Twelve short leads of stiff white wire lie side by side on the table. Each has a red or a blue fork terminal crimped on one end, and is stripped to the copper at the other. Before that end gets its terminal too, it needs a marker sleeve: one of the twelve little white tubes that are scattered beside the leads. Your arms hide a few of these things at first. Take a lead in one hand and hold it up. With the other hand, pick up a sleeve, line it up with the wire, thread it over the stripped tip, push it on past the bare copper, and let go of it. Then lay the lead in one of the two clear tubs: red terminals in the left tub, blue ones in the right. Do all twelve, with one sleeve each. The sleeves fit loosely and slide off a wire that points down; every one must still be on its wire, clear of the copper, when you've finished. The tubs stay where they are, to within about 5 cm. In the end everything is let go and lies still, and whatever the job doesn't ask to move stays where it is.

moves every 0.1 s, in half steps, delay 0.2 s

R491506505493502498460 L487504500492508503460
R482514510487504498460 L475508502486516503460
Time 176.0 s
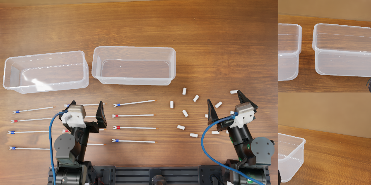C572 R556679300475506597597495525095 L445690300511523597599489491094

R476522510477510495460 L468510498477530506466
R484518508475518494476 L481492494479550507485
R489508506477524493488 L487476494484562509493
R496502508477530493500 L491472497490570514500
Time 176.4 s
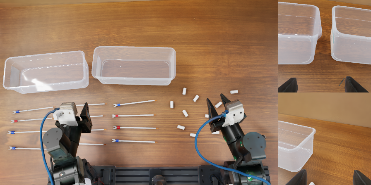C572 R549685300470517594595496531039 L435697300508539592599487497044

R497504509475530496500 L482466502496570520500
R497504511476532497500 L465464508503566528500
R495502510477530499500 L449468511506562536500
R488502508477528499500 L438476510504560539500
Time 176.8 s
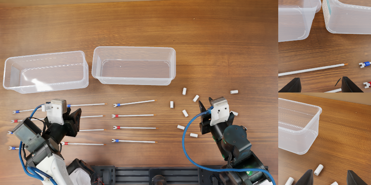C572 R542691299477538590596495527032 L430700296534559573594477475041

R484500509477528501500 L432484510503556539500
R478500509478526503500 L423494509499552542500
R474500511478526505500 L421504503495550542500
R470500510479524507500 L420508499490548541500
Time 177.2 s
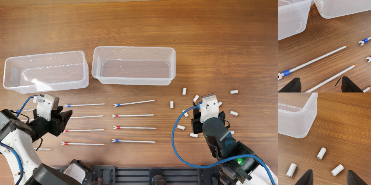C572 R538696298487556582598493520032 L421699296546568557586482452041

R466500511480522509500 L418512496488546540500
R463502510480520509500 L418514494485544539500
R459504509478520509500 L417516492485542539500
R456506508478518509500 L417516492483542537500
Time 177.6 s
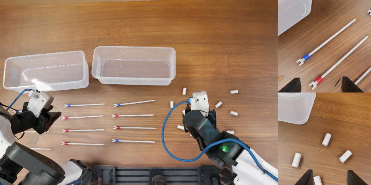C572 R534701298495569572599493513032 L410701296546579539575489434041

R452508508476518510500 L418516489483542537500
R449508506475516513500 L420516489483540537500
R458502508483512512500 L444510491488530527500
R461502504485510511500 L449510494489528525500
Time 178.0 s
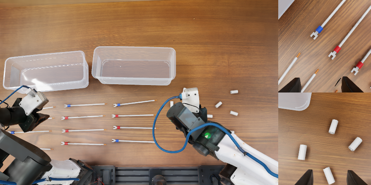C572 R530705298502579561599493507032 L400704295539589525564493423041

R465502501484508509500 L450508496490526522500
R465504501484508509500 L449508498490526522500
R470500504491506509500 L462504500495520516500
R472498503492506507500 L467502503497518516500
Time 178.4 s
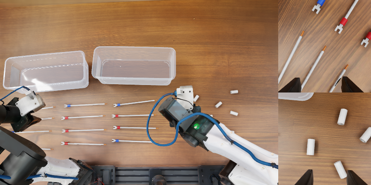C572 R526707298503586551600495503032 L393706293530594514554495416041

R474498504494504506500 L468502504499516515500
R474498504494504506500 L466502507499516515500
R476498504493504504500 L467502509498516513500
R476498504493504504500 L467502509498514513500
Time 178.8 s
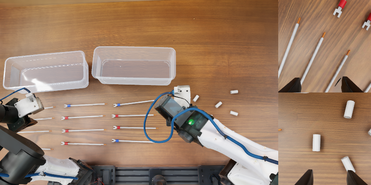C572 R524709297503589546600496501032 L390707291525596508548495412041

R474498504493504504500 L467502509498514513500
R476496504494504506500 L472500509500514513500
R479494507497502505500 L478500511501510510500
R483492506 L483498512503508508500
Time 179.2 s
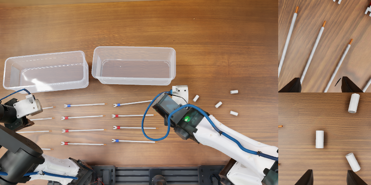C572 R522710297503591541600497499032 L387707291521598504543495410041

R485490507 L487498513503506503500
R486490509 L490496514503504503500
R486490509 L490496514
R489492506 L492496513
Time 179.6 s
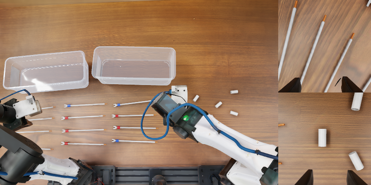C572 R521710297503592540600498499032 L385708291518598503541495409041

R494496502 L495498510
L497500505
hold
hold
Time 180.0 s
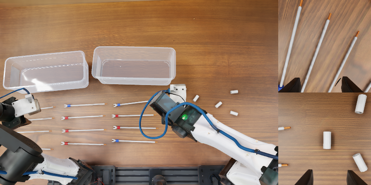C572 R520709297502591541600499498032 L384707292517598504540497408041

hold
R502514512 L508516499
R503528522 L514532497500502500500
R504546530 L522556497497504497500
R509554528 L529568492496504493500
R516552516496498495500 L525562492493504492500
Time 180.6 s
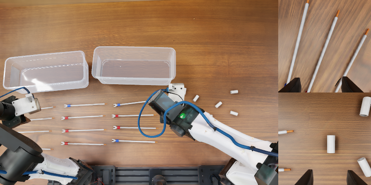C572 R518711300501591542600500498032 L383709294514599507539501408041

R519552506494498494500 L522554491493502492500
R518546504494498496500 L517546494496502493500
R518544503494498496500 L516544492496502493500
R516540499496498495500 L518538490496502493500
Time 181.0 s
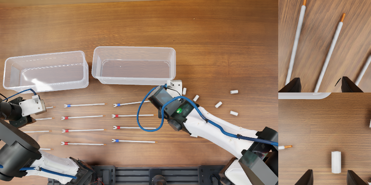C572 R517717304500591542600501497032 L384718296514599506537500407041

R516536497496496495500 L518534490496500493500
R518534496496498495500 L518530490496500493500
R518532496496498495500 L518528490496500493500
R518532496496498495500 L518530490496500493500
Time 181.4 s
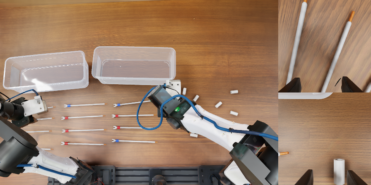C572 R517721306500591542600501498032 L383722297514599506536500407041

R517532494 L518530490496500493500
R519528494 L519526487496500493500
R520524491 L520518485494500494500
R520522491 L520514485496500493500
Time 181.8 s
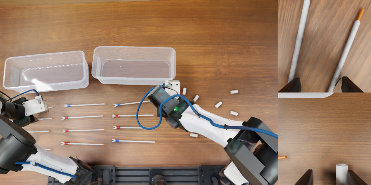C572 R516723307501591542600500498032 L382725297515599506536500407041

R520520491495500497500 L520512485496500493500
R520520491494500496500 L518512485496500493500
R520522489494500496500 L518512485496500493500
R515518489 L515510489496500495500
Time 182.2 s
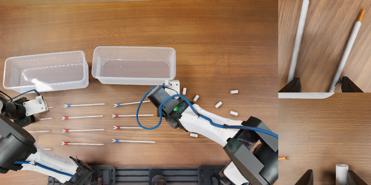C572 R517723307501591542600500498032 L383725297515599506536500407041

R507506496 L512508492
R504502499 L512508492
R504502499 L512508492
R504502499 L512508492
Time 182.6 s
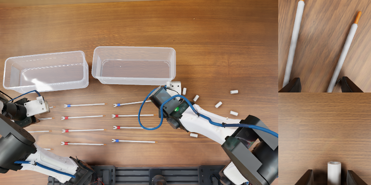C572 R518726306502591540600498498032 L383726297516599505536499407041

R504502499 L508502493
R504502499 L505498496
R504502499 L501490502
R504502499 L497482505
R504502499 L496466506
R504502499 L494452506
R504502499 L496444506504498505500
R504502499 L494432506507498508500
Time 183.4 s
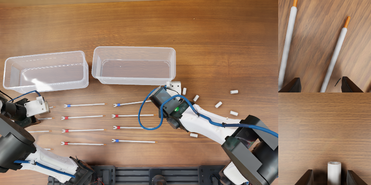C572 R518726306502591540600498498032 L385725295520598502536494407041

R504502499 L489440510509498509500
R504502499 L484452514510498511500
R504502499 L485468513507498508500
R504502499 L489472510506498506500
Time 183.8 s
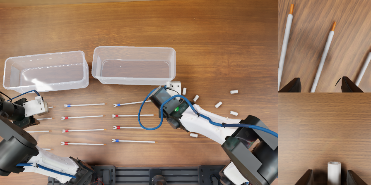C572 R518726306502591540600498498032 L386720294520598501535493407041

R504502499 L489472510506498506500
R504502499 L489474510506498506500
R504502499 L495482504506498506500
R504502499 L499490498506498506500
R504502499 L499504498506498506500
R504502499 L498510501506498504500
R504502499 L495510504504498505500
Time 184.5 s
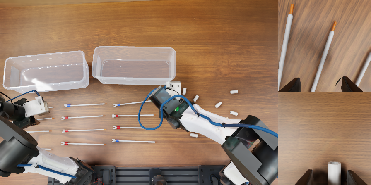C572 R518726306502591540600498498032 L387721294520598501536494407041

R504502499 L497504503
R504502499 L496506501
R504502499 L496510501
R504502499 L496516501
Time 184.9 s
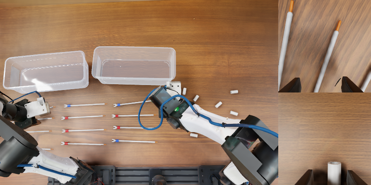C572 R518726306502591540600498498032 L386723295518598503536497407041

R504502499 L500518500
R504502499 L500518500
R504502499 L500516500
R504502499 L500510500
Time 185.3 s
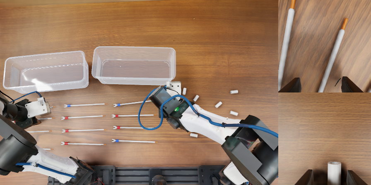C572 R518726306502591540600498498032 L385725295517598504536498407041

R504502499 L501508497
R504502499 L501508497
R504502499 L501508497
R504502499 L501508497
R504502499 L501508497
R504502499 L501508497
R504502499 L501508497
R504502501500500500468 L501506497499498498460
R504502501500500500468 L501506497499498498460
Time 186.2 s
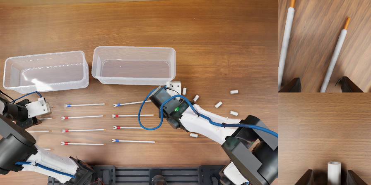C572 R518726306502591540600498498032 L385726295517598504536498407041

R504500499500500500489 L503504495497498499484
R501500497499500503490 L503504495
R501500497499500503490 L503502495
L503502495
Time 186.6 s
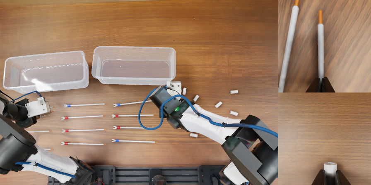C572 R519726306503591541600498498011 L385726296516599505536499407004

R497484505498498501490 L502492499
R492470513 L499484503
R490442520499486496490 L513468502
R485416530503476495490 L521452508500498500497
R482402540506464494490 L532440515501496502497
R481396544510456492490 L537432522504494505497
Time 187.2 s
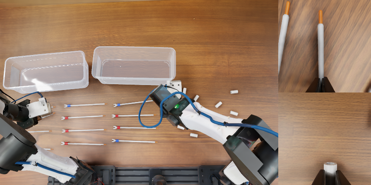C572 R520723306506593536600493503011 L389726294521598501535493406004

R484404541511450488490 L542438526504492505497
R487410538510448486490 L550448523503490503497
R487412538509446484490 L556456522500490500497
R490412539512446485490 L561458520499488498497
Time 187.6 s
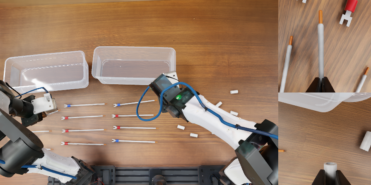C572 R519712310504593537596486525011 L396719297521598499534492406004

R489416537514446485490 L563460519501488497497
R492422534514446485490 L566460520501488497497
R494430527516446484490 L565460518501488496497
R499434523516446486490 L566462520503488495497
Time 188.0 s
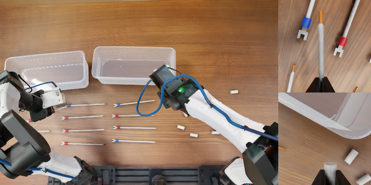C572 R519705314503592539586477545011 L405715300522598497535489407004

R499438523518446485490 L566462520503486495497
R498442526519446487490 L568460520503486495497
R496448527519446487490 L570460519500486494497
R497454524519446487490 L568460520503488495497
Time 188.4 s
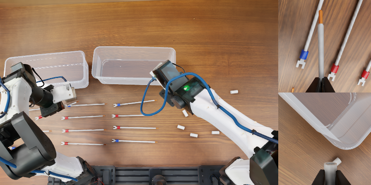C572 R520700317500590544569468564011 L416712303524597495536486408004

R497460522519446487490 L566458522503488495497
R497464518518444485490 L565454525504486494497
R497468516516444486490 L564452529504486494497
R497466516519444487490 L563448536507486496497
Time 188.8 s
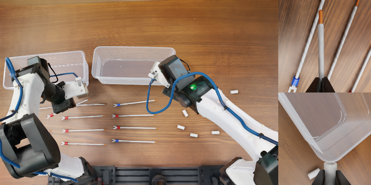C572 R520695322493585552546456577011 L428710304527596490537480409004

R495466516520444489490 L563448536509488495497
R493466517520444491490 L564448534508488493497
R491466518520444491490 L566448533506486494497
R489466516521444493490 L566448533506486494497
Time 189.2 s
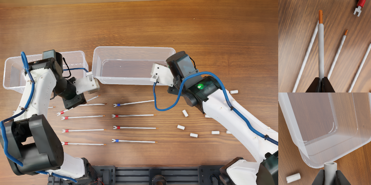C572 R521693326486581556526448582011 L437707306528595488538478410004

R487466517522442495490 L568450532506486494497
R487466517522442497490 L569452530504488492497
R484466516523442499490 L569452530503488491497
R482468515523440499490 L569456530501488491497
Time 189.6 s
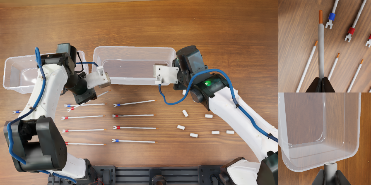C572 R521690332473576559500439579010 L449702310530595489540477411004

R478472505523440499490 L570460527499488490497
R475476500522440501490 L570462525499488490497
R466482492522440503490 L570460525499488490497
R460488486520440504490 L571460523499488490497
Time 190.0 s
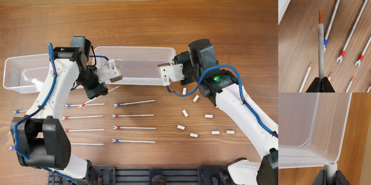C572 R521687335460570559483431571010 L459699312532594489540475412004

R453496478518444504490 L571460525499490490497
R451498472517446507490 L573460524499490490497
R452500470513454506490 L571460525499490490497
R458500470511462507490 L568462520497490491497
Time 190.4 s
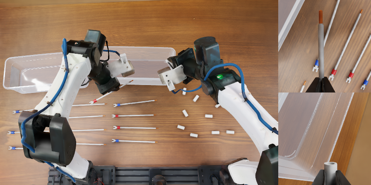C572 R517686335444564553466424556010 L469696315535593488541473413004

R469498477508472506490 L549466515499490490497
R474498479504482505490 L542468513499490492497
R478496484501488504490 L538468513499492492497
R480498485499492503490 L540468514499494492497
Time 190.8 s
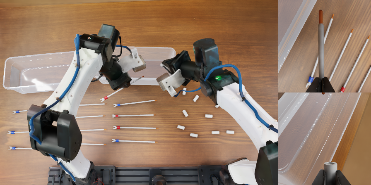C572 R513687333435560547460420545010 L478693317538592487542470415004

R480498485499494503490 L535470511500494494497
R480498485499494503490 L531472511502494493497
R485498488 L521474508502494493497
R484498489 L513476508502496493497
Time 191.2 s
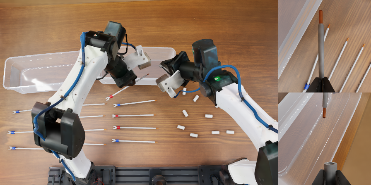C572 R511687332434559546459420544010 L484692318539591486544468416004

R481498487 L509478509503496495497
R480498485 L509478509503498495497
R482498485 L509478508503498495497
R483498487 L509478508504498494497
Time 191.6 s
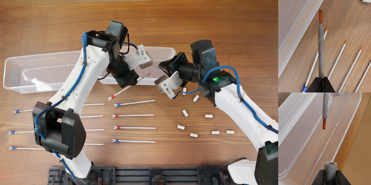C572 R510687331433559545458420543010 L484691318539591486544468416004

R484496489 L508482506503498495497
R487496492 L505488503
R491494492 L503490501
R494494494 L502496499
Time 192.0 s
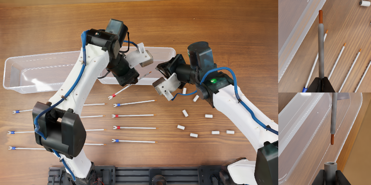C572 R508687330433559544458420543010 L485690319541590487544468416004

R492494494
R492494494
R494492496
R497494497
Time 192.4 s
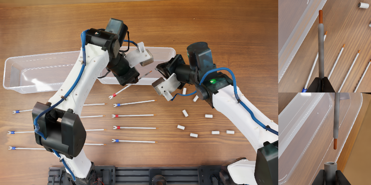C572 R508688330433559544458420543010 L485689319542590487544467417004

R499494498
R499494498
R499492498
R499492498
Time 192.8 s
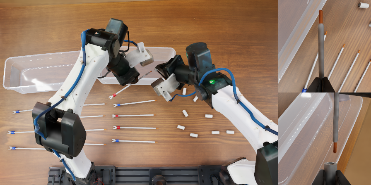C572 R507688330433560544459420544010 L485689319542590487544467417004

R500494500
hold
hold
hold
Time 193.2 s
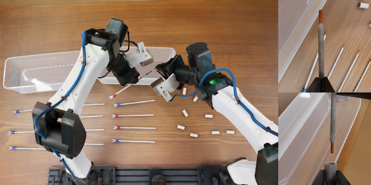C572 R507687329433559544459420544010 L485689319542590487544467417004

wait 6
R500498500
R497498499
R497498499
R496498499
R495498497
R495498497
R496498499
hold
hold
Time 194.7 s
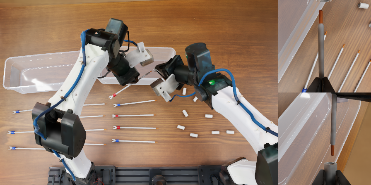C572 R507687329432559544458420543010 L485689319542590487544467416004

hold
L500498500
R496498501 L501498497
R496500499 L501498497
R496498499 L501498496497500499497
hold
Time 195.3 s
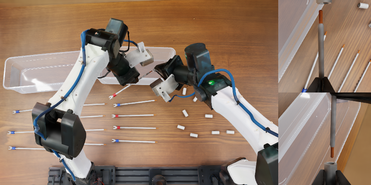C572 R506687329433559544459420543010 L486689319542590487544467416004

R497500499
R495500497
R492500496
R492502496
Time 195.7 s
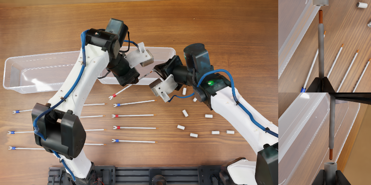C572 R506687329432559544459420543010 L486689318542590487544467416004

R492502494
R492504494499500498490
R491504492
R491504492
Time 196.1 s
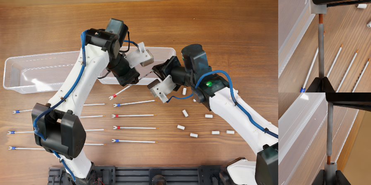C572 R504687328432559544459420543010 L486689318542590486544467417004

R491504492
R491504491 L503502501
R491502491496500501490 L504500501
R485504486494498502490 L504500501499500498497
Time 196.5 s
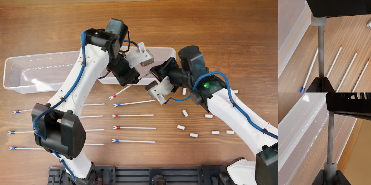C572 R503687327433559544458420543010 L486689318542590486544467417004

R482504483492498503490 L506500500
R482504483492496503490 L509500501501500496497
R479502480493494504490 L511500501
R475502475491492505490 L511498496498500494497
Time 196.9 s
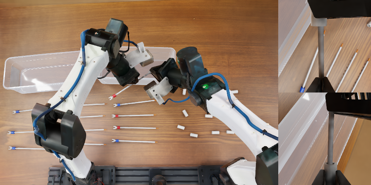C572 R502687327435560546459421545010 L485689318541590486545467417004

R473502475493492504490 L511498496498500494497
R480504479492494503490 L511500496
R484504482494494502490 L509500497499500496497
R486504484494494502490 L509500497
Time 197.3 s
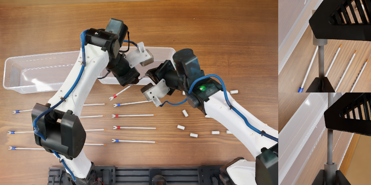C572 R499687325433560543459421546010 L486688318543589486545465418004

R486504484494496500490 L509500497499500496497
R484504482494496500490 L509500497497498497497
R486504484496496499490 L509502497
R492504490 L508502497
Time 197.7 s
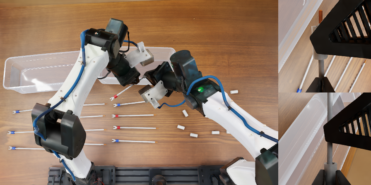C572 R497687323432560542458421546010 L486688318544589485545464418004

R498504494 L506504498
R501504497 L504504499
R501504497 L504504499
R501504497 L504504499
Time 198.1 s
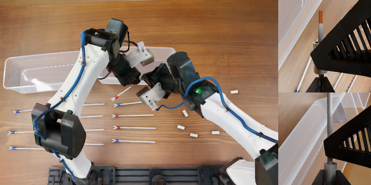C572 R495687321431560540458422546010 L487688318545588485546463419004

R501504497 L504504499
L502504499
hold
hold
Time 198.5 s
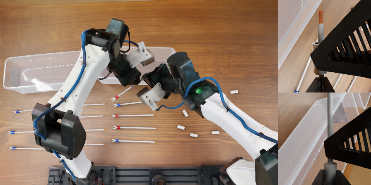C572 R496687321431561540458422546010 L487688318545588485546463419004

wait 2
R500500500500500500522
R498500501500500500522 L502502499
R500500500500500500517 L498502501
R502498499 L492504503501500502497
R511494496 L477504508503502503497
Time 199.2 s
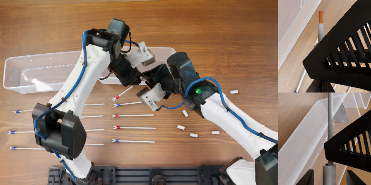C572 R496688321431561540458422546031 L488688317545588485545463419004

R518488492 L462506513506504506497
R534482489496506499500 L437508521511508509497
R545480483493510498500 L415510528515510512497
R554486486491514497500 L401510531518512515497
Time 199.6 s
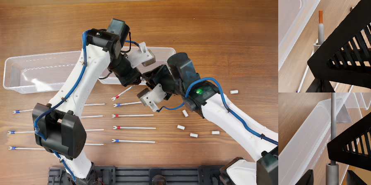C572 R497687320432562539457423548032 L487688318545588486543464417004

R555490488489518497500 L398510530518514517497
R557502487486522496500 L399510527518516517497
R556510484484526495500 L399508525518518517497
R553516482481528494500 L399508525518518517497
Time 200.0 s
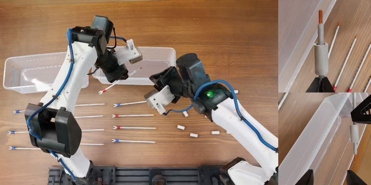C572 R505684316437567539459428556032 L473689324540591492540475412004

R551520483479528494500 L399506525518518517497
R547524482480530496500 L399506525520518516497
R544526481480530496500 L398506528520518516497
R540530476480530496500 L398506530520518516497
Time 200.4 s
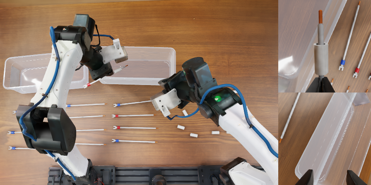C572 R511686312443573539463435567032 L462690328536593497535483408004

R538530475478530497500 L400506529520518516497
R535534472478530497500 L401506531521518514497
R530534471478530499500 L401508531520518515497
R530534471477530499500 L399508532519516513497
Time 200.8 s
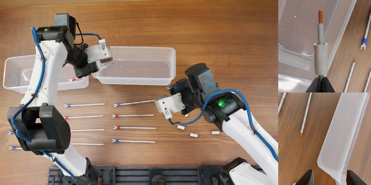C572 R516690307451579537471445578032 L449691332532595504528495404004

R527534468477530499500 L401510533519516513497
R523534467477528499500 L401510533519518513497
R523534467477528501500 L403510530519518513497
R523536467477528501500 L403510530518518511497
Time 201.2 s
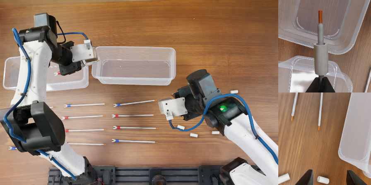C572 R521694302457584534483455588032 L435691337529595513521507403004

R522536465475528502500 L403510530518518509497
R522536465476526504500 L407518525519518506497
R522534465476526504500 L414528520519518506497
R522534463477526506500 L433550508514514504497
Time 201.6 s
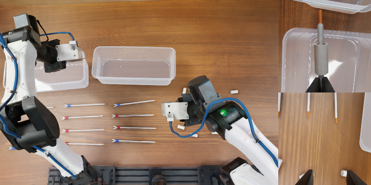C572 R524699297461587529495466594032 L421692342526594520513517402004

R520534464475526506500 L451572497509512501497
R519534462475526508500 L473594484499508498497
R519534462473528509500 L485602480493504498497
R514524472482520508500 L489574480491502497497
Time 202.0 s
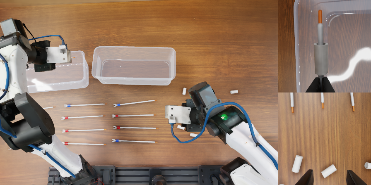C572 R527705290464591523508479597032 L411700346524592531505530405004

R511522477482518510500 L490568482491500499497
R510522478482516510500 L489564487494498500497
R508522479482516510500 L490568482492496501497
R503516484488512508500 L491556478489496499497
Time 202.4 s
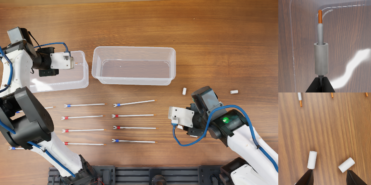C572 R529708287464591519518486597032 L411708346524592530503531405004

R503512484490510508500 L488550483490496501497
R504512486490508508500 L486546490492496503497
R504512488490508508500 L486548490491496503497
R503512489490508508500 L487548485488496502497
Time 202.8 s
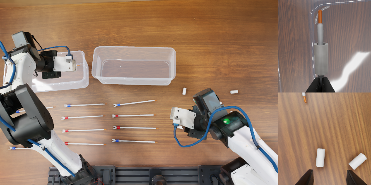C572 R530710284464592516524492597032 L411714346524592531503531405004

R503512489492506507500 L486544484491496503497
R503512489492506507500 L485542486491496503497
R501512489492506507500 L487542485491496503497
R501510491494506506500 L485542486491496503497
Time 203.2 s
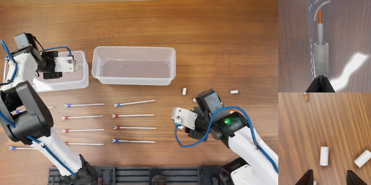C572 R531712283463592514528497596032 L410717347523592531503531405004

R500508494496504506500 L486536484491496503497
R499504496496502506500 L489530480491496503497
R497502499 L489528480491496503497
R497502499 L489526480491496503497
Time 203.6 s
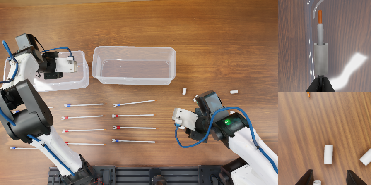C572 R531712282463592513530499596032 L410719348523592531503531405004

L490524482490496501497
L490524482490496501497
R499504498 L491520484492496501497
L494514487494496502497
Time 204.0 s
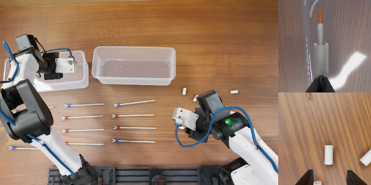C572 R531712282461591512530500595032 L410720347522593530503530405004

L497506492
L497502497
hold
hold
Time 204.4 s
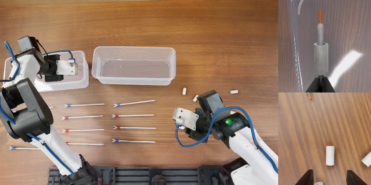C572 R531712282460591512531501595032 L410723345521594527503527404004

hold
hold
L500498500500500500526
R498500501 L500500500500500500526
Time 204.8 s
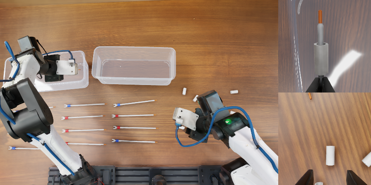C572 R531713282460591512530501595032 L409723345521594527503527404004

R499504498 L497484509500500500517
R501506497 L493470517
R502510493499502498500 L492442521
R502510493 L490420527507500502500
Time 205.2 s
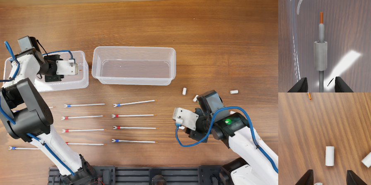C572 R531713282460591512530501595032 L410722345521594526504525403028

R501510496 L492406521507500502500
R499510498 L492394521509500503500
R498510501 L489384518512500504500
R499514498 L487378513515500506500
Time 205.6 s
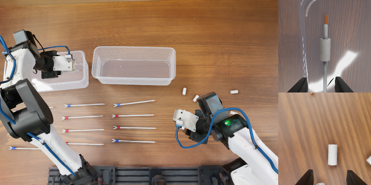C572 R531715281460591512530501595032 L409714345523595521504520402028

R497514499 L480382492513498508500
R497514499499504498500 L474394473509494508500
R497514499 L462416456505492509500
R497514499 L454434450503490509500
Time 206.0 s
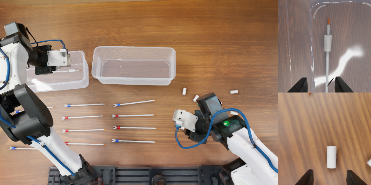C572 R531717282460591513531501595032 L409702342524595519506518402028

R497512499 L451452442499490509500
R496512501 L453466434494492508500
R496512501 L455476428492492507500
R496512501 L456480426492492507500
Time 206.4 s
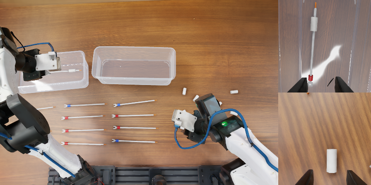C572 R530719282459590513531501595032 L401697333521596517514514402028

R498510501 L458484425492494507500
R496510501 L462488424492494507500
R496510501 L465500427491496505500
R498512501 L470510430491496505500
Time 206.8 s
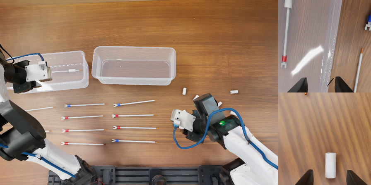C572 R530720282459591513531501595032 L395698322520597511520507402028

R498512501 L475526439493496504500
R498510501 L476536447496498506500
R498510501 L478544459498500507500
R498510501 L480548466498500507500
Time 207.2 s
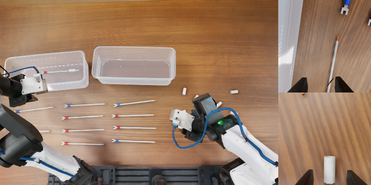C572 R529722283460591513531501595032 L390706310520598504526499404028

R497510499 L485550473
R499508498 L489550478499500503500
R500506500 L492540484
R500506500 L493538492
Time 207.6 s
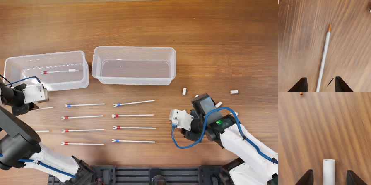C572 R529723283460591512531501595032 L387715305518598504529499404028

R500506500 L492536496496504501500
R500506500 L491532499
R500506500 L493526498
R500506500 L494522500
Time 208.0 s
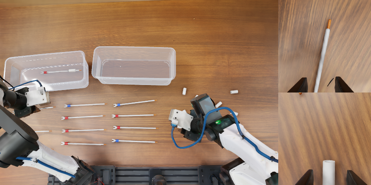C572 R529724283460591512531501595032 L386721305518598503529498404028

R499506498 L494520502
R499504498 L496520501
R499504498 L496518501
R500504500 L497518503
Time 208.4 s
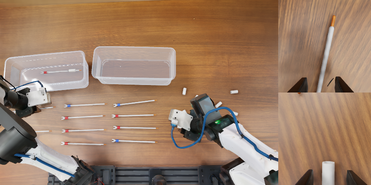C572 R529725283460591512531501595032 L385723305517598503529498404028

R500504500 L496514501
L498508501
hold
hold
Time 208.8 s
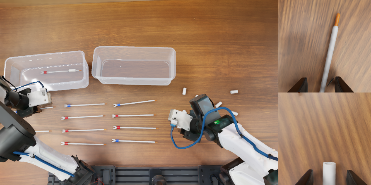C572 R528725283461591512532501595032 L385726306518598502529497404028

hold
hold
R500500500500502500468 L500502500500504500472
R498500501500502500468 L500502500500502500472
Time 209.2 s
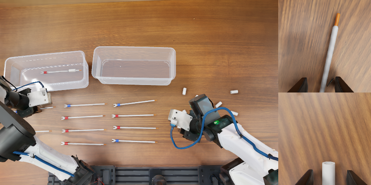C572 R529725283461591513532501595032 L385726306518598502529497404028

R500500500500500500490 L500502500500502500491
R500500500500500500490
R496488508502500499490 L501486502
R491476516 L500472506
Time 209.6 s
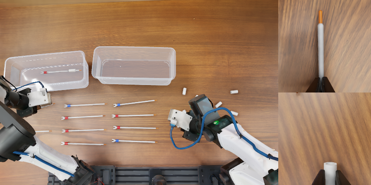C572 R528725283461591513533501594010 L385726306517598503528498404004

R489454529506494498490 L519450506499498498497
R485434545514490497490 L529432511500496500497
R484426560522484497490 L544422519503494503497
R487428563526478496490 L554416530506494506497
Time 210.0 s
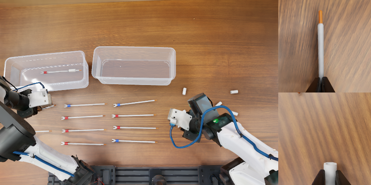C572 R528723284463592511532502595010 L387725304521598498527492404004

R487430570530474494490 L563422532506490504497
R488436571529474492490 L574434526503488501497
R490442571528472491490 L579442522501486497497
R494446571528474491490 L585446520501486496497
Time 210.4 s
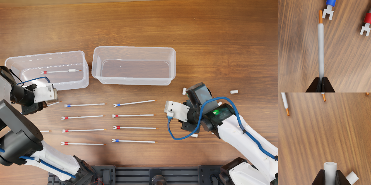C572 R525712293463591518521489597010 L398715306521598496528490404004

R495446573528474491490 L589448519501484496497
R494444571528472491490 L590450518502484493497
R494444571529472492490 L592452518502484493497
R494444571530472494490 L592454516501484491497
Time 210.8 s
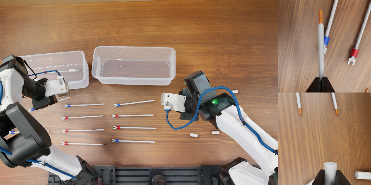C572 R523706303464590525509476597010 L411710309522597493530487405004

R494446571530472494490 L595456515501484491497
R492444572530470494490 L595456515501484491497
R491444575530470496490 L597456514501484489497
R489442575533468497490 L597456514499484490497
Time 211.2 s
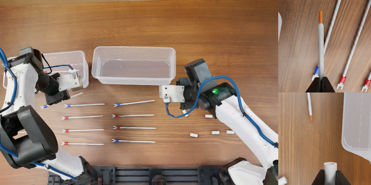C572 R522700312463588531497466594010 L422706311524597492532484407004

R487444576532468500490 L596454517501482489497
R485444575532466502490 L594450522503482491497
R483444569533466504490 L593446526505482490497
R481444563533464504490 L594442528505484490497
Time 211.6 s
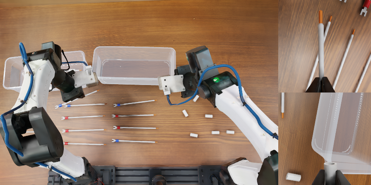C572 R521695323460584538484453587010 L437705311527595487534478409004

R480450547534462506490 L595442525505484490497
R478454535536460507490 L597444525504484488497
R471462520534460508490 L596446523502484487497
R466474511532460506490 L597448520502484487497
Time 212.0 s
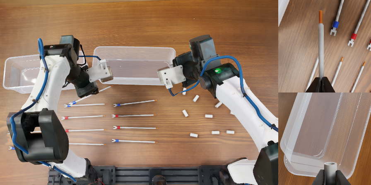C572 R519689332452576544473440575010 L450701314530595487537476410004

R465488497528462508490 L597452520499484485497
R467502484525464506490 L599458518497484486497
R469506477519468506490 L597460518496484487497
R473500475517472507490 L591462514496486487497
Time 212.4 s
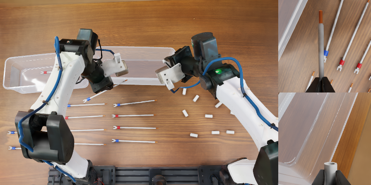C572 R514686335440564548463425555010 L466695317534593488540475412004

R477492480515476506490 L571464512496488489497
R481490481509482503490 L561466507496488489497
R484488484508488504490 L555468507497490491497
R485486486505492503490 L552468506499492490497
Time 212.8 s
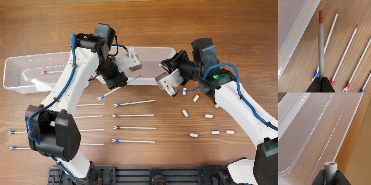C572 R511688333435561546460421547010 L476693318536592488542472414004

R487486487503494503490 L548470505499492490497
R489484491503494503490 L542472505499494490497
R493484492503496503490 L537472504499494490497
R491484491 L530474503501496491497
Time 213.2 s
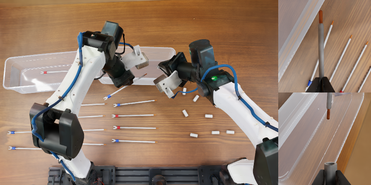C572 R510688332434560545459421545010 L481692319538592487544470415004

R488486489 L524476503501496491497
R488486489 L520476502502498493497
R489484491 L520476502502498493497
R491484492 L518476504502498493497
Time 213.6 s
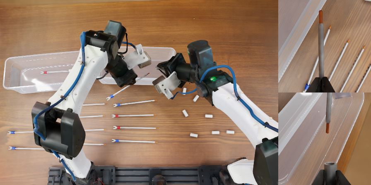C572 R508688331433560544458421545010 L483692319539591487545469416004

R491484492 L518476504502500493497
R496484495 L515480501502500493497
R499482496 L510490499
R499482498 L506494498
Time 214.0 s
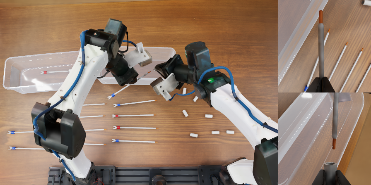C572 R507689330433560543458421545010 L484690319541591488545469416004

R499482498 L502496499
R499480498
R499480498
R500484500
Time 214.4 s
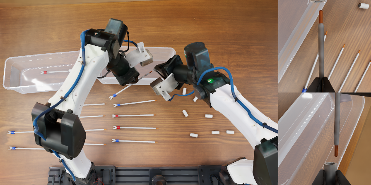C572 R507689330433560543458421545010 L485689319542590487544467417004

R500492500
hold
hold
hold
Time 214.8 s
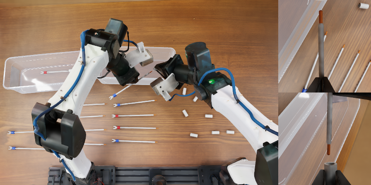C572 R507687330432559544459420544010 L485689319542590487544467417004

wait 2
R499502498
hold
R499504496
R497504497
R497504497
hold
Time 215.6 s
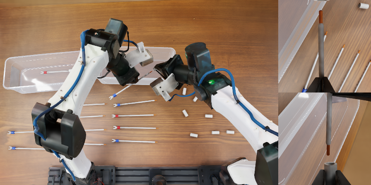C572 R506687330432558544459420543010 L485689319542590487544467417004

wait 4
L500498500
R499502498 L502498499
hold
hold
R497500499499500498490
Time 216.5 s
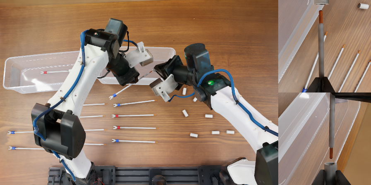C572 R506687329432559544459420543010 L485689319542590488544468416004

R495500497
R492500496
R492500496
R492500494
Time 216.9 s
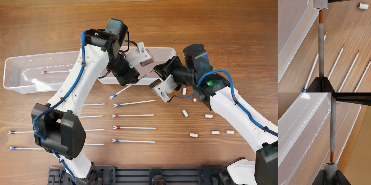C572 R505688329432559544458420543010 L486689319542590487544468416004

R492500494
R492500494499500498490
R492502494
R492502494
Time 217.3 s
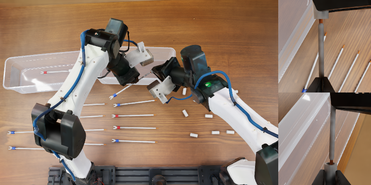C572 R504688328432559544458420543010 L486689319542590488544468416004

R492502494 L500500500
R489502493496500499490 L502500499499500498497
R489502491 L504500499
R488502489494500502490 L506500498
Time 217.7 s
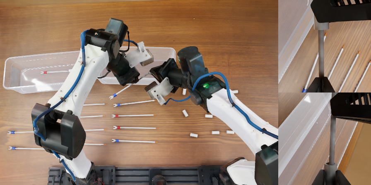C572 R502688326433560543457421543010 L486689319542590488544468416004

R491502491494500502490 L506498498497498497497
R491502491494500502490 L505498496
R488504489 L506498498
R490504489 L506500498
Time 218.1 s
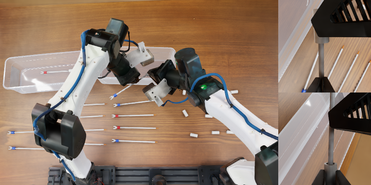C572 R500688325432560542458421544010 L486689319542590488544468416004

R487504487496498499490 L506498498
R487504487 L507498496496498495497
R488504489 L508498497496496495497
R490504489 L508498497497496497497
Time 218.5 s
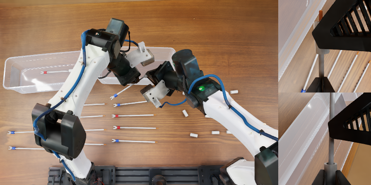C572 R498688324432560541458421545010 L486688319542590488545467417004

R490504489496498499490 L505500496
R490504489 L505500496
R493502492 L503500497
R496502495 L503500497
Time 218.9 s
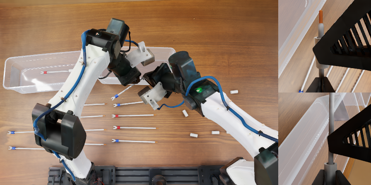C572 R496688322431561540458422545010 L487688319543589487546466418004

R499502496 L503500497
L501500497
hold
hold
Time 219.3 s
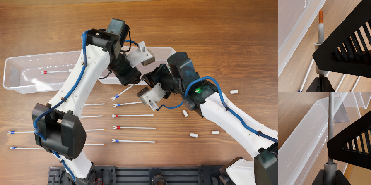C572 R496688322431561540457422546010 L487688318544589487546465418004

hold
hold
R500500500499500498522 L501502497
R498500501500500500522
R500498500500500500517 L499502496
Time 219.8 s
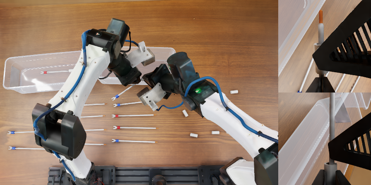C572 R496689321432562539457423547015 L487688318544589487546465418004

R503494503 L496504495
R516486497500502500500 L486506490
R527478491500504500500 L478510484
R549472490496518499500 L474514498504506505497
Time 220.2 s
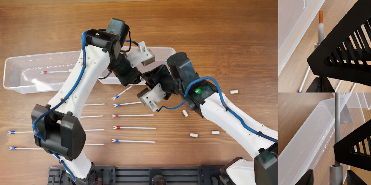C572 R496689320432563538456424548032 L487688318544589487546465418004

R566476491491530497500 L473516515511514509497
R577494496484542495500 L477520531519520513497
R574510501481548494500 L478522543525522517497
R568522501477552495500 L487522555525524519497
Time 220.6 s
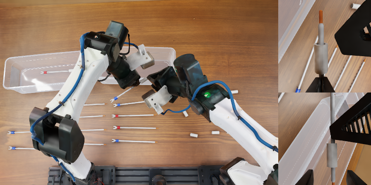C572 R502684317435564541459426553032 L486688316543589487542467416004

R563528500477554495500 L495520561526524521497
R559532495475554496500 L503524566526526521497
R554534492476554497500 L508530563526526521497
R549536488477554499500 L510530562525526519497
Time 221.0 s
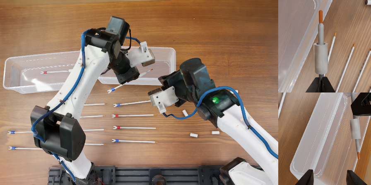C572 R511685315447571547471433569032 L486688323538593495535481408004

R543538484477554499500 L508528563525526519497
R537538479475554502500 L508528563525526519497
R535538480476554504500 L508528563527526516497
R535538480477554506500 L509528560527526516497
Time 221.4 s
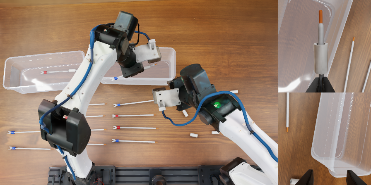C572 R517689312460578549489443582032 L489689331533594504524496403004

R535540480477554506500 L509528560527526516497
R535540478477554508500 L508536556526526515497
R534538476477554508500 L506542551526526515497
R534538474478554509500 L501558540520524515497
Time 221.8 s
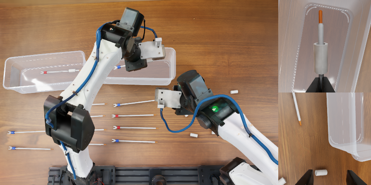C572 R521694308470583547512455588032 L492689339531594515511512401004

R532536477480554511500 L496582527514522516497
R532538477481554513500 L492596515506516517497
R532538475481552513500 L490602508501512516497
R531538473482552515500 L490604501496508514497
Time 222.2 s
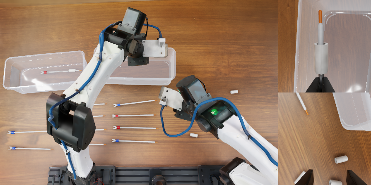C572 R525699303478587543536466587032 L495692346533591526501528404004

R532538475482552515500 L489604499494504515497
R532538475482552516500 L489604497492502515497
R532538475483552518500 L486602496492500515497
R523528482487538513500 L485584494494500513497
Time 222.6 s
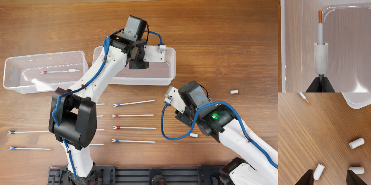C572 R528704299481590540558478578032 L495702347532591527496530405004

R522524489490536514500 L487578498494500515497
R518524492490534514500 L490574501494500515497
R518526490490534514500 L491578503494500515497
R511520494493524511500 L489570497494500513497
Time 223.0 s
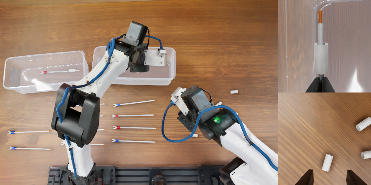C572 R531708295483591537575487565032 L495709348531591527496530405004

R509516497495520510500 L487564498494500513497
R510516499497518509500 L487560498494500515497
R509516497497518509500 L487562500494500515497
R509516497497518509500 L490564501494500515497
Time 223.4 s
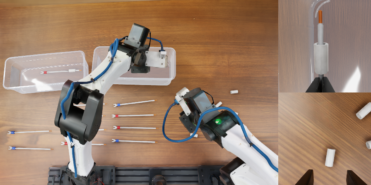C572 R532710294483592536581492557032 L496713348530592527495530405004

R509516497497518509500 L491560503496500512497
R511516496497518509500 L491558503496500512497
R509514497496514508500 L488552502496500512497
R506510498497508505500 L487546500496500512497
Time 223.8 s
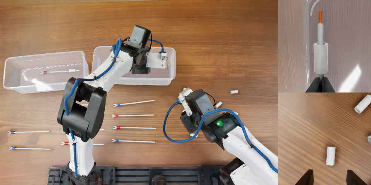C572 R533711293482591536586496551032 L496717349528592526495529404004

R504508501499506503500 L490540501497500511497
R504508501 L490538501497500509497
R504508501 L490538501497500509497
R504508501 L490538501497500509497
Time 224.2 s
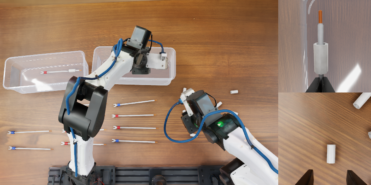C572 R533712293482591536588499547032 L496718349527593526494528404004

R505506503 L490532501499500509497
R503504501 L494518502
L496506501
L497504499
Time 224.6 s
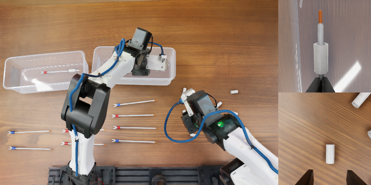C572 R534713293482591537589499546032 L495722349524594525493527404004

L499504496
L499504496
L499504496
L499504496
L501504497
L501502497
hold
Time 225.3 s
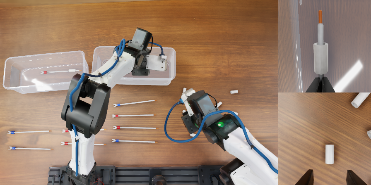C572 R534713293482591537589499546032 L494722349523594525493528404004

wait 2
R500500500 L500500500499500498540
R499500503 L502500499499500498540
R501502502 L504484507500500500533
R501502502 L508468516498500501510
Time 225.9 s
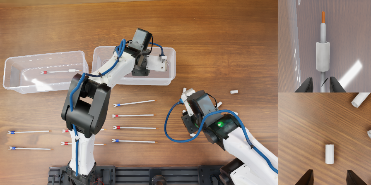C572 R534713293482591536589499546032 L494723349523594525493527404030

R502504499 L508440518499500498505
R502508499 L512414523505500496500
R503510497 L509398522507500496500
R505510496 L509384522509500495500
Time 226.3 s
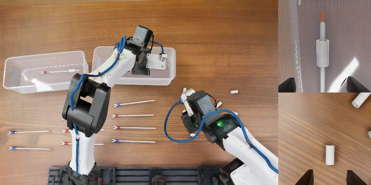C572 R534714293482591536589499546032 L494719348521596521492523403051

R503510497 L503374514513498494500
R502508499 L493370504515498493500
R501508502 L475378489512494492500
R503510501 L459384484512492492500
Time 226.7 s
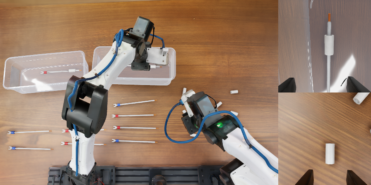C572 R534715293482591537589499546032 L494709347520596518492520402051

R503510501 L440408478511490494500
R503508501 L422438469505486496500
R501508502 L412464464499484498500
R501508502 L413472459497486497500
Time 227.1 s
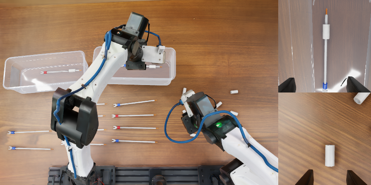C572 R534716293482591537589499546032 L489698344521595522494523403051

R503510501 L417472458499488496500
R502510499 L418468458501488496500
R501508502500500500500 L420468457501488496500
R501508502 L422470456499488496500
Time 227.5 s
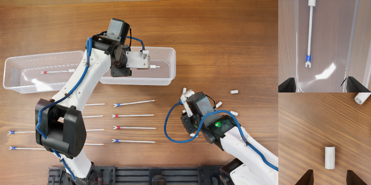C572 R534718294482591537589499546032 L475698337518597519502519402051

R501508502 L422474456499490496500
R501508502 L422478456501490496500
R501508502 L424478456501490496500
R501506504 L424480454501490496500
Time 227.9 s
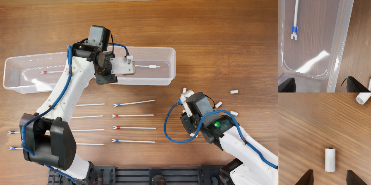C572 R534719294481591537589500546032 L461697329516597517510516402051

R501506504 L426480455501490496500
R501506504 L425482453499492496500
R499508503 L428484454499492496500
R501508502 L428488454501492496500
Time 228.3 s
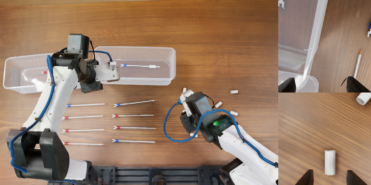C572 R533720295481591537589500546032 L448698322515598515517512402051

R501508502 L428492454501492496500
R501506502 L429494452501492496500
R501506502499502498500 L432498453501494496500
R501506502 L434502453501494496500
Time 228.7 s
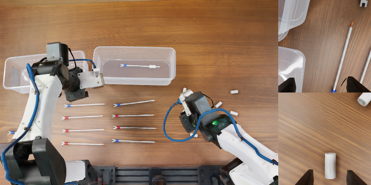C572 R533721295481591537589500546032 L436699316514598513524509403051

R501506502 L432504455501494497500
R499506504 L433506457501494497500
R501506504 L433508457501494497500
R501506502 L433510457501494497500
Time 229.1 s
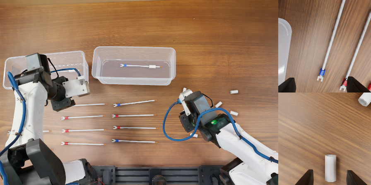C572 R533722296482591537589500545032 L423703307514598510531505405051

R501506502 L434512459501494497500
R501506502 L434514459501494496500
R501508502 L434520459499494496500
R501506502 L434524459497494497500
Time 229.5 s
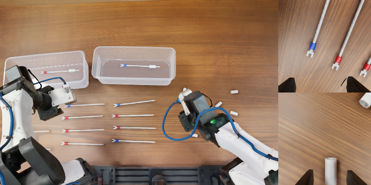C572 R533722296482591537589500545032 L412705301514599509536504407051

R502506499 L432524461497494497500
R503506501 L430522460497494497500
R501508502 L426522461497494499500
R501508502 L420518463501494502500
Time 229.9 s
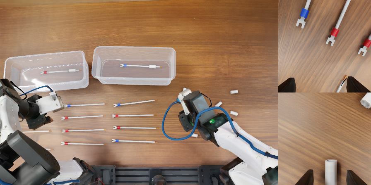C572 R532723296482591537589500545032 L401711293517598506543498410051

R502506499 L422520467501496504500
R502506499 L429520471502496506500
R502504499 L447514480
R502504499 L457514485502498506500
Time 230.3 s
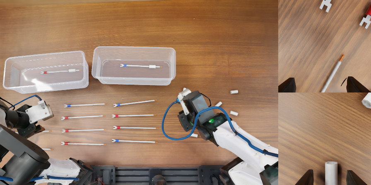C572 R532724296482591536589500545032 L392716287519598505547495412051

R503504501 L465516489
R503504501 L470520487
L479516486499498503500
R500502500 L485516488
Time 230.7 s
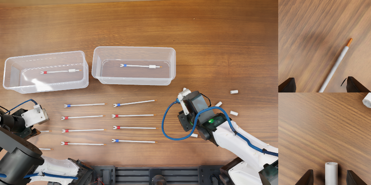C572 R532725296482591536589500545032 L386721285517598506548497412051

R501502502 L490516489
L492516488
L492516490
R500502500 L491516491
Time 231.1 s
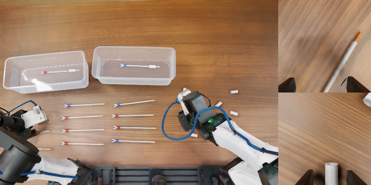C572 R532725297482591536589500545032 L385724285517598506547497412051

L492512490
L494506489
L494502489
L494502489
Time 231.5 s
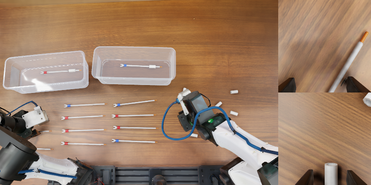C572 R532725297482591536589500545032 L384726285517598506547497412051

L494502489
L494502489
L494502489
L494502489
L494502489
L491498491
L487492494
L484484497
L477476501
L479462501
L482450497
L487442494501496504500
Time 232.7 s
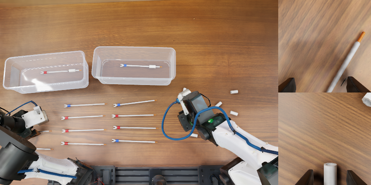C572 R532725297482591537590500544032 L384725285518598505547495412051

L485432494504496507500
L477440501506496513500
L473456503506496513500
L477470499506496511500
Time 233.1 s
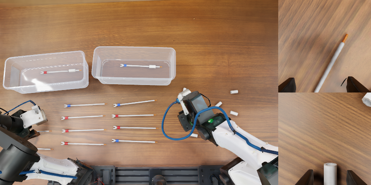C572 R532725297482591537590500544032 L386719284521598503547493412051

L478474497505496509500
L478474497505494509500
L477476495505494509500
L485484492505496509500
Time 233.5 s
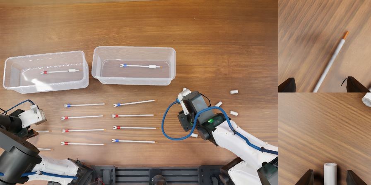C572 R532725297482591537590500544032 L386719284520598503547493412051

L492492488505496509500
L494504489504496507500
L493512492502496506500
L488512496502496506500
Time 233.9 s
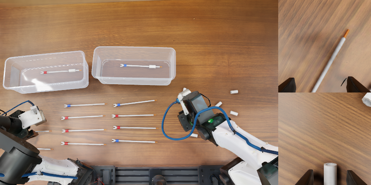C572 R532725297482591537590500544032 L386720283519598504548494413051

L491506492
L493510492
L493514492
L493516492
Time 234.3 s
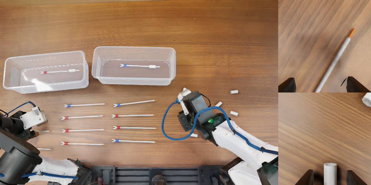C572 R532725297482591537590500544032 L385722284516598506548497413051

L493516492
L491516492
L493514492
L495508491
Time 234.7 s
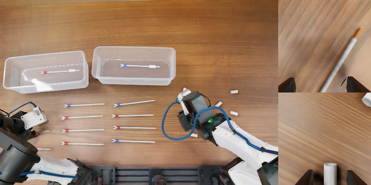C572 R532725297482591537590500544032 L384725284516598506548497413051

L495502491
L495502491
L495502491
L495502491
L495502491
L495502491
L495502491
R501500502500500500468 L495502491499498498460
R501500502500500500468 L497502491499498498460
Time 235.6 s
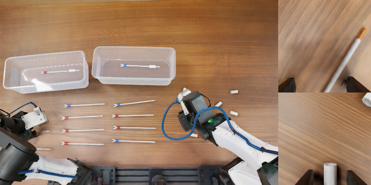C572 R532725297482591537590500544032 L384726284516598506548497413051

R500500500500500500490 L497500491497498499469
R500500500500498500490 L497500486497496499488
R498500501500500500490 L500500487
L501500489
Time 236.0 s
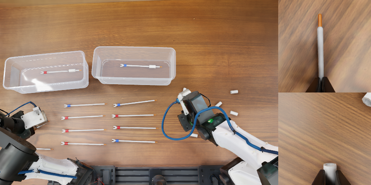C572 R532725297482591537590500544011 L383726285516599507548498412004

R495486510500498500490 L499486492
R491470518500496500490 L500472494
R486446528504484492490 L518454498497498497497
R480424542509472489490 L527438512501498502497
R477420550516462486490 L536432526502496506497
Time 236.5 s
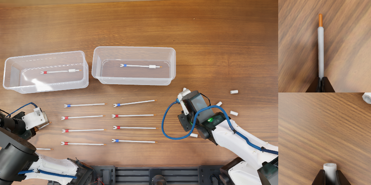C572 R533724296484593534589499545011 L386726283520598504548494413004

R476424554520456483490 L549434539503496508497
R481434551519452481490 L559446537501494504497
R482438552520450479490 L568456534500492500497
R482444548520450477490 L573460530499492498497
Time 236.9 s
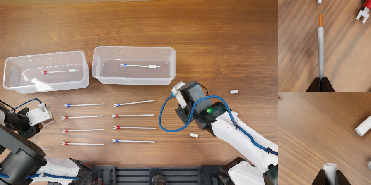C572 R529714303484592536578490561010 L395718286521598501547491412004

R484444547520450477490 L578462531501492496497
R484444547522450478490 L578462533501490496497
R482444548522448478490 L579462535502490493497
R484446547523448480490 L581462534502490493497
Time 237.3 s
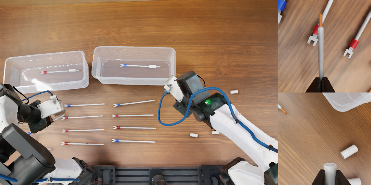C572 R527708309484590540563478575010 L405714290522598498546488412004

R484446547523450480490 L581460534502490493497
R486448547523450482490 L582458536502488493497
R484448547524450484490 L578456539504488492497
R484450546525448485490 L578452544506488494497
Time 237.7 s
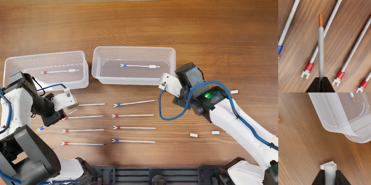C572 R525701315482587545541465584010 L418711294525597494545483412004

R477448546526446489490 L575448549508488493497
R475448544527446493490 L577446548508488493497
R472450543527446493490 L579448547506490492497
R472454543528446495490 L581448547506490492497
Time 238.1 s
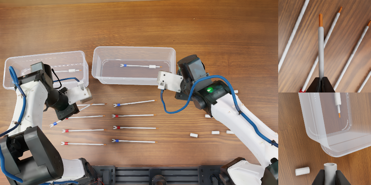C572 R524696323477583551515451586010 L433708299528596491545479413004

R470454544526444496490 L583450546505490490497
R470456542527444497490 L583454542503490489497
R467454540527444499490 L585458539500490487497
R465456528528444501490 L585460539498490488497
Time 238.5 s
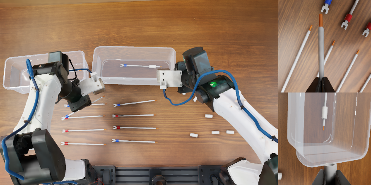C572 R522692329468578554496442582010 L444703304529595491545479413004

R464458518528444503490 L587458539498490488497
R459464509529444505490 L587458539498490488497
R453468503527444506490 L588456536498490488497
R451480491525446506490 L588456536498492488497
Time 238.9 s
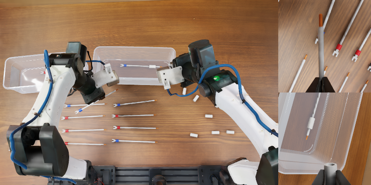C572 R519689333455571554477432570010 L456700309532594489544475414004

R449488481523448507490 L588456536498492488497
R456496475517454507490 L587456534498492488497
R463506470510462505490 L580458530498492488497
R469506477508470504490 L563464523498494488497
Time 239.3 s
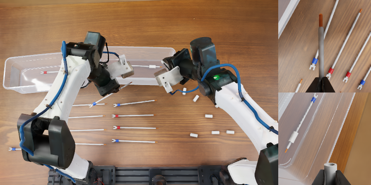C572 R512686334439561550463422550010 L471695314535593488544472415004

R476504478504480505490 L553466520499494490497
R482504483501488504490 L550466517499496490497
R484504482499490503490 L549466515501496489497
R482500485499492503490 L542468513501496489497
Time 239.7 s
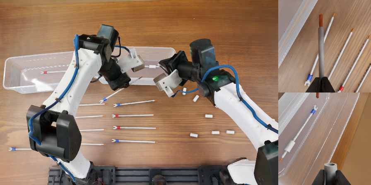C572 R510686333434559547460420544010 L478693317537592486545469416004

R482500485499492503490 L537470511501496491497
R485500486499494503490 L531474511501498491497
R484500484499494503490 L523476507502498493497
R482502485499494503490 L518476504502498493497
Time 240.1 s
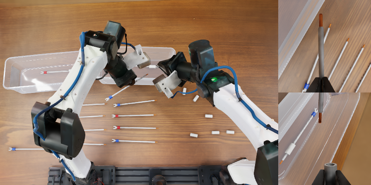C572 R509687332434559547459420544010 L483692318539591486545468417004

R482500485 L516476505502500493497
R482500485 L515476506502500493497
R484500484 L515478506504500492497
R485500486 L515478506504500492497
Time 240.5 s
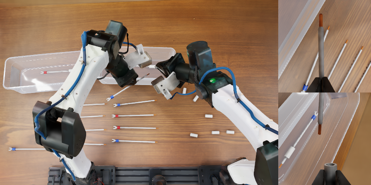C572 R508687331433558546459419543010 L484692318539591486546467417004

R488500489 L512482504503500495497
R491498492 L509484503
R494498494 L504492501
R496498493
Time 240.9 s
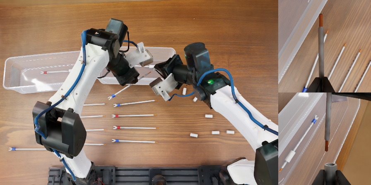C572 R506687330432558545459419542010 L485690319541590487545467417004

R496498493
R494498494
R494496494
R496496495
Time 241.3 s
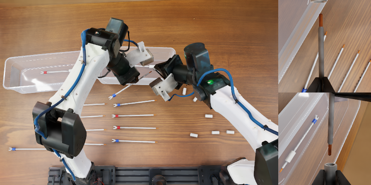C572 R506687330433559545459420543010 L486689319542590487545467417004

R499496496
R499496498
R499494498
R499494498
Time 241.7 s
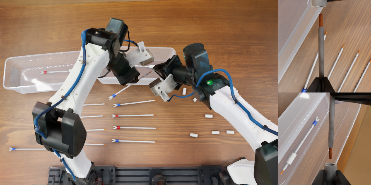C572 R505688329432559544459420543010 L485689319542590487545467417004

R499494498
R499494498
R500496500
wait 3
R499500498
R499502496
R499502496499500498490
R497502497
R495500497
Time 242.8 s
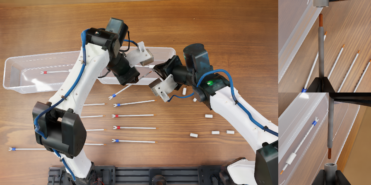C572 R505687329432559544459420543010 L486689319542590487545467417004

R493500498
R492502496
R493502498499502496490
R495502497
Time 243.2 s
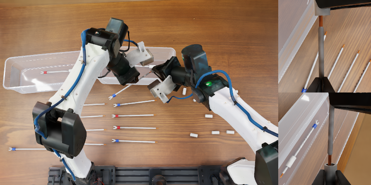C572 R504687328432559543458420543010 L486689319542590487545467417004

R496502499
R496502499
R496502499
R492502496497502499490 L503498501
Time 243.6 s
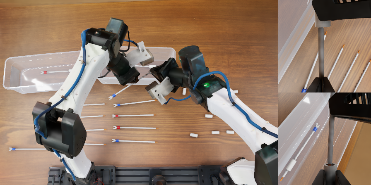C572 R502688327432559543458420543010 L485689319542590487545467417004

R489502493 L503498501501500497497
R487500492494502500490 L504498501
R489502491492504501490 L504500499
R489500491492502503490 L506500498
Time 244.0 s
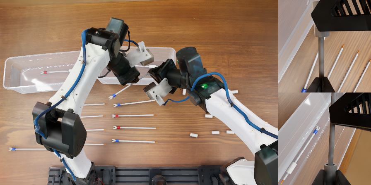C572 R501688326432560542458421543010 L486689319542590487544467417004

R489500491494502502490 L506500498499498496497
R489500491 L505498496
R486500490 L505498496497496497497
R491500492497500499490 L503500497
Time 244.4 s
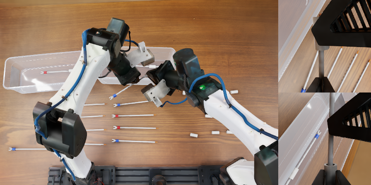C572 R499688324431560541459421546010 L486689319542590486544467417004

R491500492 L504498499
R491500491 L505498496
R487500487497498499490 L505498496497498497497
R491500492 L503498497
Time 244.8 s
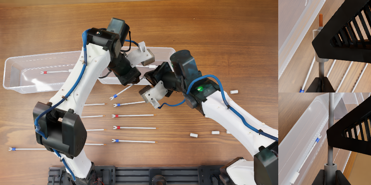C572 R497688323431560540458422546010 L487689319542590486545466417004

R496500495 L504498499
hold
hold
hold
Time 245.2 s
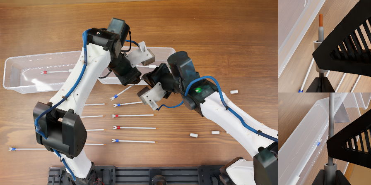C572 R496688322431561539458422546010 L487689318543589486545465418004

R499500498497502499522
R498498501497502499522 L503500501
R501496502500502500517
R506492504
R516484499502504499500 L499502504502504499497
R529478492500508500500 L497504509503506501497
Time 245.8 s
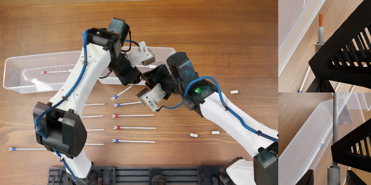C572 R496689321431562538457423548032 L487688318544589486545465418004

R549478494495522497500 L495506516503512501497
R562484496491536497500 L492512521503516503497
R567502505485548494500 L490520520503520503497
R566514514484554495500 L486522521504522505497
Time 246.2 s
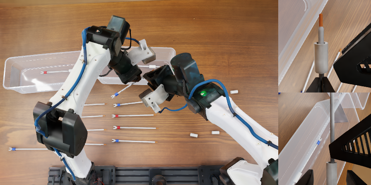C572 R499684318432562541460423549032 L488687320544589486543466416004

R561522518481556494500 L484520522504522505497
R560526516481558494500 L482520523506522506497
R556524517482558496500 L478522524506522506497
R554522516483560499500 L475522525506520506497
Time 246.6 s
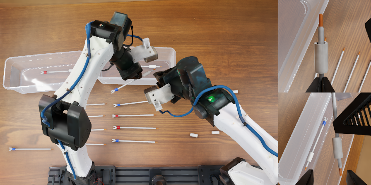C572 R508683319447567552473429565032 L489688323542589483533468411004

R546522510483558499500 L473522526506520506497
R540522508484558501500 L473522526507520508497
R538520506486558503500 L473522526507522508497
R535518510486560503500 L473522526507522508497
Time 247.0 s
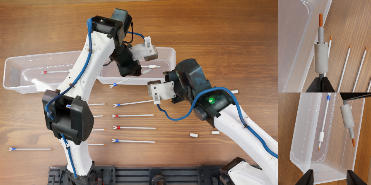C572 R513686319461572557489435575032 L488689326541590482525470408004

R532520508487560504500 L473524526504520507497
R527520512487560506500 L472524524504520507497
R525518513489560506500 L473524526504520507497
R523518511490560508500 L473526528506522506497
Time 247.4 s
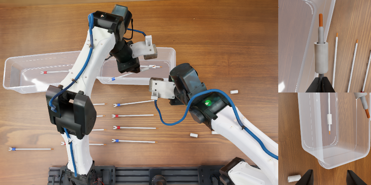C572 R518689317476577559511442581032 L487689329538591481516474405004

R523516511491560509500 L474528530506522506497
R525516511491560509500 L473530528504522507497
R524516509493558511500 L473534528503522508497
R521516508493558511500 L473538528503522508497
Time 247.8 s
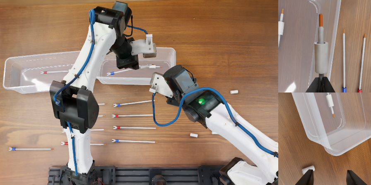C572 R521693316490581557535449579032 L486691333536591481507477403004

R521516506494558513500 L474542523500520506497
R521518506496558512500 L473544520498518507497
R523518505496558514500 L473546513496516508497
R522518503496558514500 L472548509496514508497
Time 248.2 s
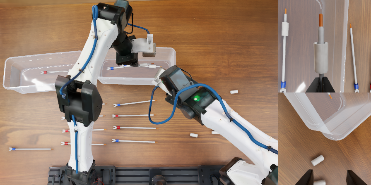C572 R524696315501585553558456569032 L486694337533592479497479402004

R522518503496558514500 L471548501496510508497
R522518503498558513500 L470548497494508508497
R524518503499558515500 L470552491492506509497
R526518502501558515500 L471556489491506509497
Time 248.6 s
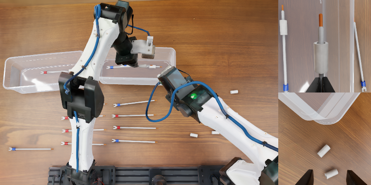C572 R527699313509587548577464552032 L485698338531592476491478403004

R526520502501558515500 L472558486489504510497
R530524501500560513500 L473558488489504510497
R532528500500560513500 L473562490489502510497
R533528497500560513500 L475564489489502510497
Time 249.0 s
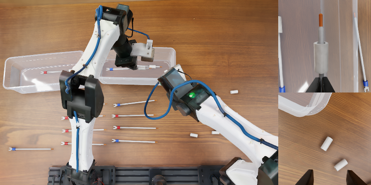C572 R529701311513589543592473528032 L484702337529592474490476403004

R534530495502558512500 L475564489489502510497
R537534492499558511500 L476564491489502510497
R539540489499558511500 L476564491489502510497
R539540489499558511500 L477564489487502513497
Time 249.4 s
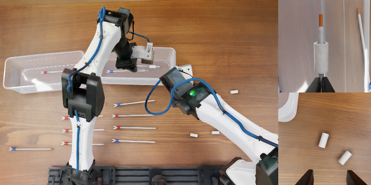C572 R532703311516590540598482501032 L483707337528592472490474404004

R537542490499558511500 L477564489489502512497
R535540492501558510500 L479564492489502512497
R528534495499542504500 L480552490489502510497
R524532496501540504500 L480550490491502509497
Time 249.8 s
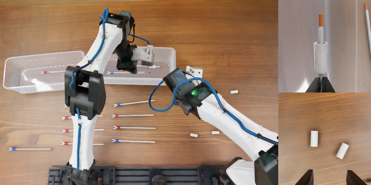C572 R535706310519591537597489477032 L483712337526592471490473404004

R524532496501536504500 L482546497495502510497
R527532497501538504500 L484544495495502510497
R527532499503536503500 L483548493493500511497
R525530500503534503500 L481548494493500511497
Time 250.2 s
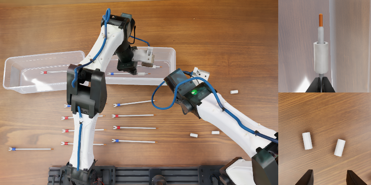C572 R536708309521591534591494459032 L483716337525592470490471405004

R527530497503534501500 L483548493491500511497
R525528498502530499500 L482546491491500511497
R521526499501522497500 L483540493492500509497
R519522500499514496500 L485530494496500508497
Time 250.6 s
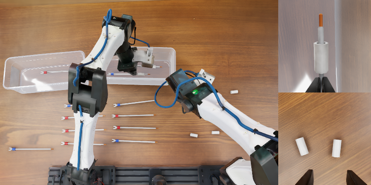C572 R538710309522592533584500445032 L482719338524592469490471405004

R519520500498508494500 L485526494496500508497
R519518500497506492500 L485526492494500508497
R519518500497504492500 L484526491494502508497
R515514499497502492500 L484524491494502508497
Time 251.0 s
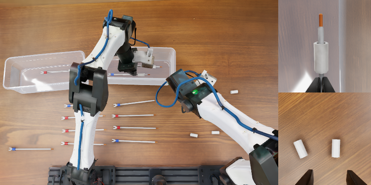C572 R538711309523592533580502440032 L482720338523592469491471405004

R511506501 L487522492494500506497
R505502503 L491518491495500504497
L493512492
L497506497
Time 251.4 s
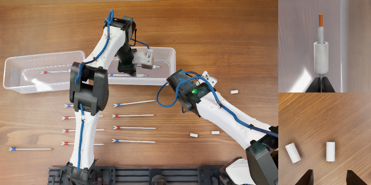C572 R540713309526591531579499439032 L481722338521592468491469405004

hold
hold
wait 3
L502498499500500500540
R501500502 L502498499500500500540
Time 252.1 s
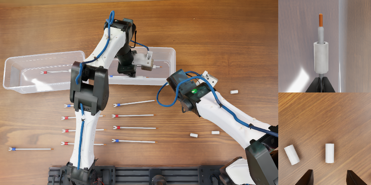C572 R540713309526591531579498439032 L481723337520592467491468406004

R500502500 L501480502504500499527
R502504499 L501462504506500498500
R503506497 L503434508509498497500
R506508494 L504408513515498495500
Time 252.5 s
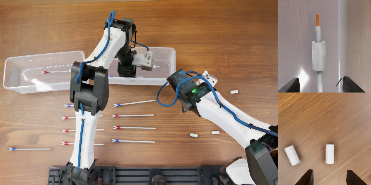C572 R541713310526591532579499439032 L481723337520592467491468406044

R506508494 L507384521521498493500
R506506494 L508366525527498491500
R503506497 L499366511527496491500
R503506497 L489376491525496492500
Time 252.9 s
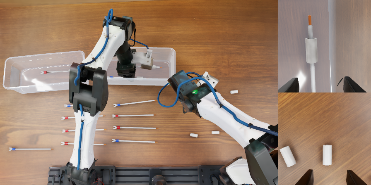C572 R541714309527591531579498439032 L481717336520592467491468406044

R502506499 L470390474519492494500
R504506499 L454406465511488496500
R502506499 L439434461506482500500
R502508499 L432454455503480501500
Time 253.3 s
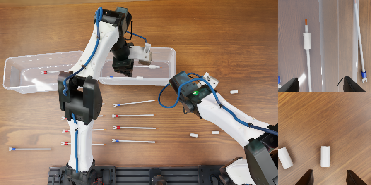C572 R542716309526591532579499439032 L478700334523594476492478403044

R502510499 L430466449501480504500
R502510499 L431470451501482504500
R501510497 L429474452504482505500
R501510497 L429480452506482504500
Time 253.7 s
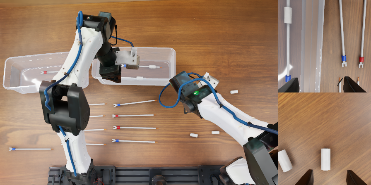C572 R543717310526591532579499439032 L467698325524594474503473404044

R501510497 L429484450508482504500
R502510499 L430486449509484503500
R500510500 L430488449512484504500
R500510500 L431492451512486504500
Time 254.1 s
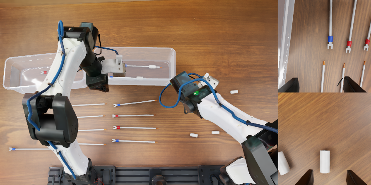C572 R543718310526591532579499439032 L457698318525594476512472405045

R500508500 L431494451512486504500
R500508500 L431498451512486504500
R500508500 L432500449514488504500
R500510500 L432498449515488506500
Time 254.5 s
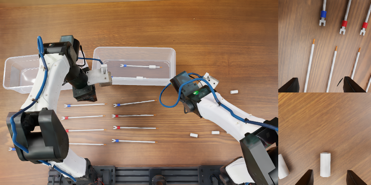C572 R543719310527591532579499439032 L446700310526595481523475406045

R499510498 L432500449513488506500
R497508499 L431500451513488506500
R498508501 L433504451513490506500
R498508501 L433504451511490507500
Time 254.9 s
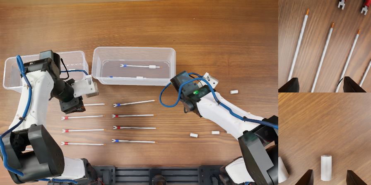C572 R543720311527591532579498439032 L433703300526596488535479409045

R500508500 L433504451511490507500
R500508500 L433504451511490509500
R499508498 L433506451511492509500
R497508499 L433506451511492509500
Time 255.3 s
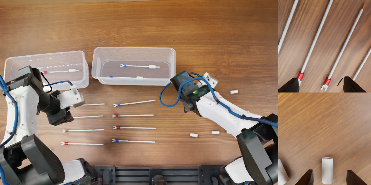C572 R543721312527591532579499439032 L422705292526596494545483412045

R497508499 L433506451509492509500
R497508499 L433506451509492509500
R497508499 L433506451509494509500
R497508499 L434506448509494509500
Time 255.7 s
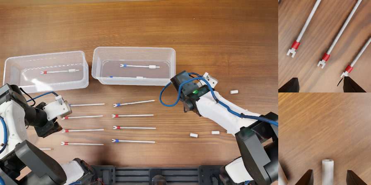C572 R544722312527591532579498439032 L410708284524597500554487417045

R499508498 L434508448508494510500
R499508498 L437510449505494509500
R497508499 L439514449505492509500
R497510499 L442520447504492507500
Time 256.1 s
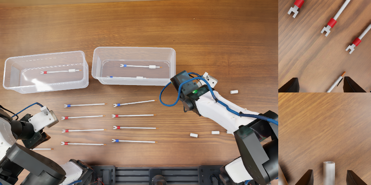C572 R544723312527591532579498439032 L399710276519598506562493422045

R497508497 L456534449502494506500
R497508497 L470542455501496504500
R497506497 L486536465
R497506497 L492532477
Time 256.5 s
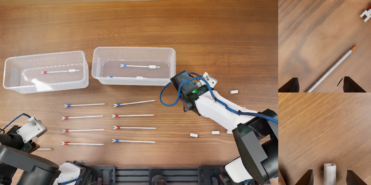C572 R544724313527591532579498439032 L390714269515598510567497426045

R497506497 L492528488
R497506497 L494528489500502500500
R497506497 L496522489
R497506497 L497518492
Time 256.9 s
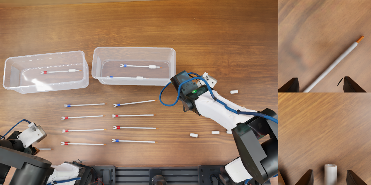C572 R544724313527591532579498439032 L388720266515598510568497426045

R497504497 L499516496
R497504497 L499516496
R497504499 L499516496
L499514496
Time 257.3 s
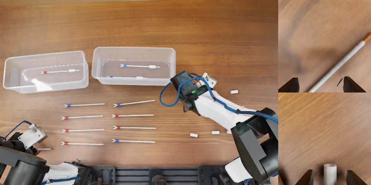C572 R543725313527591532579498439032 L387724266515598510568497426045

L499510496
L501504496
L501502496
L501502496
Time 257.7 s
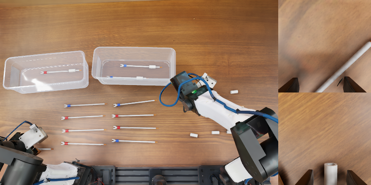C572 R543725312526591531579498439032 L386726266515598510567497426045

L501502496
L501502496
L501502496
L501502496
L501502496
R501500502500502500468 L501502496500500500460
R501500502500502500468 L501502497500500500460
R501500502500502500490 L504502494497500499478
R501500502500502500490 L504502494
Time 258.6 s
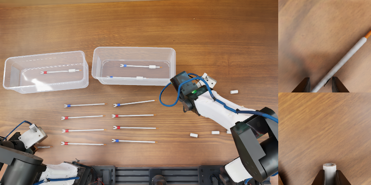C572 R543725312526591531579498439011 L385726266514598511567498426013

R501500502500502500490 L506502494
L506502494
R497484511500498500490 L501490497
R494468519499496498490 L497480499
R485446526497480497490 L511466503
R478430528496464495490 L513452515
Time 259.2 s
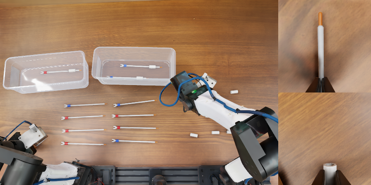C572 R543725312527591530579497439011 L386726266515598510567497426004

R475434527495452491490 L519444525503502508497
R473436528497446491490 L528442533503502508497
R472440528499442490490 L535454537503502503497
R472442528498440488490 L540460539
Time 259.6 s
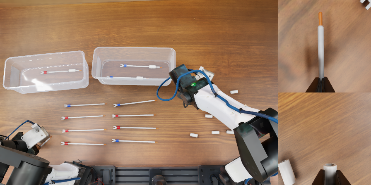C572 R542719315527592529587490451011 L392721266519598507566493426004

R471442527498440488490 L546466542503500501497
R468440525500440487490 L552468542502498499497
R466440526500438487490 L552470542503498497497
R466438524502438487490 L554470543
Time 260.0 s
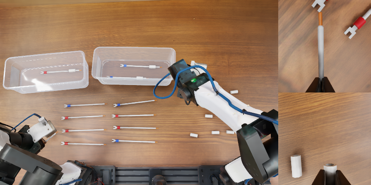C572 R540715317526592531595482476010 L399717270520598505564491423004

R468438523504438486490 L555470545505496496497
R467438521504436486490 L557468544505496496497
R469436521505436484490 L559468544505496496497
R468436519507438483490 L558468546505496496497
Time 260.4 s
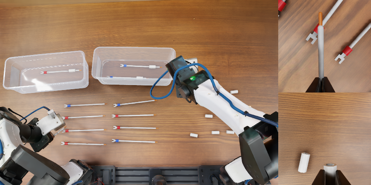C572 R537710320523591536596473507010 L408714276522597502561487422004

R470436516508438485490 L558468546507496496497
R470434518509438484490 L558466546506496494497
R471432520512438485490 L556462549507496496497
R467432521515438487490 L556460553509496495497
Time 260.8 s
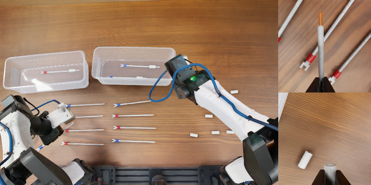C572 R536705321520589540588465534010 L418712280525597499559484421004

R466434520515436487490 L552458556511494496497
R465436516515436487490 L553456558511494496497
R466442513515436487490 L557454557511494494497
R468448511515436489490 L559454556511494494497
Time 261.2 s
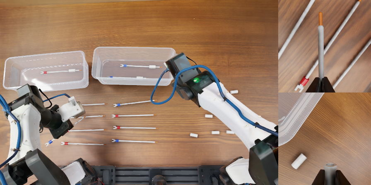C572 R534700324515587548574458552010 L426710284527596496557481420004

R467456509513436487490 L560456554508496493497
R472468505510436486490 L562458553508496493497
R472472505513436487490 L562460553508496491497
R474472504513438487490 L563462551505496490497
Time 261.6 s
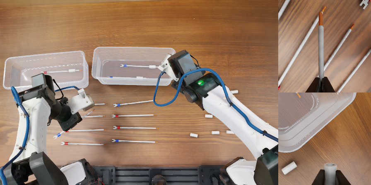C572 R529694328503582558551449569010 L435706291528596496555481419004

R474470504515438489490 L565460550505496490497
R472470505516436491490 L566460547505496490497
R472472505516436491490 L568460547503496489497
R470472506516436492490 L568460547503498489497
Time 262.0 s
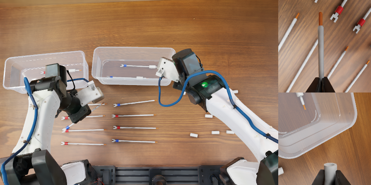C572 R527692330493578562531442576010 L443704296529596495554479418004

R466470507517436494490 L570460546503498489497
R464470506518436496490 L570458544504498488497
R462470506518434498490 L571458544504498488497
R462472506518434498490 L571458544503498489497
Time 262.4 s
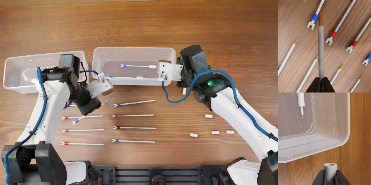C572 R525690334479574564507436577010 L452701301531595493552477418004

R460474499519434500490 L573460543502500487497
R456476496520434502490 L573460543502500487497
R448478488520432504490 L575458541502500487497
R443482481520432504490 L574458539502500487497
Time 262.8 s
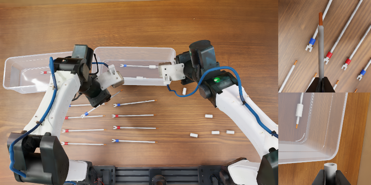C572 R523688336463570562485430570010 L461699306533594492551475418004

R439484474519436506490 L574458539502500487497
R439486470519440506490 L574458539502500487497
R443490468515448508490 L576458538502502487497
R451496466513456506490 L573458535502502487497
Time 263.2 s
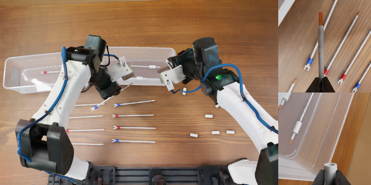C572 R517687336446564554468424557010 L470696312536593490549472417004

R460498469508466506490 L559462525503500489497
R470498472504478505490 L553464520503500489497
R473498477501484504490 L551464519503500489497
R476498478501488504490 L549466520503502489497
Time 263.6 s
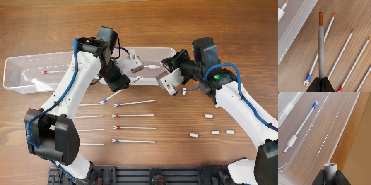C572 R512687334436560548460421546010 L478693316537592488547470417004

R476498478501490504490 L546468516501502489497
R478498478501490504490 L540468514503502489497
R478498478499492504490 L535470511503502491497
R476496478501492504490 L530472507503500491497
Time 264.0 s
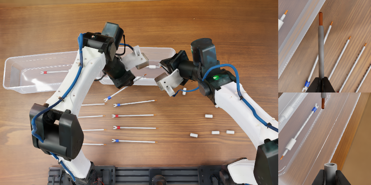C572 R511687333435560547459420545010 L481692318538591487546469417004

R476496478499492504490 L525474506503500491497
R477496480499494503490 L525474504503500491497
R479496480 L523474505506502492497
R479496482 L523476505506502492497
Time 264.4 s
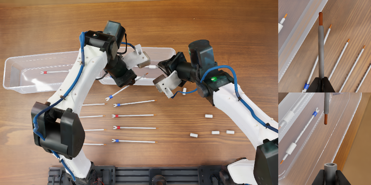C572 R509687332434559546459420544010 L482692319539591487546468417004

R484496484 L518480504504502492497
R487496485 L513484502
R489494487 L507490502
R489494487 L502496499
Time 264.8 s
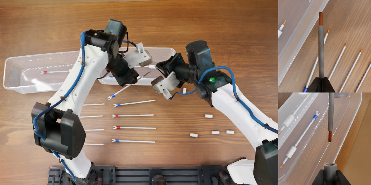C572 R508687331434560545458420544010 L485690319541590488545468416004

R489494487
R489494487
R492492490
R494490494
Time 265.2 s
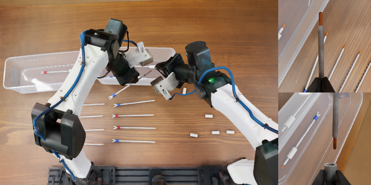C572 R507688330434560545458421544010 L485689319542590488544468416004

R496488495
R497490497
R499492498
R499496498
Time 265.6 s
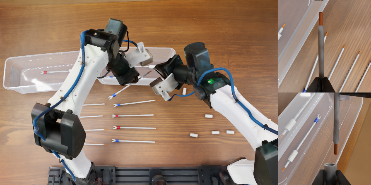C572 R507688330433560544458420544010 L485689319542590488544468416004

hold
hold
hold
hold
R498500501
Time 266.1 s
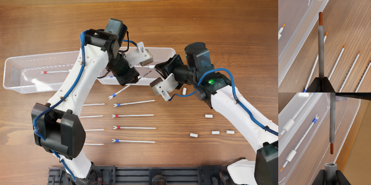C572 R506687330433559545459420544010 L485689319542590488544468416004

hold
R498500501
R496500499
R496500499
R496500499
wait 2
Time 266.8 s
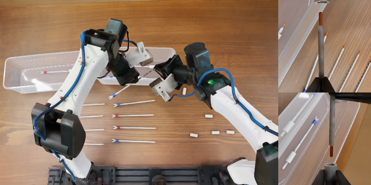C572 R506687329432559544459420543010 L485689319542590488544468416004

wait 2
R498500501 L500498500
hold
R498502501
R498502501
R496502499
R492504496
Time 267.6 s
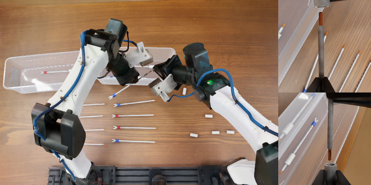C572 R505687329432558544459420543010 L485689319542590488544468416004

R492504496
R494506496499500496490
R492504494
R492504494
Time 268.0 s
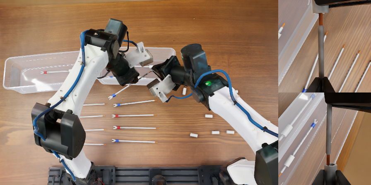C572 R504687329432559544459420543010 L485689319542590488544468416004

R492504494 L502498499
R494504496
R492504494 L502498499499498498497
R489504493 L504498499
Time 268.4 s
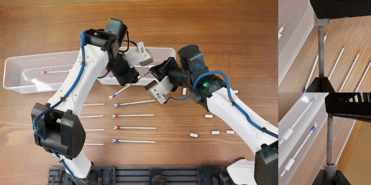C572 R502687327432559543458420543010 L485689319542590488544468416004

R492504494 L504500499
R494504494497502499490 L505500496497496499497
R493504492496502499490 L505500496496496499497
R494504494 L505500496496496499497
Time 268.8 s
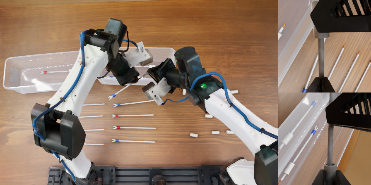C572 R500687326432559543458420543010 L485689319542590488545468417004

R493504492 L506500498
R491504491496502499490 L506500498497496497497
R491504491 L506500498
R492504490497500499490 L505500496
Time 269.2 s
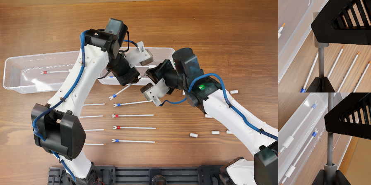C572 R498687325432560543458421544010 L486689319542590488546467418004

R492504490 L505500496497498497497
R493504492 L505500496
R492504490497500497490 L505500496496498499497
R492504490 L505502496
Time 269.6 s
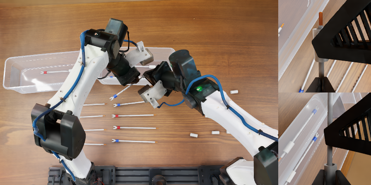C572 R496688323432560541458421544010 L486688319543589488547466419004

R495504491 L504502499497498499497
R498504494
hold
R504502499
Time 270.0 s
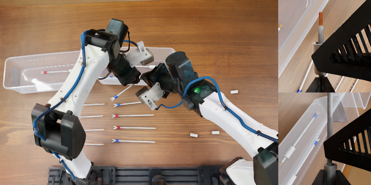C572 R495688322432561541457422545010 L487688318544589487548465420004

R504502499
R504502499
R504502499
hold
hold
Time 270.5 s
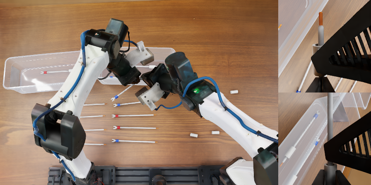C572 R495688322432561541457422545010 L487688318544589487548464420004

hold
hold
R500500500500498500522
R497500499500498500522 L500502500
R502498499500498500517 L499502503
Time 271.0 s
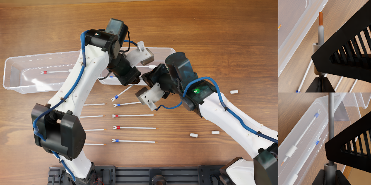C572 R495688322432561541457422545013 L487688318545589487548464420004

R504498499 L499504503501502502497
R515490495498500501500 L496504514506506504497
R526482489 L495506523509512508497
R546478487496504499500 L492510539515520512497
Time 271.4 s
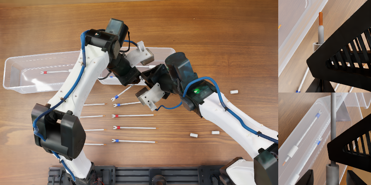C572 R495688321433562540456423546032 L487688318545589487548464420004

R566480489491508499500 L487518549520528516497
R575490492488512496500 L482522552523532518497
R576496494486512496500 L478520554525534519497
R575508490482514496500 L478520554525534519497
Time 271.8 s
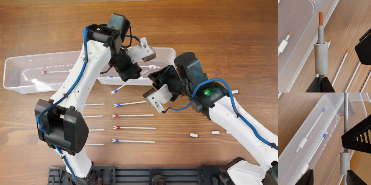C572 R504685318436566540457426552032 L487688324541591490541472414004

R574514488480516496500 L476520554527534518497
R568520484478518497500 L474522555527536518497
R567526480475520496500 L475520557528536516497
R563534475473522496500 L474520561530534515497
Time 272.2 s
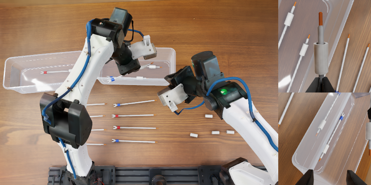C572 R517686316444573539460435565032 L486690331534594495528485405004

R563538473472524499500 L471520558530534513497
R562540471472526499500 L469530552527534512497
R560542472470526499500 L465538547527534512497
R560542472468526500500 L462558538523528511497
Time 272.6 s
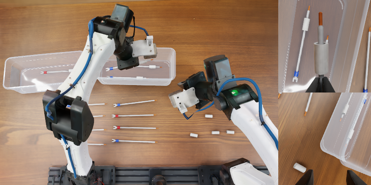C572 R529692310452582533468449580032 L485691339531595505508503400004

R560542472468528500500 L463580521513522513497
R559544470469526502500 L467584509506514511497
R558544470467526503500 L470582506501508510497
R557546468468526504500 L470586499497504509497
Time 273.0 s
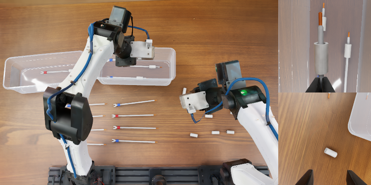C572 R538698305458587526478463590032 L484697345531594513496515401004

R555548469466524507500 L472592499495500510497
R551548468467522509500 L472592499494498513497
R542542473472518509500 L474582498494498513497
R532534477478512509500 L475570500496498512497
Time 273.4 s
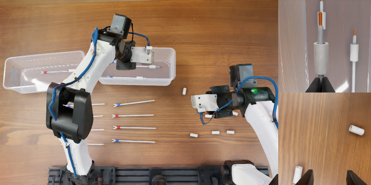C572 R549704300462591518493478597032 L484707346531594514492517402004

R516524484484506509500 L476552497495498510497
R513522487486504509500 L478550499495498510497
R513520487488504508500 L481548500495498510497
R515520487488504508500 L481550500495498510497
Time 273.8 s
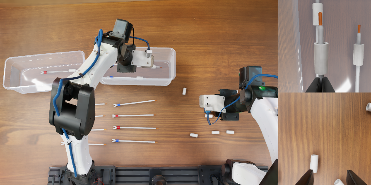C572 R555708297462592511502489599032 L483714346529595514492517402004

R511518488488504508500 L480548498495496510497
R509518489488502508500 L478544499497496509497
R509518489490502508500 L478544499495496510497
R509516491490504508500 L480544498495496510497
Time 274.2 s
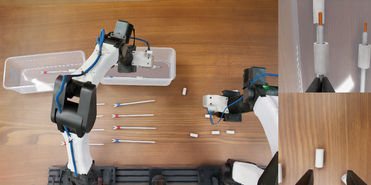C572 R558710296461592507506495600032 L483717348527595515492517402004

R508516491492504507500 L480544498495496510497
R504514492492502509500 L482534497496498508497
R500510494494500508500 L482530496496498508497
R496508495496498508500 L484530495496498508497
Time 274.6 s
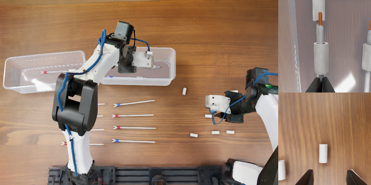C572 R560712295461592506509498600032 L483719348526595514492517402004

R494506496496498508500 L482528496496498508497
R494508496496498508500 L483530493494498508497
R495508497496498508500 L483530493494498508497
R497506497 L484526495496498506497
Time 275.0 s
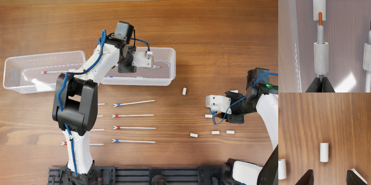C572 R560712295460592505509499600032 L482720348526596514492517402004

L489514497
L494504500
hold
hold
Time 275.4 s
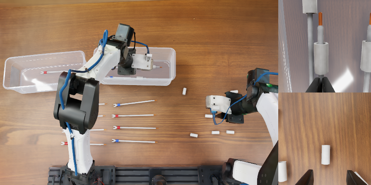C572 R559713294458591504508500600032 L481723347523597512492515401004

hold
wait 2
R500500500 L500500500500500500525
L500500500500498500525
R499502498 L503484509500498500517
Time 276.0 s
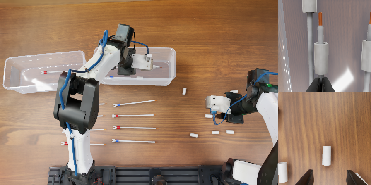C572 R559713294458591503508500600032 L481723347523597512492515401007

R499504496 L506468517
R497506492 L507438521
R497506492 L508414525
R497506497504502499500 L507400521508500497500
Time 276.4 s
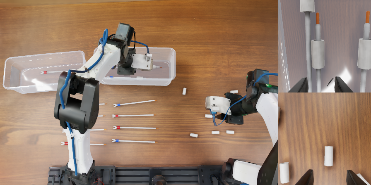C572 R559713293457590502508501600032 L481721347522597510492512401027

R497506499 L506390519509500497500
R497506503508502497500 L501384508511498496500
R496504508508502497500 L492380496513498496500
R497502509506502498500 L478386478513498494500
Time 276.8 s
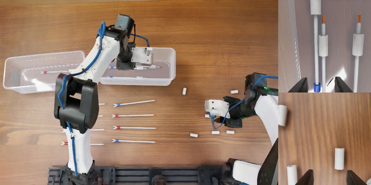C572 R558716290457590500508504600032 L481712347521598507491509401027

R497504509506504498500 L467394469512498492500
R497506509506502498500 L454420456508496491500
R494508508 L448450439501498491500
R494506508 L448470431497500491500
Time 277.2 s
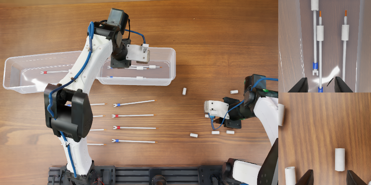C572 R558717290457590501509503600032 L477700343522597510493511401027

R492508509 L449474430497500491500
R492508509 L452474432499500490500
R492510509 L456476430499500490500
R492510509 L456484430498500488500
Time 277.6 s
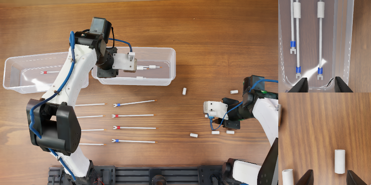C572 R558719291458591502509502600032 L466698332523597506496508400027

R492510509 L456492432498502488500
R492508509 L459500434501502489500
R492508509502502499500 L461506435501502489500
R492508509 L463512439501502489500
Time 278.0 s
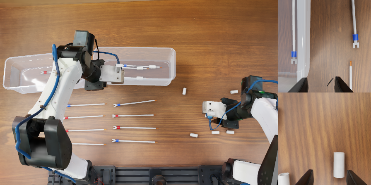C572 R557720291458591502509502600032 L455700319525597502499502400027

R494510508 L463516447503502489500
R494510508 L464522449503502491500
R492508509 L464524449503502491500
R492508509 L466526448503502491500
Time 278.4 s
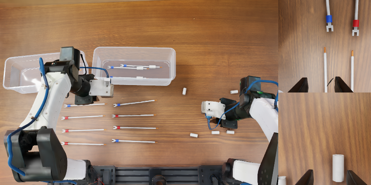C572 R557722291458591503510502599032 L448706310528596499501498400027

R494508508 L467526450505504490500
R494508508 L473532456506504492500
R494506508 L478532465506504492500
R494504508 L488524477506504494500
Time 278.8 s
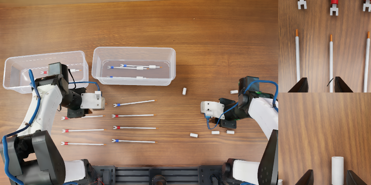C572 R557723292458591503510502599032 L440714299531595496503495400027

R494504508 L494522489506504494500
R495504510 L497522497506504494500
R494504508 L499522498504502494500
R496504508 L503520495500502494500
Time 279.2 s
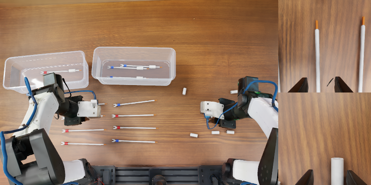C572 R557724292458591503510502599032 L437719296531595497502497400027

R496504508 L506516498500500494500
R496502508 L505514503
R496502508 L506512504
R494502508 L506512506
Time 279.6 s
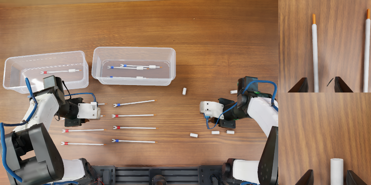C572 R557725292458591502510502599032 L436724295532595497501497400027

R496504508 L506512506
R496502506 L508510504
R497502503 L507504502
R497500503 L509502501
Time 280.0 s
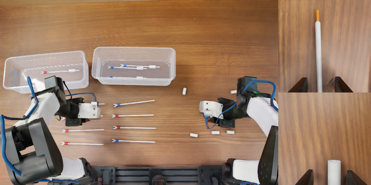C572 R556725293458591503510501599032 L436726296532595498501497400027

L507502502
L507502502
L509502501
L507502502
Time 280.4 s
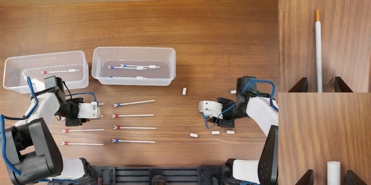C572 R556725293458591503510501599032 L436726296532595498501497400027

L507502502
L507502502
R501500502500500500468 L509502501501500496473
R498500501500500500468 L509502501501500496473
R500500500500500500490 L509502495498500494491
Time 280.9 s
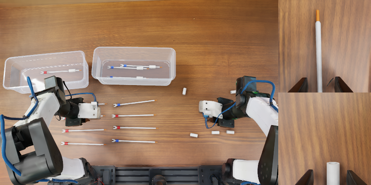C572 R556725293458591503510501599021 L436726297532595499501498400018

R503500501500500500490 L506502494
R499486511502500499490 L507494502
R496470520 L508484510
R484448535509496497490 L515466514496498495497
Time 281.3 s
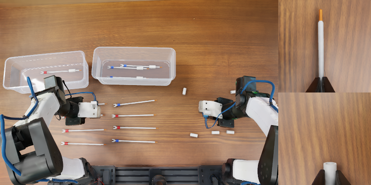C572 R556725293458591503510501599010 L436726298532595500501500400004

R477430550520492496490 L523450520499494496497
R469426559528488495490 L532440532501490497497
R466428564530486494490 L540436537503488497497
R463434565529484492490 L545436540504484494497
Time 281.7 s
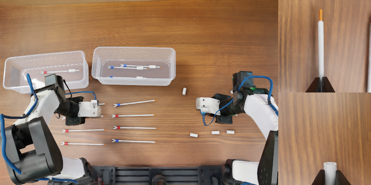C572 R552720297458591505506497600010 L437723296534594494502493400004

R463436565531484492490 L549438541504480494497
R463438567532486494490 L555442539502478493497
R465436571534486495490 L558442540501478491497
R464434575536484494490 L559444539501478491497
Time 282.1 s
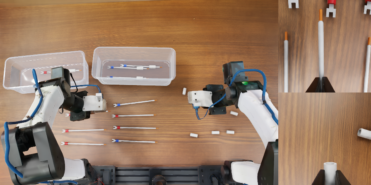C572 R544711305458590513494483598010 L444717300534594494508490401004

R461436574534484495490 L560442541501478491497
R461438572534484495490 L561442539501478489497
R463442571532482496490 L561444537499478490497
R462444570532480496490 L562446534498478488497
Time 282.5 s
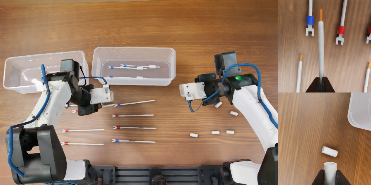C572 R537704314457587522486469594010 L451712304536593494514489402004

R461444572533480497490 L562446534496478489497
R458442571535478497490 L563448532496478489497
R458442569534478499490 L563450532494478489497
R457442561538476500490 L564452529494480487497
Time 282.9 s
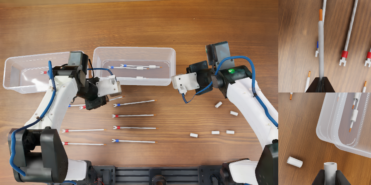C572 R530697324454583531477455586010 L458707308538592497523487403004

R454442551539472502490 L563452530494480487497
R448450534540468506490 L564452527494480487497
R446456527542466507490 L564450527494480487497
R448470509539468508490 L566450527494480487497
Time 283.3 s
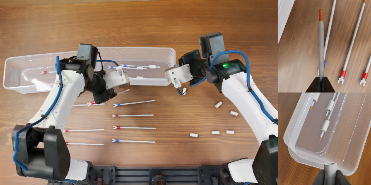C572 R523690332448576539468440574010 L466702312541591498530484406004

R454490488532468506490 L564450527494480487497
R463500477525472506490 L565450525494480487497
R469494477523476507490 L562452522494482487497
R479488482518482504490 L549460513494486487497
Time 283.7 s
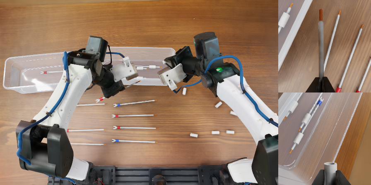C572 R514687335438564545462425554010 L474697316544590499538481409004

R487482485513490502490 L544462511494488489497
R491478491511494501490 L541464510496488489497
R491478492509496501490 L543462509499490490497
R494478494509498501490 L538464506497492491497
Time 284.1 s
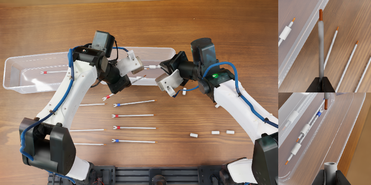C572 R511689333433560543460422547010 L480694318546589500543477413004

R496480495508498499490 L534466508499494490497
R494480496508500499490 L528470508499496492497
R494480496508500499490 L522476503499498492497
R494480496506502500490 L520476504500500494497
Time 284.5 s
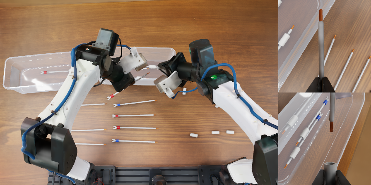C572 R509689332432560542459421546010 L483692319548588501547475415004

R497482497506504500490 L520476502500500494497
R497482499506504500490 L520476502502502493497
R497484499506504500490 L520478502502502493497
R503482501506504500490 L515482501
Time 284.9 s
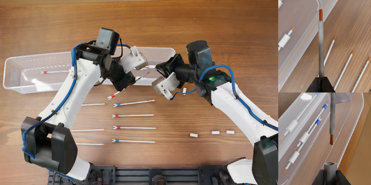C572 R507689330431559541458421545010 L483691319548588501547475416004

R505482503506506500490 L508488499
R506482504506506498490 L504494499
R506482504506506498490
R506480504506504500490
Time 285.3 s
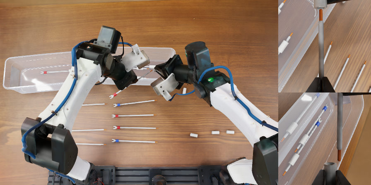C572 R506689330431559541459421545010 L485689319550586501546474415004

R506484504504504501490
R503490503
R503496503
hold
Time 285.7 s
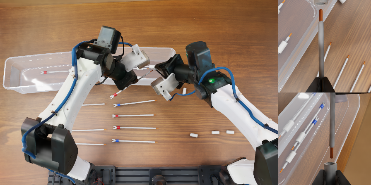C572 R507687330431558543459420543010 L485689319551586501546474415004

hold
hold
R500498500
hold
R497500499
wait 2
R496502499
R495502497
R497502499
R497502499
hold
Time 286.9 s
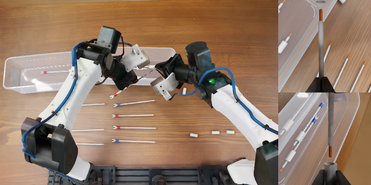C572 R507687330432558544460420544010 L485689319551586501546474415004

hold
hold
hold
hold
R500500500
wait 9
R500500500
hold
hold
R500500500
R497500499
hold
hold
hold
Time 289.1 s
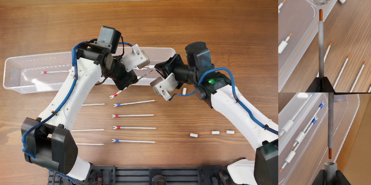C572 R506687330432558544459420543010 L485689319551586501546474415004

hold
hold
hold
hold
R497500499
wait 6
R497500499
R494500496
R492502494499498498490
R491502492
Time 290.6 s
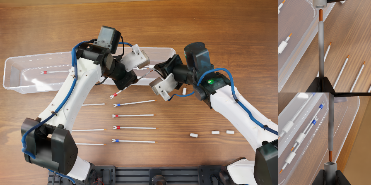C572 R506687330432558544459420544010 L485689319551586501546474415004

R492502494
R492502494
R492502494
R492502494
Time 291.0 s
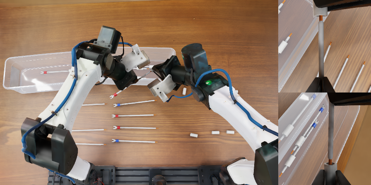C572 R504687329432559543458420543010 L485689319551586501546474415004

R489502493 L501500502
R489502491497500499490 L503498501
R494502494
R493502492 L504498501
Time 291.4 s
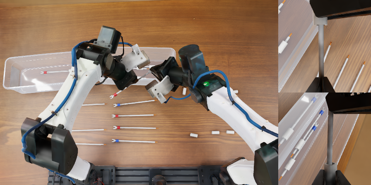C572 R502687328432559543458420543010 L485689319551586501546474415004

R491502491496500501490 L504498501499498498497
R490502489 L504498501
R489502487 L506498498
R489504487496498499490 L506498498
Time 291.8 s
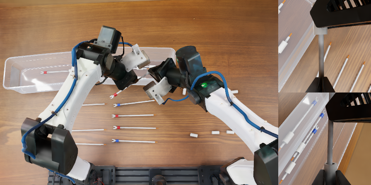C572 R500688327432560542458421544010 L485689319550586501546474415004

R489504487 L508500497497498497497
R487502487 L508500497
R487502485 L508500497
R487502485496498499490 L508500497
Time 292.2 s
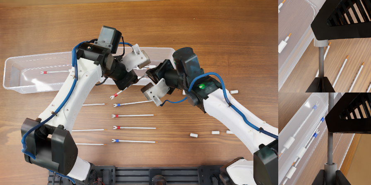C572 R499688325431560541458421544010 L486689319551586501547473416004

R487502485 L508498497497498497497
R486502484496496499490 L509498497
R487502485 L508498497
R492502490 L506498498
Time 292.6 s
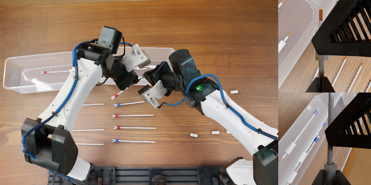C572 R496688323431561540457422545010 L486689319551586501548472417004

R496500495 L504498499
L504498499
L504498499
L504498499
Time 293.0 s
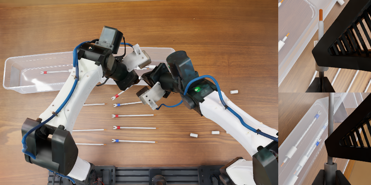C572 R495688322431561539457422545010 L487689318551586500549472417004

hold
hold
hold
hold
hold
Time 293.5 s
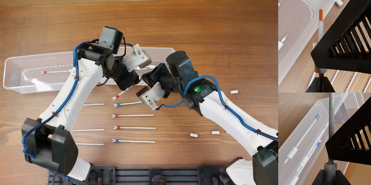C572 R495689322431561539456422546010 L487689318551586500548471417004

hold
R500498500500500500522 L502500499
R497498499500500500522 L503500501
R502496499501500502517 L498500501
R504492501 L492502503
R518486496500504500500 L478502505501502502497
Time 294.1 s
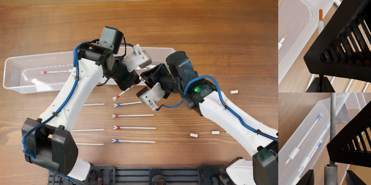C572 R495689321431562538456423546031 L487688318552585500548471417004

R530480490500506500500 L465504508501504504497
R549478494496522499500 L443506513504508505497
R563484500491536497500 L423506521509510508497
R570504508483548493500 L415508522509512509497
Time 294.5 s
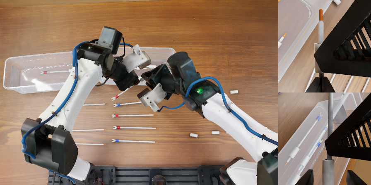C572 R497685320431562539457423546032 L486688318552586499547470417004

R566520516480554492500 L413510523509516509497
R562528522479556494500 L413514523510516511497
R558526523480558496500 L411518523510518511497
R555524520480558498500 L408526520507518515497
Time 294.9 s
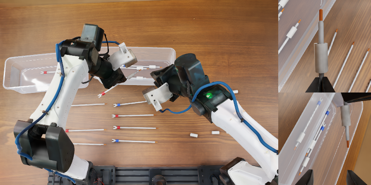C572 R504683319441566547465427559032 L474687320550586500544475414004

R550522517480560498500 L406530521505518515497
R544520517481560500500 L406530521505518515497
R535516516484560501500 L405530519505518515497
R527514518485558505500 L406528516504518513497
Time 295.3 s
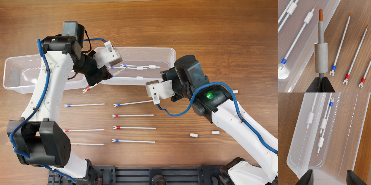C572 R512687320457573553482436574032 L461687323548588502540481410004

R523520518485558505500 L406528514504518513497
R524526515483558506500 L406528514504518513497
R523528511483558506500 L406530514504518513497
R523524511485560507500 L405530513503518514497
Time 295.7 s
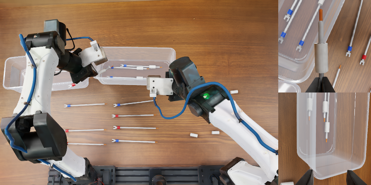C572 R515689320471578556504443582032 L449687326544590504535487407004

R523524511486560509500 L404530511502518512497
R524526509487560511500 L404530511502518512497
R524526509487558511500 L404530511502518512497
R523526505489558512500 L404530509502518512497
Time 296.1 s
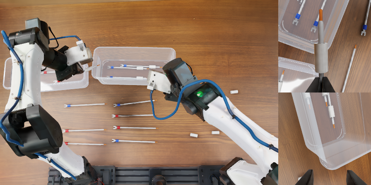C572 R518692320484582554528451583032 L436688329541591506530493405004

R520524504489558512500 L405530506501518510497
R522526501490558514500 L405532506499518511497
R522526501490558514500 L405532506499518511497
R523528501491558516500 L405534506501518508497
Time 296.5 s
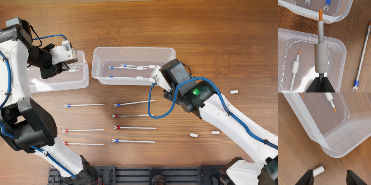C572 R521696318493586551553460575032 L423688332537592509524500403004

R523530499492558515500 L406534504501518508497
R525530498492558515500 L406536504499516509497
R528536497492558515500 L409538505498516507497
R530540496492558515500 L414550508495516504497
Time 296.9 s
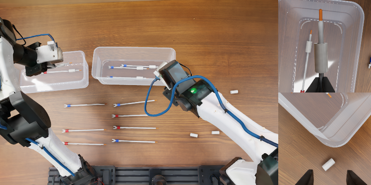C572 R523698317499588547574469560032 L410689335535593511517505402004

R533544491492558515500 L416562507492514503497
R539550489492558513500 L434582499485510499497
R539554489492558513500 L450596489480504496497
R536552494492558513500 L468602481475504494497
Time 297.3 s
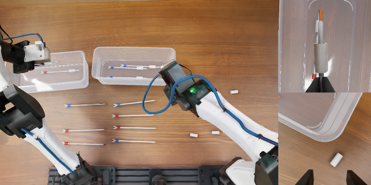C572 R524701316502590544591480536032 L397694339534593511511507401004

R534552499494560515500 L478604478475502494497
R532548502496556514500 L480600479475504496497
R530546501497550511500 L481594481476504497497
R527542499499542509500 L483588480476504497497
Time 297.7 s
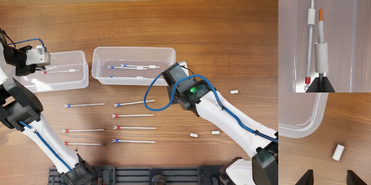C572 R527705315504591542598489514032 L396704339537593503510499400004

R523536499497530505500 L482568485483504499497
R525534498496526501500 L486556484485504501497
R523534501498524501500 L486552484486504503497
R523534501498522501500 L488554483485504501497
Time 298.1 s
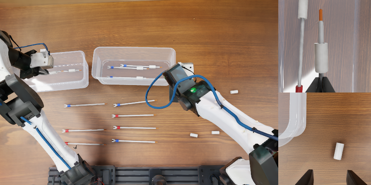C572 R528707316505591541600496496032 L395713338539592496509492401004

R525534498497520499500 L487558481484504501497
R525532498497518497500 L487556481484504501497
R523532499497518497500 L487554481486504503497
R525532498497516497500 L488552483486504503497
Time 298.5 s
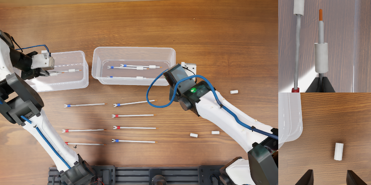C572 R528709316506591541599500487032 L395716338539592494508490401004

R525530500499514496500 L492550482485504501497
R525528498498512494500 L493548479485504499497
R523526499498508494500 L494544481487504500497
R521524499497506492500 L494536483489504499497
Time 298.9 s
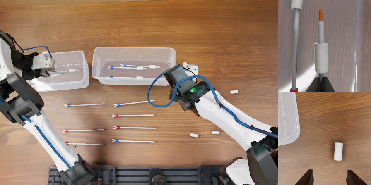C572 R529710316506591541598502481032 L394718338538592492508489401004

R521524499497506492500 L494534483489504499497
R521524499497504492500 L494534483489504499497
R518520498497504492500 L494534483489504499497
R512512498 L495530485489502499497
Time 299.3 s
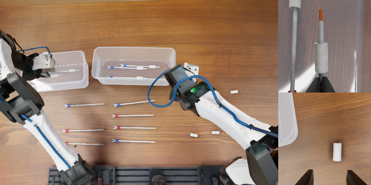C572 R530711316508591540598501479032 L394719337538592491508487401004

R504504501 L494518487494502500497
L496506493
L497500497
hold
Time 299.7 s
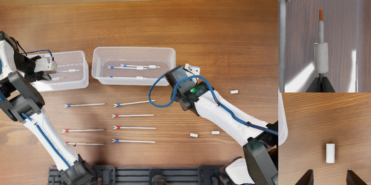C572 R531713316510591540598499478032 L394723336538592487506484402004

hold
hold
L502498499500498500525
R501500502 L502500499500498500525
R508500497501504502500 L506484494503498501517
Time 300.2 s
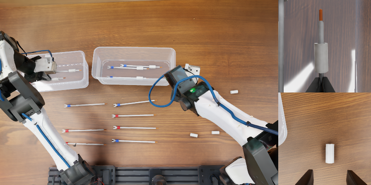C572 R531713316510591540598498478032 L394723336538592487506483402007

R513502494501506502500 L508468487505498503500
R522502491501512502500 L504436492513498506500
R525496492501516502500 L494400508523498511500
R527492493503520503500 L492382515526498515500
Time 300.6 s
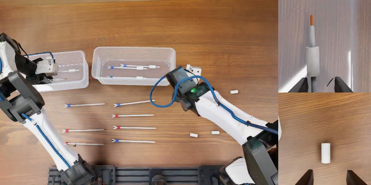C572 R533714315512592538597498476032 L395724334539591485505482402027

R529488492505520503500 L495384510525496513500
R534488489505520503500 L506392494522496510500
R534486489505520503500 L515394480520496508500
R534486489504520501500 L528408459509498503500
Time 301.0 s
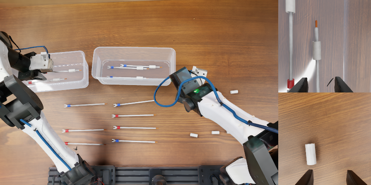C572 R537716314515592536594498467032 L394710335533594495506492401027

R532488489503522501500 L539426447502500499500
R532490487503522501500 L548456436494500496500
R534490487503522501500 L553474430490502495500
R534488487504520501500 L553484425491502497500
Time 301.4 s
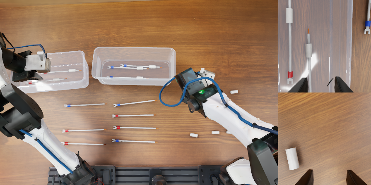C572 R543716312519592535590497457032 L398697329531595497506495400027

R534488489504520501500 L553488425494502500500
R534490489504520501500 L552494428
R534490487504520501500 L553498432
R534490487503520501500 L553506432504504505500
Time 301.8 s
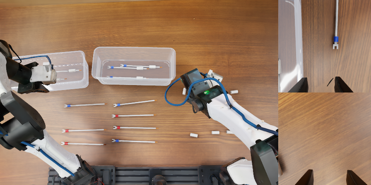C572 R549717311523592533585498447032 L407697315535593490505488401027

R534490487503520501500 L553510432504504505500
R532490487504520501500 L551516432506504506500
R530492484504520501500 L551520430506502506500
R530494484503520501500 L551522430506502506500
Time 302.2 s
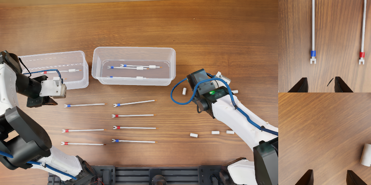C572 R553717309526592530579498439032 L414700305533594491504489401027

R530496484503520501500 L551524430506504506500
R528500484502518499500 L551524432506504506500
R526500483504516499500 L551526432506504506500
R523502488504514501500 L549528433506504506500
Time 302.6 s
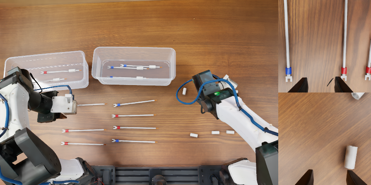C572 R558718307529592527572498431032 L422704293531595493502492400027

R523502492504514501500 L549528431506504504500
R518504498506512500500 L549534437506508504500
R515506501506510500500 L547538444506510506500
R513510500504508501500 L542552461506508504500
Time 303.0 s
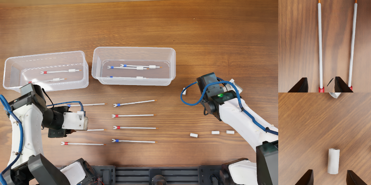C572 R562720305531592524567497426032 L430708282529596494499494400027

R511510501502508499500 L534558474504504505500
R508508499 L524548484
R506508500 L520536477
R505508503 L513530475
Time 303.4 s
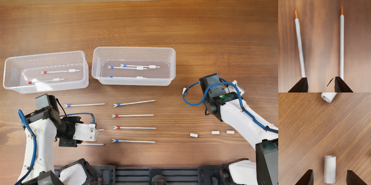C572 R564722305532591525564499423032 L436716277526596496493497400027

R503508501 L510528473
R502508499 L509524476
R502506499 L506522481
R503506501 L504522486
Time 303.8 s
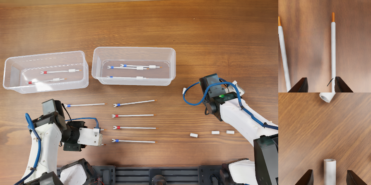C572 R564724305532591525563499422032 L438721273526596495493496400027

R503504501 L503522489
R503504501 L502522487
R502504499 L501522485
R502504499 L502518487
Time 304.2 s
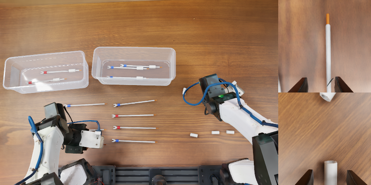C572 R564725305532591525563499422032 L438724272526596495493497400027

L501512489
L501508491
L500508494
L500508494
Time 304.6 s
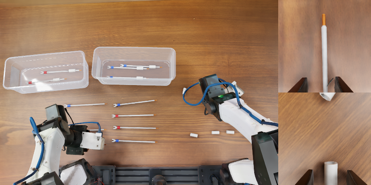C572 R564725305532591525563499422032 L439725271526597495493497400027

L502508493
L500506494
hold
hold
hold
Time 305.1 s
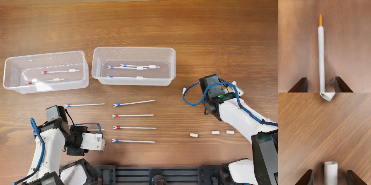C572 R564725305532591525563499422032 L439726270526596495493497400027

hold
hold
hold
R503500501500500500468 L500502500500500500472
R503500501500500500468 L502502499500500500473
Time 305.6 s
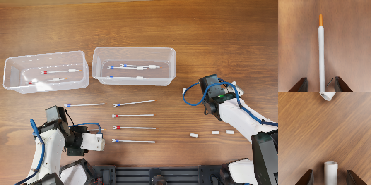C572 R564725306532591525563499422032 L439726270526596496493497400027

R498500501500500500490 L500502494498502501491
R497500499500498500490 L500502494
R497484509500496500490 L500494500
R496468518498494501490 L499488504
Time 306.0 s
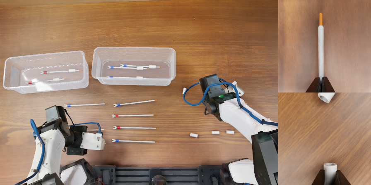C572 R565725306533591525562499422010 L439726271526597498493499400004

R485450524495480497490 L501478510498500501497
R473434534497464497490 L505466515496498499497
R466438537496452495490 L506460532
R459444535496446495490 L510460543503494501497
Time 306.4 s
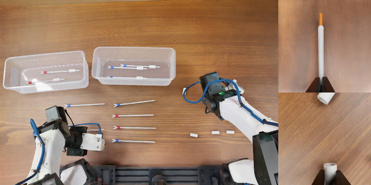C572 R565722306534592522566493425010 L439725270526596494493496400004

R456452533496442493490 L516462541502492499497
R456456533493442492490 L519462538499490498497
R456456533495440491490 L525462530497488497497
R457456535495440491490 L529462524496488495497
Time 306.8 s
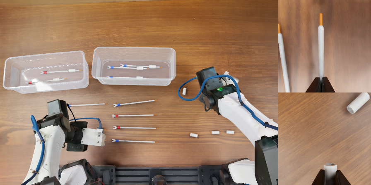C572 R561718309532591525581487442010 L440721274525597495495497400004

R458458531494440489490 L532464525496486495497
R456458532494440489490 L534464533498486494497
R456460532496440487490 L536464539499484492497
R458460531497440486490 L536466539497484491497
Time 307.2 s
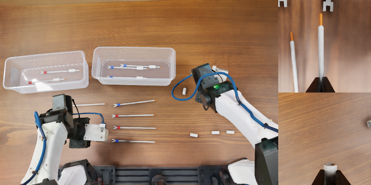C572 R556713312530591530593479470010 L443717276524597494499494400004

R459462528497440484490 L538468538497484491497
R461462528499442484490 L540468537497486491497
R460460530501442483490 L540468537497486491497
R460458530501440485490 L540468539497486491497
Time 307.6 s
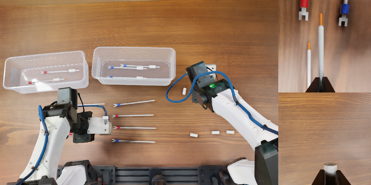C572 R551710315527590535596472498010 L447714281526596494505492400004

R460456532503440484490 L540468537495486491497
R458454533506440485490 L542468537495486491497
R456452532508440487490 L542468537496486489497
R454448532510440486490 L542468537496488489497
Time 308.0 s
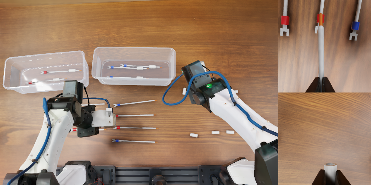C572 R548708317525589539590464524010 L451711285527596493510490401004

R454444532511440488490 L543466534496488489497
R454444532513440487490 L543466534497488491497
R451444531513438489490 L543468534495488491497
R449444530513438489490 L543468534494488489497
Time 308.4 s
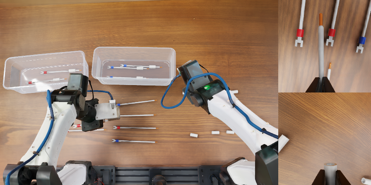C572 R544706320520586547577456546010 L455709290529595494516489402004

R447448526512438492490 L543468534494488489497
R447448524512436492490 L545468534496488489497
R446450522512436492490 L545468534496488489497
R446450522515436493490 L547468533494488489497
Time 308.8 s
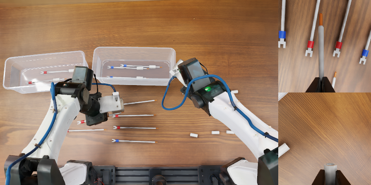C572 R540702324514583554561450561010 L458706294531595493520486403004

R448452521515436493490 L545466534494488489497
R449454519515436493490 L547468533494490489497
R449458517513436494490 L544468532496490489497
R451458516513436496490 L546468531496490489497
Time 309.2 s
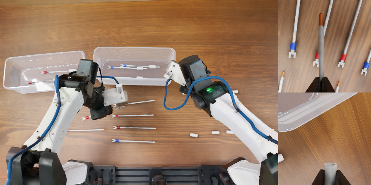C572 R534697328500578562536442573010 L463703299534594493526484405004

R451456518516436497490 L546468531494490489497
R447454520518436498490 L546468531494490489497
R446452520518434498490 L546468531494490489497
R446452520518434498490 L548468530494490489497
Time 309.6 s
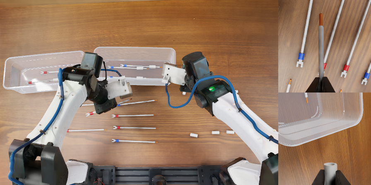C572 R531695331488576564516438577010 L466701302535593494530482406004

R444450521520434502490 L548468530496490489497
R442448523520434504490 L547468528494490489497
R441454513518434504490 L547468528494490489497
R439454508521434506490 L548468530494490489497
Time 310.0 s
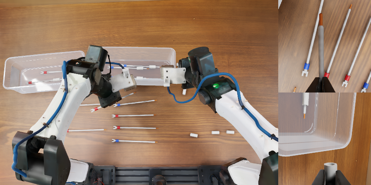C572 R526692334472572564493432573010 L470699307538592494534480408004

R434456499521434508490 L547468528494490489497
R432460491521434508490 L547468528494490489497
R432464485520436508490 L549468528494490489497
R432466480520440510490 L549468528494490489497
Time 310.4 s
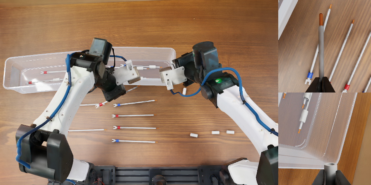C572 R521690335455568558474428564010 L474696311540592495539478410004

R437466481518448511490 L549468526494490489497
R443470481516454511490 L548468524494490489497
R454474484512466511490 L541474516494494489497
R461474485508476510490 L539476515494494489497
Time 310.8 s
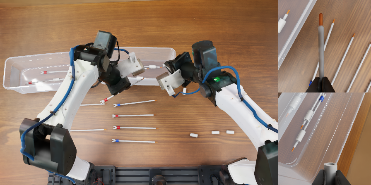C572 R514690333441563550461423551010 L479693316542591496543477413004

R468478485504484507490 L538476513494496489497
R468480487503488508490 L539476515497496491497
R470480487503488508490 L535476511497498491497
R470482487502490506490 L532480506497498492497
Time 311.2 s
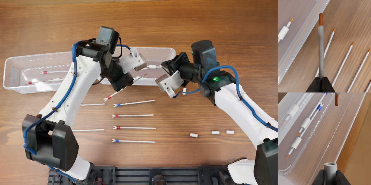C572 R512689333436561547459421546010 L481691318544590497546474415004

R470484487502490506490 L527484504497500492497
R470484485502492506490 L526486502497502492497
R473484488502492506490 L526486502497502492497
R474488485500494506490 L524486503497502492497
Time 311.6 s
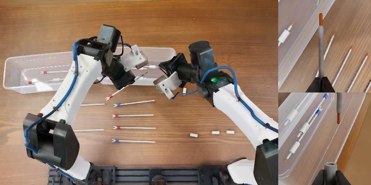C572 R510689332435560546458421544010 L482691319544590497547474416004

R477490487500494506490 L519488500
R480492485497496505490 L513492500
R485492486497496505490 L506496500
R485492488497496505490
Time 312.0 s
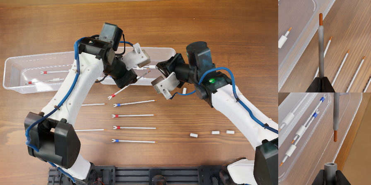C572 R508688332434559547458420543010 L485689319547588496546472416004

R485492488497496505490
R485492488497496505490
R488492489499496504490
R493492492
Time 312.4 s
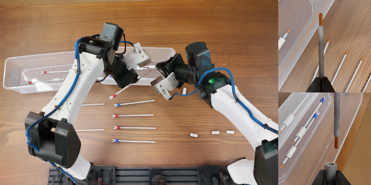C572 R507688331434559546459420543010 L485689319548588496546471416004

R494492494
R494490496
R497490497
R499492498
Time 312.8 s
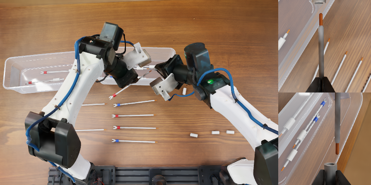C572 R506688330433559545459420544010 L485689319548588496546471416004

R499494498
hold
hold
hold
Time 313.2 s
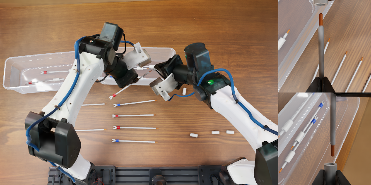C572 R506687330432558545459419543010 L485689319548588496546471416004

hold
R501500502498496501490
R501500502497494503490
R499498504496490506490
R498500507494486506490
R501502510492484507490
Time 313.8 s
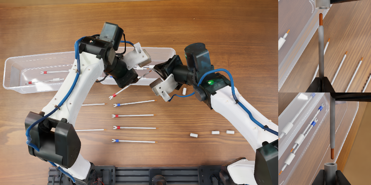C572 R505687329430557542460419543010 L485689319548588496546471416004

R501500515492484507490
R499498515494482508490
R497496516494482508490
R499498515496486506490
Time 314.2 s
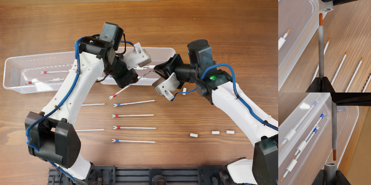C572 R506687329425557535460420544010 L485689319548588496546471416004

R500498513499492504490
R500498513
R500500513
R500502513
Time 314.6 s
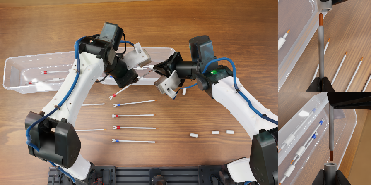C572 R505687329422555529460419543010 L485689319548588496546471416004

R502502512
R503500509
R501498510
R501500508
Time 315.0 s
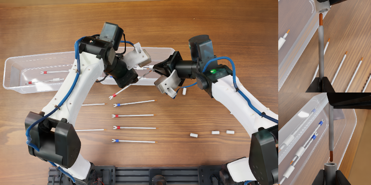C572 R505687330421555529460419543010 L485689319548588496546471416004

R502500506
hold
hold
hold
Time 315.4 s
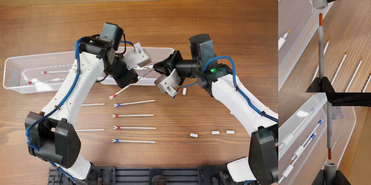C572 R505687330421554529460419543010 L485689319548588496546471416004

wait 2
R500500500501504497490
R502500499503506497490
R504500499504510494490
R506500498506514492490
R506502494505518490490
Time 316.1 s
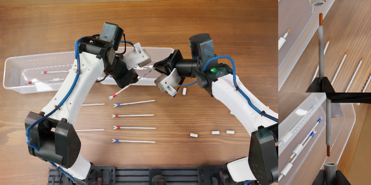C572 R505687331422555531460419542010 L485689319547588496546471416004

R504502488505520490490
R506502485505520490490
R508504487505520490490
R506504487502516493490
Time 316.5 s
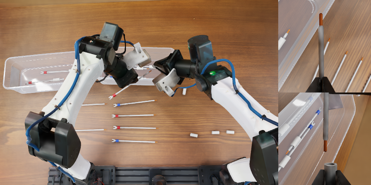C572 R506687332427556539459419541010 L485689319547588496546471416004

R504506486501512496490
R501506485499508498490
R499504484499506498490
R499502484
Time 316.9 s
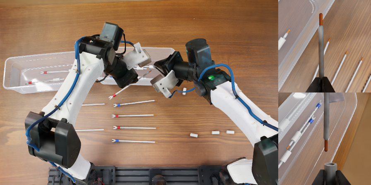C572 R506687332431557543459419542010 L485689319547588496546471416004

R499502484
R501502485
R501502485
R501500485
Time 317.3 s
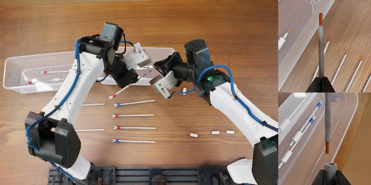C572 R506687332431558544459419542010 L485689319547588496546471416004

R501500485
R500500487
R500502494
hold
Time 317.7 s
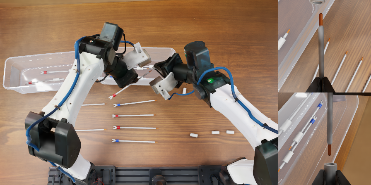C572 R506687331432558544459419543010 L485689319547588496546471416004

hold
hold
hold
hold
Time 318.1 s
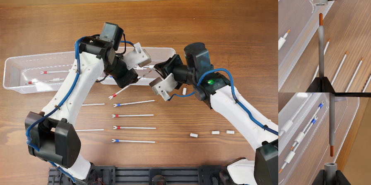C572 R506687330432558545460419543010 L485689319547588496546471416004

R500500500498496501490
R500500500497494503490
R499498503496488506490
R499500503492484509490
R498500507492482509490
R497498511492482509490
R495496510495480510490
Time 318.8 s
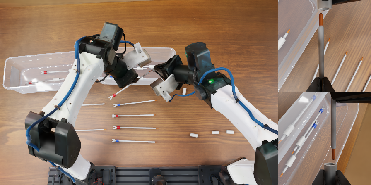C572 R506688329429558541460420544010 L485689319547588496546471416004

R496494512495480510490
R494496508496484508490
R491494505498488507490
R491494503499492504490
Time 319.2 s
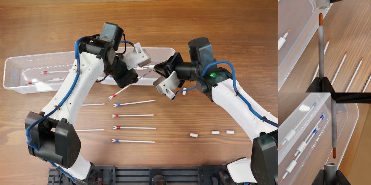C572 R506688330424556533460420544010 L485689319547588496546471416004

R491496505499494503490
R494498508
R497498509
R497498509
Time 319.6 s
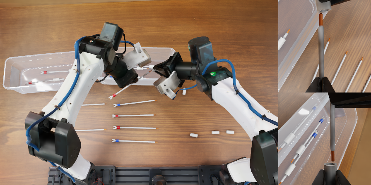C572 R505688329423555531460419544010 L485689319547588496546471416004

R497498509
R497498509
R498500507
hold
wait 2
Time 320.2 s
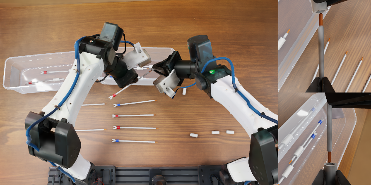C572 R504687330422555529460419543010 L485689319547588496546471416004

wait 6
R502500499502504499490
R504500501503506497490
R506500500504512494490
R506498500508516491490
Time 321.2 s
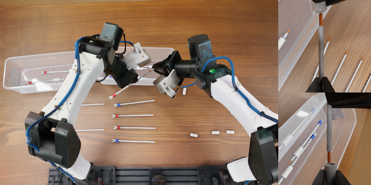C572 R504687330422555529460419543010 L485689319547588496546471416004

R509498497508518491490
R510498492508518491490
R509498491508520491490
R510500492508520491490
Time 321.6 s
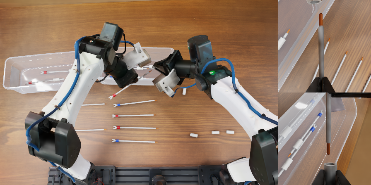C572 R506687332426557537459419543010 L485689319547588496546471416004

R505500490506516494490
R501502491503510495490
R498502488501508497490
R497502486
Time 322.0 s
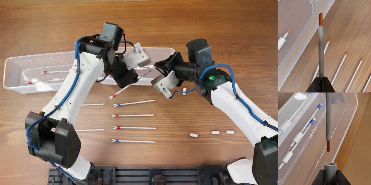C572 R506687332430558543459419543010 L485689319547588496546471416004

R497502486
R500500487
R498498488
R498496488
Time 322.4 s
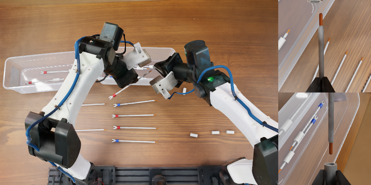C572 R506688331432558544459420544010 L485689319547588496546471416004

R500496487
R501498491
R501500496
hold
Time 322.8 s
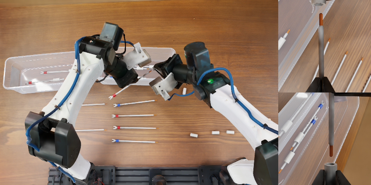C572 R506687330432558545460419543010 L485689319547588496546471416004

hold
hold
hold
hold
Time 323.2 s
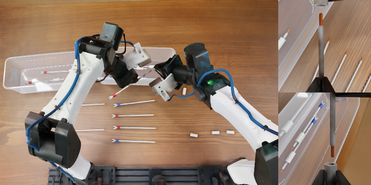C572 R506687330432558545460419544010 L485689319547588496546471416004

R497500499
R495500497
R492498496
R492500496
R492500496
R492502496499498498490
R492502496
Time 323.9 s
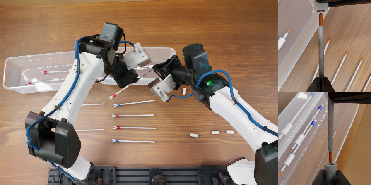C572 R505687329432558545460419543010 L485689319547588496546471416004

R492500496
R492502496
R492502496
R492502496
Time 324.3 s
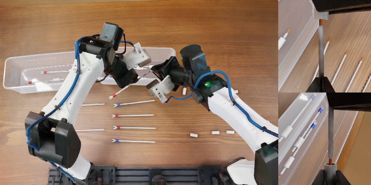C572 R503687328432558544459419543010 L485689319547588496546471416004

R492502496
R490502495497500499490 L501500497
R489502491
R492502494
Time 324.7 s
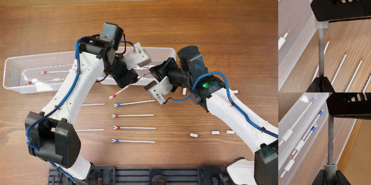C572 R502687327432558544459420543010 L485689319547588496546471416004

R492502494497500499490 L503500497
R491502492 L505500496
R491502492496500499490 L505498496
R491502491 L503498497
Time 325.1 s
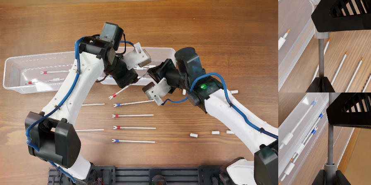C572 R500688326432559543458420543010 L486689319547588496546471416004

R488502489496498499490 L505498496497498499497
R488502489 L506498498
R488502489 L506498498
R487500487496496499490 L506498498
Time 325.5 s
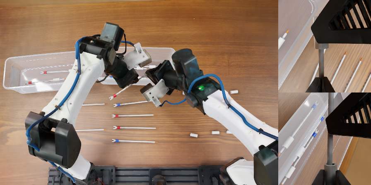C572 R498688325432560543458421543010 L486689319547588495546471416004

R487500487 L506498498
R487500487 L507498496497498497497
R485498488 L506498498
R488500489 L506498498
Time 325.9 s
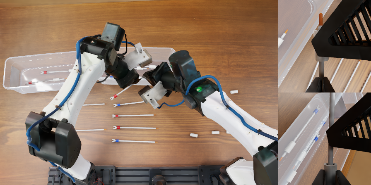C572 R497688323432560541457421544010 L486689319547588495547470417004

R494498494 L504498499
R497500497 L504498499
L504498499
L504498499
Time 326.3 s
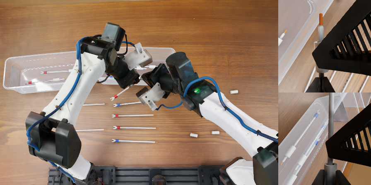C572 R495688322432561541457421544010 L486689319548588495547469417004

hold
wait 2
R499498498498498501522
R499498498498498501522
R501496497498498501517 L498500501
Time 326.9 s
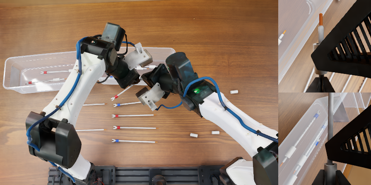C572 R495688322431561540457421544013 L487689319548587495547469418004

R504494499 L494500502
R515484495500502500500 L480502504503502501497
R528478491498506501500 L465502509505504503497
R547474495496520499500 L444502515508508506497
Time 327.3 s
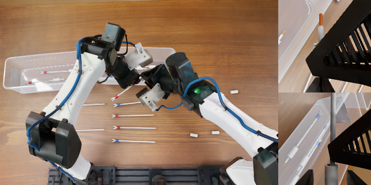C572 R495689321432562540456422545032 L487689318549587494547468417004

R561482501489534497500 L425504523511508507497
R567500511484548495500 L415504528513510508497
R564512521481554494500 L413504529516514509497
R561520524479558494500 L411506530516516511497
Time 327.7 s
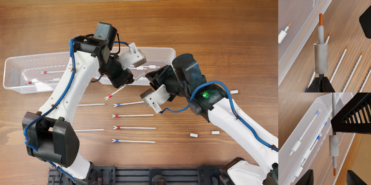C572 R500683318435562543460423550032 L480689319548588494545470416004

R559522525479558494500 L409508530516516511497
R552518525482560497500 L409510530517516513497
R546512525483560499500 L406510529517516513497
R541512522483560499500 L408508526516518511497
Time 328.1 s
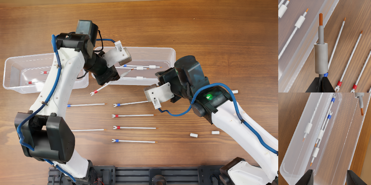C572 R509686320451571551475432569032 L466689323545589497542476412004

R532510521485560501500 L408508526515518512497
R525506523487558504500 L408508526515518512497
R522512522487560504500 L407510525515518512497
R523520518485560505500 L406510523515516512497
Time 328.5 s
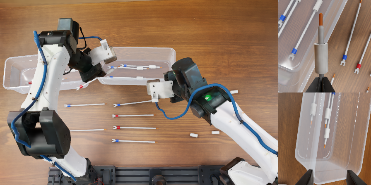C572 R514688320465576555492439579032 L455689327543590500538482409004

R522520516485560505500 L406510523515516512497
R524518515485560507500 L406508523515516512497
R522516516488560508500 L408508520515518512497
R520516515489560510500 L407508518512518511497
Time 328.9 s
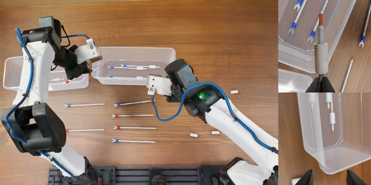C572 R516692319479581555515447584032 L443690331540591504533490406004

R519518513489560512500 L407510518512518511497
R520518510490558514500 L405510519512516511497
R521518508490558514500 L406510516512516511497
R521518508490558514500 L406510516512516511497
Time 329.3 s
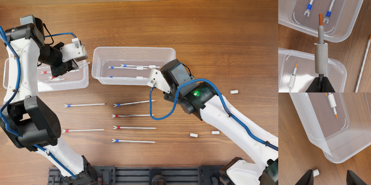C572 R520695318491585552544457579032 L428691335538592508526498404004

R521520508492558515500 L406510516512516511497
R521522506492558515500 L408510516511516509497
R524524503492560515500 L408510514511516509497
R528528501492560515500 L408512516511516509497
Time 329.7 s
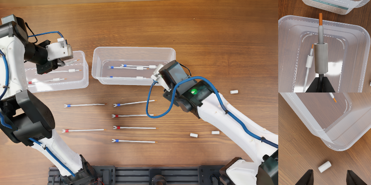C572 R522698317497588548566466567032 L416691339536592512521505402004

R528528501494560515500 L411514517511516509497
R529532499494558515500 L419528510511516507497
R535540497492560513500 L425542502510514505497
R539546496492560513500 L442558492508510504497
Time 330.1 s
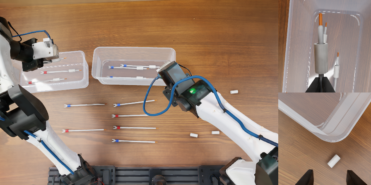C572 R523700316500589545584475548032 L403693342534593516514511402004

R538548494492560513500 L457570491508506504497
R535546497494558515500 L480582484
R532544502496558514500 L491586480
R525536504497542509500 L492556482
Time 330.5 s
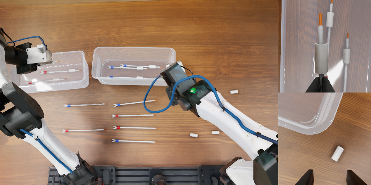C572 R526704315504591542595484526032 L397701343533593519511516402004

R523536505499540509500 L492554482496500501497
R521534506501538508500 L489556487
R523536505498538507500 L491562484494500502497
R522530503497528503500 L492546484494500500497
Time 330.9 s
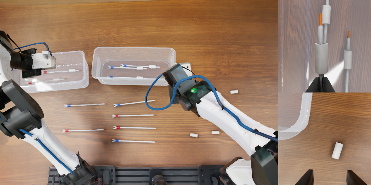C572 R528707315505591541600493503032 L397711343532593520509518402004

R522528503498524501500 L491546484492500503497
R520526504498522501500 L489544487492502503497
R520526504500520500500 L488546489493502504497
R521526506500520500500 L487546487493500504497
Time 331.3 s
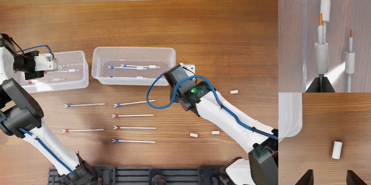C572 R529709315506591540600497493032 L396714343532593520509518402004

R520526504499518498500 L487542487493500504497
R520524504499518498500 L491540484491500503497
R520526504499518496500 L491542484491500503497
R520524504499516496500 L489540485493500504497
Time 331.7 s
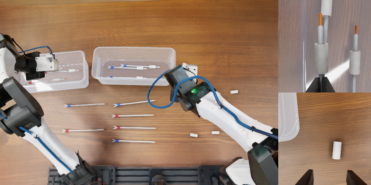C572 R529710315506591541599500485032 L396717344531593520509518402004

R520522504498512494500 L491532484493500504497
R520520504498508494500 L492528482492500503497
R521518506497506492500 L492526484492500503497
R520518504497504492500 L494526483492500503497
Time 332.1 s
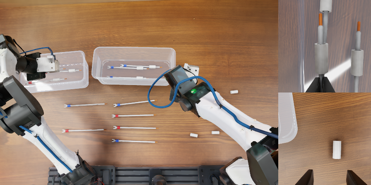C572 R529710315506591540598502480032 L395719344530593520509518402004

R518518504497504492500 L494526483492500503497
R514514504500504494500 L494524483492500503497
R509508503 L493520485494500500497
R507504502 L495512491
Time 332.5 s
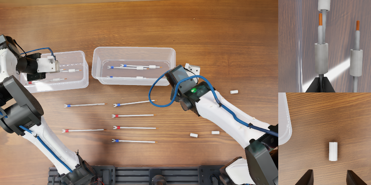C572 R530712316508592539598501478032 L395721344530594519509517402004

R503502501 L496506495
hold
hold
hold
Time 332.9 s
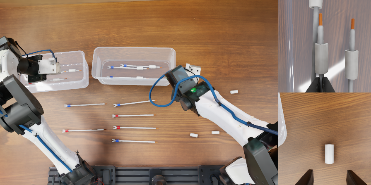C572 R532713316510591540597499477032 L395723343529594517508515401004

hold
L499500498500500500527
R500500500 L502500499500500500527
R500500494498490501500 L496484508500500500518
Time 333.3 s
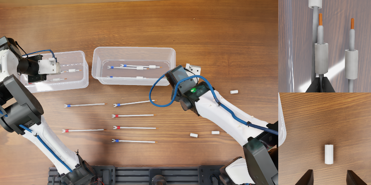C572 R532713316510591540597499477032 L395723343529594517508515401008

R501502485498482501500 L491468516
R503500476500472500500 L488438521
R499492471501462502500 L487416523506498504500
R497484472501456504500 L488402521508498506500
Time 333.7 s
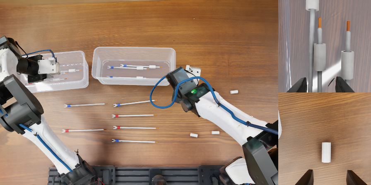C572 R533715314510592539598497480032 L395721342531594514508513401029

R494486470501454504500 L489396518508498506500
R494488468501452504500 L496394508508500506500
R492490469501452504500 L503394497511500507500
R492490469501450504500 L518402477510500505500
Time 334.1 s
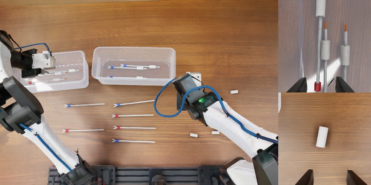C572 R534715309503592540600497498032 L395711342532594512508510401029

R492490469499450504500 L526398464512500504500
R491490467499450504500 L539416447509500501500
R489490468502448506500 L547440440503500497500
R489492466502448506500 L553462436503500495500
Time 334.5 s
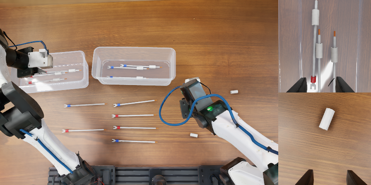C572 R536715303494592539598498520032 L399699336532594512508510401029

R489492466502448506500 L553470438503500495500
R487492466502448506500 L554472440504500494500
R489492466502448506500 L553472444508500493500
R490494463499448504500 L555480444508500493500
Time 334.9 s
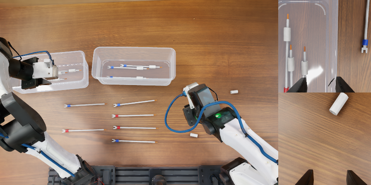C572 R537716299487592538593498538032 L406699325535593507508505400029

R491494459499448504500 L555486444508500493500
R489494460499446504500 L553492444506498494500
R489494460500446506500 L552498447506498494500
R489494460500446506500 L550504448506498494500
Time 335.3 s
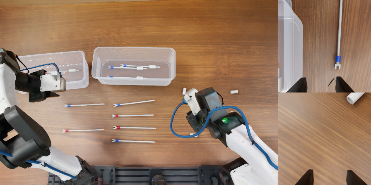C572 R538716293479592533581498559032 L415700312539592505508502400029

R489494460500448506500 L551508449506498494500
R487492460503448508500 L549512450506498492500
R487492460503448508500 L549514450506498492500
R487494460503446508500 L549516450506498492500
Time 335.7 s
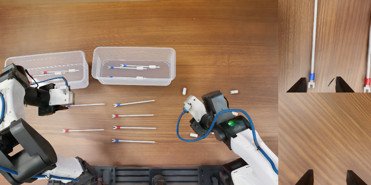C572 R540716288473593527569499573032 L422704302542591504508500400029

R487494460503446508500 L549516450506498492500
R490496457501446510500 L546518453506496494500
R493496454503448509500 L544522454506496494500
R493504454503448509500 L539528458504494494500
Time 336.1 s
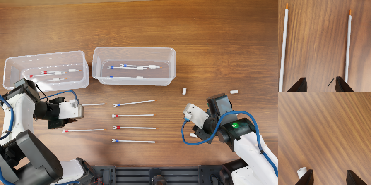C572 R541717283469593520552499586032 L429710292546589502509498400029

R491510459504452511500 L531530467504494494500
R489508468504462511500 L523522480504494494500
R486510477501468510500 L515520493507496496500
R482512485501474510500 L509520503508496497500
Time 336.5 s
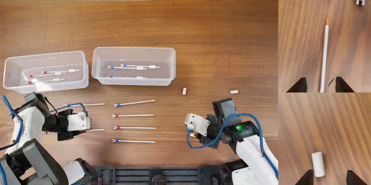C572 R542719277465593513534500594032 L435717283548588501509496401029

R484514489501480510500 L510518505508498497500
R484510491501484510500 L510514505505498496500
R485506492501488510500 L508512506
R484504497501490510500 L508512510
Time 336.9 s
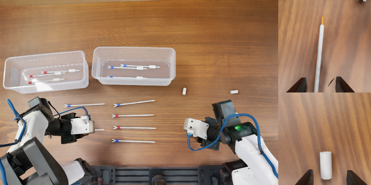C572 R542723275463593509524500597032 L436722282548588503510498401029

R484504497501492508500 L506510511
R484504497499494509500 L508510510503500497500
R484504497499494509500 L508510510
R484502497499494509500 L508506510
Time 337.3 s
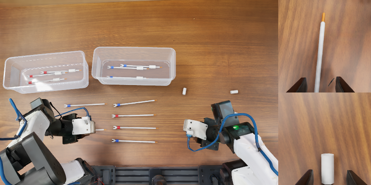C572 R542725276463593509522499597032 L436725282548588503510498401029

R485498494499494509500 L507502508
R486496496501494508500 L508500506
R486496496501496508500 L508500506
R485496494501494508500 L508500506
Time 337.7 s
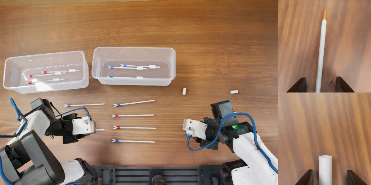C572 R542726276463592509522499597032 L436726282548588503510498401029

R485496494499494509500 L508500506
R487498494499494509500 L508500506
R487496494499496509500 L509500508
R485496494501494508500 L509500508
R487496494498494507500 L508500506
R489498493498496507500 L508500506
R492498496 L508500506
R497498497 L508500506
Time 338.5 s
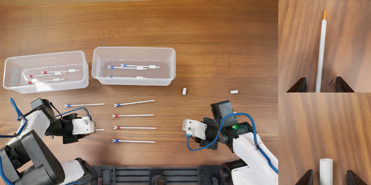C572 R541726276461592509521500598032 L436726282548588503510498401029

L509500508
L508500506
L508500506
L508500506
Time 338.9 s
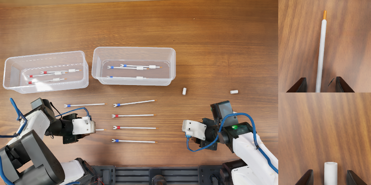C572 R540725275459591508520501598032 L436726282548588503510498401029

R501498502499500498468 L509500508501500496471
R499498503501500497468 L511500507501500496471
R501498502501502497490 L509502501499500496490
R503498501501502497490 L502502499
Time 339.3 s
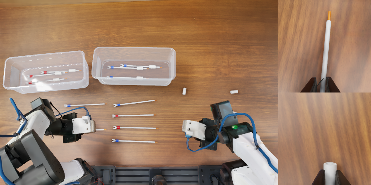C572 R540725275459591508520501598010 L437726284550587505511499401004

R497484511501500497490 L503492508
R492470520 L501482516
R487448542509496497490 L511466522498498501497
R485432562520492496490 L515450531
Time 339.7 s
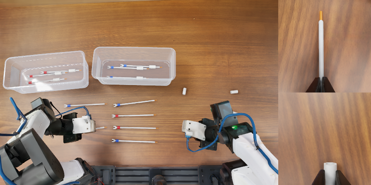C572 R540725274459591505518503598010 L437726283550586503510498401004

R484434573523488492490 L521442539505492503497
R484440579527484491490 L523438545507488502497
R483448582528482489490 L532442546506484498497
R483452582528480489490 L537444549505482496497
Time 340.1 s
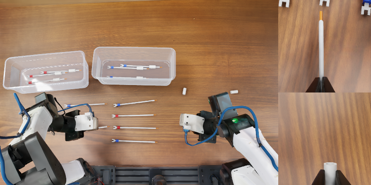C572 R537715284459590512513493599010 L441720285550587500510494401004

R482452584528480491490 L542446551503482495497
R481450589531478492490 L545448554503480495497
R479450589534478493490 L545448554502480493497
R477448590534476493490 L545448554504480492497
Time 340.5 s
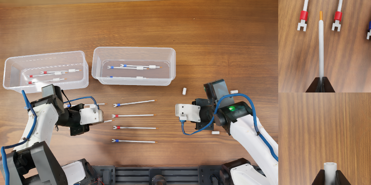C572 R534710293460590517504483599010 L446716289550586501514492401004

R477448588532476494490 L546446556506480494497
R475448589532476494490 L548444556506480494497
R475448589532478496490 L549442558506480492497
R476448586532478496490 L549442558506480492497
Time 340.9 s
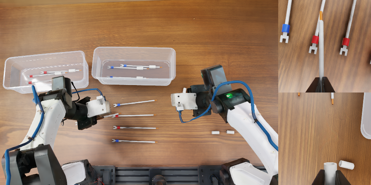C572 R531703305459588525492470595010 L453712293552586501521489403004

R476448586533476497490 L550442555505482490497
R474446587533476497490 L551444553503482491497
R474446587532476500490 L553444552503482491497
R473444585530476503490 L552446550503482491497
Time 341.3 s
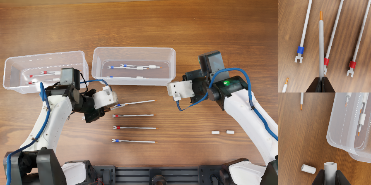C572 R527697318457584532481457588010 L460707299552585504527488405004

R471446579533474504490 L552448548501482489497
R471446573535472505490 L552448548501484489497
R465454554538468506490 L554448549501484489497
R461462540539466508490 L556446549503484489497
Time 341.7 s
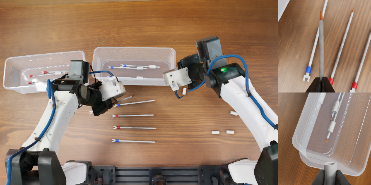C572 R523691329451578538471444578010 L467703305554584507534486407004

R458474518537466509490 L556446547501484489497
R456490500532466508490 L553446546501484489497
R461506484523470507490 L553446546501484489497
R463506478520472508490 L551446544503484491497
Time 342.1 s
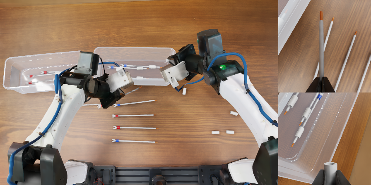C572 R517685336441566546463427557010 L474699310556583509539484409004

R473500482515480506490 L539454535504488492497
R478496484508488504490 L533456531504490492497
R481492487505494503490 L531458530504490494497
R484488491505496503490 L531458530506492494497
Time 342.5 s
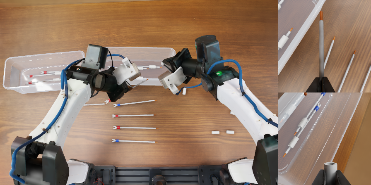C572 R513688334433560544459421546010 L480695315557581511544481412004

R487488494 L528460527507492496497
R491486497 L523464524507494496497
R488486496 L518466522508496497497
R487488494 L513468519508498497497
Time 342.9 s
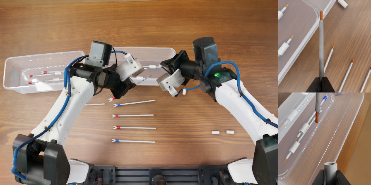C572 R511688333432560543458421545010 L484693317558580512547479414004

R485488492 L510470518508498497497
R487488494 L509472516508498497497
R488486496 L509472514508500497497
R491486497 L509472514510500499497
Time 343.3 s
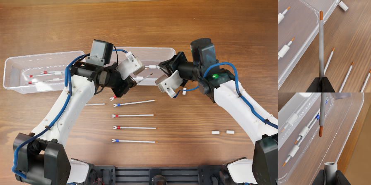C572 R510689332431559542458421544010 L484692317559580512548478415004

R494486500503506501490 L508478510508500499497
R499486503503506501490 L506486504
R501486504503506501490 L501488504
R501486504503506501490 L501490504
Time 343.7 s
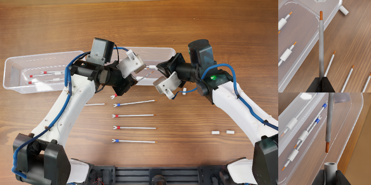C572 R508689331431559541458420543010 L485690319559580514548480415004

R501486504503506501490 L501492502
R499488503 L501492502
R498494501 L500492500
L500494500
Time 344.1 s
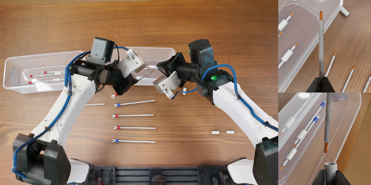C572 R508687331431559543459420543010 L485690319559580515548480415004

L500494500
hold
hold
hold
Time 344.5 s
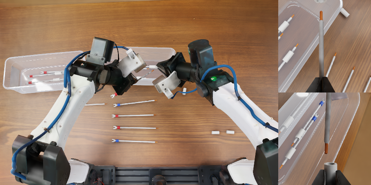C572 R508687331432559544459420544010 L485689319559579516548481414004

R499502498
R499504498
R499506498
R499506498
R499504498
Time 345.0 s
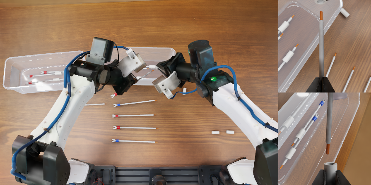C572 R508687331432558544459420544010 L485689319559579516548481414004

R497502499
R497500499
hold
hold
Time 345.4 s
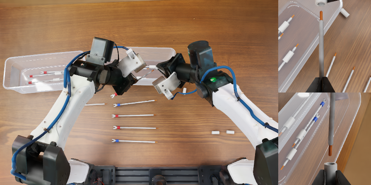C572 R508688331431558543459420543010 L485689319559579516548481414004

hold
R497502499
R495502497
R494504494
R494504494499498498490 L502500499
R492502494
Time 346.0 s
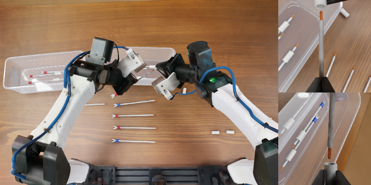C572 R507688331431558544459420543010 L485689319559579516548481414004

R492500494
R492500494
R492500494
R492500494
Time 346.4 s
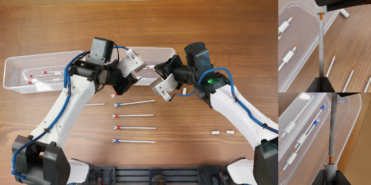C572 R506688330431559543458420543010 L485689319559579516548481414004

R492502494499500498490
R491502492496500499490
R489502491 L503498501499500498497
R486500490492502503490
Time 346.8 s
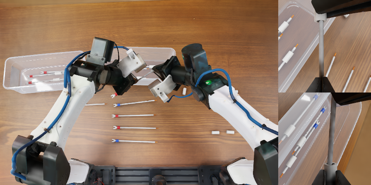C572 R504688328431559542458420543010 L486689319559579516548481414004

R486500490491502503490 L504498501
R491500492492502503490 L504498501499498496497
R489500493494502502490 L504498501
R489500491494502502490 L504498499
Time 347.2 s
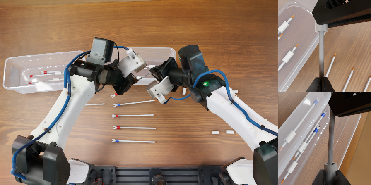C572 R502688327431559541459421545010 L486689319559579516548481415004

R489500491 L506498498
R488500489496500499490 L506498498497500497497
R488502489 L506498498
R491500491 L506498498
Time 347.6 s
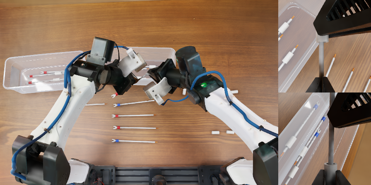C572 R500689326430560540460421547010 L486689319559579516549481415004

R491500491497498499490 L506498498497498497497
R491502491 L506498498
R491502491 L506498498
R490502489 L506498498497498497497
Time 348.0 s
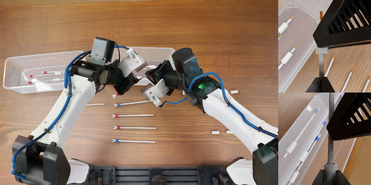C572 R498689324430560539459422547010 L486689319559579516549480415004

R490502489497500499490 L504498499
R491502491 L504500499
R496502493
hold
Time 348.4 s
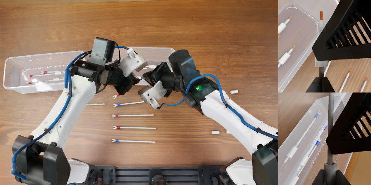C572 R496689323430560538458422547010 L487688319560578515550478416004

hold
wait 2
R499502498497498499522
R499502498497498499522 L502502499
R501500497497498499517 L498502501
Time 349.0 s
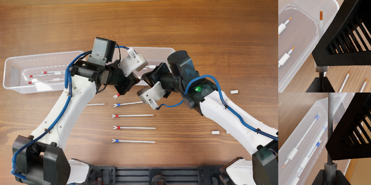C572 R495689322430561538458422547013 L487688319561578515550478416004

R502496499 L494502500
R511488496 L476504504501504502497
R523480492500500500500 L461504509501506502497
R542474486498504501500 L437506513504512505497
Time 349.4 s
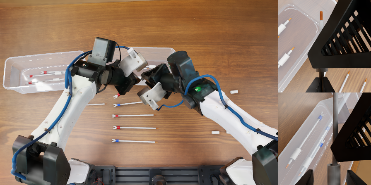C572 R496690321431562537457424549032 L487688319561578515550478416004

R556478485496506499500 L419508523509514508497
R568488484491508497500 L411514525509518508497
R569494486488508496500 L411520523509522509497
R568502484486508496500 L411520523511524509497
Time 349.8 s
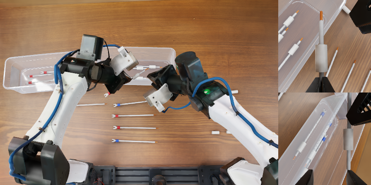C572 R502686318433564538458425552032 L478687320560579514548480414004

R568508482486510496500 L410518521511524509497
R564514477484510495500 L410516521511526507497
R563518473482512496500 L408518522511526507497
R560520472482512496500 L408520522513526506497
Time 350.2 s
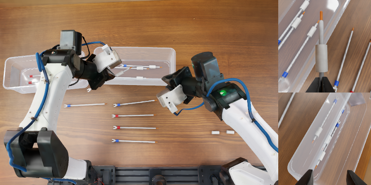C572 R514686315439570537460432562032 L464688324557581513542485410004

R559524468480512496500 L410520520513524506497
R554528465480512496500 L409520518513524506497
R551530462480514496500 L408520516511524507497
R550532460478514497500 L406522516511524507497
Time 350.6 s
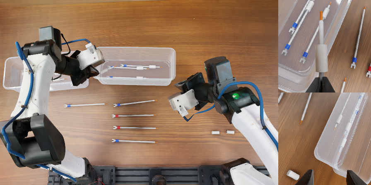C572 R526690309446577533464443574032 L448689328555582512533492406004

R553532461478516497500 L404524515509524508497
R553534463476516497500 L403526513509524509497
R551534462476516497500 L401526514509524509497
R551534462477516499500 L403526511508524510497
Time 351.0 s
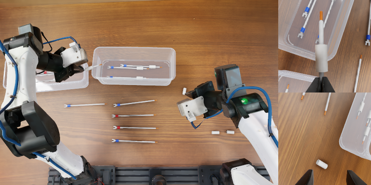C572 R533694302450582529469452582032 L436690331555583512525498403004

R550532460478516499500 L400528510507524508497
R550532460477514499500 L403536513504522507497
R548532461477512499500 L406544514504522505497
R548534461477512501500 L420564512496516501497
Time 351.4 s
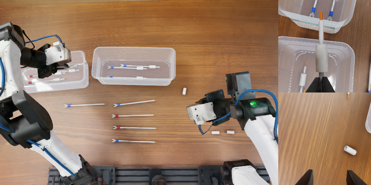C572 R542699296456587522478465591032 L421690335553584512516504401004

R547534459477510501500 L430580506489508499497
R547534457478510503500 L453596492480506496497
R546534460478510503500 L472604480475504494497
R542534461476508504500 L482600478473506494497
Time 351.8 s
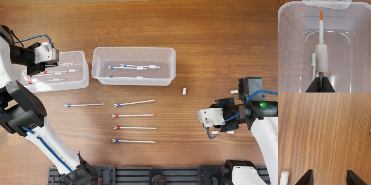C572 R551704289459590516488477597032 L410697340553584510511505401004

R537532465478506503500 L485590482473506496497
R530528471482502504500 L485580486476506497497
R520520479488500502500 L489558485480504498497
R516516480491498503500 L489550480483504499497
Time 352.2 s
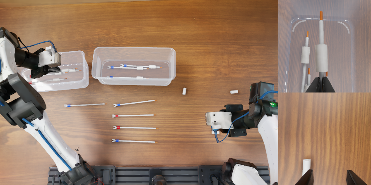C572 R559709283459591508496490599032 L408711339555583499508494401004

R516516480491500503500 L492546477483504499497
R516518480488500502500 L494548477483504499497
R513516481488500502500 L496548476483506499497
R511514482489500504500 L496546476485506499497
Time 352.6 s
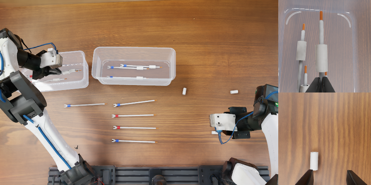C572 R561710282459591506498492600032 L408715339555583496508490401004

R511514482489500504500 L497544478485506499497
R511514482491500503500 L499544477485506499497
R511512484491500503500 L499544479485506499497
R508510485491500503500 L499538479487506498497
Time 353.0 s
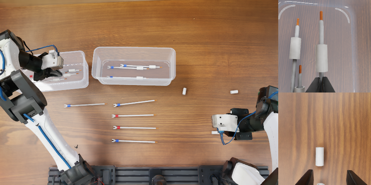C572 R563711280459591504499496600032 L407718338555583493507487401004

R504508488493498504500 L500532481487504498497
R501506491495498504500 L501528483489504499497
R499506492495498504500 L499526485489504499497
R499506492495498504500 L501526483489504497497
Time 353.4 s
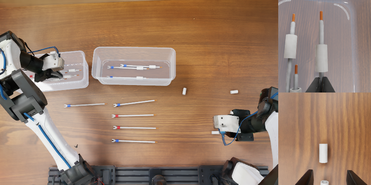C572 R564712279459591503500497600032 L407720337555583491507485401004

R499506492495500504500 L501526483491504497497
R500504494 L501522485491504499497
R499502496 L501512489
L501508491
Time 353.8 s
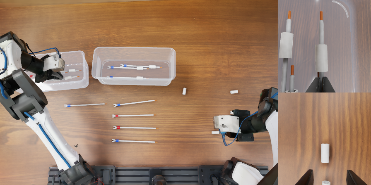C572 R565712279459591501500499600032 L407722337555583489506483402004

L500508494
L501508496
L501508496
L501506497
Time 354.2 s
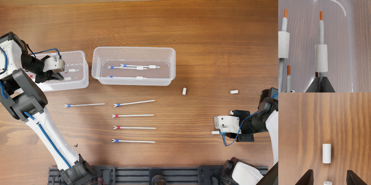C572 R565713278458591500500499600032 L407723336555583487505482402004

L499506498
L500506500
L502506499
L500506500
L500506500
L500506500
L502506499500500500522
R497500499 L502506499500500500522
R497502497 L506488492504498501515
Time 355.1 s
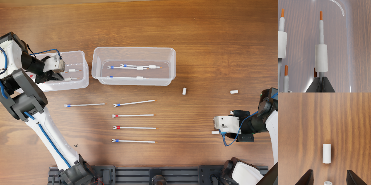C572 R565713278458591500500499600032 L407723336555583486505481402009

R496504495 L508462485509498501500
R496506493 L505434490514496504500
R496508493 L500408500519496506500
R497508497 L492384515528494510500
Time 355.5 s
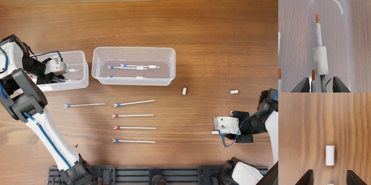C572 R564713277457590499500501600032 L408725334555582486504481402024

R498508501505500496500 L490368520534494512500
R499510504505500496500 L498370507530494509500
R498510507505500496500 L508376493527494506500
R499510509505502496500 L527386479520496502500
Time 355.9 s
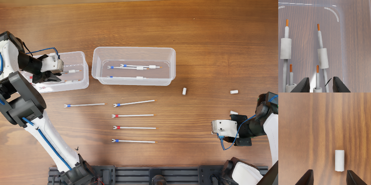C572 R563715275457590497500503600032 L407714335551586493505490401024

R498512507 L539394472515500499500
R496512508 L553416463507500496500
R496512508 L566438457502502493500
R497510509 L572454451500500494500
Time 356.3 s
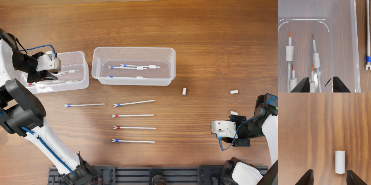C572 R563718274457590499501502600032 L411701330549587497504494400024

R495510510 L571460447501498496500
R495512510 L565464449506496498500
R495512510 L562470452510494499500
R494512508 L558486453513494500500
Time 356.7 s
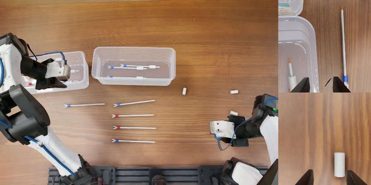C572 R562719275458591499501501600032 L421700321551585490500489401024

R494510508 L556496454515494499500
R494510508 L551510458515494499500
R495510510 L547520463513494500500
R495510510 L539532472512494498500
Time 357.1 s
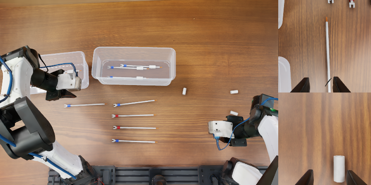C572 R562721275458591499501501600032 L429704313549587492499491400024

R495510510 L535538478509494497500
R497510509 L527540487509494497500
R497510509 L522534495509494497500
R496506508 L517518501509494495500
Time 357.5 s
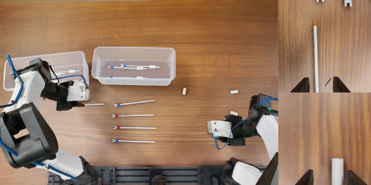C572 R561723276458591499501501600032 L434714307548587495499494400024

R498506507 L515514506506494494500
R499506509 L513514513504494494500
R499506509 L513514513503494495500
R499504509 L512510511503494495500
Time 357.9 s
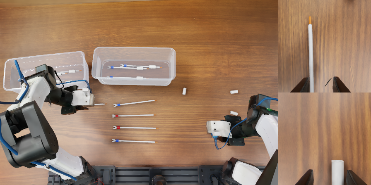C572 R561724276458591499501502600032 L436721306547588497499497400024

R499504509 L509504509504494494500
R499504509 L509504509504494494500
R499504509 L510502511502494493500
R498504507 L510502511502494493500
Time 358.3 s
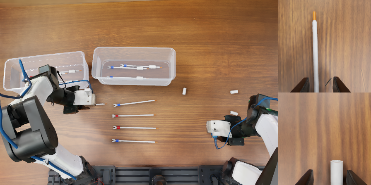C572 R561724276458591499501502600032 L436725308547588497499497400024

R497504509 L509502516504494494500
R499502509 L511502513503496495500
R499502509 L510502511503496495500
R499502509 L510502511503496495500
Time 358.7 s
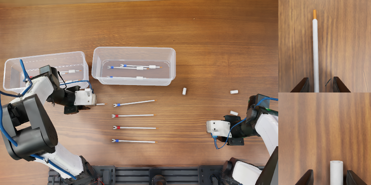C572 R561725276458591499501502600032 L436726308548588497500497400024

R498500507 L510502511503496495500
R497500505 L510502511503496495500
L510502511503496495500
L510502511503496495500
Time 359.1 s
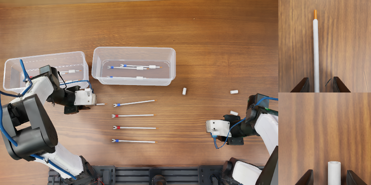C572 R561725277458591499501501600032 L436726308548588497500497400024

L510502511503496495500
L508502512503496495500
R500500500500500500468 L510502511503496495476
R498500501500500500468 L510502511504496494476
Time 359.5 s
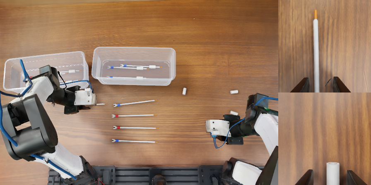C572 R561725277458591500501501600032 L436726308548588497500497400024

R500500500500500500489 L509502501499498496493
R500500500501500502490 L509502497
R499486511503500501490 L508494506
R496472520 L506486513
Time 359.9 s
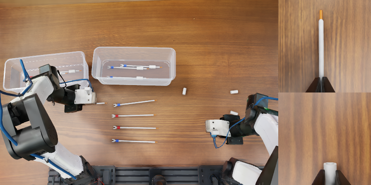C572 R561725277458591500501501600010 L436726310548588500501500400004

R487452538510496499490 L509468516
R480434553516494497490 L510452518501496496497
R473432564522492497490 L511438520503494497497
R468440568524492496490 L509428527508490499497
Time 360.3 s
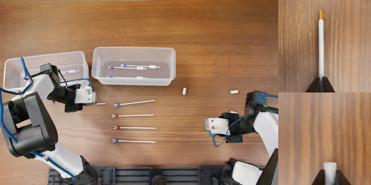C572 R559722279458591500498500600010 L437725309549587496500495400004

R463446567523492499490 L515422525510490499497
R463450571523492499490 L519416525513488500497
R463448578525494500490 L526418527514486497497
R461450578525492500490 L532420525511482496497
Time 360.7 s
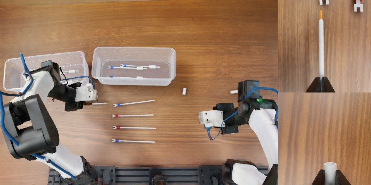C572 R553714288459591506490489599010 L439720309550586492501491400004

R461452574523492499490 L538424525511480494497
R461454574523492499490 L542426526509478495497
R462454576523492499490 L547428527508478493497
R464454575523490499490 L549430528508476491497
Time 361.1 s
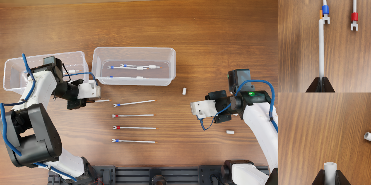C572 R546708299458589515483476596010 L443713309549587495505491401004

R464454575523490499490 L551432527508476491497
R466454575525490498490 L554434529507474489497
R465454577525490498490 L553434533507474489497
R465454577525490498490 L553434533507474489497
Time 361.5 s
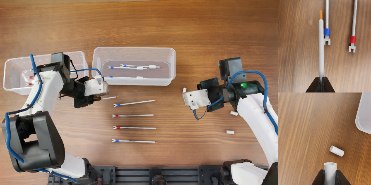C572 R539702309455587522477465591010 L451709310550586496512488401004

R465454577525488500490 L553434533509474489497
R464454575527488499490 L555432532509474489497
R462452576527486499490 L554432530509476489497
R461452574527484499490 L554432530508476487497
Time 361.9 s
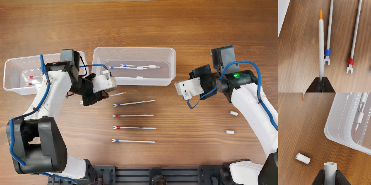C572 R531696321452582530472453583010 L459706312551586498521485403004

R458452571530482501490 L554430530508476487497
R456452563533480504490 L556428528508476487497
R450458546535476505490 L556428528508476487497
R446464533538472506490 L556428528508476485497
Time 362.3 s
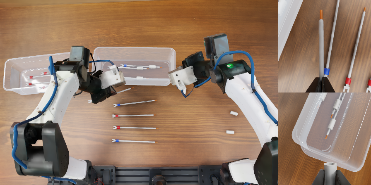C572 R525691330448578536467443575010 L466704313552585500528483405004

R447476513536472507490 L556428528508476485497
R452494495530474507490 L555426526508476485497
R463508478523476505490 L556424523508476485497
R470502478521478506490 L552424523509476484497
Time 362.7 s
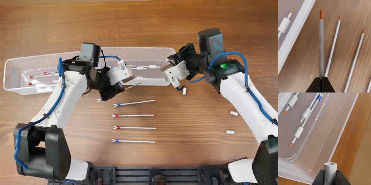C572 R517686336439566545462427556010 L474701316554584504535481408004

R480492485516484505490 L538430519510480486497
R485486488511490503490 L531432517509482489497
R488482489509496501490 L529434518509484489497
R489482491508498499490 L530434522511486490497
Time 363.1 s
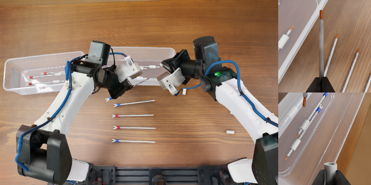C572 R512689334433560543459422547010 L481698317556583507542479412004

R492484494506498500490 L525436519513488489497
R498484501506500500490 L518440517514490491497
R500486500506502500490 L511444515514492491497
R495488497506502500490 L507444515514494491497
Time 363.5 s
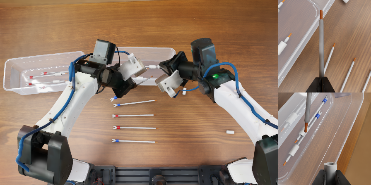C572 R510688332432560542459421545010 L484696317556582508546477414004

R494488496 L507444515515494493497
R495486497 L507444515515496493497
R497486499504504499490 L507444515516496492497
R496486499504506499490 L504452511515498493497
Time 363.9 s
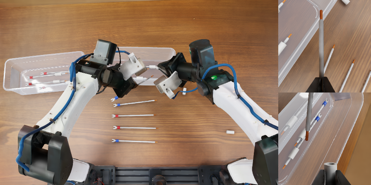C572 R509689331431559542458420544010 L485696317556582509547477415004

R500486500504506499490 L504470505507498496497
R503486503506506498490 L503488503
R506486506506506498490
R506488506506504498490
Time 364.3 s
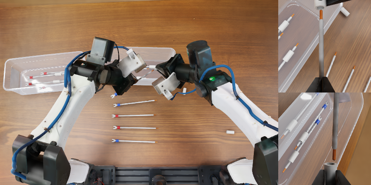C572 R507689330431559542458421544010 L485689319558580516548482414004

R506486504506504500490
R506486504506504500490
R506488504
R503494503
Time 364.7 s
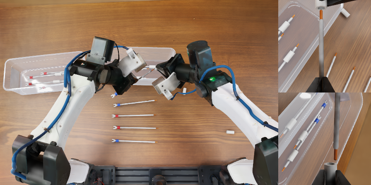C572 R508688331431559543459420543010 L485689319558580516548481415004

hold
hold
hold
hold
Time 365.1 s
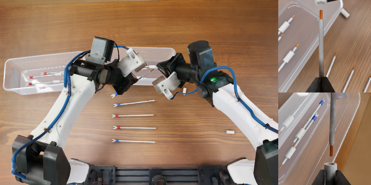C572 R508687331432558545459420543010 L486689319558580516548481414004

R495500497
R492500494497500499490
R489502493 L498504501
R489500493
R490500495
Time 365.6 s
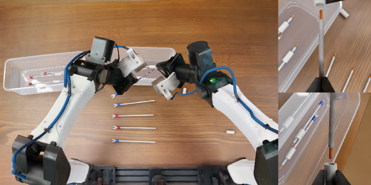C572 R507687331432558545459420543010 L486689319559579515548481414004

R490502495497498499490
R490502495
R489502493
R489502493
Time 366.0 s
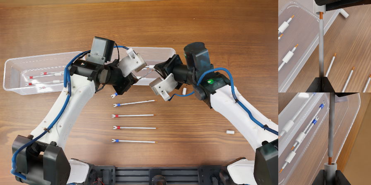C572 R506687330432559544458420543010 L486689319559579515548481414004

R489502493
R489502493 L500502500
R489502491496500499490
R485502488494500502490 L502500499
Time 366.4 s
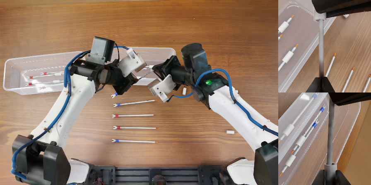C572 R504688329432559543458420543010 L486689319559580515548481415004

R480500485492498503490 L504498501499500498497
R483500487492498503490 L504498501
R484500489494498502490 L506498500
R484500489 L506498498499498496497
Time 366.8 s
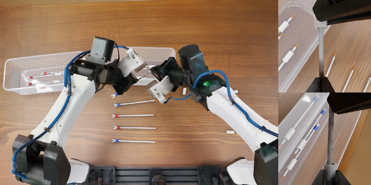C572 R502688327432560542458421545010 L486689319559579515548481415004

R486500490 L506498498
R485500488496498501490 L506498498
R485500488 L506498498497498497497
R485500488 L506498498
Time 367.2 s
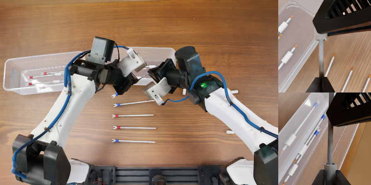C572 R500688326432560541458421546010 L486689319559579515548480415004

R485500488496498499490 L506498498
R486500490 L506500498497496499497
R489500491 L506500498
R489502491 L504500499
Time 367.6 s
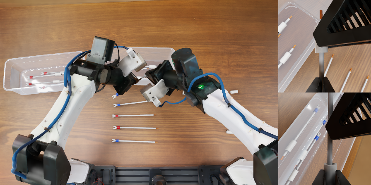C572 R498688324431560540458422546010 L486689319560579514549478415004

R488500489497498499490 L503500497497498499497
R488502489
R491500492
R497500497
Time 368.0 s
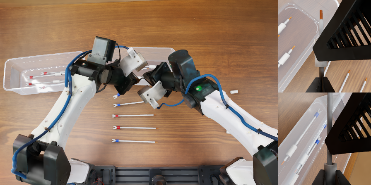C572 R496688323431561539458422546010 L487688319560578515550477416004

hold
hold
R497500497497498499522
R497500497499500498522 L502500499
R500496500500500500517 L499500498
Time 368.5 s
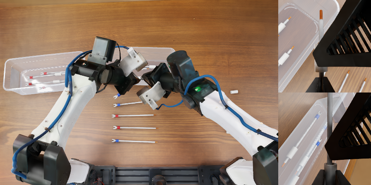C572 R495689322431562538457423547015 L487688319561578514550477416004

R503492501 L496502499
R518486496500504500500 L490502495
R529478492500506500500 L484504491
R547474497495522497500 L477508495500506500497
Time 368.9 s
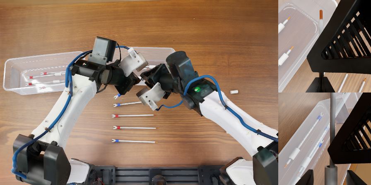C572 R495689321431562538456423547032 L488688319561578514550477416004

R563484500488536496500 L473508501501512502497
R567498511484548495500 L473506509503518501497
R563508519482552496500 L480508517505522503497
R560520522480556496500 L490502528507526502497
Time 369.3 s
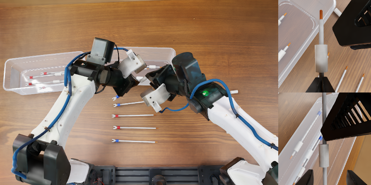C572 R502683319437564543462425554032 L485690317561579509546475415004

R558522523480558496500 L496500531509526501497
R554520522480558498500 L500498538508526499497
R549520520480558498500 L502498537508526499497
R542518518483558499500 L505498540508526499497
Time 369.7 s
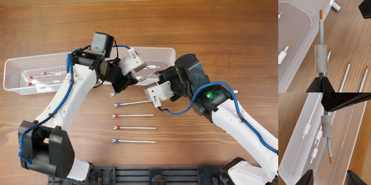C572 R508685320449570550474432568032 L486692320561579503537475410004

R537516515484558501500 L505500540508526499497
R528516514484558503500 L507500540508526499497
R524516515485558505500 L507502540508526499497
R520516516485558507500 L509502539506528500497
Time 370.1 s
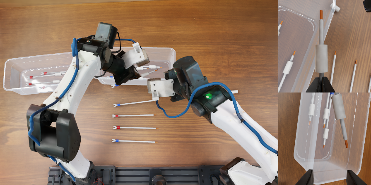C572 R514689320466576555496441580032 L488692326560580495523477406004

R520518516485560507500 L511504539506528500497
R520518515485560507500 L511506540508526499497
R520516515486558509500 L513508540508526499497
R520516515487558511500 L514512535506526500497
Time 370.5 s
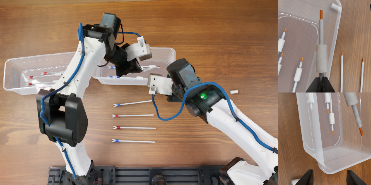C572 R517692319479581555520449584032 L489693332559580489512477403004

R519516513489558512500 L516518535506526500497
R518518509490558514500 L514524529506524500497
R519518506490558514500 L513528527506522500497
R519518506490558514500 L504534513504520501497
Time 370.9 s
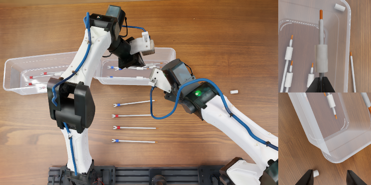C572 R520695319489584552541456580032 L492695337557580484503479402004

R518518504492556515500 L499536503504518501497
R518520504492556515500 L494538494503514501497
R520522502492556515500 L489542487501510502497
R521528499492558515500 L489552485497508503497
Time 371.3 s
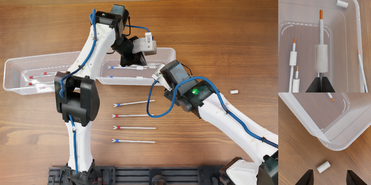C572 R522698318497587549564464568032 L493699340556580481494481402004

R523528501493558517500 L489552487497506503497
R527532497493558517500 L491548492
R530538494492558515500 L491552491497502505497
R533544491492558513500 L491554491496502506497
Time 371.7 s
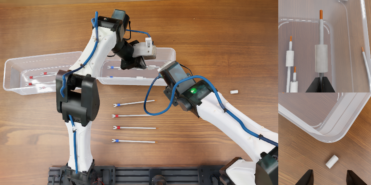C572 R524700317500589546583474549032 L493705339556580480491482402004

R535548492492558513500 L491556491496502506497
R534546495492558513500 L491558492494502508497
R534546499494558515500 L491562492494502508497
R530542503496554514500 L492560494495502510497
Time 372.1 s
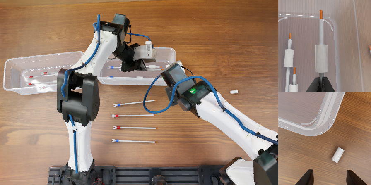C572 R526704315503590543595484526032 L493710339556581481491483402004

R527540504498550513500 L494554494493502511497
R523536505499542511500 L494548496492502509497
R520530502497530505500 L492538496494500508497
R520528502497526503500 L494532500498500507497
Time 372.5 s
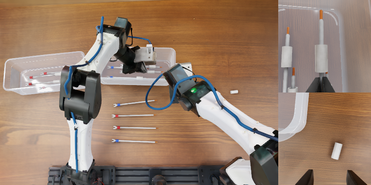C572 R528707315506591541600493502032 L493716339555581480491482402004

R520528504499524503500 L494528502498500507497
R520530504499526503500 L495534497496500508497
R522532501499528503500 L495538497495500510497
R520528504499524503500 L493534498496500508497
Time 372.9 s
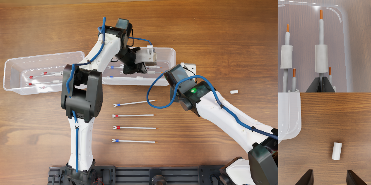C572 R529709316506591541599498490032 L493719340554582480491483402004

R520524504497518499500 L492528496496500508497
R518520504499512496500 L492522496496500508497
R516518503498506494500 L492520496496500506497
R516518503498504494500 L492520496496500506497
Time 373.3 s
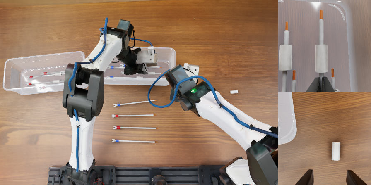C572 R529711316507591540598501481032 L494721340553583480491482402004

R516518503498504494500 L492518496496500506497
R515516501498504494500 L493514498
R509508501 L496508499
R504502501
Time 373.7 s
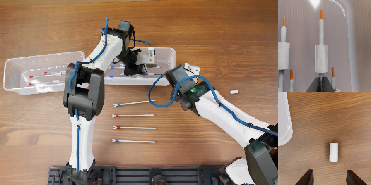C572 R531713316509592539598500479032 L493723339551583479491481402004

hold
hold
hold
R501500502 L501498502500500500525
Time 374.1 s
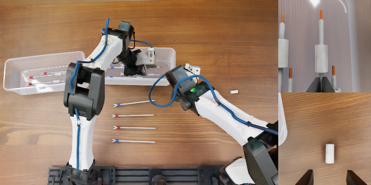C572 R531713316510591539598499478032 L493723339551584479491481402004

L501498502500500500525
R502504499 L505482509500500500517
R503506495 L508468516
R506510492 L508442518
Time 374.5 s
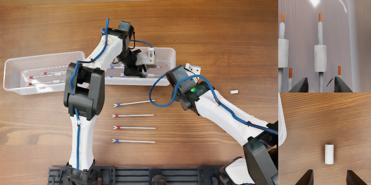C572 R532713316510591540598499478032 L493723339550584478491480402027

R506510492 L506426513
R504508494 L504416507
R503508497 L504408507506500498500
R502508499 L499408492508500497500
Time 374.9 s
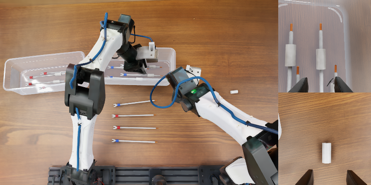C572 R532715315510591539597498478032 L493715341550583477492478403027

R501510502 L494408475509500497500
R499512504 L493408454512500498500
R501514502 L492408437514500497500
R501514502 L493432422512500498500
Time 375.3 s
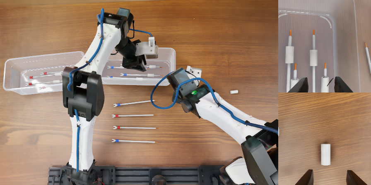C572 R533716315510591540597499477032 L493705339550583476492477403027

R501512502 L493460416512500498500
R499512503 L491484410509500501500
R499512503 L490494406509500501500
R499512503 L489500409509498501500
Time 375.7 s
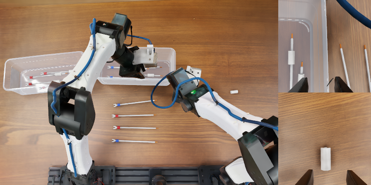C572 R533718316510591540597499476032 L492697325550584481491483402027

R499512503 L487504411509498501500
R499510503 L488512413509498501500
R499510503497498499500 L488518413509498501500
R499510503 L488522413507498502500
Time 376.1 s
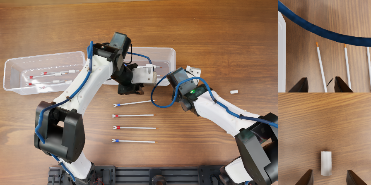C572 R533720317510591540597499476032 L491699313550585484491486401027

R497508503 L486522414507498502500
R496506506 L487524416509498501500
R497506505 L487526416509496501500
R497506505 L487528416506496500500
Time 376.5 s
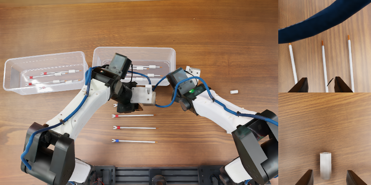C572 R533722317511591539597499476032 L489705297549586487491491401027

R497506505 L487530416506496500500
R497506505 L486532418507496502500
R497506505 L484534421507496502500
R497506505 L482540434505494503500
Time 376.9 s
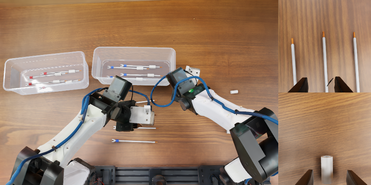C572 R533723318511591539597499475032 L488710284550586491490495401027

R497504503 L482544445503494503500
R497502503 L486534465501494502500
R497504503 L489532474
R497504503 L494532483504496501500
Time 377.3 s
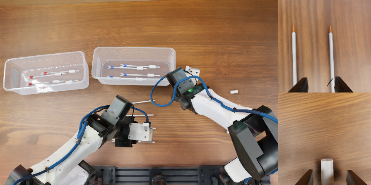C572 R533724319511591539597499475032 L486715275549587493491497400027

R496504501 L494530481
R497502503 L494528487
R497502503 L496524493
R497504503 L496524495
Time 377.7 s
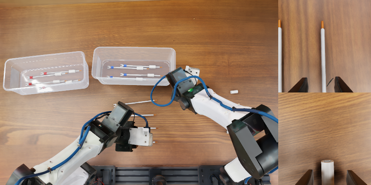C572 R533724319511591539597499475032 L486720272549587494492498400027

R496502501 L494526489
R496502501 L495526491
R496502501 L495524491
R497504503 L494526494
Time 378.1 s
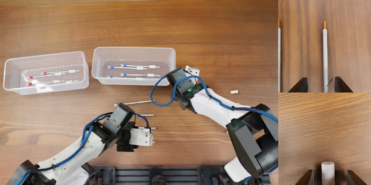C572 R533725319511591539597499475032 L487723273550587495492499400027

R497502503 L493520492
R496502501 L492514490
R496500501 L493510492
R496498501 L493508492
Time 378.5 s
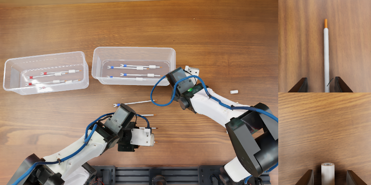C572 R533726319512591539597498476032 L488725273549587495493498400027

R496498501 L491508492
R496500501 L491508492
R496500501 L494506496
R496498501 L495504497
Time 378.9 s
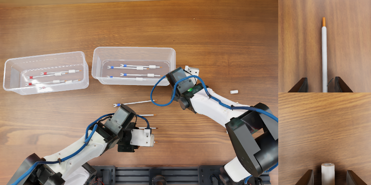C572 R533726319511591539597498476032 L487726273549587495493498400027

R496498501 L495504497
R496498501 L495504497
R496498501 L495504497
R496498501 L495504497
R496498501 L495504497
R496498501 L495504497
L497504497
L495504497
L495504497
L495504497
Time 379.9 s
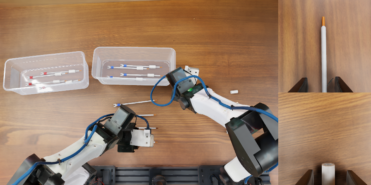C572 R533726319511591539597498477032 L487726272549587495493499400027

L495504497
L495504497
L495504497
L495504497
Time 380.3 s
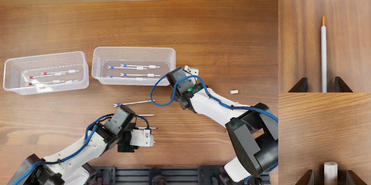C572 R532726319510592539597499477032 L487726272549587495493499400027

L495504497
R503500501502500499468 L497504497500500500473
R503500503502500499468 L497504497500500500473
R503500501500500500490 L496504495499500503491
R503500501500500500490 L494504496
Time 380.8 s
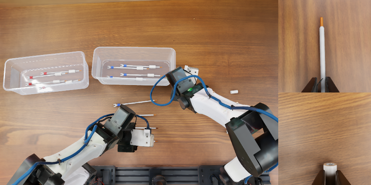C572 R532725320510592539597499477010 L487726273550587496493499400003

R499484509499498498490 L499498498
R496470518 L504492501
R492444521500486494490 L507480508
R491428518499474490490 L509470514500498500497
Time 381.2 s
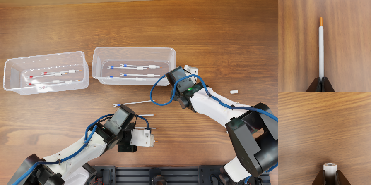C572 R532724320510592538597499478010 L488726273550587496493499400004

R491422516499462485490 L511462526501496497497
R488414521502454487490 L515452537504494494497
R486416521504448486490 L518446547508492491497
R485424518503446484490 L517444551509490489497
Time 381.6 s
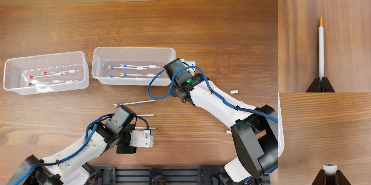C572 R531715323511592537599491493010 L486724270546589491493493400004

R486428515503446482490 L515444552507488489497
R485430513503446482490 L515446552507488489497
R485432513504444482490 L516446554506488487497
R485434513507444483490 L516446554504488488497
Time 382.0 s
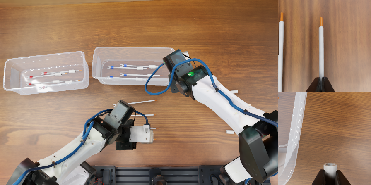C572 R530705325510592538597482518010 L486720275546588493498493400004

R487440506509444482490 L516448554504488486497
R490446501509444482490 L516450554504488486497
R491452497509444482490 L515456550500488487497
R490458495509444482490 L515456550498488488497
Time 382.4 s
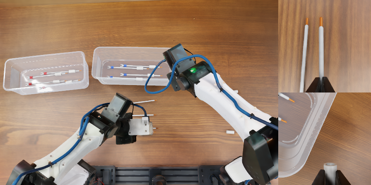C572 R529699327508590542588474539010 L486716280548588497503495400004

R486464496511444482490 L515456550500486487497
R485470499511442484490 L515456552500486487497
R485480499511442484490 L515456550500486487497
R484488495509442482490 L513456551500486487497
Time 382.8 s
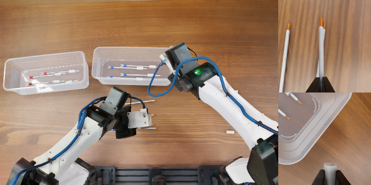C572 R528693329504587550570462560010 L486712285550587499510493401004

R485492494509442482490 L513456551500486487497
R485492494509442484490 L513456551500488487497
R485490494510442486490 L511456551500488487497
R486490496513442487490 L511454551500486487497
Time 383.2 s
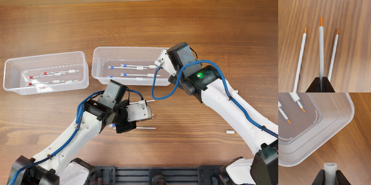C572 R526691331497583556548452573010 L486709290551586501516491402004

R486490496513442487490 L511454551500486487497
R485492494513442487490 L511454551500486487497
R485490494513442489490 L511456551500486487497
R483490493514440491490 L511456551500486487497
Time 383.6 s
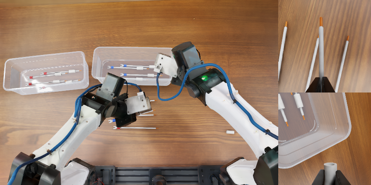C572 R524690333488579560528444578010 L486706295553585503522490403004

R481490494515440493490 L509456552500488487497
R479490494515440495490 L509456552500488487497
R477492493516440497490 L509456552503486489497
R475490494516438499490 L508454550503486489497
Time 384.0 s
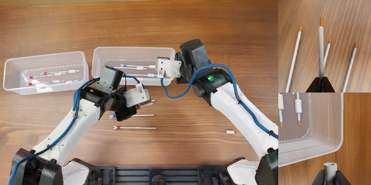C572 R523688336476575562504437577010 L486703300554584505528488405004

R469492489517438501490 L506454551500486487497
R465496484517438501490 L505454553500486487497
R458504476515438501490 L507456552502486487497
R454510469513438502490 L506456551503486489497
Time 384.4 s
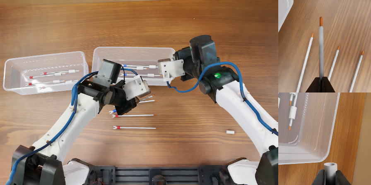C572 R522685339461568562483429568010 L486700305555583508533486407004

R449516462512440504490 L506456551503486489497
R448522458510444505490 L504454551503486489497
R452524457506452506490 L502454550500486487497
R456524458504458505490 L502454550500486487497
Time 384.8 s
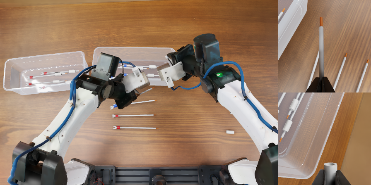C572 R515684337443561555465422551010 L486697310557582512540485409004

R469522464499470504490 L503460539503490489497
R474520466497480503490 L504462537503490489497
R478518472495486504490 L501462535503490489497
R478520472495490504490 L503460539503490489497
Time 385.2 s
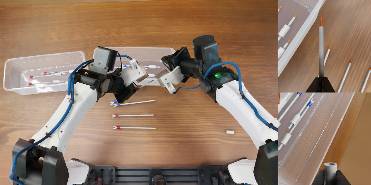C572 R512684335436559549460419544010 L486694314557581513544483412004

R480518473495492504490 L503464533503492491497
R480520471492492503490 L503468527503496491497
R480518473492494503490 L503472522504498492497
R480516473492494503490 L503472522504498492497
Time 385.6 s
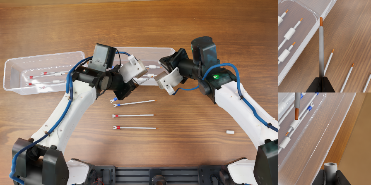C572 R510685334434558548459419542010 L486692316558580515547482414004

R483518474492496503490 L503474522504498492497
R484518476492498503490 L503474522504498492497
R484518476492498503490 L504478518504498494497
R488516477492498503490 L503488509
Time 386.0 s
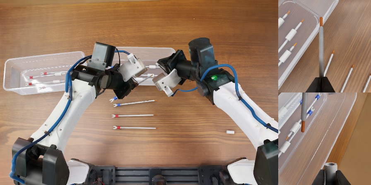C572 R508685333433558547458419541010 L486691318559579516547482414004

R493516479492498503490 L501494504
R494514481492500503490
R494512481492500503490
R494514481492498503490
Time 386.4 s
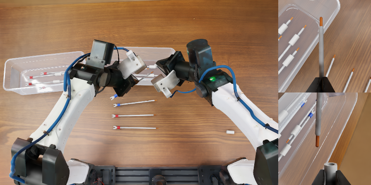C572 R508686333433558547458419541010 L486689319560578517547482414004

R494512481494498502490
R495508485
R495500491
R496494495
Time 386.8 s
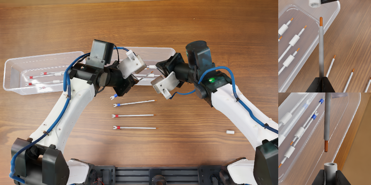C572 R507688331433559545458420543010 L486689319560578517547482414004

R497494497
R497494497
R499494498
R499494498
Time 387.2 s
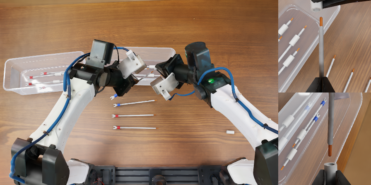C572 R507688331433559545459420544010 L486689319560578517548482414004

hold
hold
hold
hold
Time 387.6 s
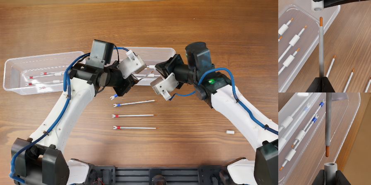C572 R507687330432559545459420543010 L486689319560578517548482414004

R501502497
R501502496
R501502496
R501502496
R499502496
R497504497
hold
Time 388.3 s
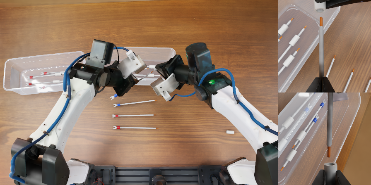C572 R507687330432559545459420543010 L486689319560578517548482414004

hold
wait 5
R500502500
R497502499
R495502497
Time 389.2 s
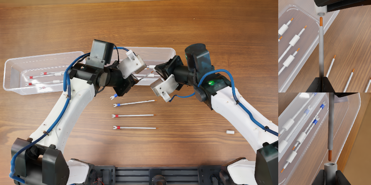C572 R506688329432558544459420543010 L486689319561578517548482414004

R492502496499500498490
R492502496
R492502496
R492502496
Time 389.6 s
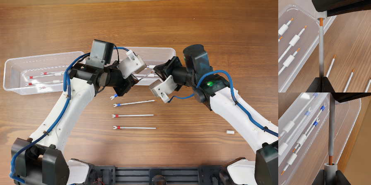C572 R505688328432559544458420543010 L486689319561578517548482414004

R492502496
R494502496499502498490
R492502494497502499490 L503500501
R489500493 L503498501499500498497
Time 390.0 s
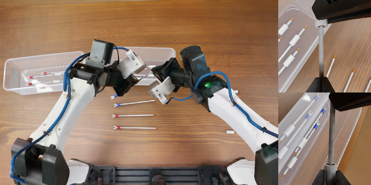C572 R503688327432559544458420543010 L486689319560578517548482414004

R494500496
R494500496496502499490 L504500499
R491500492494502502490 L506498498
R489498491 L506498498497500497497
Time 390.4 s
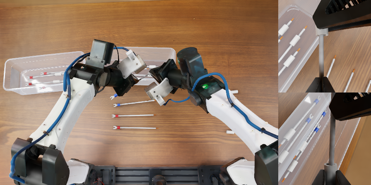C572 R502688326432560543458421544010 L486689319560578517548482414004

R488500489 L506498498
R485500488496498501490 L508498499
R487500487 L508498497497500497497
R485500486496496499490 L508498497
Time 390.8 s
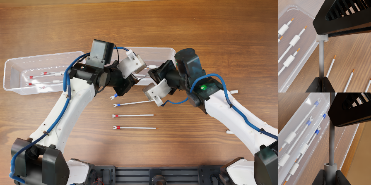C572 R500689325433560543459421546010 L486689319561578517548482414004

R484500484 L508496497497498497497
R485500486 L508498497
R484500484 L506498498497498497497
R484500484496496499490 L506498500
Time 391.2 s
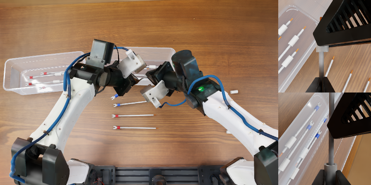C572 R498689324432560542458421546010 L487689319561577517549480415004

R484500484496496499490 L506498500
R490500489 L504498499
R492500490
R495500491
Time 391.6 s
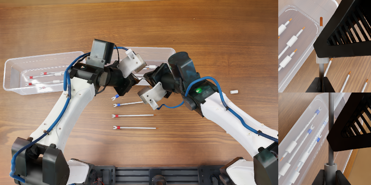C572 R497689323432561542458422546010 L487689319562577516549478416004

R496500493
R496500493
R496498495
R496496495
R495496497
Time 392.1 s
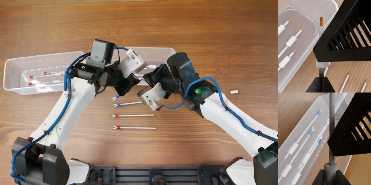C572 R496689322433561541457422546010 L487689318562577516549478416004

R495496497
R495496497
R496496499
R496498499
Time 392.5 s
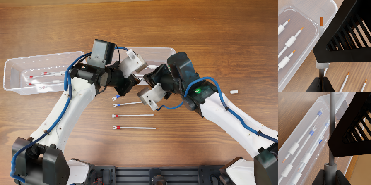C572 R496689322433562541457423547010 L488689318562577516549478416004

R496498499
hold
hold
hold
hold
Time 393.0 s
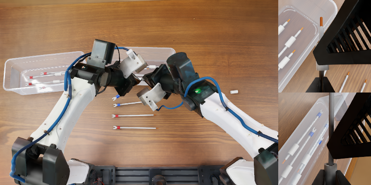C572 R496689321432562540457423547010 L488689318562577516549478416004

R498498501501498502522 L499500503
R497498499501498502522 L501500502
R502498499500500500517 L497500499
R511500507 L496502493
R526492502503506495500 L489504487
R539484497503508495500 L483506480
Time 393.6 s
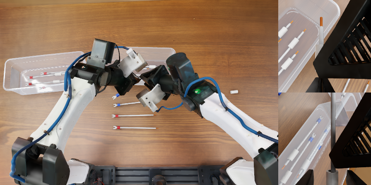C572 R495689320430561537457423547032 L487688319562577518549480416004

R563476494501512496500 L478510490501512502497
R582474492498516494500 L477518499501522504497
R599490492493522492500 L489520510504530505497
R602506489490524489500 L504518524508536504497
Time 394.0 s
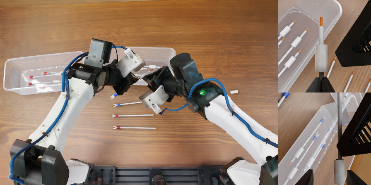C572 R499686317431563536457424549032 L485688320561577518549481415004

R601522487487526485500 L516518528508538504497
R600528484485526486500 L521516533508538504497
R599534480482526485500 L524516534509538503497
R599536474482528485500 L528518533509538501497
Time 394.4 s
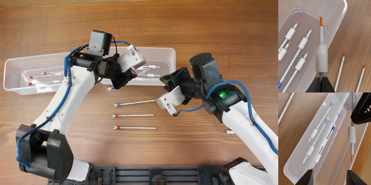C572 R513684314438568538460430560032 L485689325559579513537488408004

R593542469482528485500 L528518533507538502497
R592546465480528485500 L532520532507538502497
R591550463478530484500 L535522530507538502497
R590552461478532484500 L537524528506538500497
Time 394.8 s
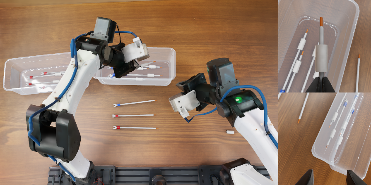C572 R526687309445575537465440572032 L487690334558581510523495403004

R590552461476532485500 L536532526506536500497
R590554460476532485500 L534538525506534498497
R590556460474532485500 L528550508502532499497
R589556456474530485500 L522558495499528498497
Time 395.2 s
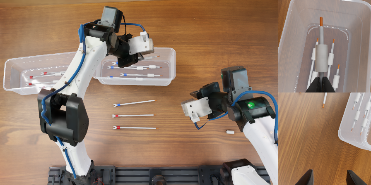C572 R537692302453582533473451583032 L491692343558581506508502400004

R590554453474528485500 L515564482497524497497
R587554452474524485500 L511568477497518497497
R587554452474522485500 L511578469493514498497
R587554450474520485500 L509588463487510498497
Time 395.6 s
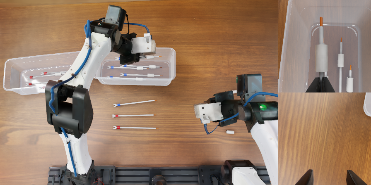C572 R549697295460588527487465593032 L492697346557582505497508400004

R585556446471520489500 L508588466485508501497
R584560443469518489500 L507590464484508501497
R559548455478510490500 L507574464484506501497
R553544455478506490500 L508570468484506501497
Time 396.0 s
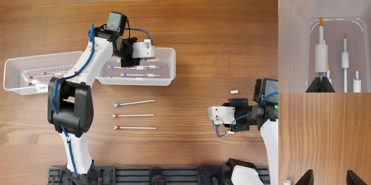C572 R561702290465591522500477597032 L493705347557582506495511401004

R552542453477508493500 L510566472484506503497
R554544453474508492500 L510570472484506503497
R539536460480504492500 L510562472484506503497
R533532460481502494500 L510556472487506504497
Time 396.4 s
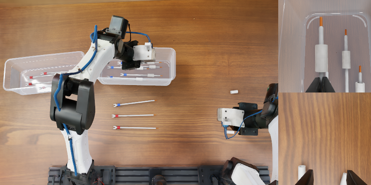C572 R569706286467593516508485599032 L493711347557582505495510401004

R531530460481504494500 L508552472487506504497
R531532460481504494500 L508552472489506504497
R527530461484502495500 L508550472488504502497
R525528462484502495500 L506548473488504502497
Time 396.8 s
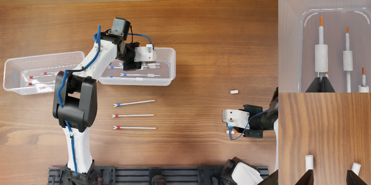C572 R573708284468594513511490599032 L494714347556583504494509401004

R521528461482502496500 L506550468484504503497
R521526461482502496500 L506554468485504505497
R521526461482502496500 L507554470485504505497
R518524466484500497500 L505546471486504503497
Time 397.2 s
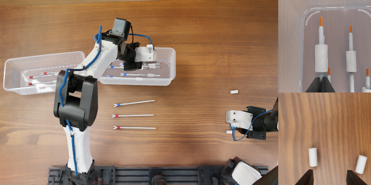C572 R576710282468594511513493599032 L494717348555583504494509401004

R513520470486500496500 L505542471486504503497
R510518472488498496500 L505542471486504503497
R510516473490498495500 L505542471485504501497
R508516474490500495500 L505542471486504503497
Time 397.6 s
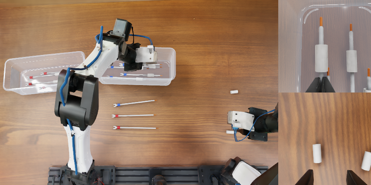C572 R577711281468594509514495599032 L494717348555584505494510401004

R508516472488500496500 L505542471486504503497
R504514475491500497500 L505540471488504502497
R505510484493498498500 L505538471487504500497
R501506491 L505538471485504501497
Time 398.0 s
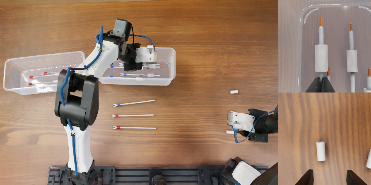C572 R578712279469595507514498599032 L494717348555584505493510401004

R501504496 L504538469485504501497
L504538469485504501497
L503528472487502500497
L503504484
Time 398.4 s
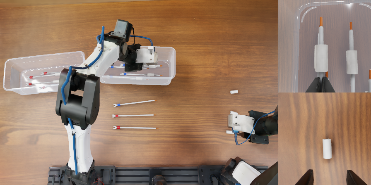C572 R579713278470595504513500599032 L494720347554584502493508401004

L503490497
L504488499
L502490499
L503490501
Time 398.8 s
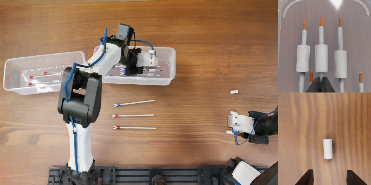C572 R579713278470595504513500599032 L494723344554584499492504400004

L501492502
L501492502
L501492502
L501492502
L501492502
L501492502
L501492502
L501492502
L501494502
R498498501 L501494502502500499525
L501494502502500499525
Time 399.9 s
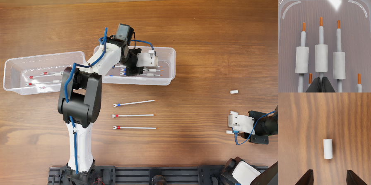C572 R579713278470595504513500599032 L495723344554584498492503400004

R496502499 L505482509500500500517
R495504497 L508470516
R492506494 L509442522
R492506494 L509422528508500499500
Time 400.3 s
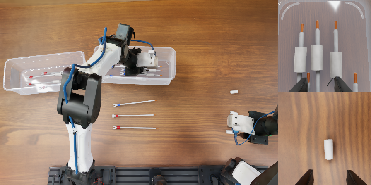C572 R578713277469595504513501599032 L494722343554584497492501400027

R493508498503498497500 L506414519508500499500
R494508502505496496500 L505402522510498499500
R497510503505498496500 L498406507510498499500
R498510507505496496500 L491414492510498499500
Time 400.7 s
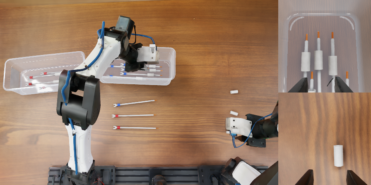C572 R576715275467595501513503599032 L495711344554584495491500400027

R497510509505496496500 L488428470506498500500
R497510509505496496500 L487442456
R496512508503498497500 L485472435499496504500
R496512508 L484496427496494506500
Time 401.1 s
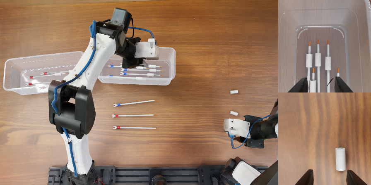C572 R576717274468595502512502599032 L494696340555584499491504400027

R497512509 L483512423494494508500
R497512509501498497500 L480518429496494508500
R497512509 L477526432499492509500
R499510509 L478534434499492509500
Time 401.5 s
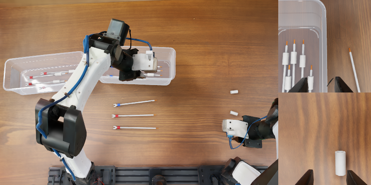C572 R575719275469595502511502599032 L492693326554584497492502400027

R499510509 L477544436497492509500
R499510509 L478554440496494508500
R497510509 L479562444496494508500
R497510509502498499500 L480568447496494508500
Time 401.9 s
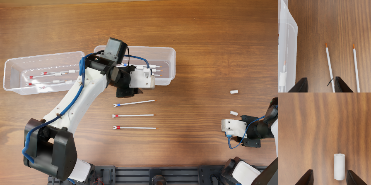C572 R575721275469595502511502599032 L489698312553585498494501400027

R499510509 L482570451497494509500
R499510509 L482572453497494509500
R499508509 L482570460497494509500
R497508509 L483566468498494507500
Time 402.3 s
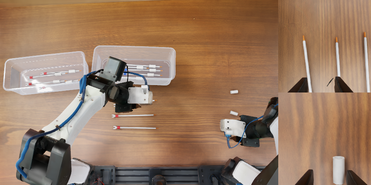C572 R575722275469595501510502599032 L487707303552585498495501400027

R497506509 L486548484498496507500
R499506509 L491542491498496507500
R499506509 L495542497500496506500
R499506509 L492542496498496507500
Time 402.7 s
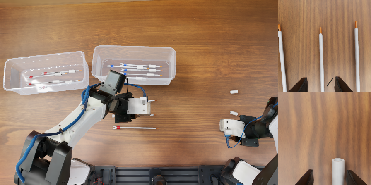C572 R574723276468595501510502599032 L486715297551586498496500400027

R499504509 L493542498496496508500
R499504509 L494542502496498508500
R501504510 L494544500494498508500
R499504509 L493542498492498509500
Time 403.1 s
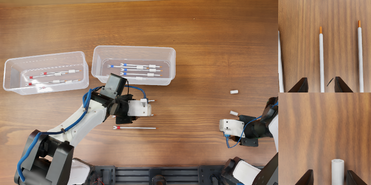C572 R575724276468595501510502599032 L487718297552585501497502400027

R499504509 L494540500494498508500
R499504509 L494540502494498508500
R499506509 L492542503494498508500
R499504509 L492538501494498508500
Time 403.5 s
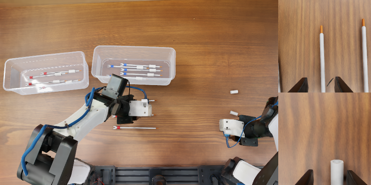C572 R575724276468595501510502600032 L487721298552586500497502400027

R501502508 L491532499494498508500
R501502508 L491526499496498508500
R501500508 L491526499496498508500
R501500508 L491526499496498508500
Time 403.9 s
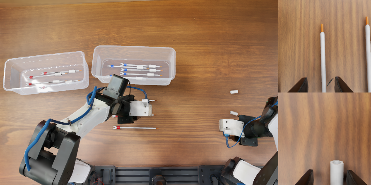C572 R575725276468595501510502599032 L487722298552586499497501400027

R500500506 L492526501496498508500
R499500504 L491520499496498506500
L494512500
L498506501
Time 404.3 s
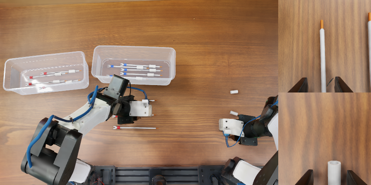C572 R575725277469595502510501600032 L487725298550587499497500400027

hold
hold
hold
hold
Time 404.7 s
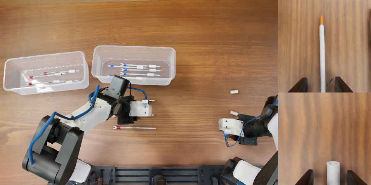C572 R574725277469595502510501600032 L486726298549587498497499400027

R500500500500500500468 L500500500500500500473
R498500501500500500468 L500500500500500500473
R500500500500500500489 L500500500500500500491
R500500500500500500490
R501486510502500499490 L501494504
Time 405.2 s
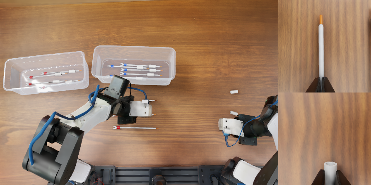C572 R574725277469595502510501600011 L486726298549587498498500400004

R500470519 L504490507
R488452534509496497490 L508480512
R478436547515492495490 L510472518500498500497
R464436556522492495490 L512462523501496497497
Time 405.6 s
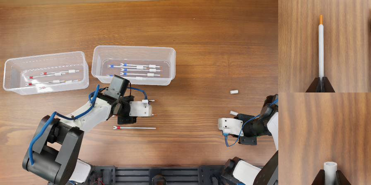C572 R573724278469595501509502600011 L486726297549587498498499400004

R457442561522492495490 L512456530505494496497
R453450562522494497490 L512452530504492494497
R454452566522494497490 L510446530506492494497
R454452570523494499490 L509440535508490491497
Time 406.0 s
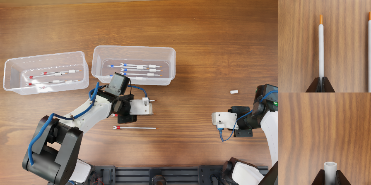C572 R567716285471595507499492600011 L486724298548588496500495400004

R455450574523494499490 L510438537508490491497
R453450573523494499490 L511438539508488491497
R452452571523494499490 L509438539507486489497
R453456568523492499490 L507438540507484489497
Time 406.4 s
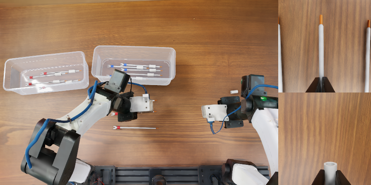C572 R558710294471594515492481598011 L487720299548588496503494400004

R455458568520492497490 L507438540504484488497
R458458569520492497490 L507438540504484488497
R456456571522492497490 L507438540504484488497
R456456571522492497490 L507438540506484487497
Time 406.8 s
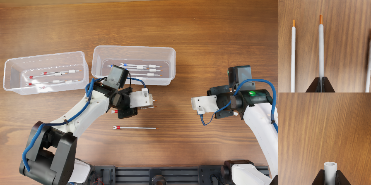C572 R548704305468591525483469594011 L487715302549587498511492401004

R456456570522492497490 L507436540506484485497
R458456569522492497490 L506434538506484485497
R456454570525490498490 L506434538506484485497
R456454571525490498490 L508434537506484485497
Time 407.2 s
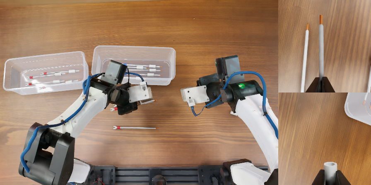C572 R540700313466589531478460589011 L486712305551586500517490402004

R454454572523488499490 L506434538506484487497
R454454572523488499490 L506434538504484488497
R453454573525488500490 L504434539506484487497
R449454563530484501490 L504434539506484485497
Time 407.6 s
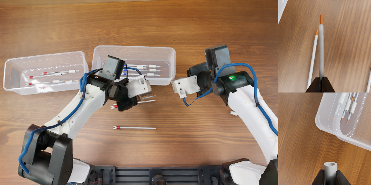C572 R532694323462584538472450582011 L487707308552585503524488404004

R447454556532480500490 L503436535504482486497
R446462541534476501490 L505434534506484485497
R446468533535474505490 L505434534506484487497
R449480513534472506490 L503432533506484487497
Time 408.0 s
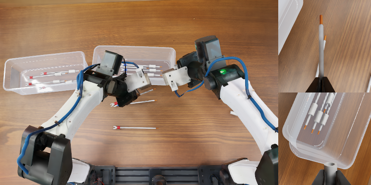C572 R523689332456577546467438571010 L487703311554584506532486406004

R454502490527472504490 L501430534506482487497
R463512478522474503490 L498428532506482485497
R467504477523476505490 L497428530506482485497
R482494483516484503490 L499436523508488487497
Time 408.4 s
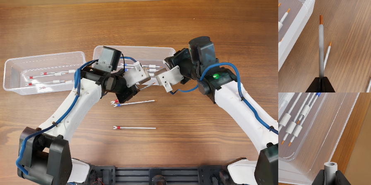C572 R514687335446565553462425554010 L487699314556583509539484409004

R487490485509490501490 L501438521509488489497
R489484491508494499490 L501438521509490489497
R489484491508496499490 L499436523509488489497
R489484493506498500490 L499442522509492489497
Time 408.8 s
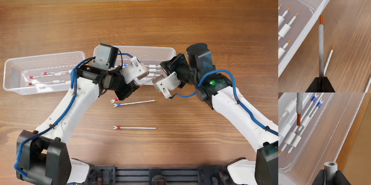C572 R511689333441561552460421547010 L486696316557581511544482412004

R492486494506500500490 L499448515509494491497
R494486496506502500490 L500454513510498492497
R497488497506502500490 L502454512510498492497
R497486499506504498490 L500456513510498492497
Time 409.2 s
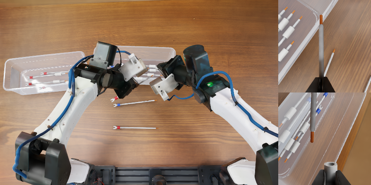C572 R508689331439561551459421545010 L486694317558581513547480414004

R497486499506504498490 L500456513510498492497
R501486502504506499490 L501462510508500493497
R506486504504506501490 L502476506505500496497
R506486506504506501490 L501492502
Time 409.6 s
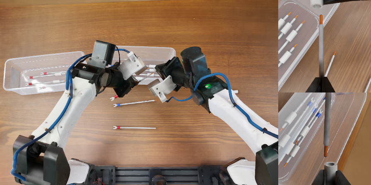C572 R507689330439561550458421544010 L486691318559579516547482414004

R506486504504506501490
R508486504504504499490
R506488504
R503492503
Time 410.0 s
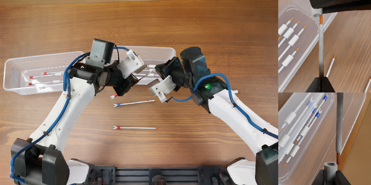C572 R507688330439560552459420544010 L486689319560578517547482414004

R503496501
R503496501
hold
hold
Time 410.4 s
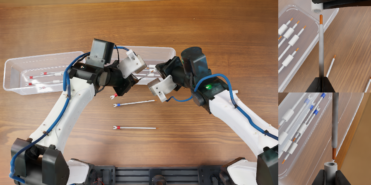C572 R507688330440560553459420544010 L486689319560578517547482414004

hold
R499496503
R499496503
R498494501
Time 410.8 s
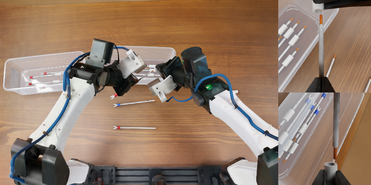C572 R507688330440561552458421544010 L486688319560578517547482414004

R499492498
R499490498
R497488497
R497492499
R496494499
R496496499
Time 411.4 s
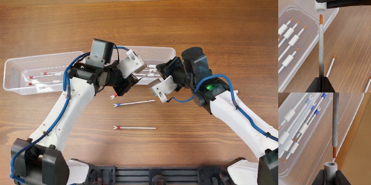C572 R508687330440560553459420544010 L486688319560578517547482414004

R496496499
R496496499
R496496499
R496496499
R498496501
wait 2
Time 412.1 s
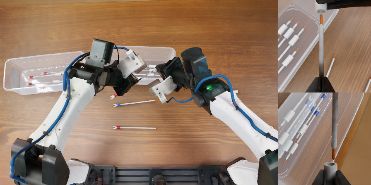C572 R507687329440560553458420544010 L486688319560578517547482414004

hold
R498498501
R496498501
R496498499
R496498499
R495502497
R492502496
R492502494
R492502494500502500490
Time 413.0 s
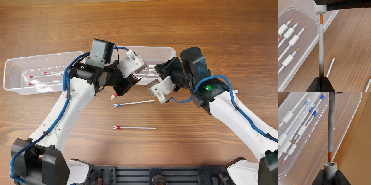C572 R506686329440560553458420543010 L486688319560578517547482414004

R492502494
R492504494
R492506494
R492506494499502498490
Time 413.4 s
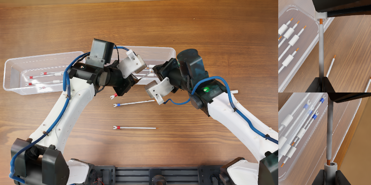C572 R505686328440560553458420543010 L486688319560578517547483414004

R491506492
R489506491498502501490 L502500499
R485504488495500504490 L504500499
R482504485494498506490 L506500498499500498497
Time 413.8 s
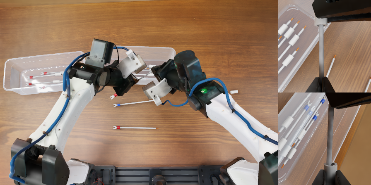C572 R503686327441561554457421543010 L486688319560578517547483414004

R479504482494498506490 L508498497
R479504480494496506490 L508500497497500497497
R481506481495496504490 L509500497
R482506483495496504490 L509502497
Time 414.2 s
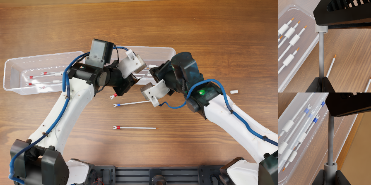C572 R502686326441561553458421544010 L486688319560578518548483414004

R481506481497496503490 L511502496497500497497
R479506480497494503490 L509502497495498497497
R480506479496494501490 L509502497495498497497
R480506477494494502490 L510502499495498497497
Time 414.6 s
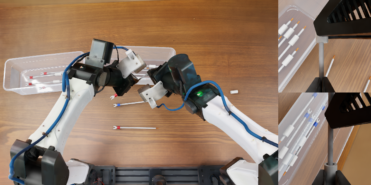C572 R499687325441561553458421545010 L486688319561578517548481415004

R480506477494494502490 L510502499
R480506477495494504490 L510502499495498497497
R484506482497496503490 L508502499
R489506485497496503490 L508504499
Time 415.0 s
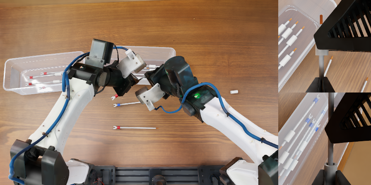C572 R498687323441562552457421545010 L486688318562577517549479415004

R492506488 L508504499
R494506489 L506504500
R494506489 L506504500
R494506489 L506504500
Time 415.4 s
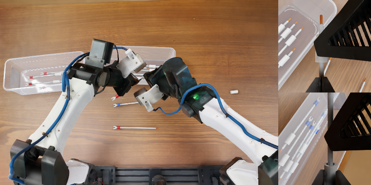C572 R497687322440562551457422545010 L487688318562577516550478416004

R494506489 L504504501
R495506491 L503504501
R497506492 L503504501
R501506496 L503504501
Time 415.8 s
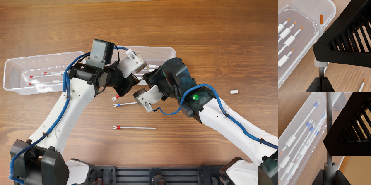C572 R496687321439562550457421545010 L487688318562577516550478416004

R501506497 L501504502
R502504499 L499504503
hold
hold
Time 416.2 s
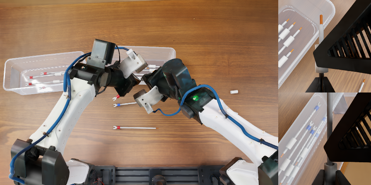C572 R496687321439562549457421545010 L488688318562577516549478416004

hold
R500502500499500498522 L499500503
R500500500499500498522 L499500504
R503500501499500498517 L497500503
R506498500 L494494502
R517492494499502498500 L479492507504504501497
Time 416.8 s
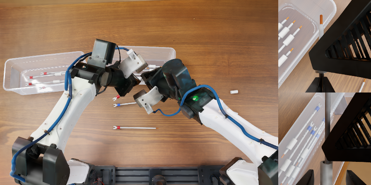C572 R496687321438562549457421545031 L488689318561577515550477416004

R526484489 L468494511507506502497
R548482486495508497500 L444496516509510503497
R565490485490510495500 L430498519509514503497
R579500491487516494500 L425498521511518503497
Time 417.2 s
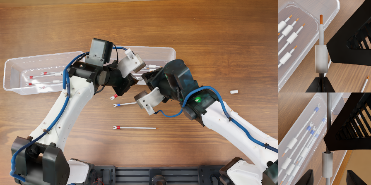C572 R497685319438562549457421545032 L484689319560578516549479416004

R581504496485516494500 L427496522513522502497
R581512496484518495500 L429494521515522501497
R580516499482518496500 L429494521515524501497
R578520495479520494500 L429494520517524501497
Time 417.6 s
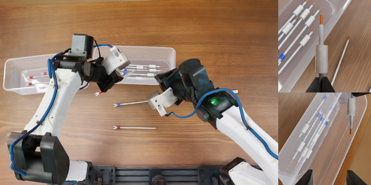C572 R509683316444566549459426553032 L471691323557581515547482413004

R578524493479520494500 L429494521516524499497
R575524490480520496500 L429494520516522499497
R574526488478522497500 L429494521516522499497
R571534480476522497500 L429494521517522501497
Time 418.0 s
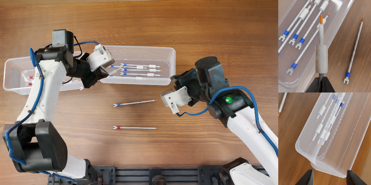C572 R523685315452574548465434566032 L456691327556582514539488409004

R571538479474524498500 L429496521517522501497
R570542477475524500500 L429498520516522499497
R570540477475526500500 L427498520516522499497
R569542473473524501500 L425498521516522499497
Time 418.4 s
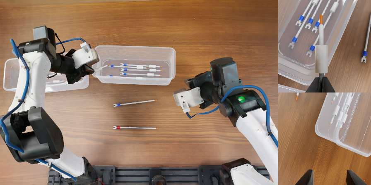C572 R533688312458579544472442577032 L445692331555582514533493406004

R569540473473524503500 L427498520517522501497
R567542473474524504500 L427498520517520501497
R567540473474522504500 L425500521515520501497
R565540472472522505500 L425502521515520501497
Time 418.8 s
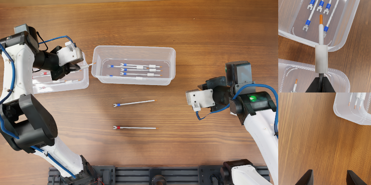C572 R544693309464584539484453587032 L431693334555582513525499403004

R565542472472520505500 L422504520515520501497
R562548471470518506500 L425514521513518500497
R564548470471518508500 L428522524511518501497
R562548471473518509500 L447544505506512500497
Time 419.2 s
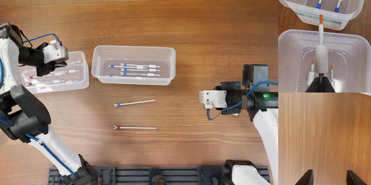C572 R555697305467588534500464593032 L419693339555582514517505402004

R562546471473518509500 L464558487504508499497
R561544469474516511500 L482568477497504497497
R561544469473516513500 L495580472492502494497
R557538475477514512500 L503584476490502495497
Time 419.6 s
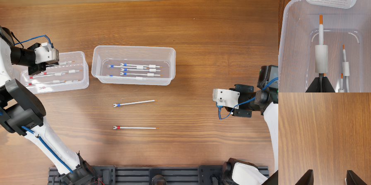C572 R566703302468591527514477596032 L410700341555583515512510401004

R551528481482512510500 L505578477488502496497
R543518490488508508500 L504564480489502497497
R531508498494504506500 L504542482491502497497
R525508498496502506500 L506536485492502496497
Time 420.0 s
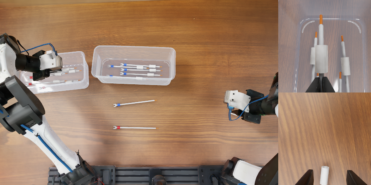C572 R575709297465592518526491596032 L409711340554583513511508401004

R524508496496502506500 L505534490495502497497
R523510494494504506500 L506538492492502496497
R521508493493502504500 L507536489492502496497
R520506496493502504500 L505532490492502496497
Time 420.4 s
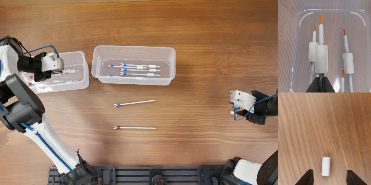C572 R579711296463591517530494595032 L408716341553584512510508401004

R520506496495502504500 L506526492
R522508495495502504500 L506526494
R519508494495502504500 L505524496496502499497
R516506497495500504500 L506518494
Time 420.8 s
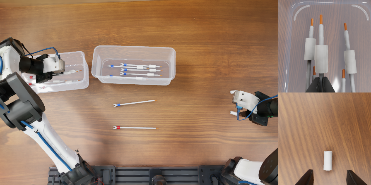C572 R581712295462591516533497594032 L408720341553584510510506401004

R510504499 L508512493
R508502499 L510508492
R508502499 L510508492
R508502499 L510508492
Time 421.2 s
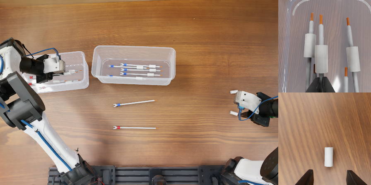C572 R582712295461591515534499594032 L407721341552585510509506401004

R508502499 L510508492
R506502500 L510506492
L508504493
L507502496
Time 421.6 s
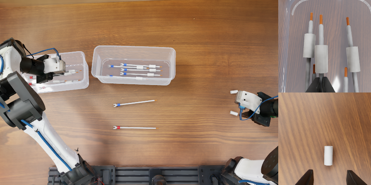C572 R583712295461591514533500594032 L407722341552585509509505401004

L505500496
L504500499
hold
hold
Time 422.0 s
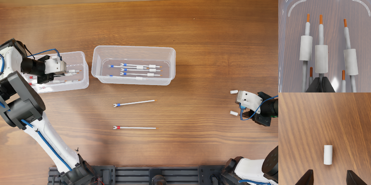C572 R583712295460591514533500594032 L408722340552585508509504400004

hold
hold
hold
L501498502502500499525
R498502501 L501498502502500499525
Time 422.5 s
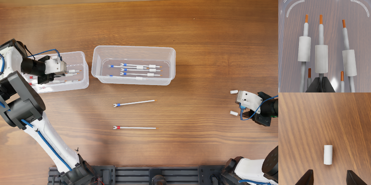C572 R583712295460591514533500594032 L408723340553585508509504400004

R497502499 L497482509502500499517
R497504497 L493468517
R494508494 L490440522505500503500
R491510492 L489422523510498505500
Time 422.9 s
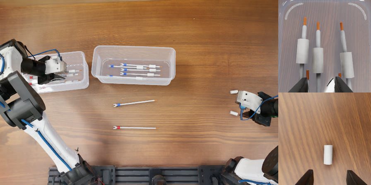C572 R583712295460591514533500594032 L409722339554584506509502400027

R490512489500502500500 L491410518510498505500
R486514484 L492396513513498506500
R485516488 L500392500515498508500
R489514491 L509392484516500509500
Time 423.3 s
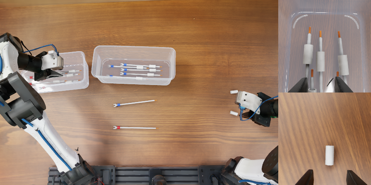C572 R583713294460591513533501594032 L409714340556583504509500400027

R487512494 L527398474514500510500
R487512494 L546414466508502510500
R487514494 L561442461503502509500
R487514494 L566464457501500510500
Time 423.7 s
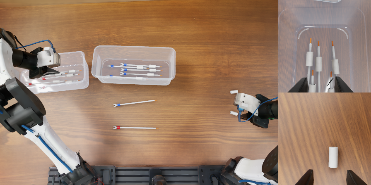C572 R582715293460591513533501594032 L412701337554584508508504400027

R487514494500504500500 L565474453499498511500
R485514494 L559478451497498511500
R485514494 L558480451498498513500
R486514496 L558482451501498515500
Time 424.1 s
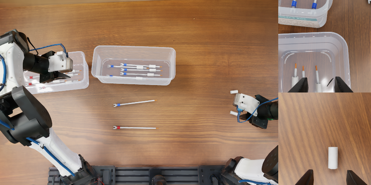C572 R582717293461591514534500594032 L424697330554584504504503400027

R486514496 L557486449501498515500
R484514497 L555488450501496515500
R484516495 L553494451501496515500
R484518495 L553500451500496513500
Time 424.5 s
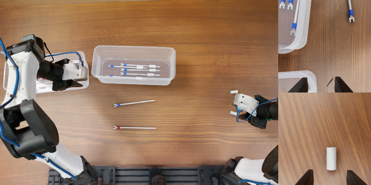C572 R582718294462591515535499594032 L437697322551586501501501400027

R483520493 L553504451500496513500
R481518494 L554508453500494513500
R483518493 L554510455503494514500
R484518495 L553512455503494514500
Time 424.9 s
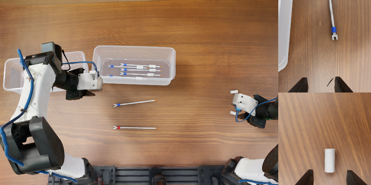C572 R582719295462591516535499594032 L448699313548588498498499400027

R483518493 L553514455502492512500
R483518493 L551516458500492513500
R483518493 L551516458500492513500
R483518493 L552516460502492512500
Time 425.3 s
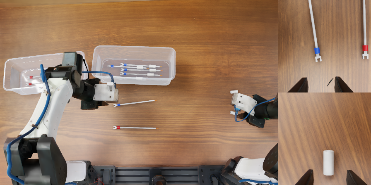C572 R582720295462591516535499594032 L460702305544590497495499400027

R483516493 L550516460502490512500
R483516493 L550516460502490512500
R483516493 L551516462502488512500
R483516493 L551516464504488511500
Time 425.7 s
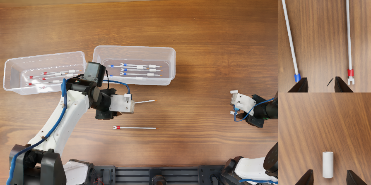C572 R582721295462591516535499594032 L471706297541591494491498400027

R483516493 L547520463503488509500
R483516493 L542526463503488509500
R483516493 L532534470505486509500
R485516492 L523536480505486509500
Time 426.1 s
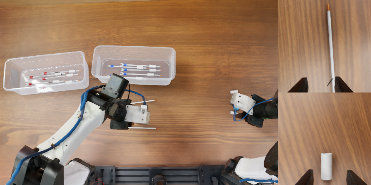C572 R582722296462591516535499594032 L482711288537593492489496401027

R485514492 L508524493504486507500
R484514491 L503526501504488507500
R485514492 L502532506506490504500
R484514491 L499530504504492505500
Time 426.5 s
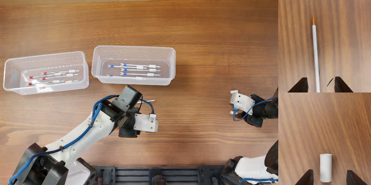C572 R582723296462591516535499594032 L488717284536593493491497400027

R485514492 L498526507504492505500
R485514492 L498522513506492504500
R485512492 L497520511506494504500
R484512491 L495516510504494505500
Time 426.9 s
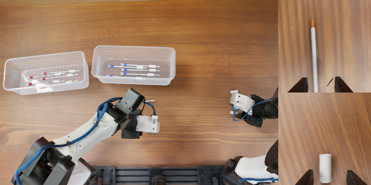C572 R582723296462591515535499594032 L489721283535593494492496400027

R485512492 L497516511506494504500
R485512492 L498516513506494504500
R487510494 L496518512506494504500
R491506497 L493514511506494504500
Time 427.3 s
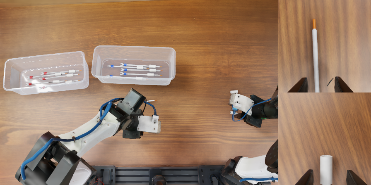C572 R581724296461591515535500594032 L490724284535594494492496400027

R494504500 L493506511505496503500
R496500501 L495502510505496503500
L496500512505496503500
L496500512507494502500
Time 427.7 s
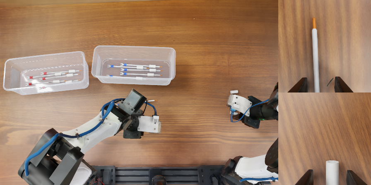C572 R580725295461591514535501594032 L490726284534594493492496400027

L496500512507494502500
L496500512505496503500
L496500512507496502500
L496500512507496502500
R500500500500502500468 L496500512505494503473
R498500501500502500468 L497500511505494503473
R500500500500500500489 L496500512507496502491
R502500499500500500490 L495500510505496503500
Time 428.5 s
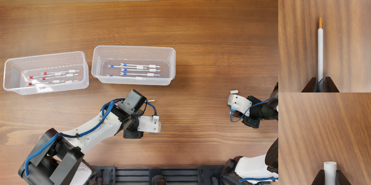C572 R580725295461591514536501593011 L490726284534594493492496400006

R500484506502500499490 L499494509
R498468513 L504488513
R482450523509492495490 L506476517
R472430537516488491490 L508462525502496499497
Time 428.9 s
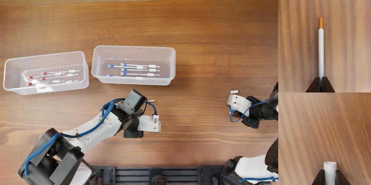C572 R579725295460591514536502593010 L490726285534594495494497400004

R459428547523484488490 L513454532503492497497
R454434553525484487490 L513448538504490492497
R448442553524484490490 L509446539504488492497
R449444557524486490490 L508442542503486491497
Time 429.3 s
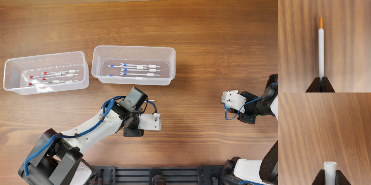C572 R572718298462591515527495596010 L489723285532595493495495400004

R449444561527486491490 L509440546503486489497
R449444563528486491490 L509440546502486487497
R451444561528486491490 L509442546501484485497
R451444561528486491490 L510444543501484485497
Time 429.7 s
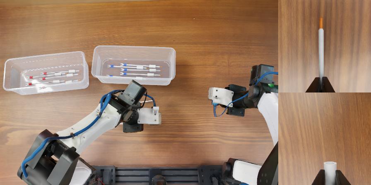C572 R560711306462590521513483598010 L488717290532595494502493400004

R451442561528486491490 L510446543499484485497
R451440561528484491490 L511448545499482485497
R451440561528484491490 L509450546499482485497
R449440563531484492490 L508452544496482487497
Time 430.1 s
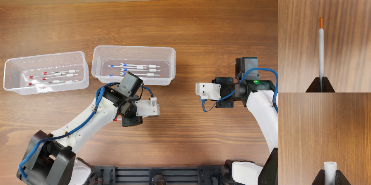C572 R551706312461588526502473596010 L488713294535594495509492401004

R449444561529484492490 L506454542496484487497
R448448559527484493490 L508456542496484487497
R446452560526484496490 L506458542496484487497
R446450560528484495490 L506458542496482487497
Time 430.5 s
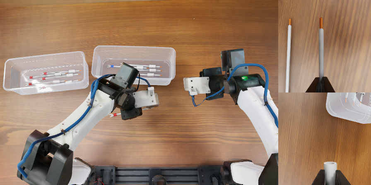C572 R539699321459584534488458590010 L488707300538592497518489402004

R444448559528482497490 L506456542496482487497
R444448559528480497490 L505456540496482487497
R442448553533476497490 L506456542496482487497
R439450545535472499490 L504456543495482485497
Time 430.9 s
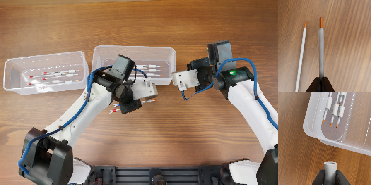C572 R530694327455580538480449584010 L487704304541591498525487404004

R441456530538468500490 L504456543495484485497
R440462522539466502490 L503456541497484486497
R445474506537464504490 L505456540497484486497
R453492490531462504490 L503454541497482486497
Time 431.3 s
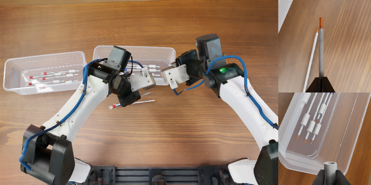C572 R519688333447572545470435570010 L487699309544590499532483407004

R465506478524466503490 L501454540497482486497
R467502477525468504490 L498454539495482485497
R478498484518478503490 L501462529497486486497
R485494486511486501490 L501466527498488488497
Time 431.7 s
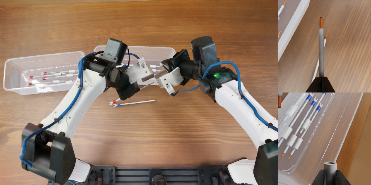C572 R512687333437562546462423552010 L486695314547588501539480410004

R489490491508492499490 L502466525498488488497
R489490493506496500490 L499464528500488487497
R494490496506498500490 L499468523501490489497
R494488496506500500490 L502474518499494492497
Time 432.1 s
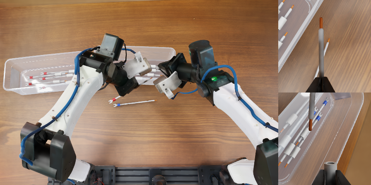C572 R509688331433560543459421546010 L486692316549587502544478413004

R494488496 L503476514499496492497
R492488496 L503478514502498493497
R496486499506502500490 L502480512502498493497
R498486501506504500490 L502480512502498493497
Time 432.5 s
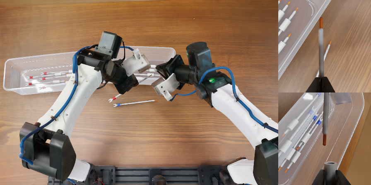C572 R507689329431559542458421545010 L486691317550586503546476414004

R498486501506506498490 L502480512502498493497
R501488502504506499490 L501484510500498494497
R506486504504506499490 L502492506
R508484506506506500490 L501496502
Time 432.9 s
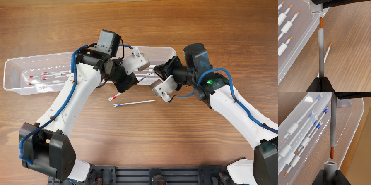C572 R505689328431559541458421544010 L486689318552585504546476415004

R508484506506506500490 L500500500
R508484506506506500490
R508482506506506500490
R506484506504504501490
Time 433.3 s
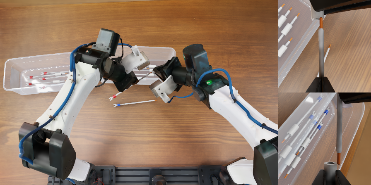C572 R505689328431559542458421544010 L486689319553585504546475415004

R506492504
R503498503
R503498503
hold
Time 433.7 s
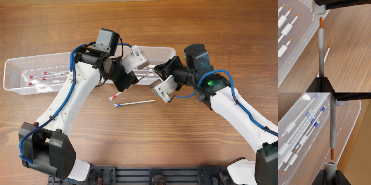C572 R506688329432559544459420543010 L486689319553585504546475415004

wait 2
R498498501
R496498499 L499500503503500501497
R496498499 L498502501
L498502501
hold
R497498499
R493498498
R490498495
R487500494
R487500492499498498490 L497502499
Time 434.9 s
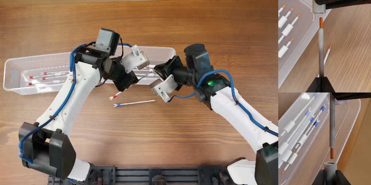C572 R506687329432558544459420544010 L486689319553585504546475415004

R489502491 L497502499
R489502491
R489502491
R489502491
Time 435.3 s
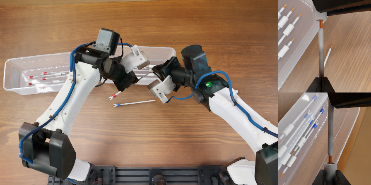C572 R504687328432558544459420543010 L486689319553585504546476415004

R486504490 L499500498
R485504488496498499490 L501500497
R485504486 L503500497
R482504485494498500490 L505500496497500499497
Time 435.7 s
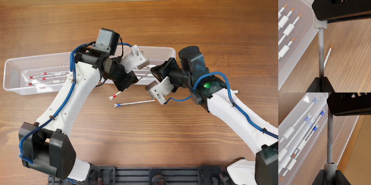C572 R502687327432559544459420543010 L486689319553585505546476415004

R479504482492498501490 L505498496
R476504478492496503490 L507498496
R479502482494496502490 L509498495497498497497
R479502480496494501490 L509498495
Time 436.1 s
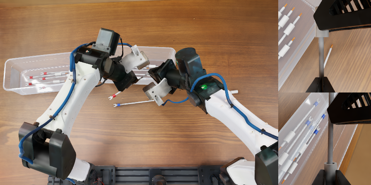C572 R501688326433560543459421545010 L486689319552585505546476415004

R482502483496494501490 L509498495
R481502481496494501490 L509498495497498497497
R478502478496494501490 L509498495
R475502477496492501490 L509498495495498497497
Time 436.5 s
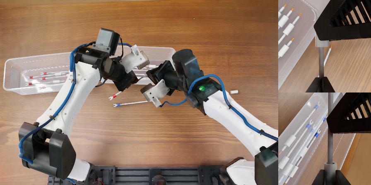C572 R499688325433560543458421545010 L486689319553585504547475415004

R480502479496492501490 L507498496
R486502484496494501490 L506498498
R489502485496494501490 L504498499
R489502487496494501490 L504498499
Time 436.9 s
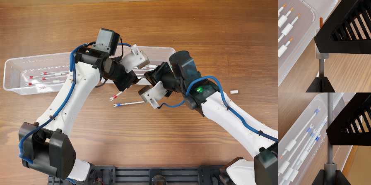C572 R497688323432560542458421545010 L486689319554584504548473416004

R490502489496494501490 L504498499
R490502489496494501490
R492502488
R493500492
R496500495 L503498503
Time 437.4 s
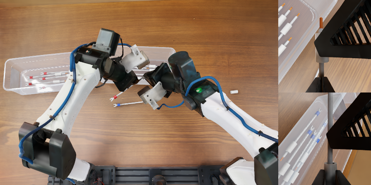C572 R496688322432561541457422545010 L486689318554584503548473417004

R497500497 L501498504
L501498504
L501498504
L501498504
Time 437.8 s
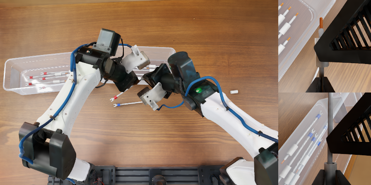C572 R496688322431561540457422545010 L486689318554584503548472417004

hold
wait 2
R501500502500500500522
R498500501500500500522 L501500502
R503498501500502500517 L497502503
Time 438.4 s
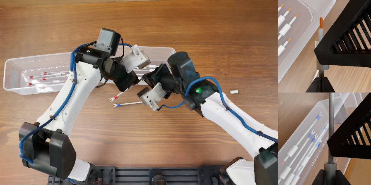C572 R496688321431561539457422545013 L487688318554584503548472417004

R508498504 L492502503
R519492500 L478502503503502501497
R528486497 L462502506505504503497
R550478498499506496500 L438504510506508506497
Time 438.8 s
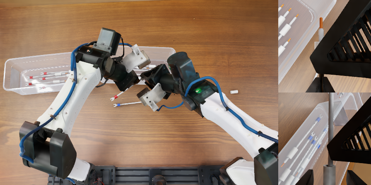C572 R495688321430561538457422545032 L487688319554584503548472417004

R567480499496510495500 L420504514509510508497
R577484508496512493500 L413504518511514507497
R576484513498512494500 L411506519513518508497
R575490517496512493500 L411506519513520508497
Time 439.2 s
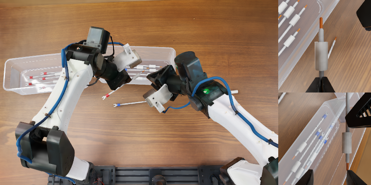C572 R502686318433564537457425551032 L478689320552585503547475416004

R575490522496512493500 L411506517513520508497
R573492524496512493500 L411506517515520508497
R572490527498512494500 L410508515515520508497
R573494522496512493500 L412508514514522510497
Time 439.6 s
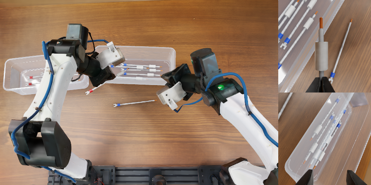C572 R514687319438570536458432560032 L464689324549587504543480412004

R572498520495512491500 L412508514514522510497
R571504518493514492500 L411508513513520508497
R571510516491514491500 L409508511511520509497
R571520512488514489500 L409508511511520509497
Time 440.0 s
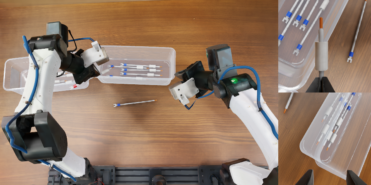C572 R525688320444575535461438568032 L450690327547588506538486408004

R571524512486514490500 L411508513513520508497
R573530511486514490500 L411508511513520508497
R576530513485516488500 L410508509511520507497
R575530511484514489500 L410508509511520507497
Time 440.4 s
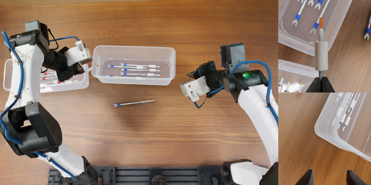C572 R536691320449580532465447577032 L436691330544590508532493406004

R577530510484514489500 L412510508511520507497
R580532511483514487500 L412508508511520507497
R582534511483514487500 L412508508511520507497
R581534509483514487500 L412510508511520507497
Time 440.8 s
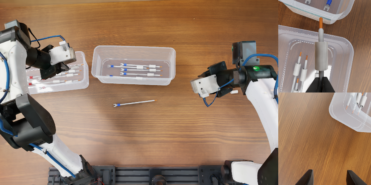C572 R546695319454585527470457585032 L422691333542590510526498403004

R582534506482514485500 L412510508510518505497
R582534506482514485500 L415518511508518504497
R584536506481512487500 L418524514507518502497
R583536504479512488500 L432544510500514500497
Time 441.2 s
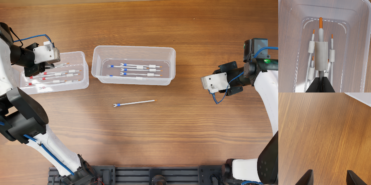C572 R557699320459589521477468592032 L408692337540591512519504402004

R585538501479512488500 L442560504495510497497
R583536502481510487500 L468574485488506496497
R584536499479510488500 L488580470485504494497
R579536497479510488500 L498578469485504494497
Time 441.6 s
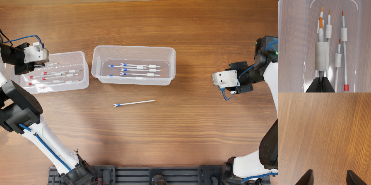C572 R567704320463592513484479596032 L397699340541591510514504401004

R572534495482508489500 L503576470484504495497
R563530494484506491500 L501568472484504497497
R547522495489502491500 L502552474486502496497
R542520494491502492500 L502544480489504497497
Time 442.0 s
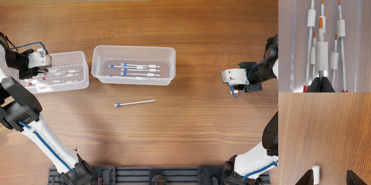C572 R578708320466594506490490599032 L396710338542591504512499401004

R539518491489502493500 L499542485491504499497
R541518491489502493500 L500544487491504499497
R537520492489502493500 L500540487491504499497
R535518492492500494500 L500536487491504499497
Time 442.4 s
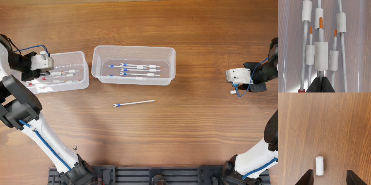C572 R581709320466594503492493599032 L396714338542591502511497401004

R534518493492500494500 L498532488493502498497
R535518492492502494500 L497530492494504500497
R533518491490502495500 L498528494
R528516491492500494500 L498522494
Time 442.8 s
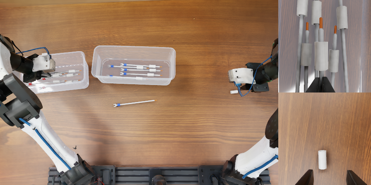C572 R584711319467594501493496600032 L395719337542591499511494401004

R525514494494500494500 L499514496
R522512495496498495500 L501508496
R522512495496498495500 L501508496
R521512493494498496500 L501508496
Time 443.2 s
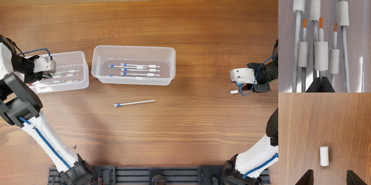C572 R585711319467594500494498600032 L395721337542591498511492401004

R522512495494500496500 L501508496
R515510495496500495500 L501506496
R509506497 L503506495
R503502497 L503506495
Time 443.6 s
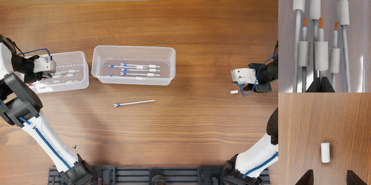C572 R586712319468595499494499600032 L395721337541591498510493401004

L503504495
L503504495
L503504495
L503504495
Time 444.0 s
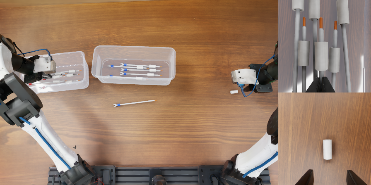C572 R587713318470595498493500600032 L395721337541591497509493401004

L503504497
hold
hold
hold
hold
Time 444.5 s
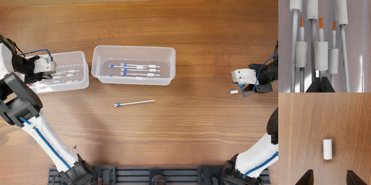C572 R587713318470595498493500600032 L395721337541591497509492401004

L502500499500500500525
L502500499500500500525
R497502497 L501480502503498501517
R497502497 L497460505506498504500
R494502496 L494434508510498505500
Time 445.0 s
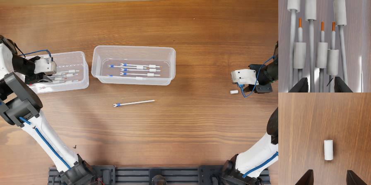C572 R587713318469595497493501600032 L395722337542591496509492401027

R494502496502498499500 L494406513515498508500
R494502494 L492382515521498512500
R494500496 L491362518528498514500
R493498498 L506362506527498512500
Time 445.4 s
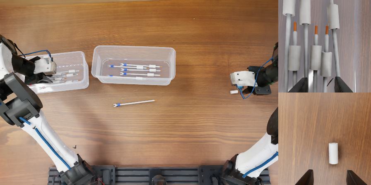C572 R586715316469595496493502600032 L396719335543590495509490401027

R494498502 L522374495525498511500
R493498504 L549398490518498504500
R493498504 L571420491513500500500
R492498503 L584444493508498497500
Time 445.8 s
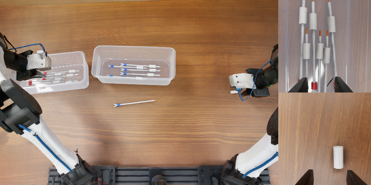C572 R586717315469595496493502600032 L398702334537593504509500400027

R495498504 L587458490507496496500
R493498504504498499500 L587464484504494494500
R494498506 L587462482504494494500
R493500504 L587462484504494494500
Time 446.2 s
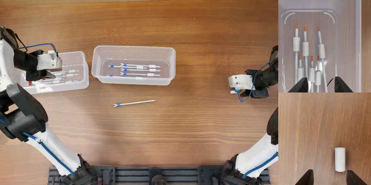C572 R586718315469595496493502600032 L410699332538592502507499400027

R491502505 L587464484506494492500
R491502505 L587464484506494492500
R492502507 L587466482504494492500
R490504508 L589466483504494492500
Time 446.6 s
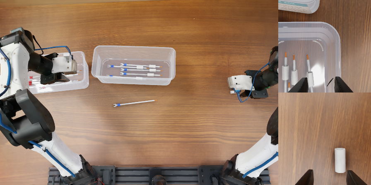C572 R586719315469595496493502600032 L423699328540592499506497400027

R490506508 L589468483504492492500
R489506506500496500500 L589470481503492491500
R489508506 L587472477503492491500
R489510504 L585476476505492490500
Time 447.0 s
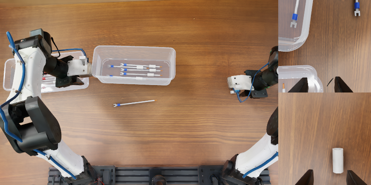C572 R586719316470595497493500600032 L439699324542591497505495400027

R489512504 L585482476505492490500
R489514504 L585488476505492490500
R489514504 L585494476503492491500
R488516502 L583500477504492492500
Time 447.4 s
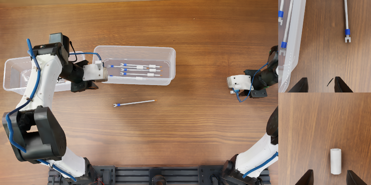C572 R585720316470595498492500600032 L450700320544590498505495400027

R488516502 L581502477504492492500
R488518502 L578504476503490491500
R488518502 L578506476503490491500
R490516501 L578508476501490491500
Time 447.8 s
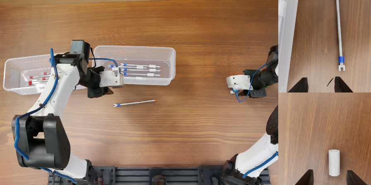C572 R585720317470595498492499600032 L463705317545589499504496400027

R490516501 L578508476501492491500
R490516501 L572512476501492491500
R490516501 L566516476502492493500
R490516501 L552522479502492493500
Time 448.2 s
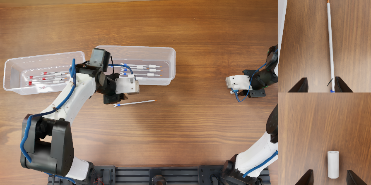C572 R585721317470595498492499600032 L476711313546589500505497400027

R490516501 L541524484501492496500
R489514499 L522514491499492496500
R487514500 L516516497499494498500
R488514502 L513522500
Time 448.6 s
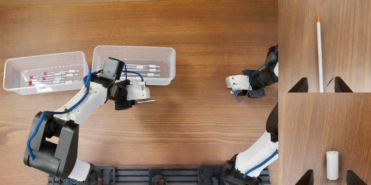C572 R585722317470595498492499600032 L485717310549587501505499400027

R490514501 L512522498
R490514501 L509518501
R490512501 L508514504
R490512501 L506514506
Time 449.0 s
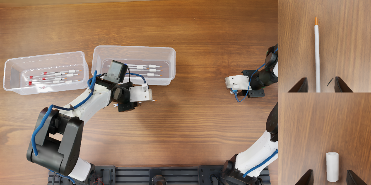C572 R585723317470595498492499600032 L486721309549587502507498400027

R490512501 L505510503
R490514501 L505510503
R492512501 L506510504
R496508499 L506512504
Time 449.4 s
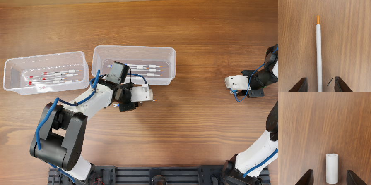C572 R585724317470595498491500600032 L487724310549587502507498400027

R496504499 L505506503
R496504499
R496502501
R496502501
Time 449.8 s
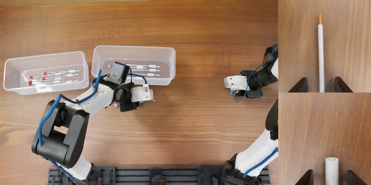C572 R584725317470595497491500600032 L487726311549587502507498400027

hold
hold
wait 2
R500500500501500502468 L503500501500498500473
R498500501501500502468 L504500501500498500473
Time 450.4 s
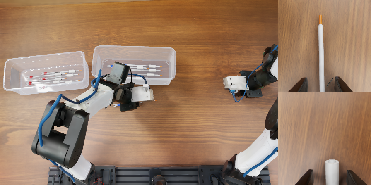C572 R584725317470595496491501600032 L487726311549587502508498400027

R500500500501500502489 L501500497498498501491
R501498502501500502490
R497484503503498501490 L501496504
R495468504 L504490507
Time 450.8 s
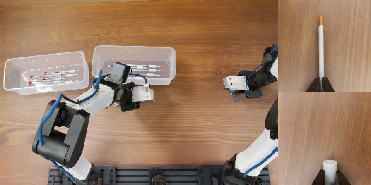C572 R584725317470595496491501600011 L488726311549587503508498400004

R478448509510496499490 L506482511
R460426518518492498490 L508472518
R444416527528490497490 L508462523503498497497
R432422525529490499490 L508452529505496496497
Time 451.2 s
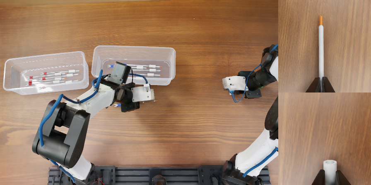C572 R582723317469595496490501599010 L488725310549587501508496400004

R429438521525490500490 L508446529506494494497
R428446524526492502490 L508440531508492493497
R428446524526492502490 L507434534509490491497
R427442522527492504490 L508426535511490490497
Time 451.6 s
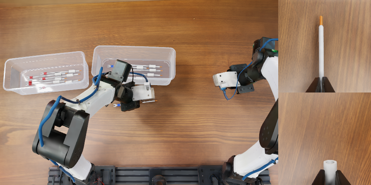C572 R571713321470595506482488598010 L488724310547588498510493401004

R425442523527492504490 L508424537511490488497
R427442522527492504490 L508424535511488488497
R427444520527492504490 L508424535511488488497
R429444520527492504490 L505422534508488487497
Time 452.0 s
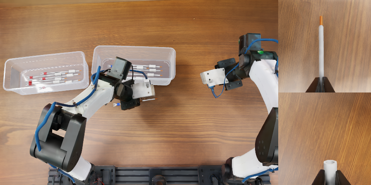C572 R558707326468593517475474593010 L488719310548588499513492401004

R429444520527492506490 L506422536508486487497
R429444520525492506490 L504422537509486484497
R430444517525492506490 L504422537509484484497
R429442520525492506490 L503420535508484485497
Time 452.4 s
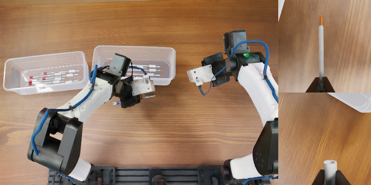C572 R546701330465589528468461586010 L488714312548588500518490402004

R431438521527492506490 L503420535508484485497
R431436521529492505490 L503420535509482482497
R432432518534490508490 L503420535509482482497
R433430514537488509490 L503420533507482483497
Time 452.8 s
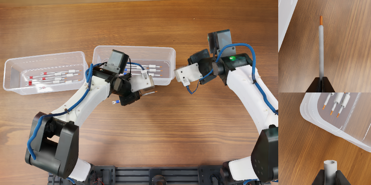C572 R533696333460585535463450579010 L488709313550587502525488404004

R439442506537488509490 L501418534507482483497
R443462494532486508490 L500418532507482483497
R455478485530486507490 L499418530509482482497
R462482481528486508490 L499418528509480482497
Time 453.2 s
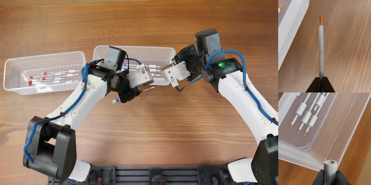C572 R520688336451574546460434563010 L488705315552585504532485406004

R469482477528486508490 L496418525509480482497
R472482478526486508490 L493418523509480482497
R483482480518488504490 L494426521509484484497
R486482484511494503490 L496428520509486484497
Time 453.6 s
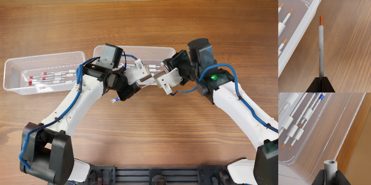C572 R513689335444564552459424550010 L487700316555583508540483410004

R487478487509496501490 L497430522508486485497
R488476489509498501490 L497432522509486484497
R493478492507500502490 L499436522510490486497
R496478493507502502490 L500442519511494488497
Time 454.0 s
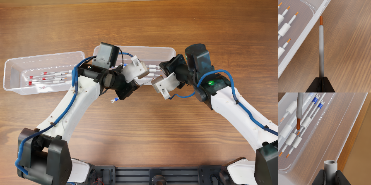C572 R510690332441562552458422546010 L486696316556582511545480413004

R496478495507502502490 L500446519511496490497
R496478495507504502490 L497450518511496490497
R496478495507504502490 L497450518513498489497
R498478494507506502490 L497450518513498489497
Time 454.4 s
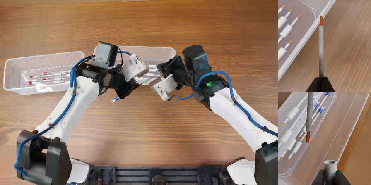C572 R508690331440562551457421545010 L486695317557581512547479414004

R501478497507506502490 L500456513512498492497
R504478501507506502490 L503472508507500496497
R507478502506506500490 L501490502
R507478502506506500490
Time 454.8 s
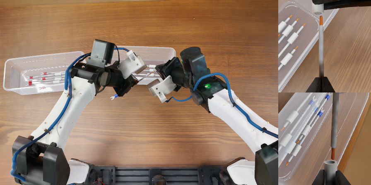C572 R507690330440562551458421545010 L486690319560578516547482414004

R506478500506504500490
R504482501504504501490
R504492499
R502498499
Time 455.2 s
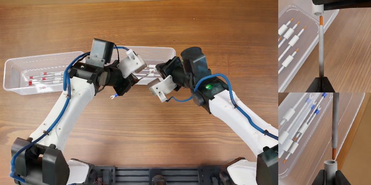C572 R507688330440560553458420544010 L486689319561578517547482414004

hold
hold
hold
R499500498
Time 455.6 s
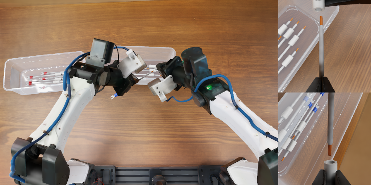C572 R508687330441560554459420544010 L486689319560578517547482414004

R497500497 L498504501
R497502497 L499504503
R497502497 L499504503
R497504497
R497502497
R495502497
R494502496
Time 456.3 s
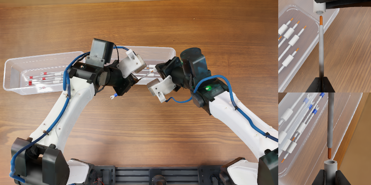C572 R507687330441560554459420544010 L486689319560578517547482414004

R492502494499500498490
R492502494
R492502496
R492502496
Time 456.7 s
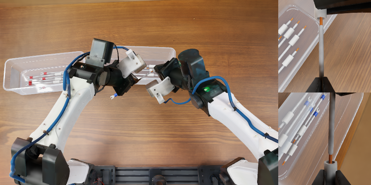C572 R506687329441560553458420544010 L486689319560578517547482414004

R492500496501500497490
R492502496
R490500495500500500490
R489502491496500501490 L503498501
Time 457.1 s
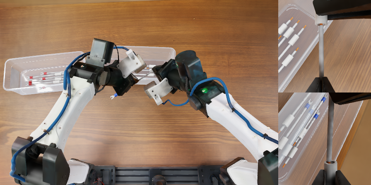C572 R504687328441561554457421543010 L486689319560578517547482414004

R485500488
R483500487495498504490 L504498499
R484500489496498506490 L504498499499500498497
R483500487496498506490 L506498498
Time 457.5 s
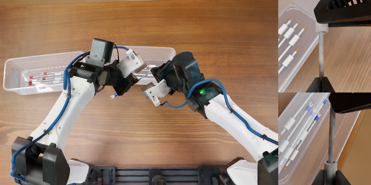C572 R503688327442561553457421544010 L486689319560578517547482414004

R482500485495496504490 L506498498
R483500487 L506498498499498498497
R483500487 L508498497
R480500485 L508498497497496499497
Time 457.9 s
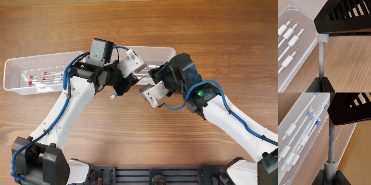C572 R501688325441562552458421546010 L486689319561578516547481414004

R480500485 L508498497
R480500484496494501490 L508498497497496497497
R479500482496494501490 L506498498497494497497
R479500482496494501490 L508498497497494499497
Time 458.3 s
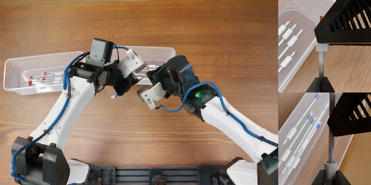C572 R499688324441562552458422546010 L487689319561577516547480414004

R485500486498494501490 L506500498
R488500489499494503490 L504500499
R491498492499494503490
R491500491499494503490
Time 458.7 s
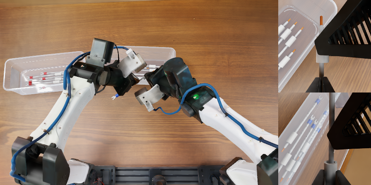C572 R497688323441562552458422546010 L487688319562577516548478415004

R491500492499494503490
R491500492499494503490
R493500492
R494500494
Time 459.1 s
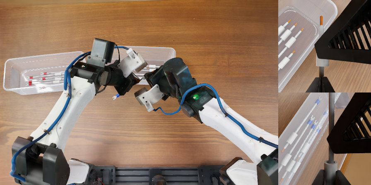C572 R497688322441562551458422546010 L488688319562577516549478416004

R494500496
R496500495 L497502499
R497500497
hold
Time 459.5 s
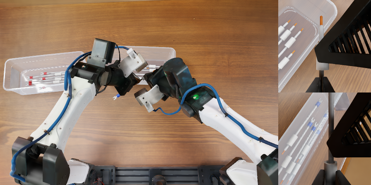C572 R497688322440562550458422546010 L488688319562577516549478416004

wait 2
R497498499500500500522
R497498499500500500522
R502498499500500500517 L500500500500502500497
R513498506 L501500497497506497497
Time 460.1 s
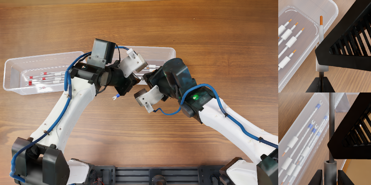C572 R496688321439562549457422546023 L487688319561577518550480416004

R526490502501506497500 L501502510499514498497
R537486498501508496500 L499504522500522500497
R559480499499514496500 L496504544504534499497
R576480506497520497500 L490504558508544499497
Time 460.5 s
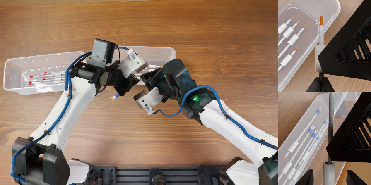C572 R496687319437562547457422545032 L487689319560579516549480415004

R589488515492526496500 L490504565512552498497
R590494518491530497500 L492504566516556497497
R590504518489534497500 L493506568517556494497
R592510516487540498500 L492508570519556494497
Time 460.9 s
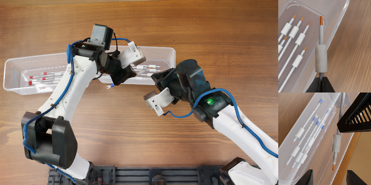C572 R506683318441563550460423550032 L484691327558581504533481408004

R592516511483546499500 L492520570518556492497
R596520510481550500500 L494532570518554492497
R597522508481554500500 L490550541514544491497
R597524506481558500500 L487562513512534492497
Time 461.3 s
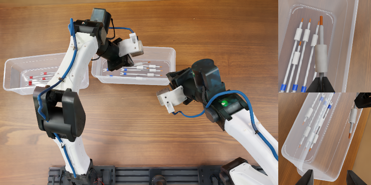C572 R519684318450567555470427562032 L481695340556583492505487401004

R596524504481558500500 L489568497506522492497
R596524504480560503500 L493580492500514494497
R592524503482558504500 L497584491496508495497
R583522504484552503500 L499582490493506498497
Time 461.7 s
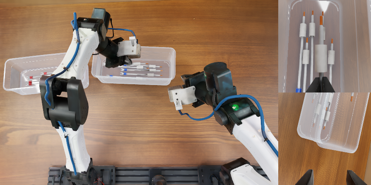C572 R530686316460571558485433573032 L480702342555583491492494400004

R573520503486546503500 L499572490489502499497
R554514505489536499500 L499552492491502499497
R549514503491530499500 L501546496491502499497
R547512503493530498500 L503544497491502499497
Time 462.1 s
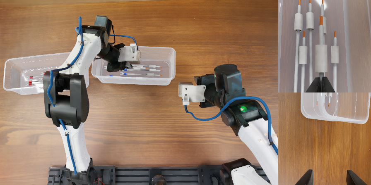C572 R539688315470575559502438579032 L479712342555583491490495401004

R549512503493528498500 L504546499491500499497
R545512502493526498500 L504542499492500501497
R545514502493526498500 L503540497492500501497
R543514503493524498500 L503540495491500499497
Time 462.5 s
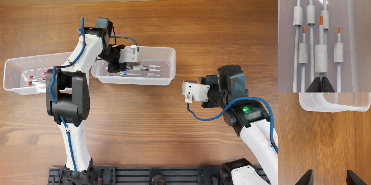C572 R542689315473576560510440580032 L479715343554584491490495401004

R543512503493524498500 L505542496491500499497
R539512502495522497500 L504538494489500499497
R532510502494518496500 L505534490489500499497
R530508501496516495500 L505526490491500497497
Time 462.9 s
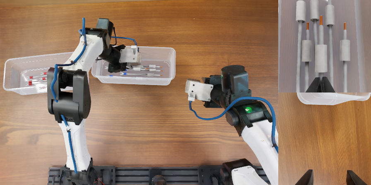C572 R545690315475576560515442580032 L479718344553584491490496401004

R528506503496516495500 L506522492491500497497
R529506505496516495500 L508520491491500497497
R527508504496514495500 L508522491491500497497
R527506504496514495500 L506516494492500496497
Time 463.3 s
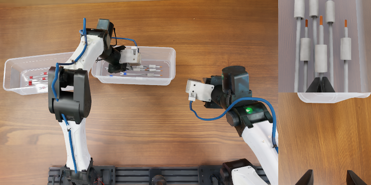C572 R545690315476577560517443580032 L479720344552585491490495401004

R521506506498510494500 L507506496
R514504504499508496500 L506498500
R508502504 L506494500
R503502503 L504496501
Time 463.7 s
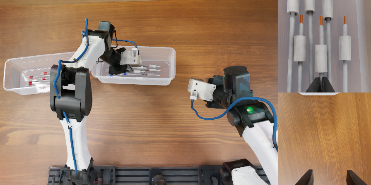C572 R548691315480578560520443580032 L479722343552584488490492401004

L503498501
hold
hold
hold
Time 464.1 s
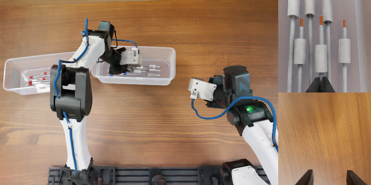C572 R549691315482578560521444580032 L479722343554583488490492401004

hold
hold
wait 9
L500500500500500500525
L502500499500500500525
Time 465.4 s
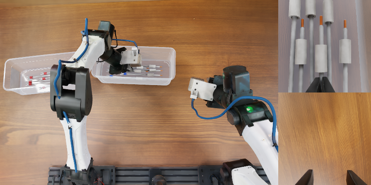C572 R549691315482578560521444580032 L479722343554583488490492401004

L505486509500500500517
L506472517
L506450517
L506436511
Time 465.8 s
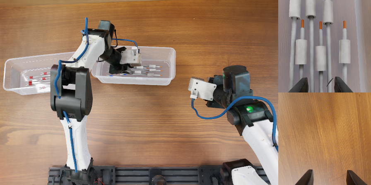C572 R549691315482578560521443580032 L480721344554583487490491401027

L504428505
L504418505
L500410506508500499500
L497402509511500501500
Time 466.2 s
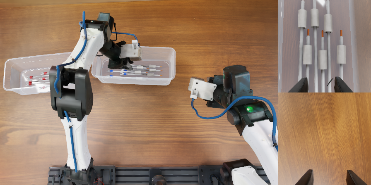C572 R549691315482578560521443580032 L480713345553583485490488401027

L491398511515500499500
L483396512517500501500
L472398509518500503500
L461396511522500503500
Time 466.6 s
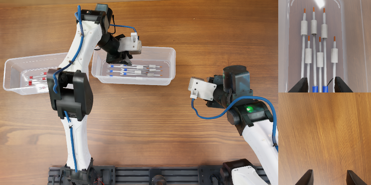C572 R549691315482578560521443580032 L480701345553583484490487401027

L450402508525500504500
L438406504525500506500
L450428502521500506500
L465448503518502504500
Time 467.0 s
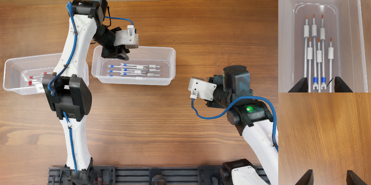C572 R549691315482578560521443580032 L477690345553584486490490401027

L480466503514502504500
L482472502512502504500
L482474502511500503500
L483476499509500503500
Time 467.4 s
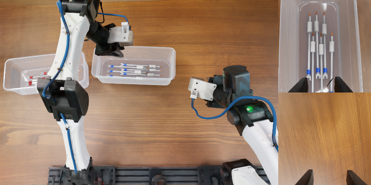C572 R549691315482578560521443580032 L474685345552585489490494401027

L485478499509500503500
L489482499507500502500
L494492500
L497502499
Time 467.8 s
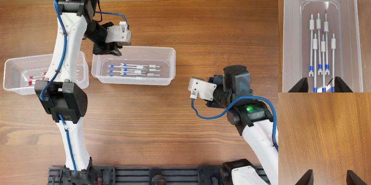C572 R549691315482578560521443580032 L472682345551586492490497401027

L500506500
L500504500
L500504500
L500504500
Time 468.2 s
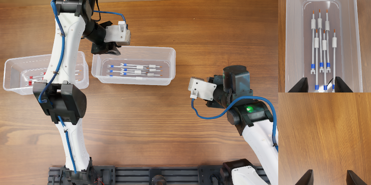C572 R549691315482578560521443580032 L471681345551586494490499401027

L500504500
L500504500
L500504500
L502504499
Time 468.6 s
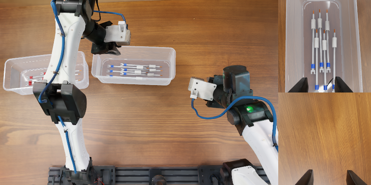C572 R549691315482578560521443580032 L471681345551586494490499401027

L500504500
L502504499
L502504499
hold
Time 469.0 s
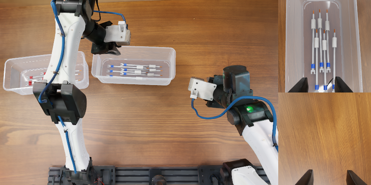C572 R549691315482578560521443580032 L471681345551586494490499401027

hold
hold
hold
hold
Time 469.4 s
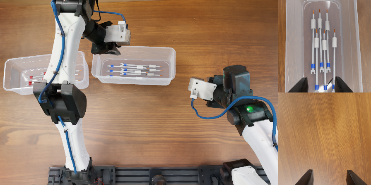C572 R549691315482578560521443580032 L471681345551586494490499401027

done
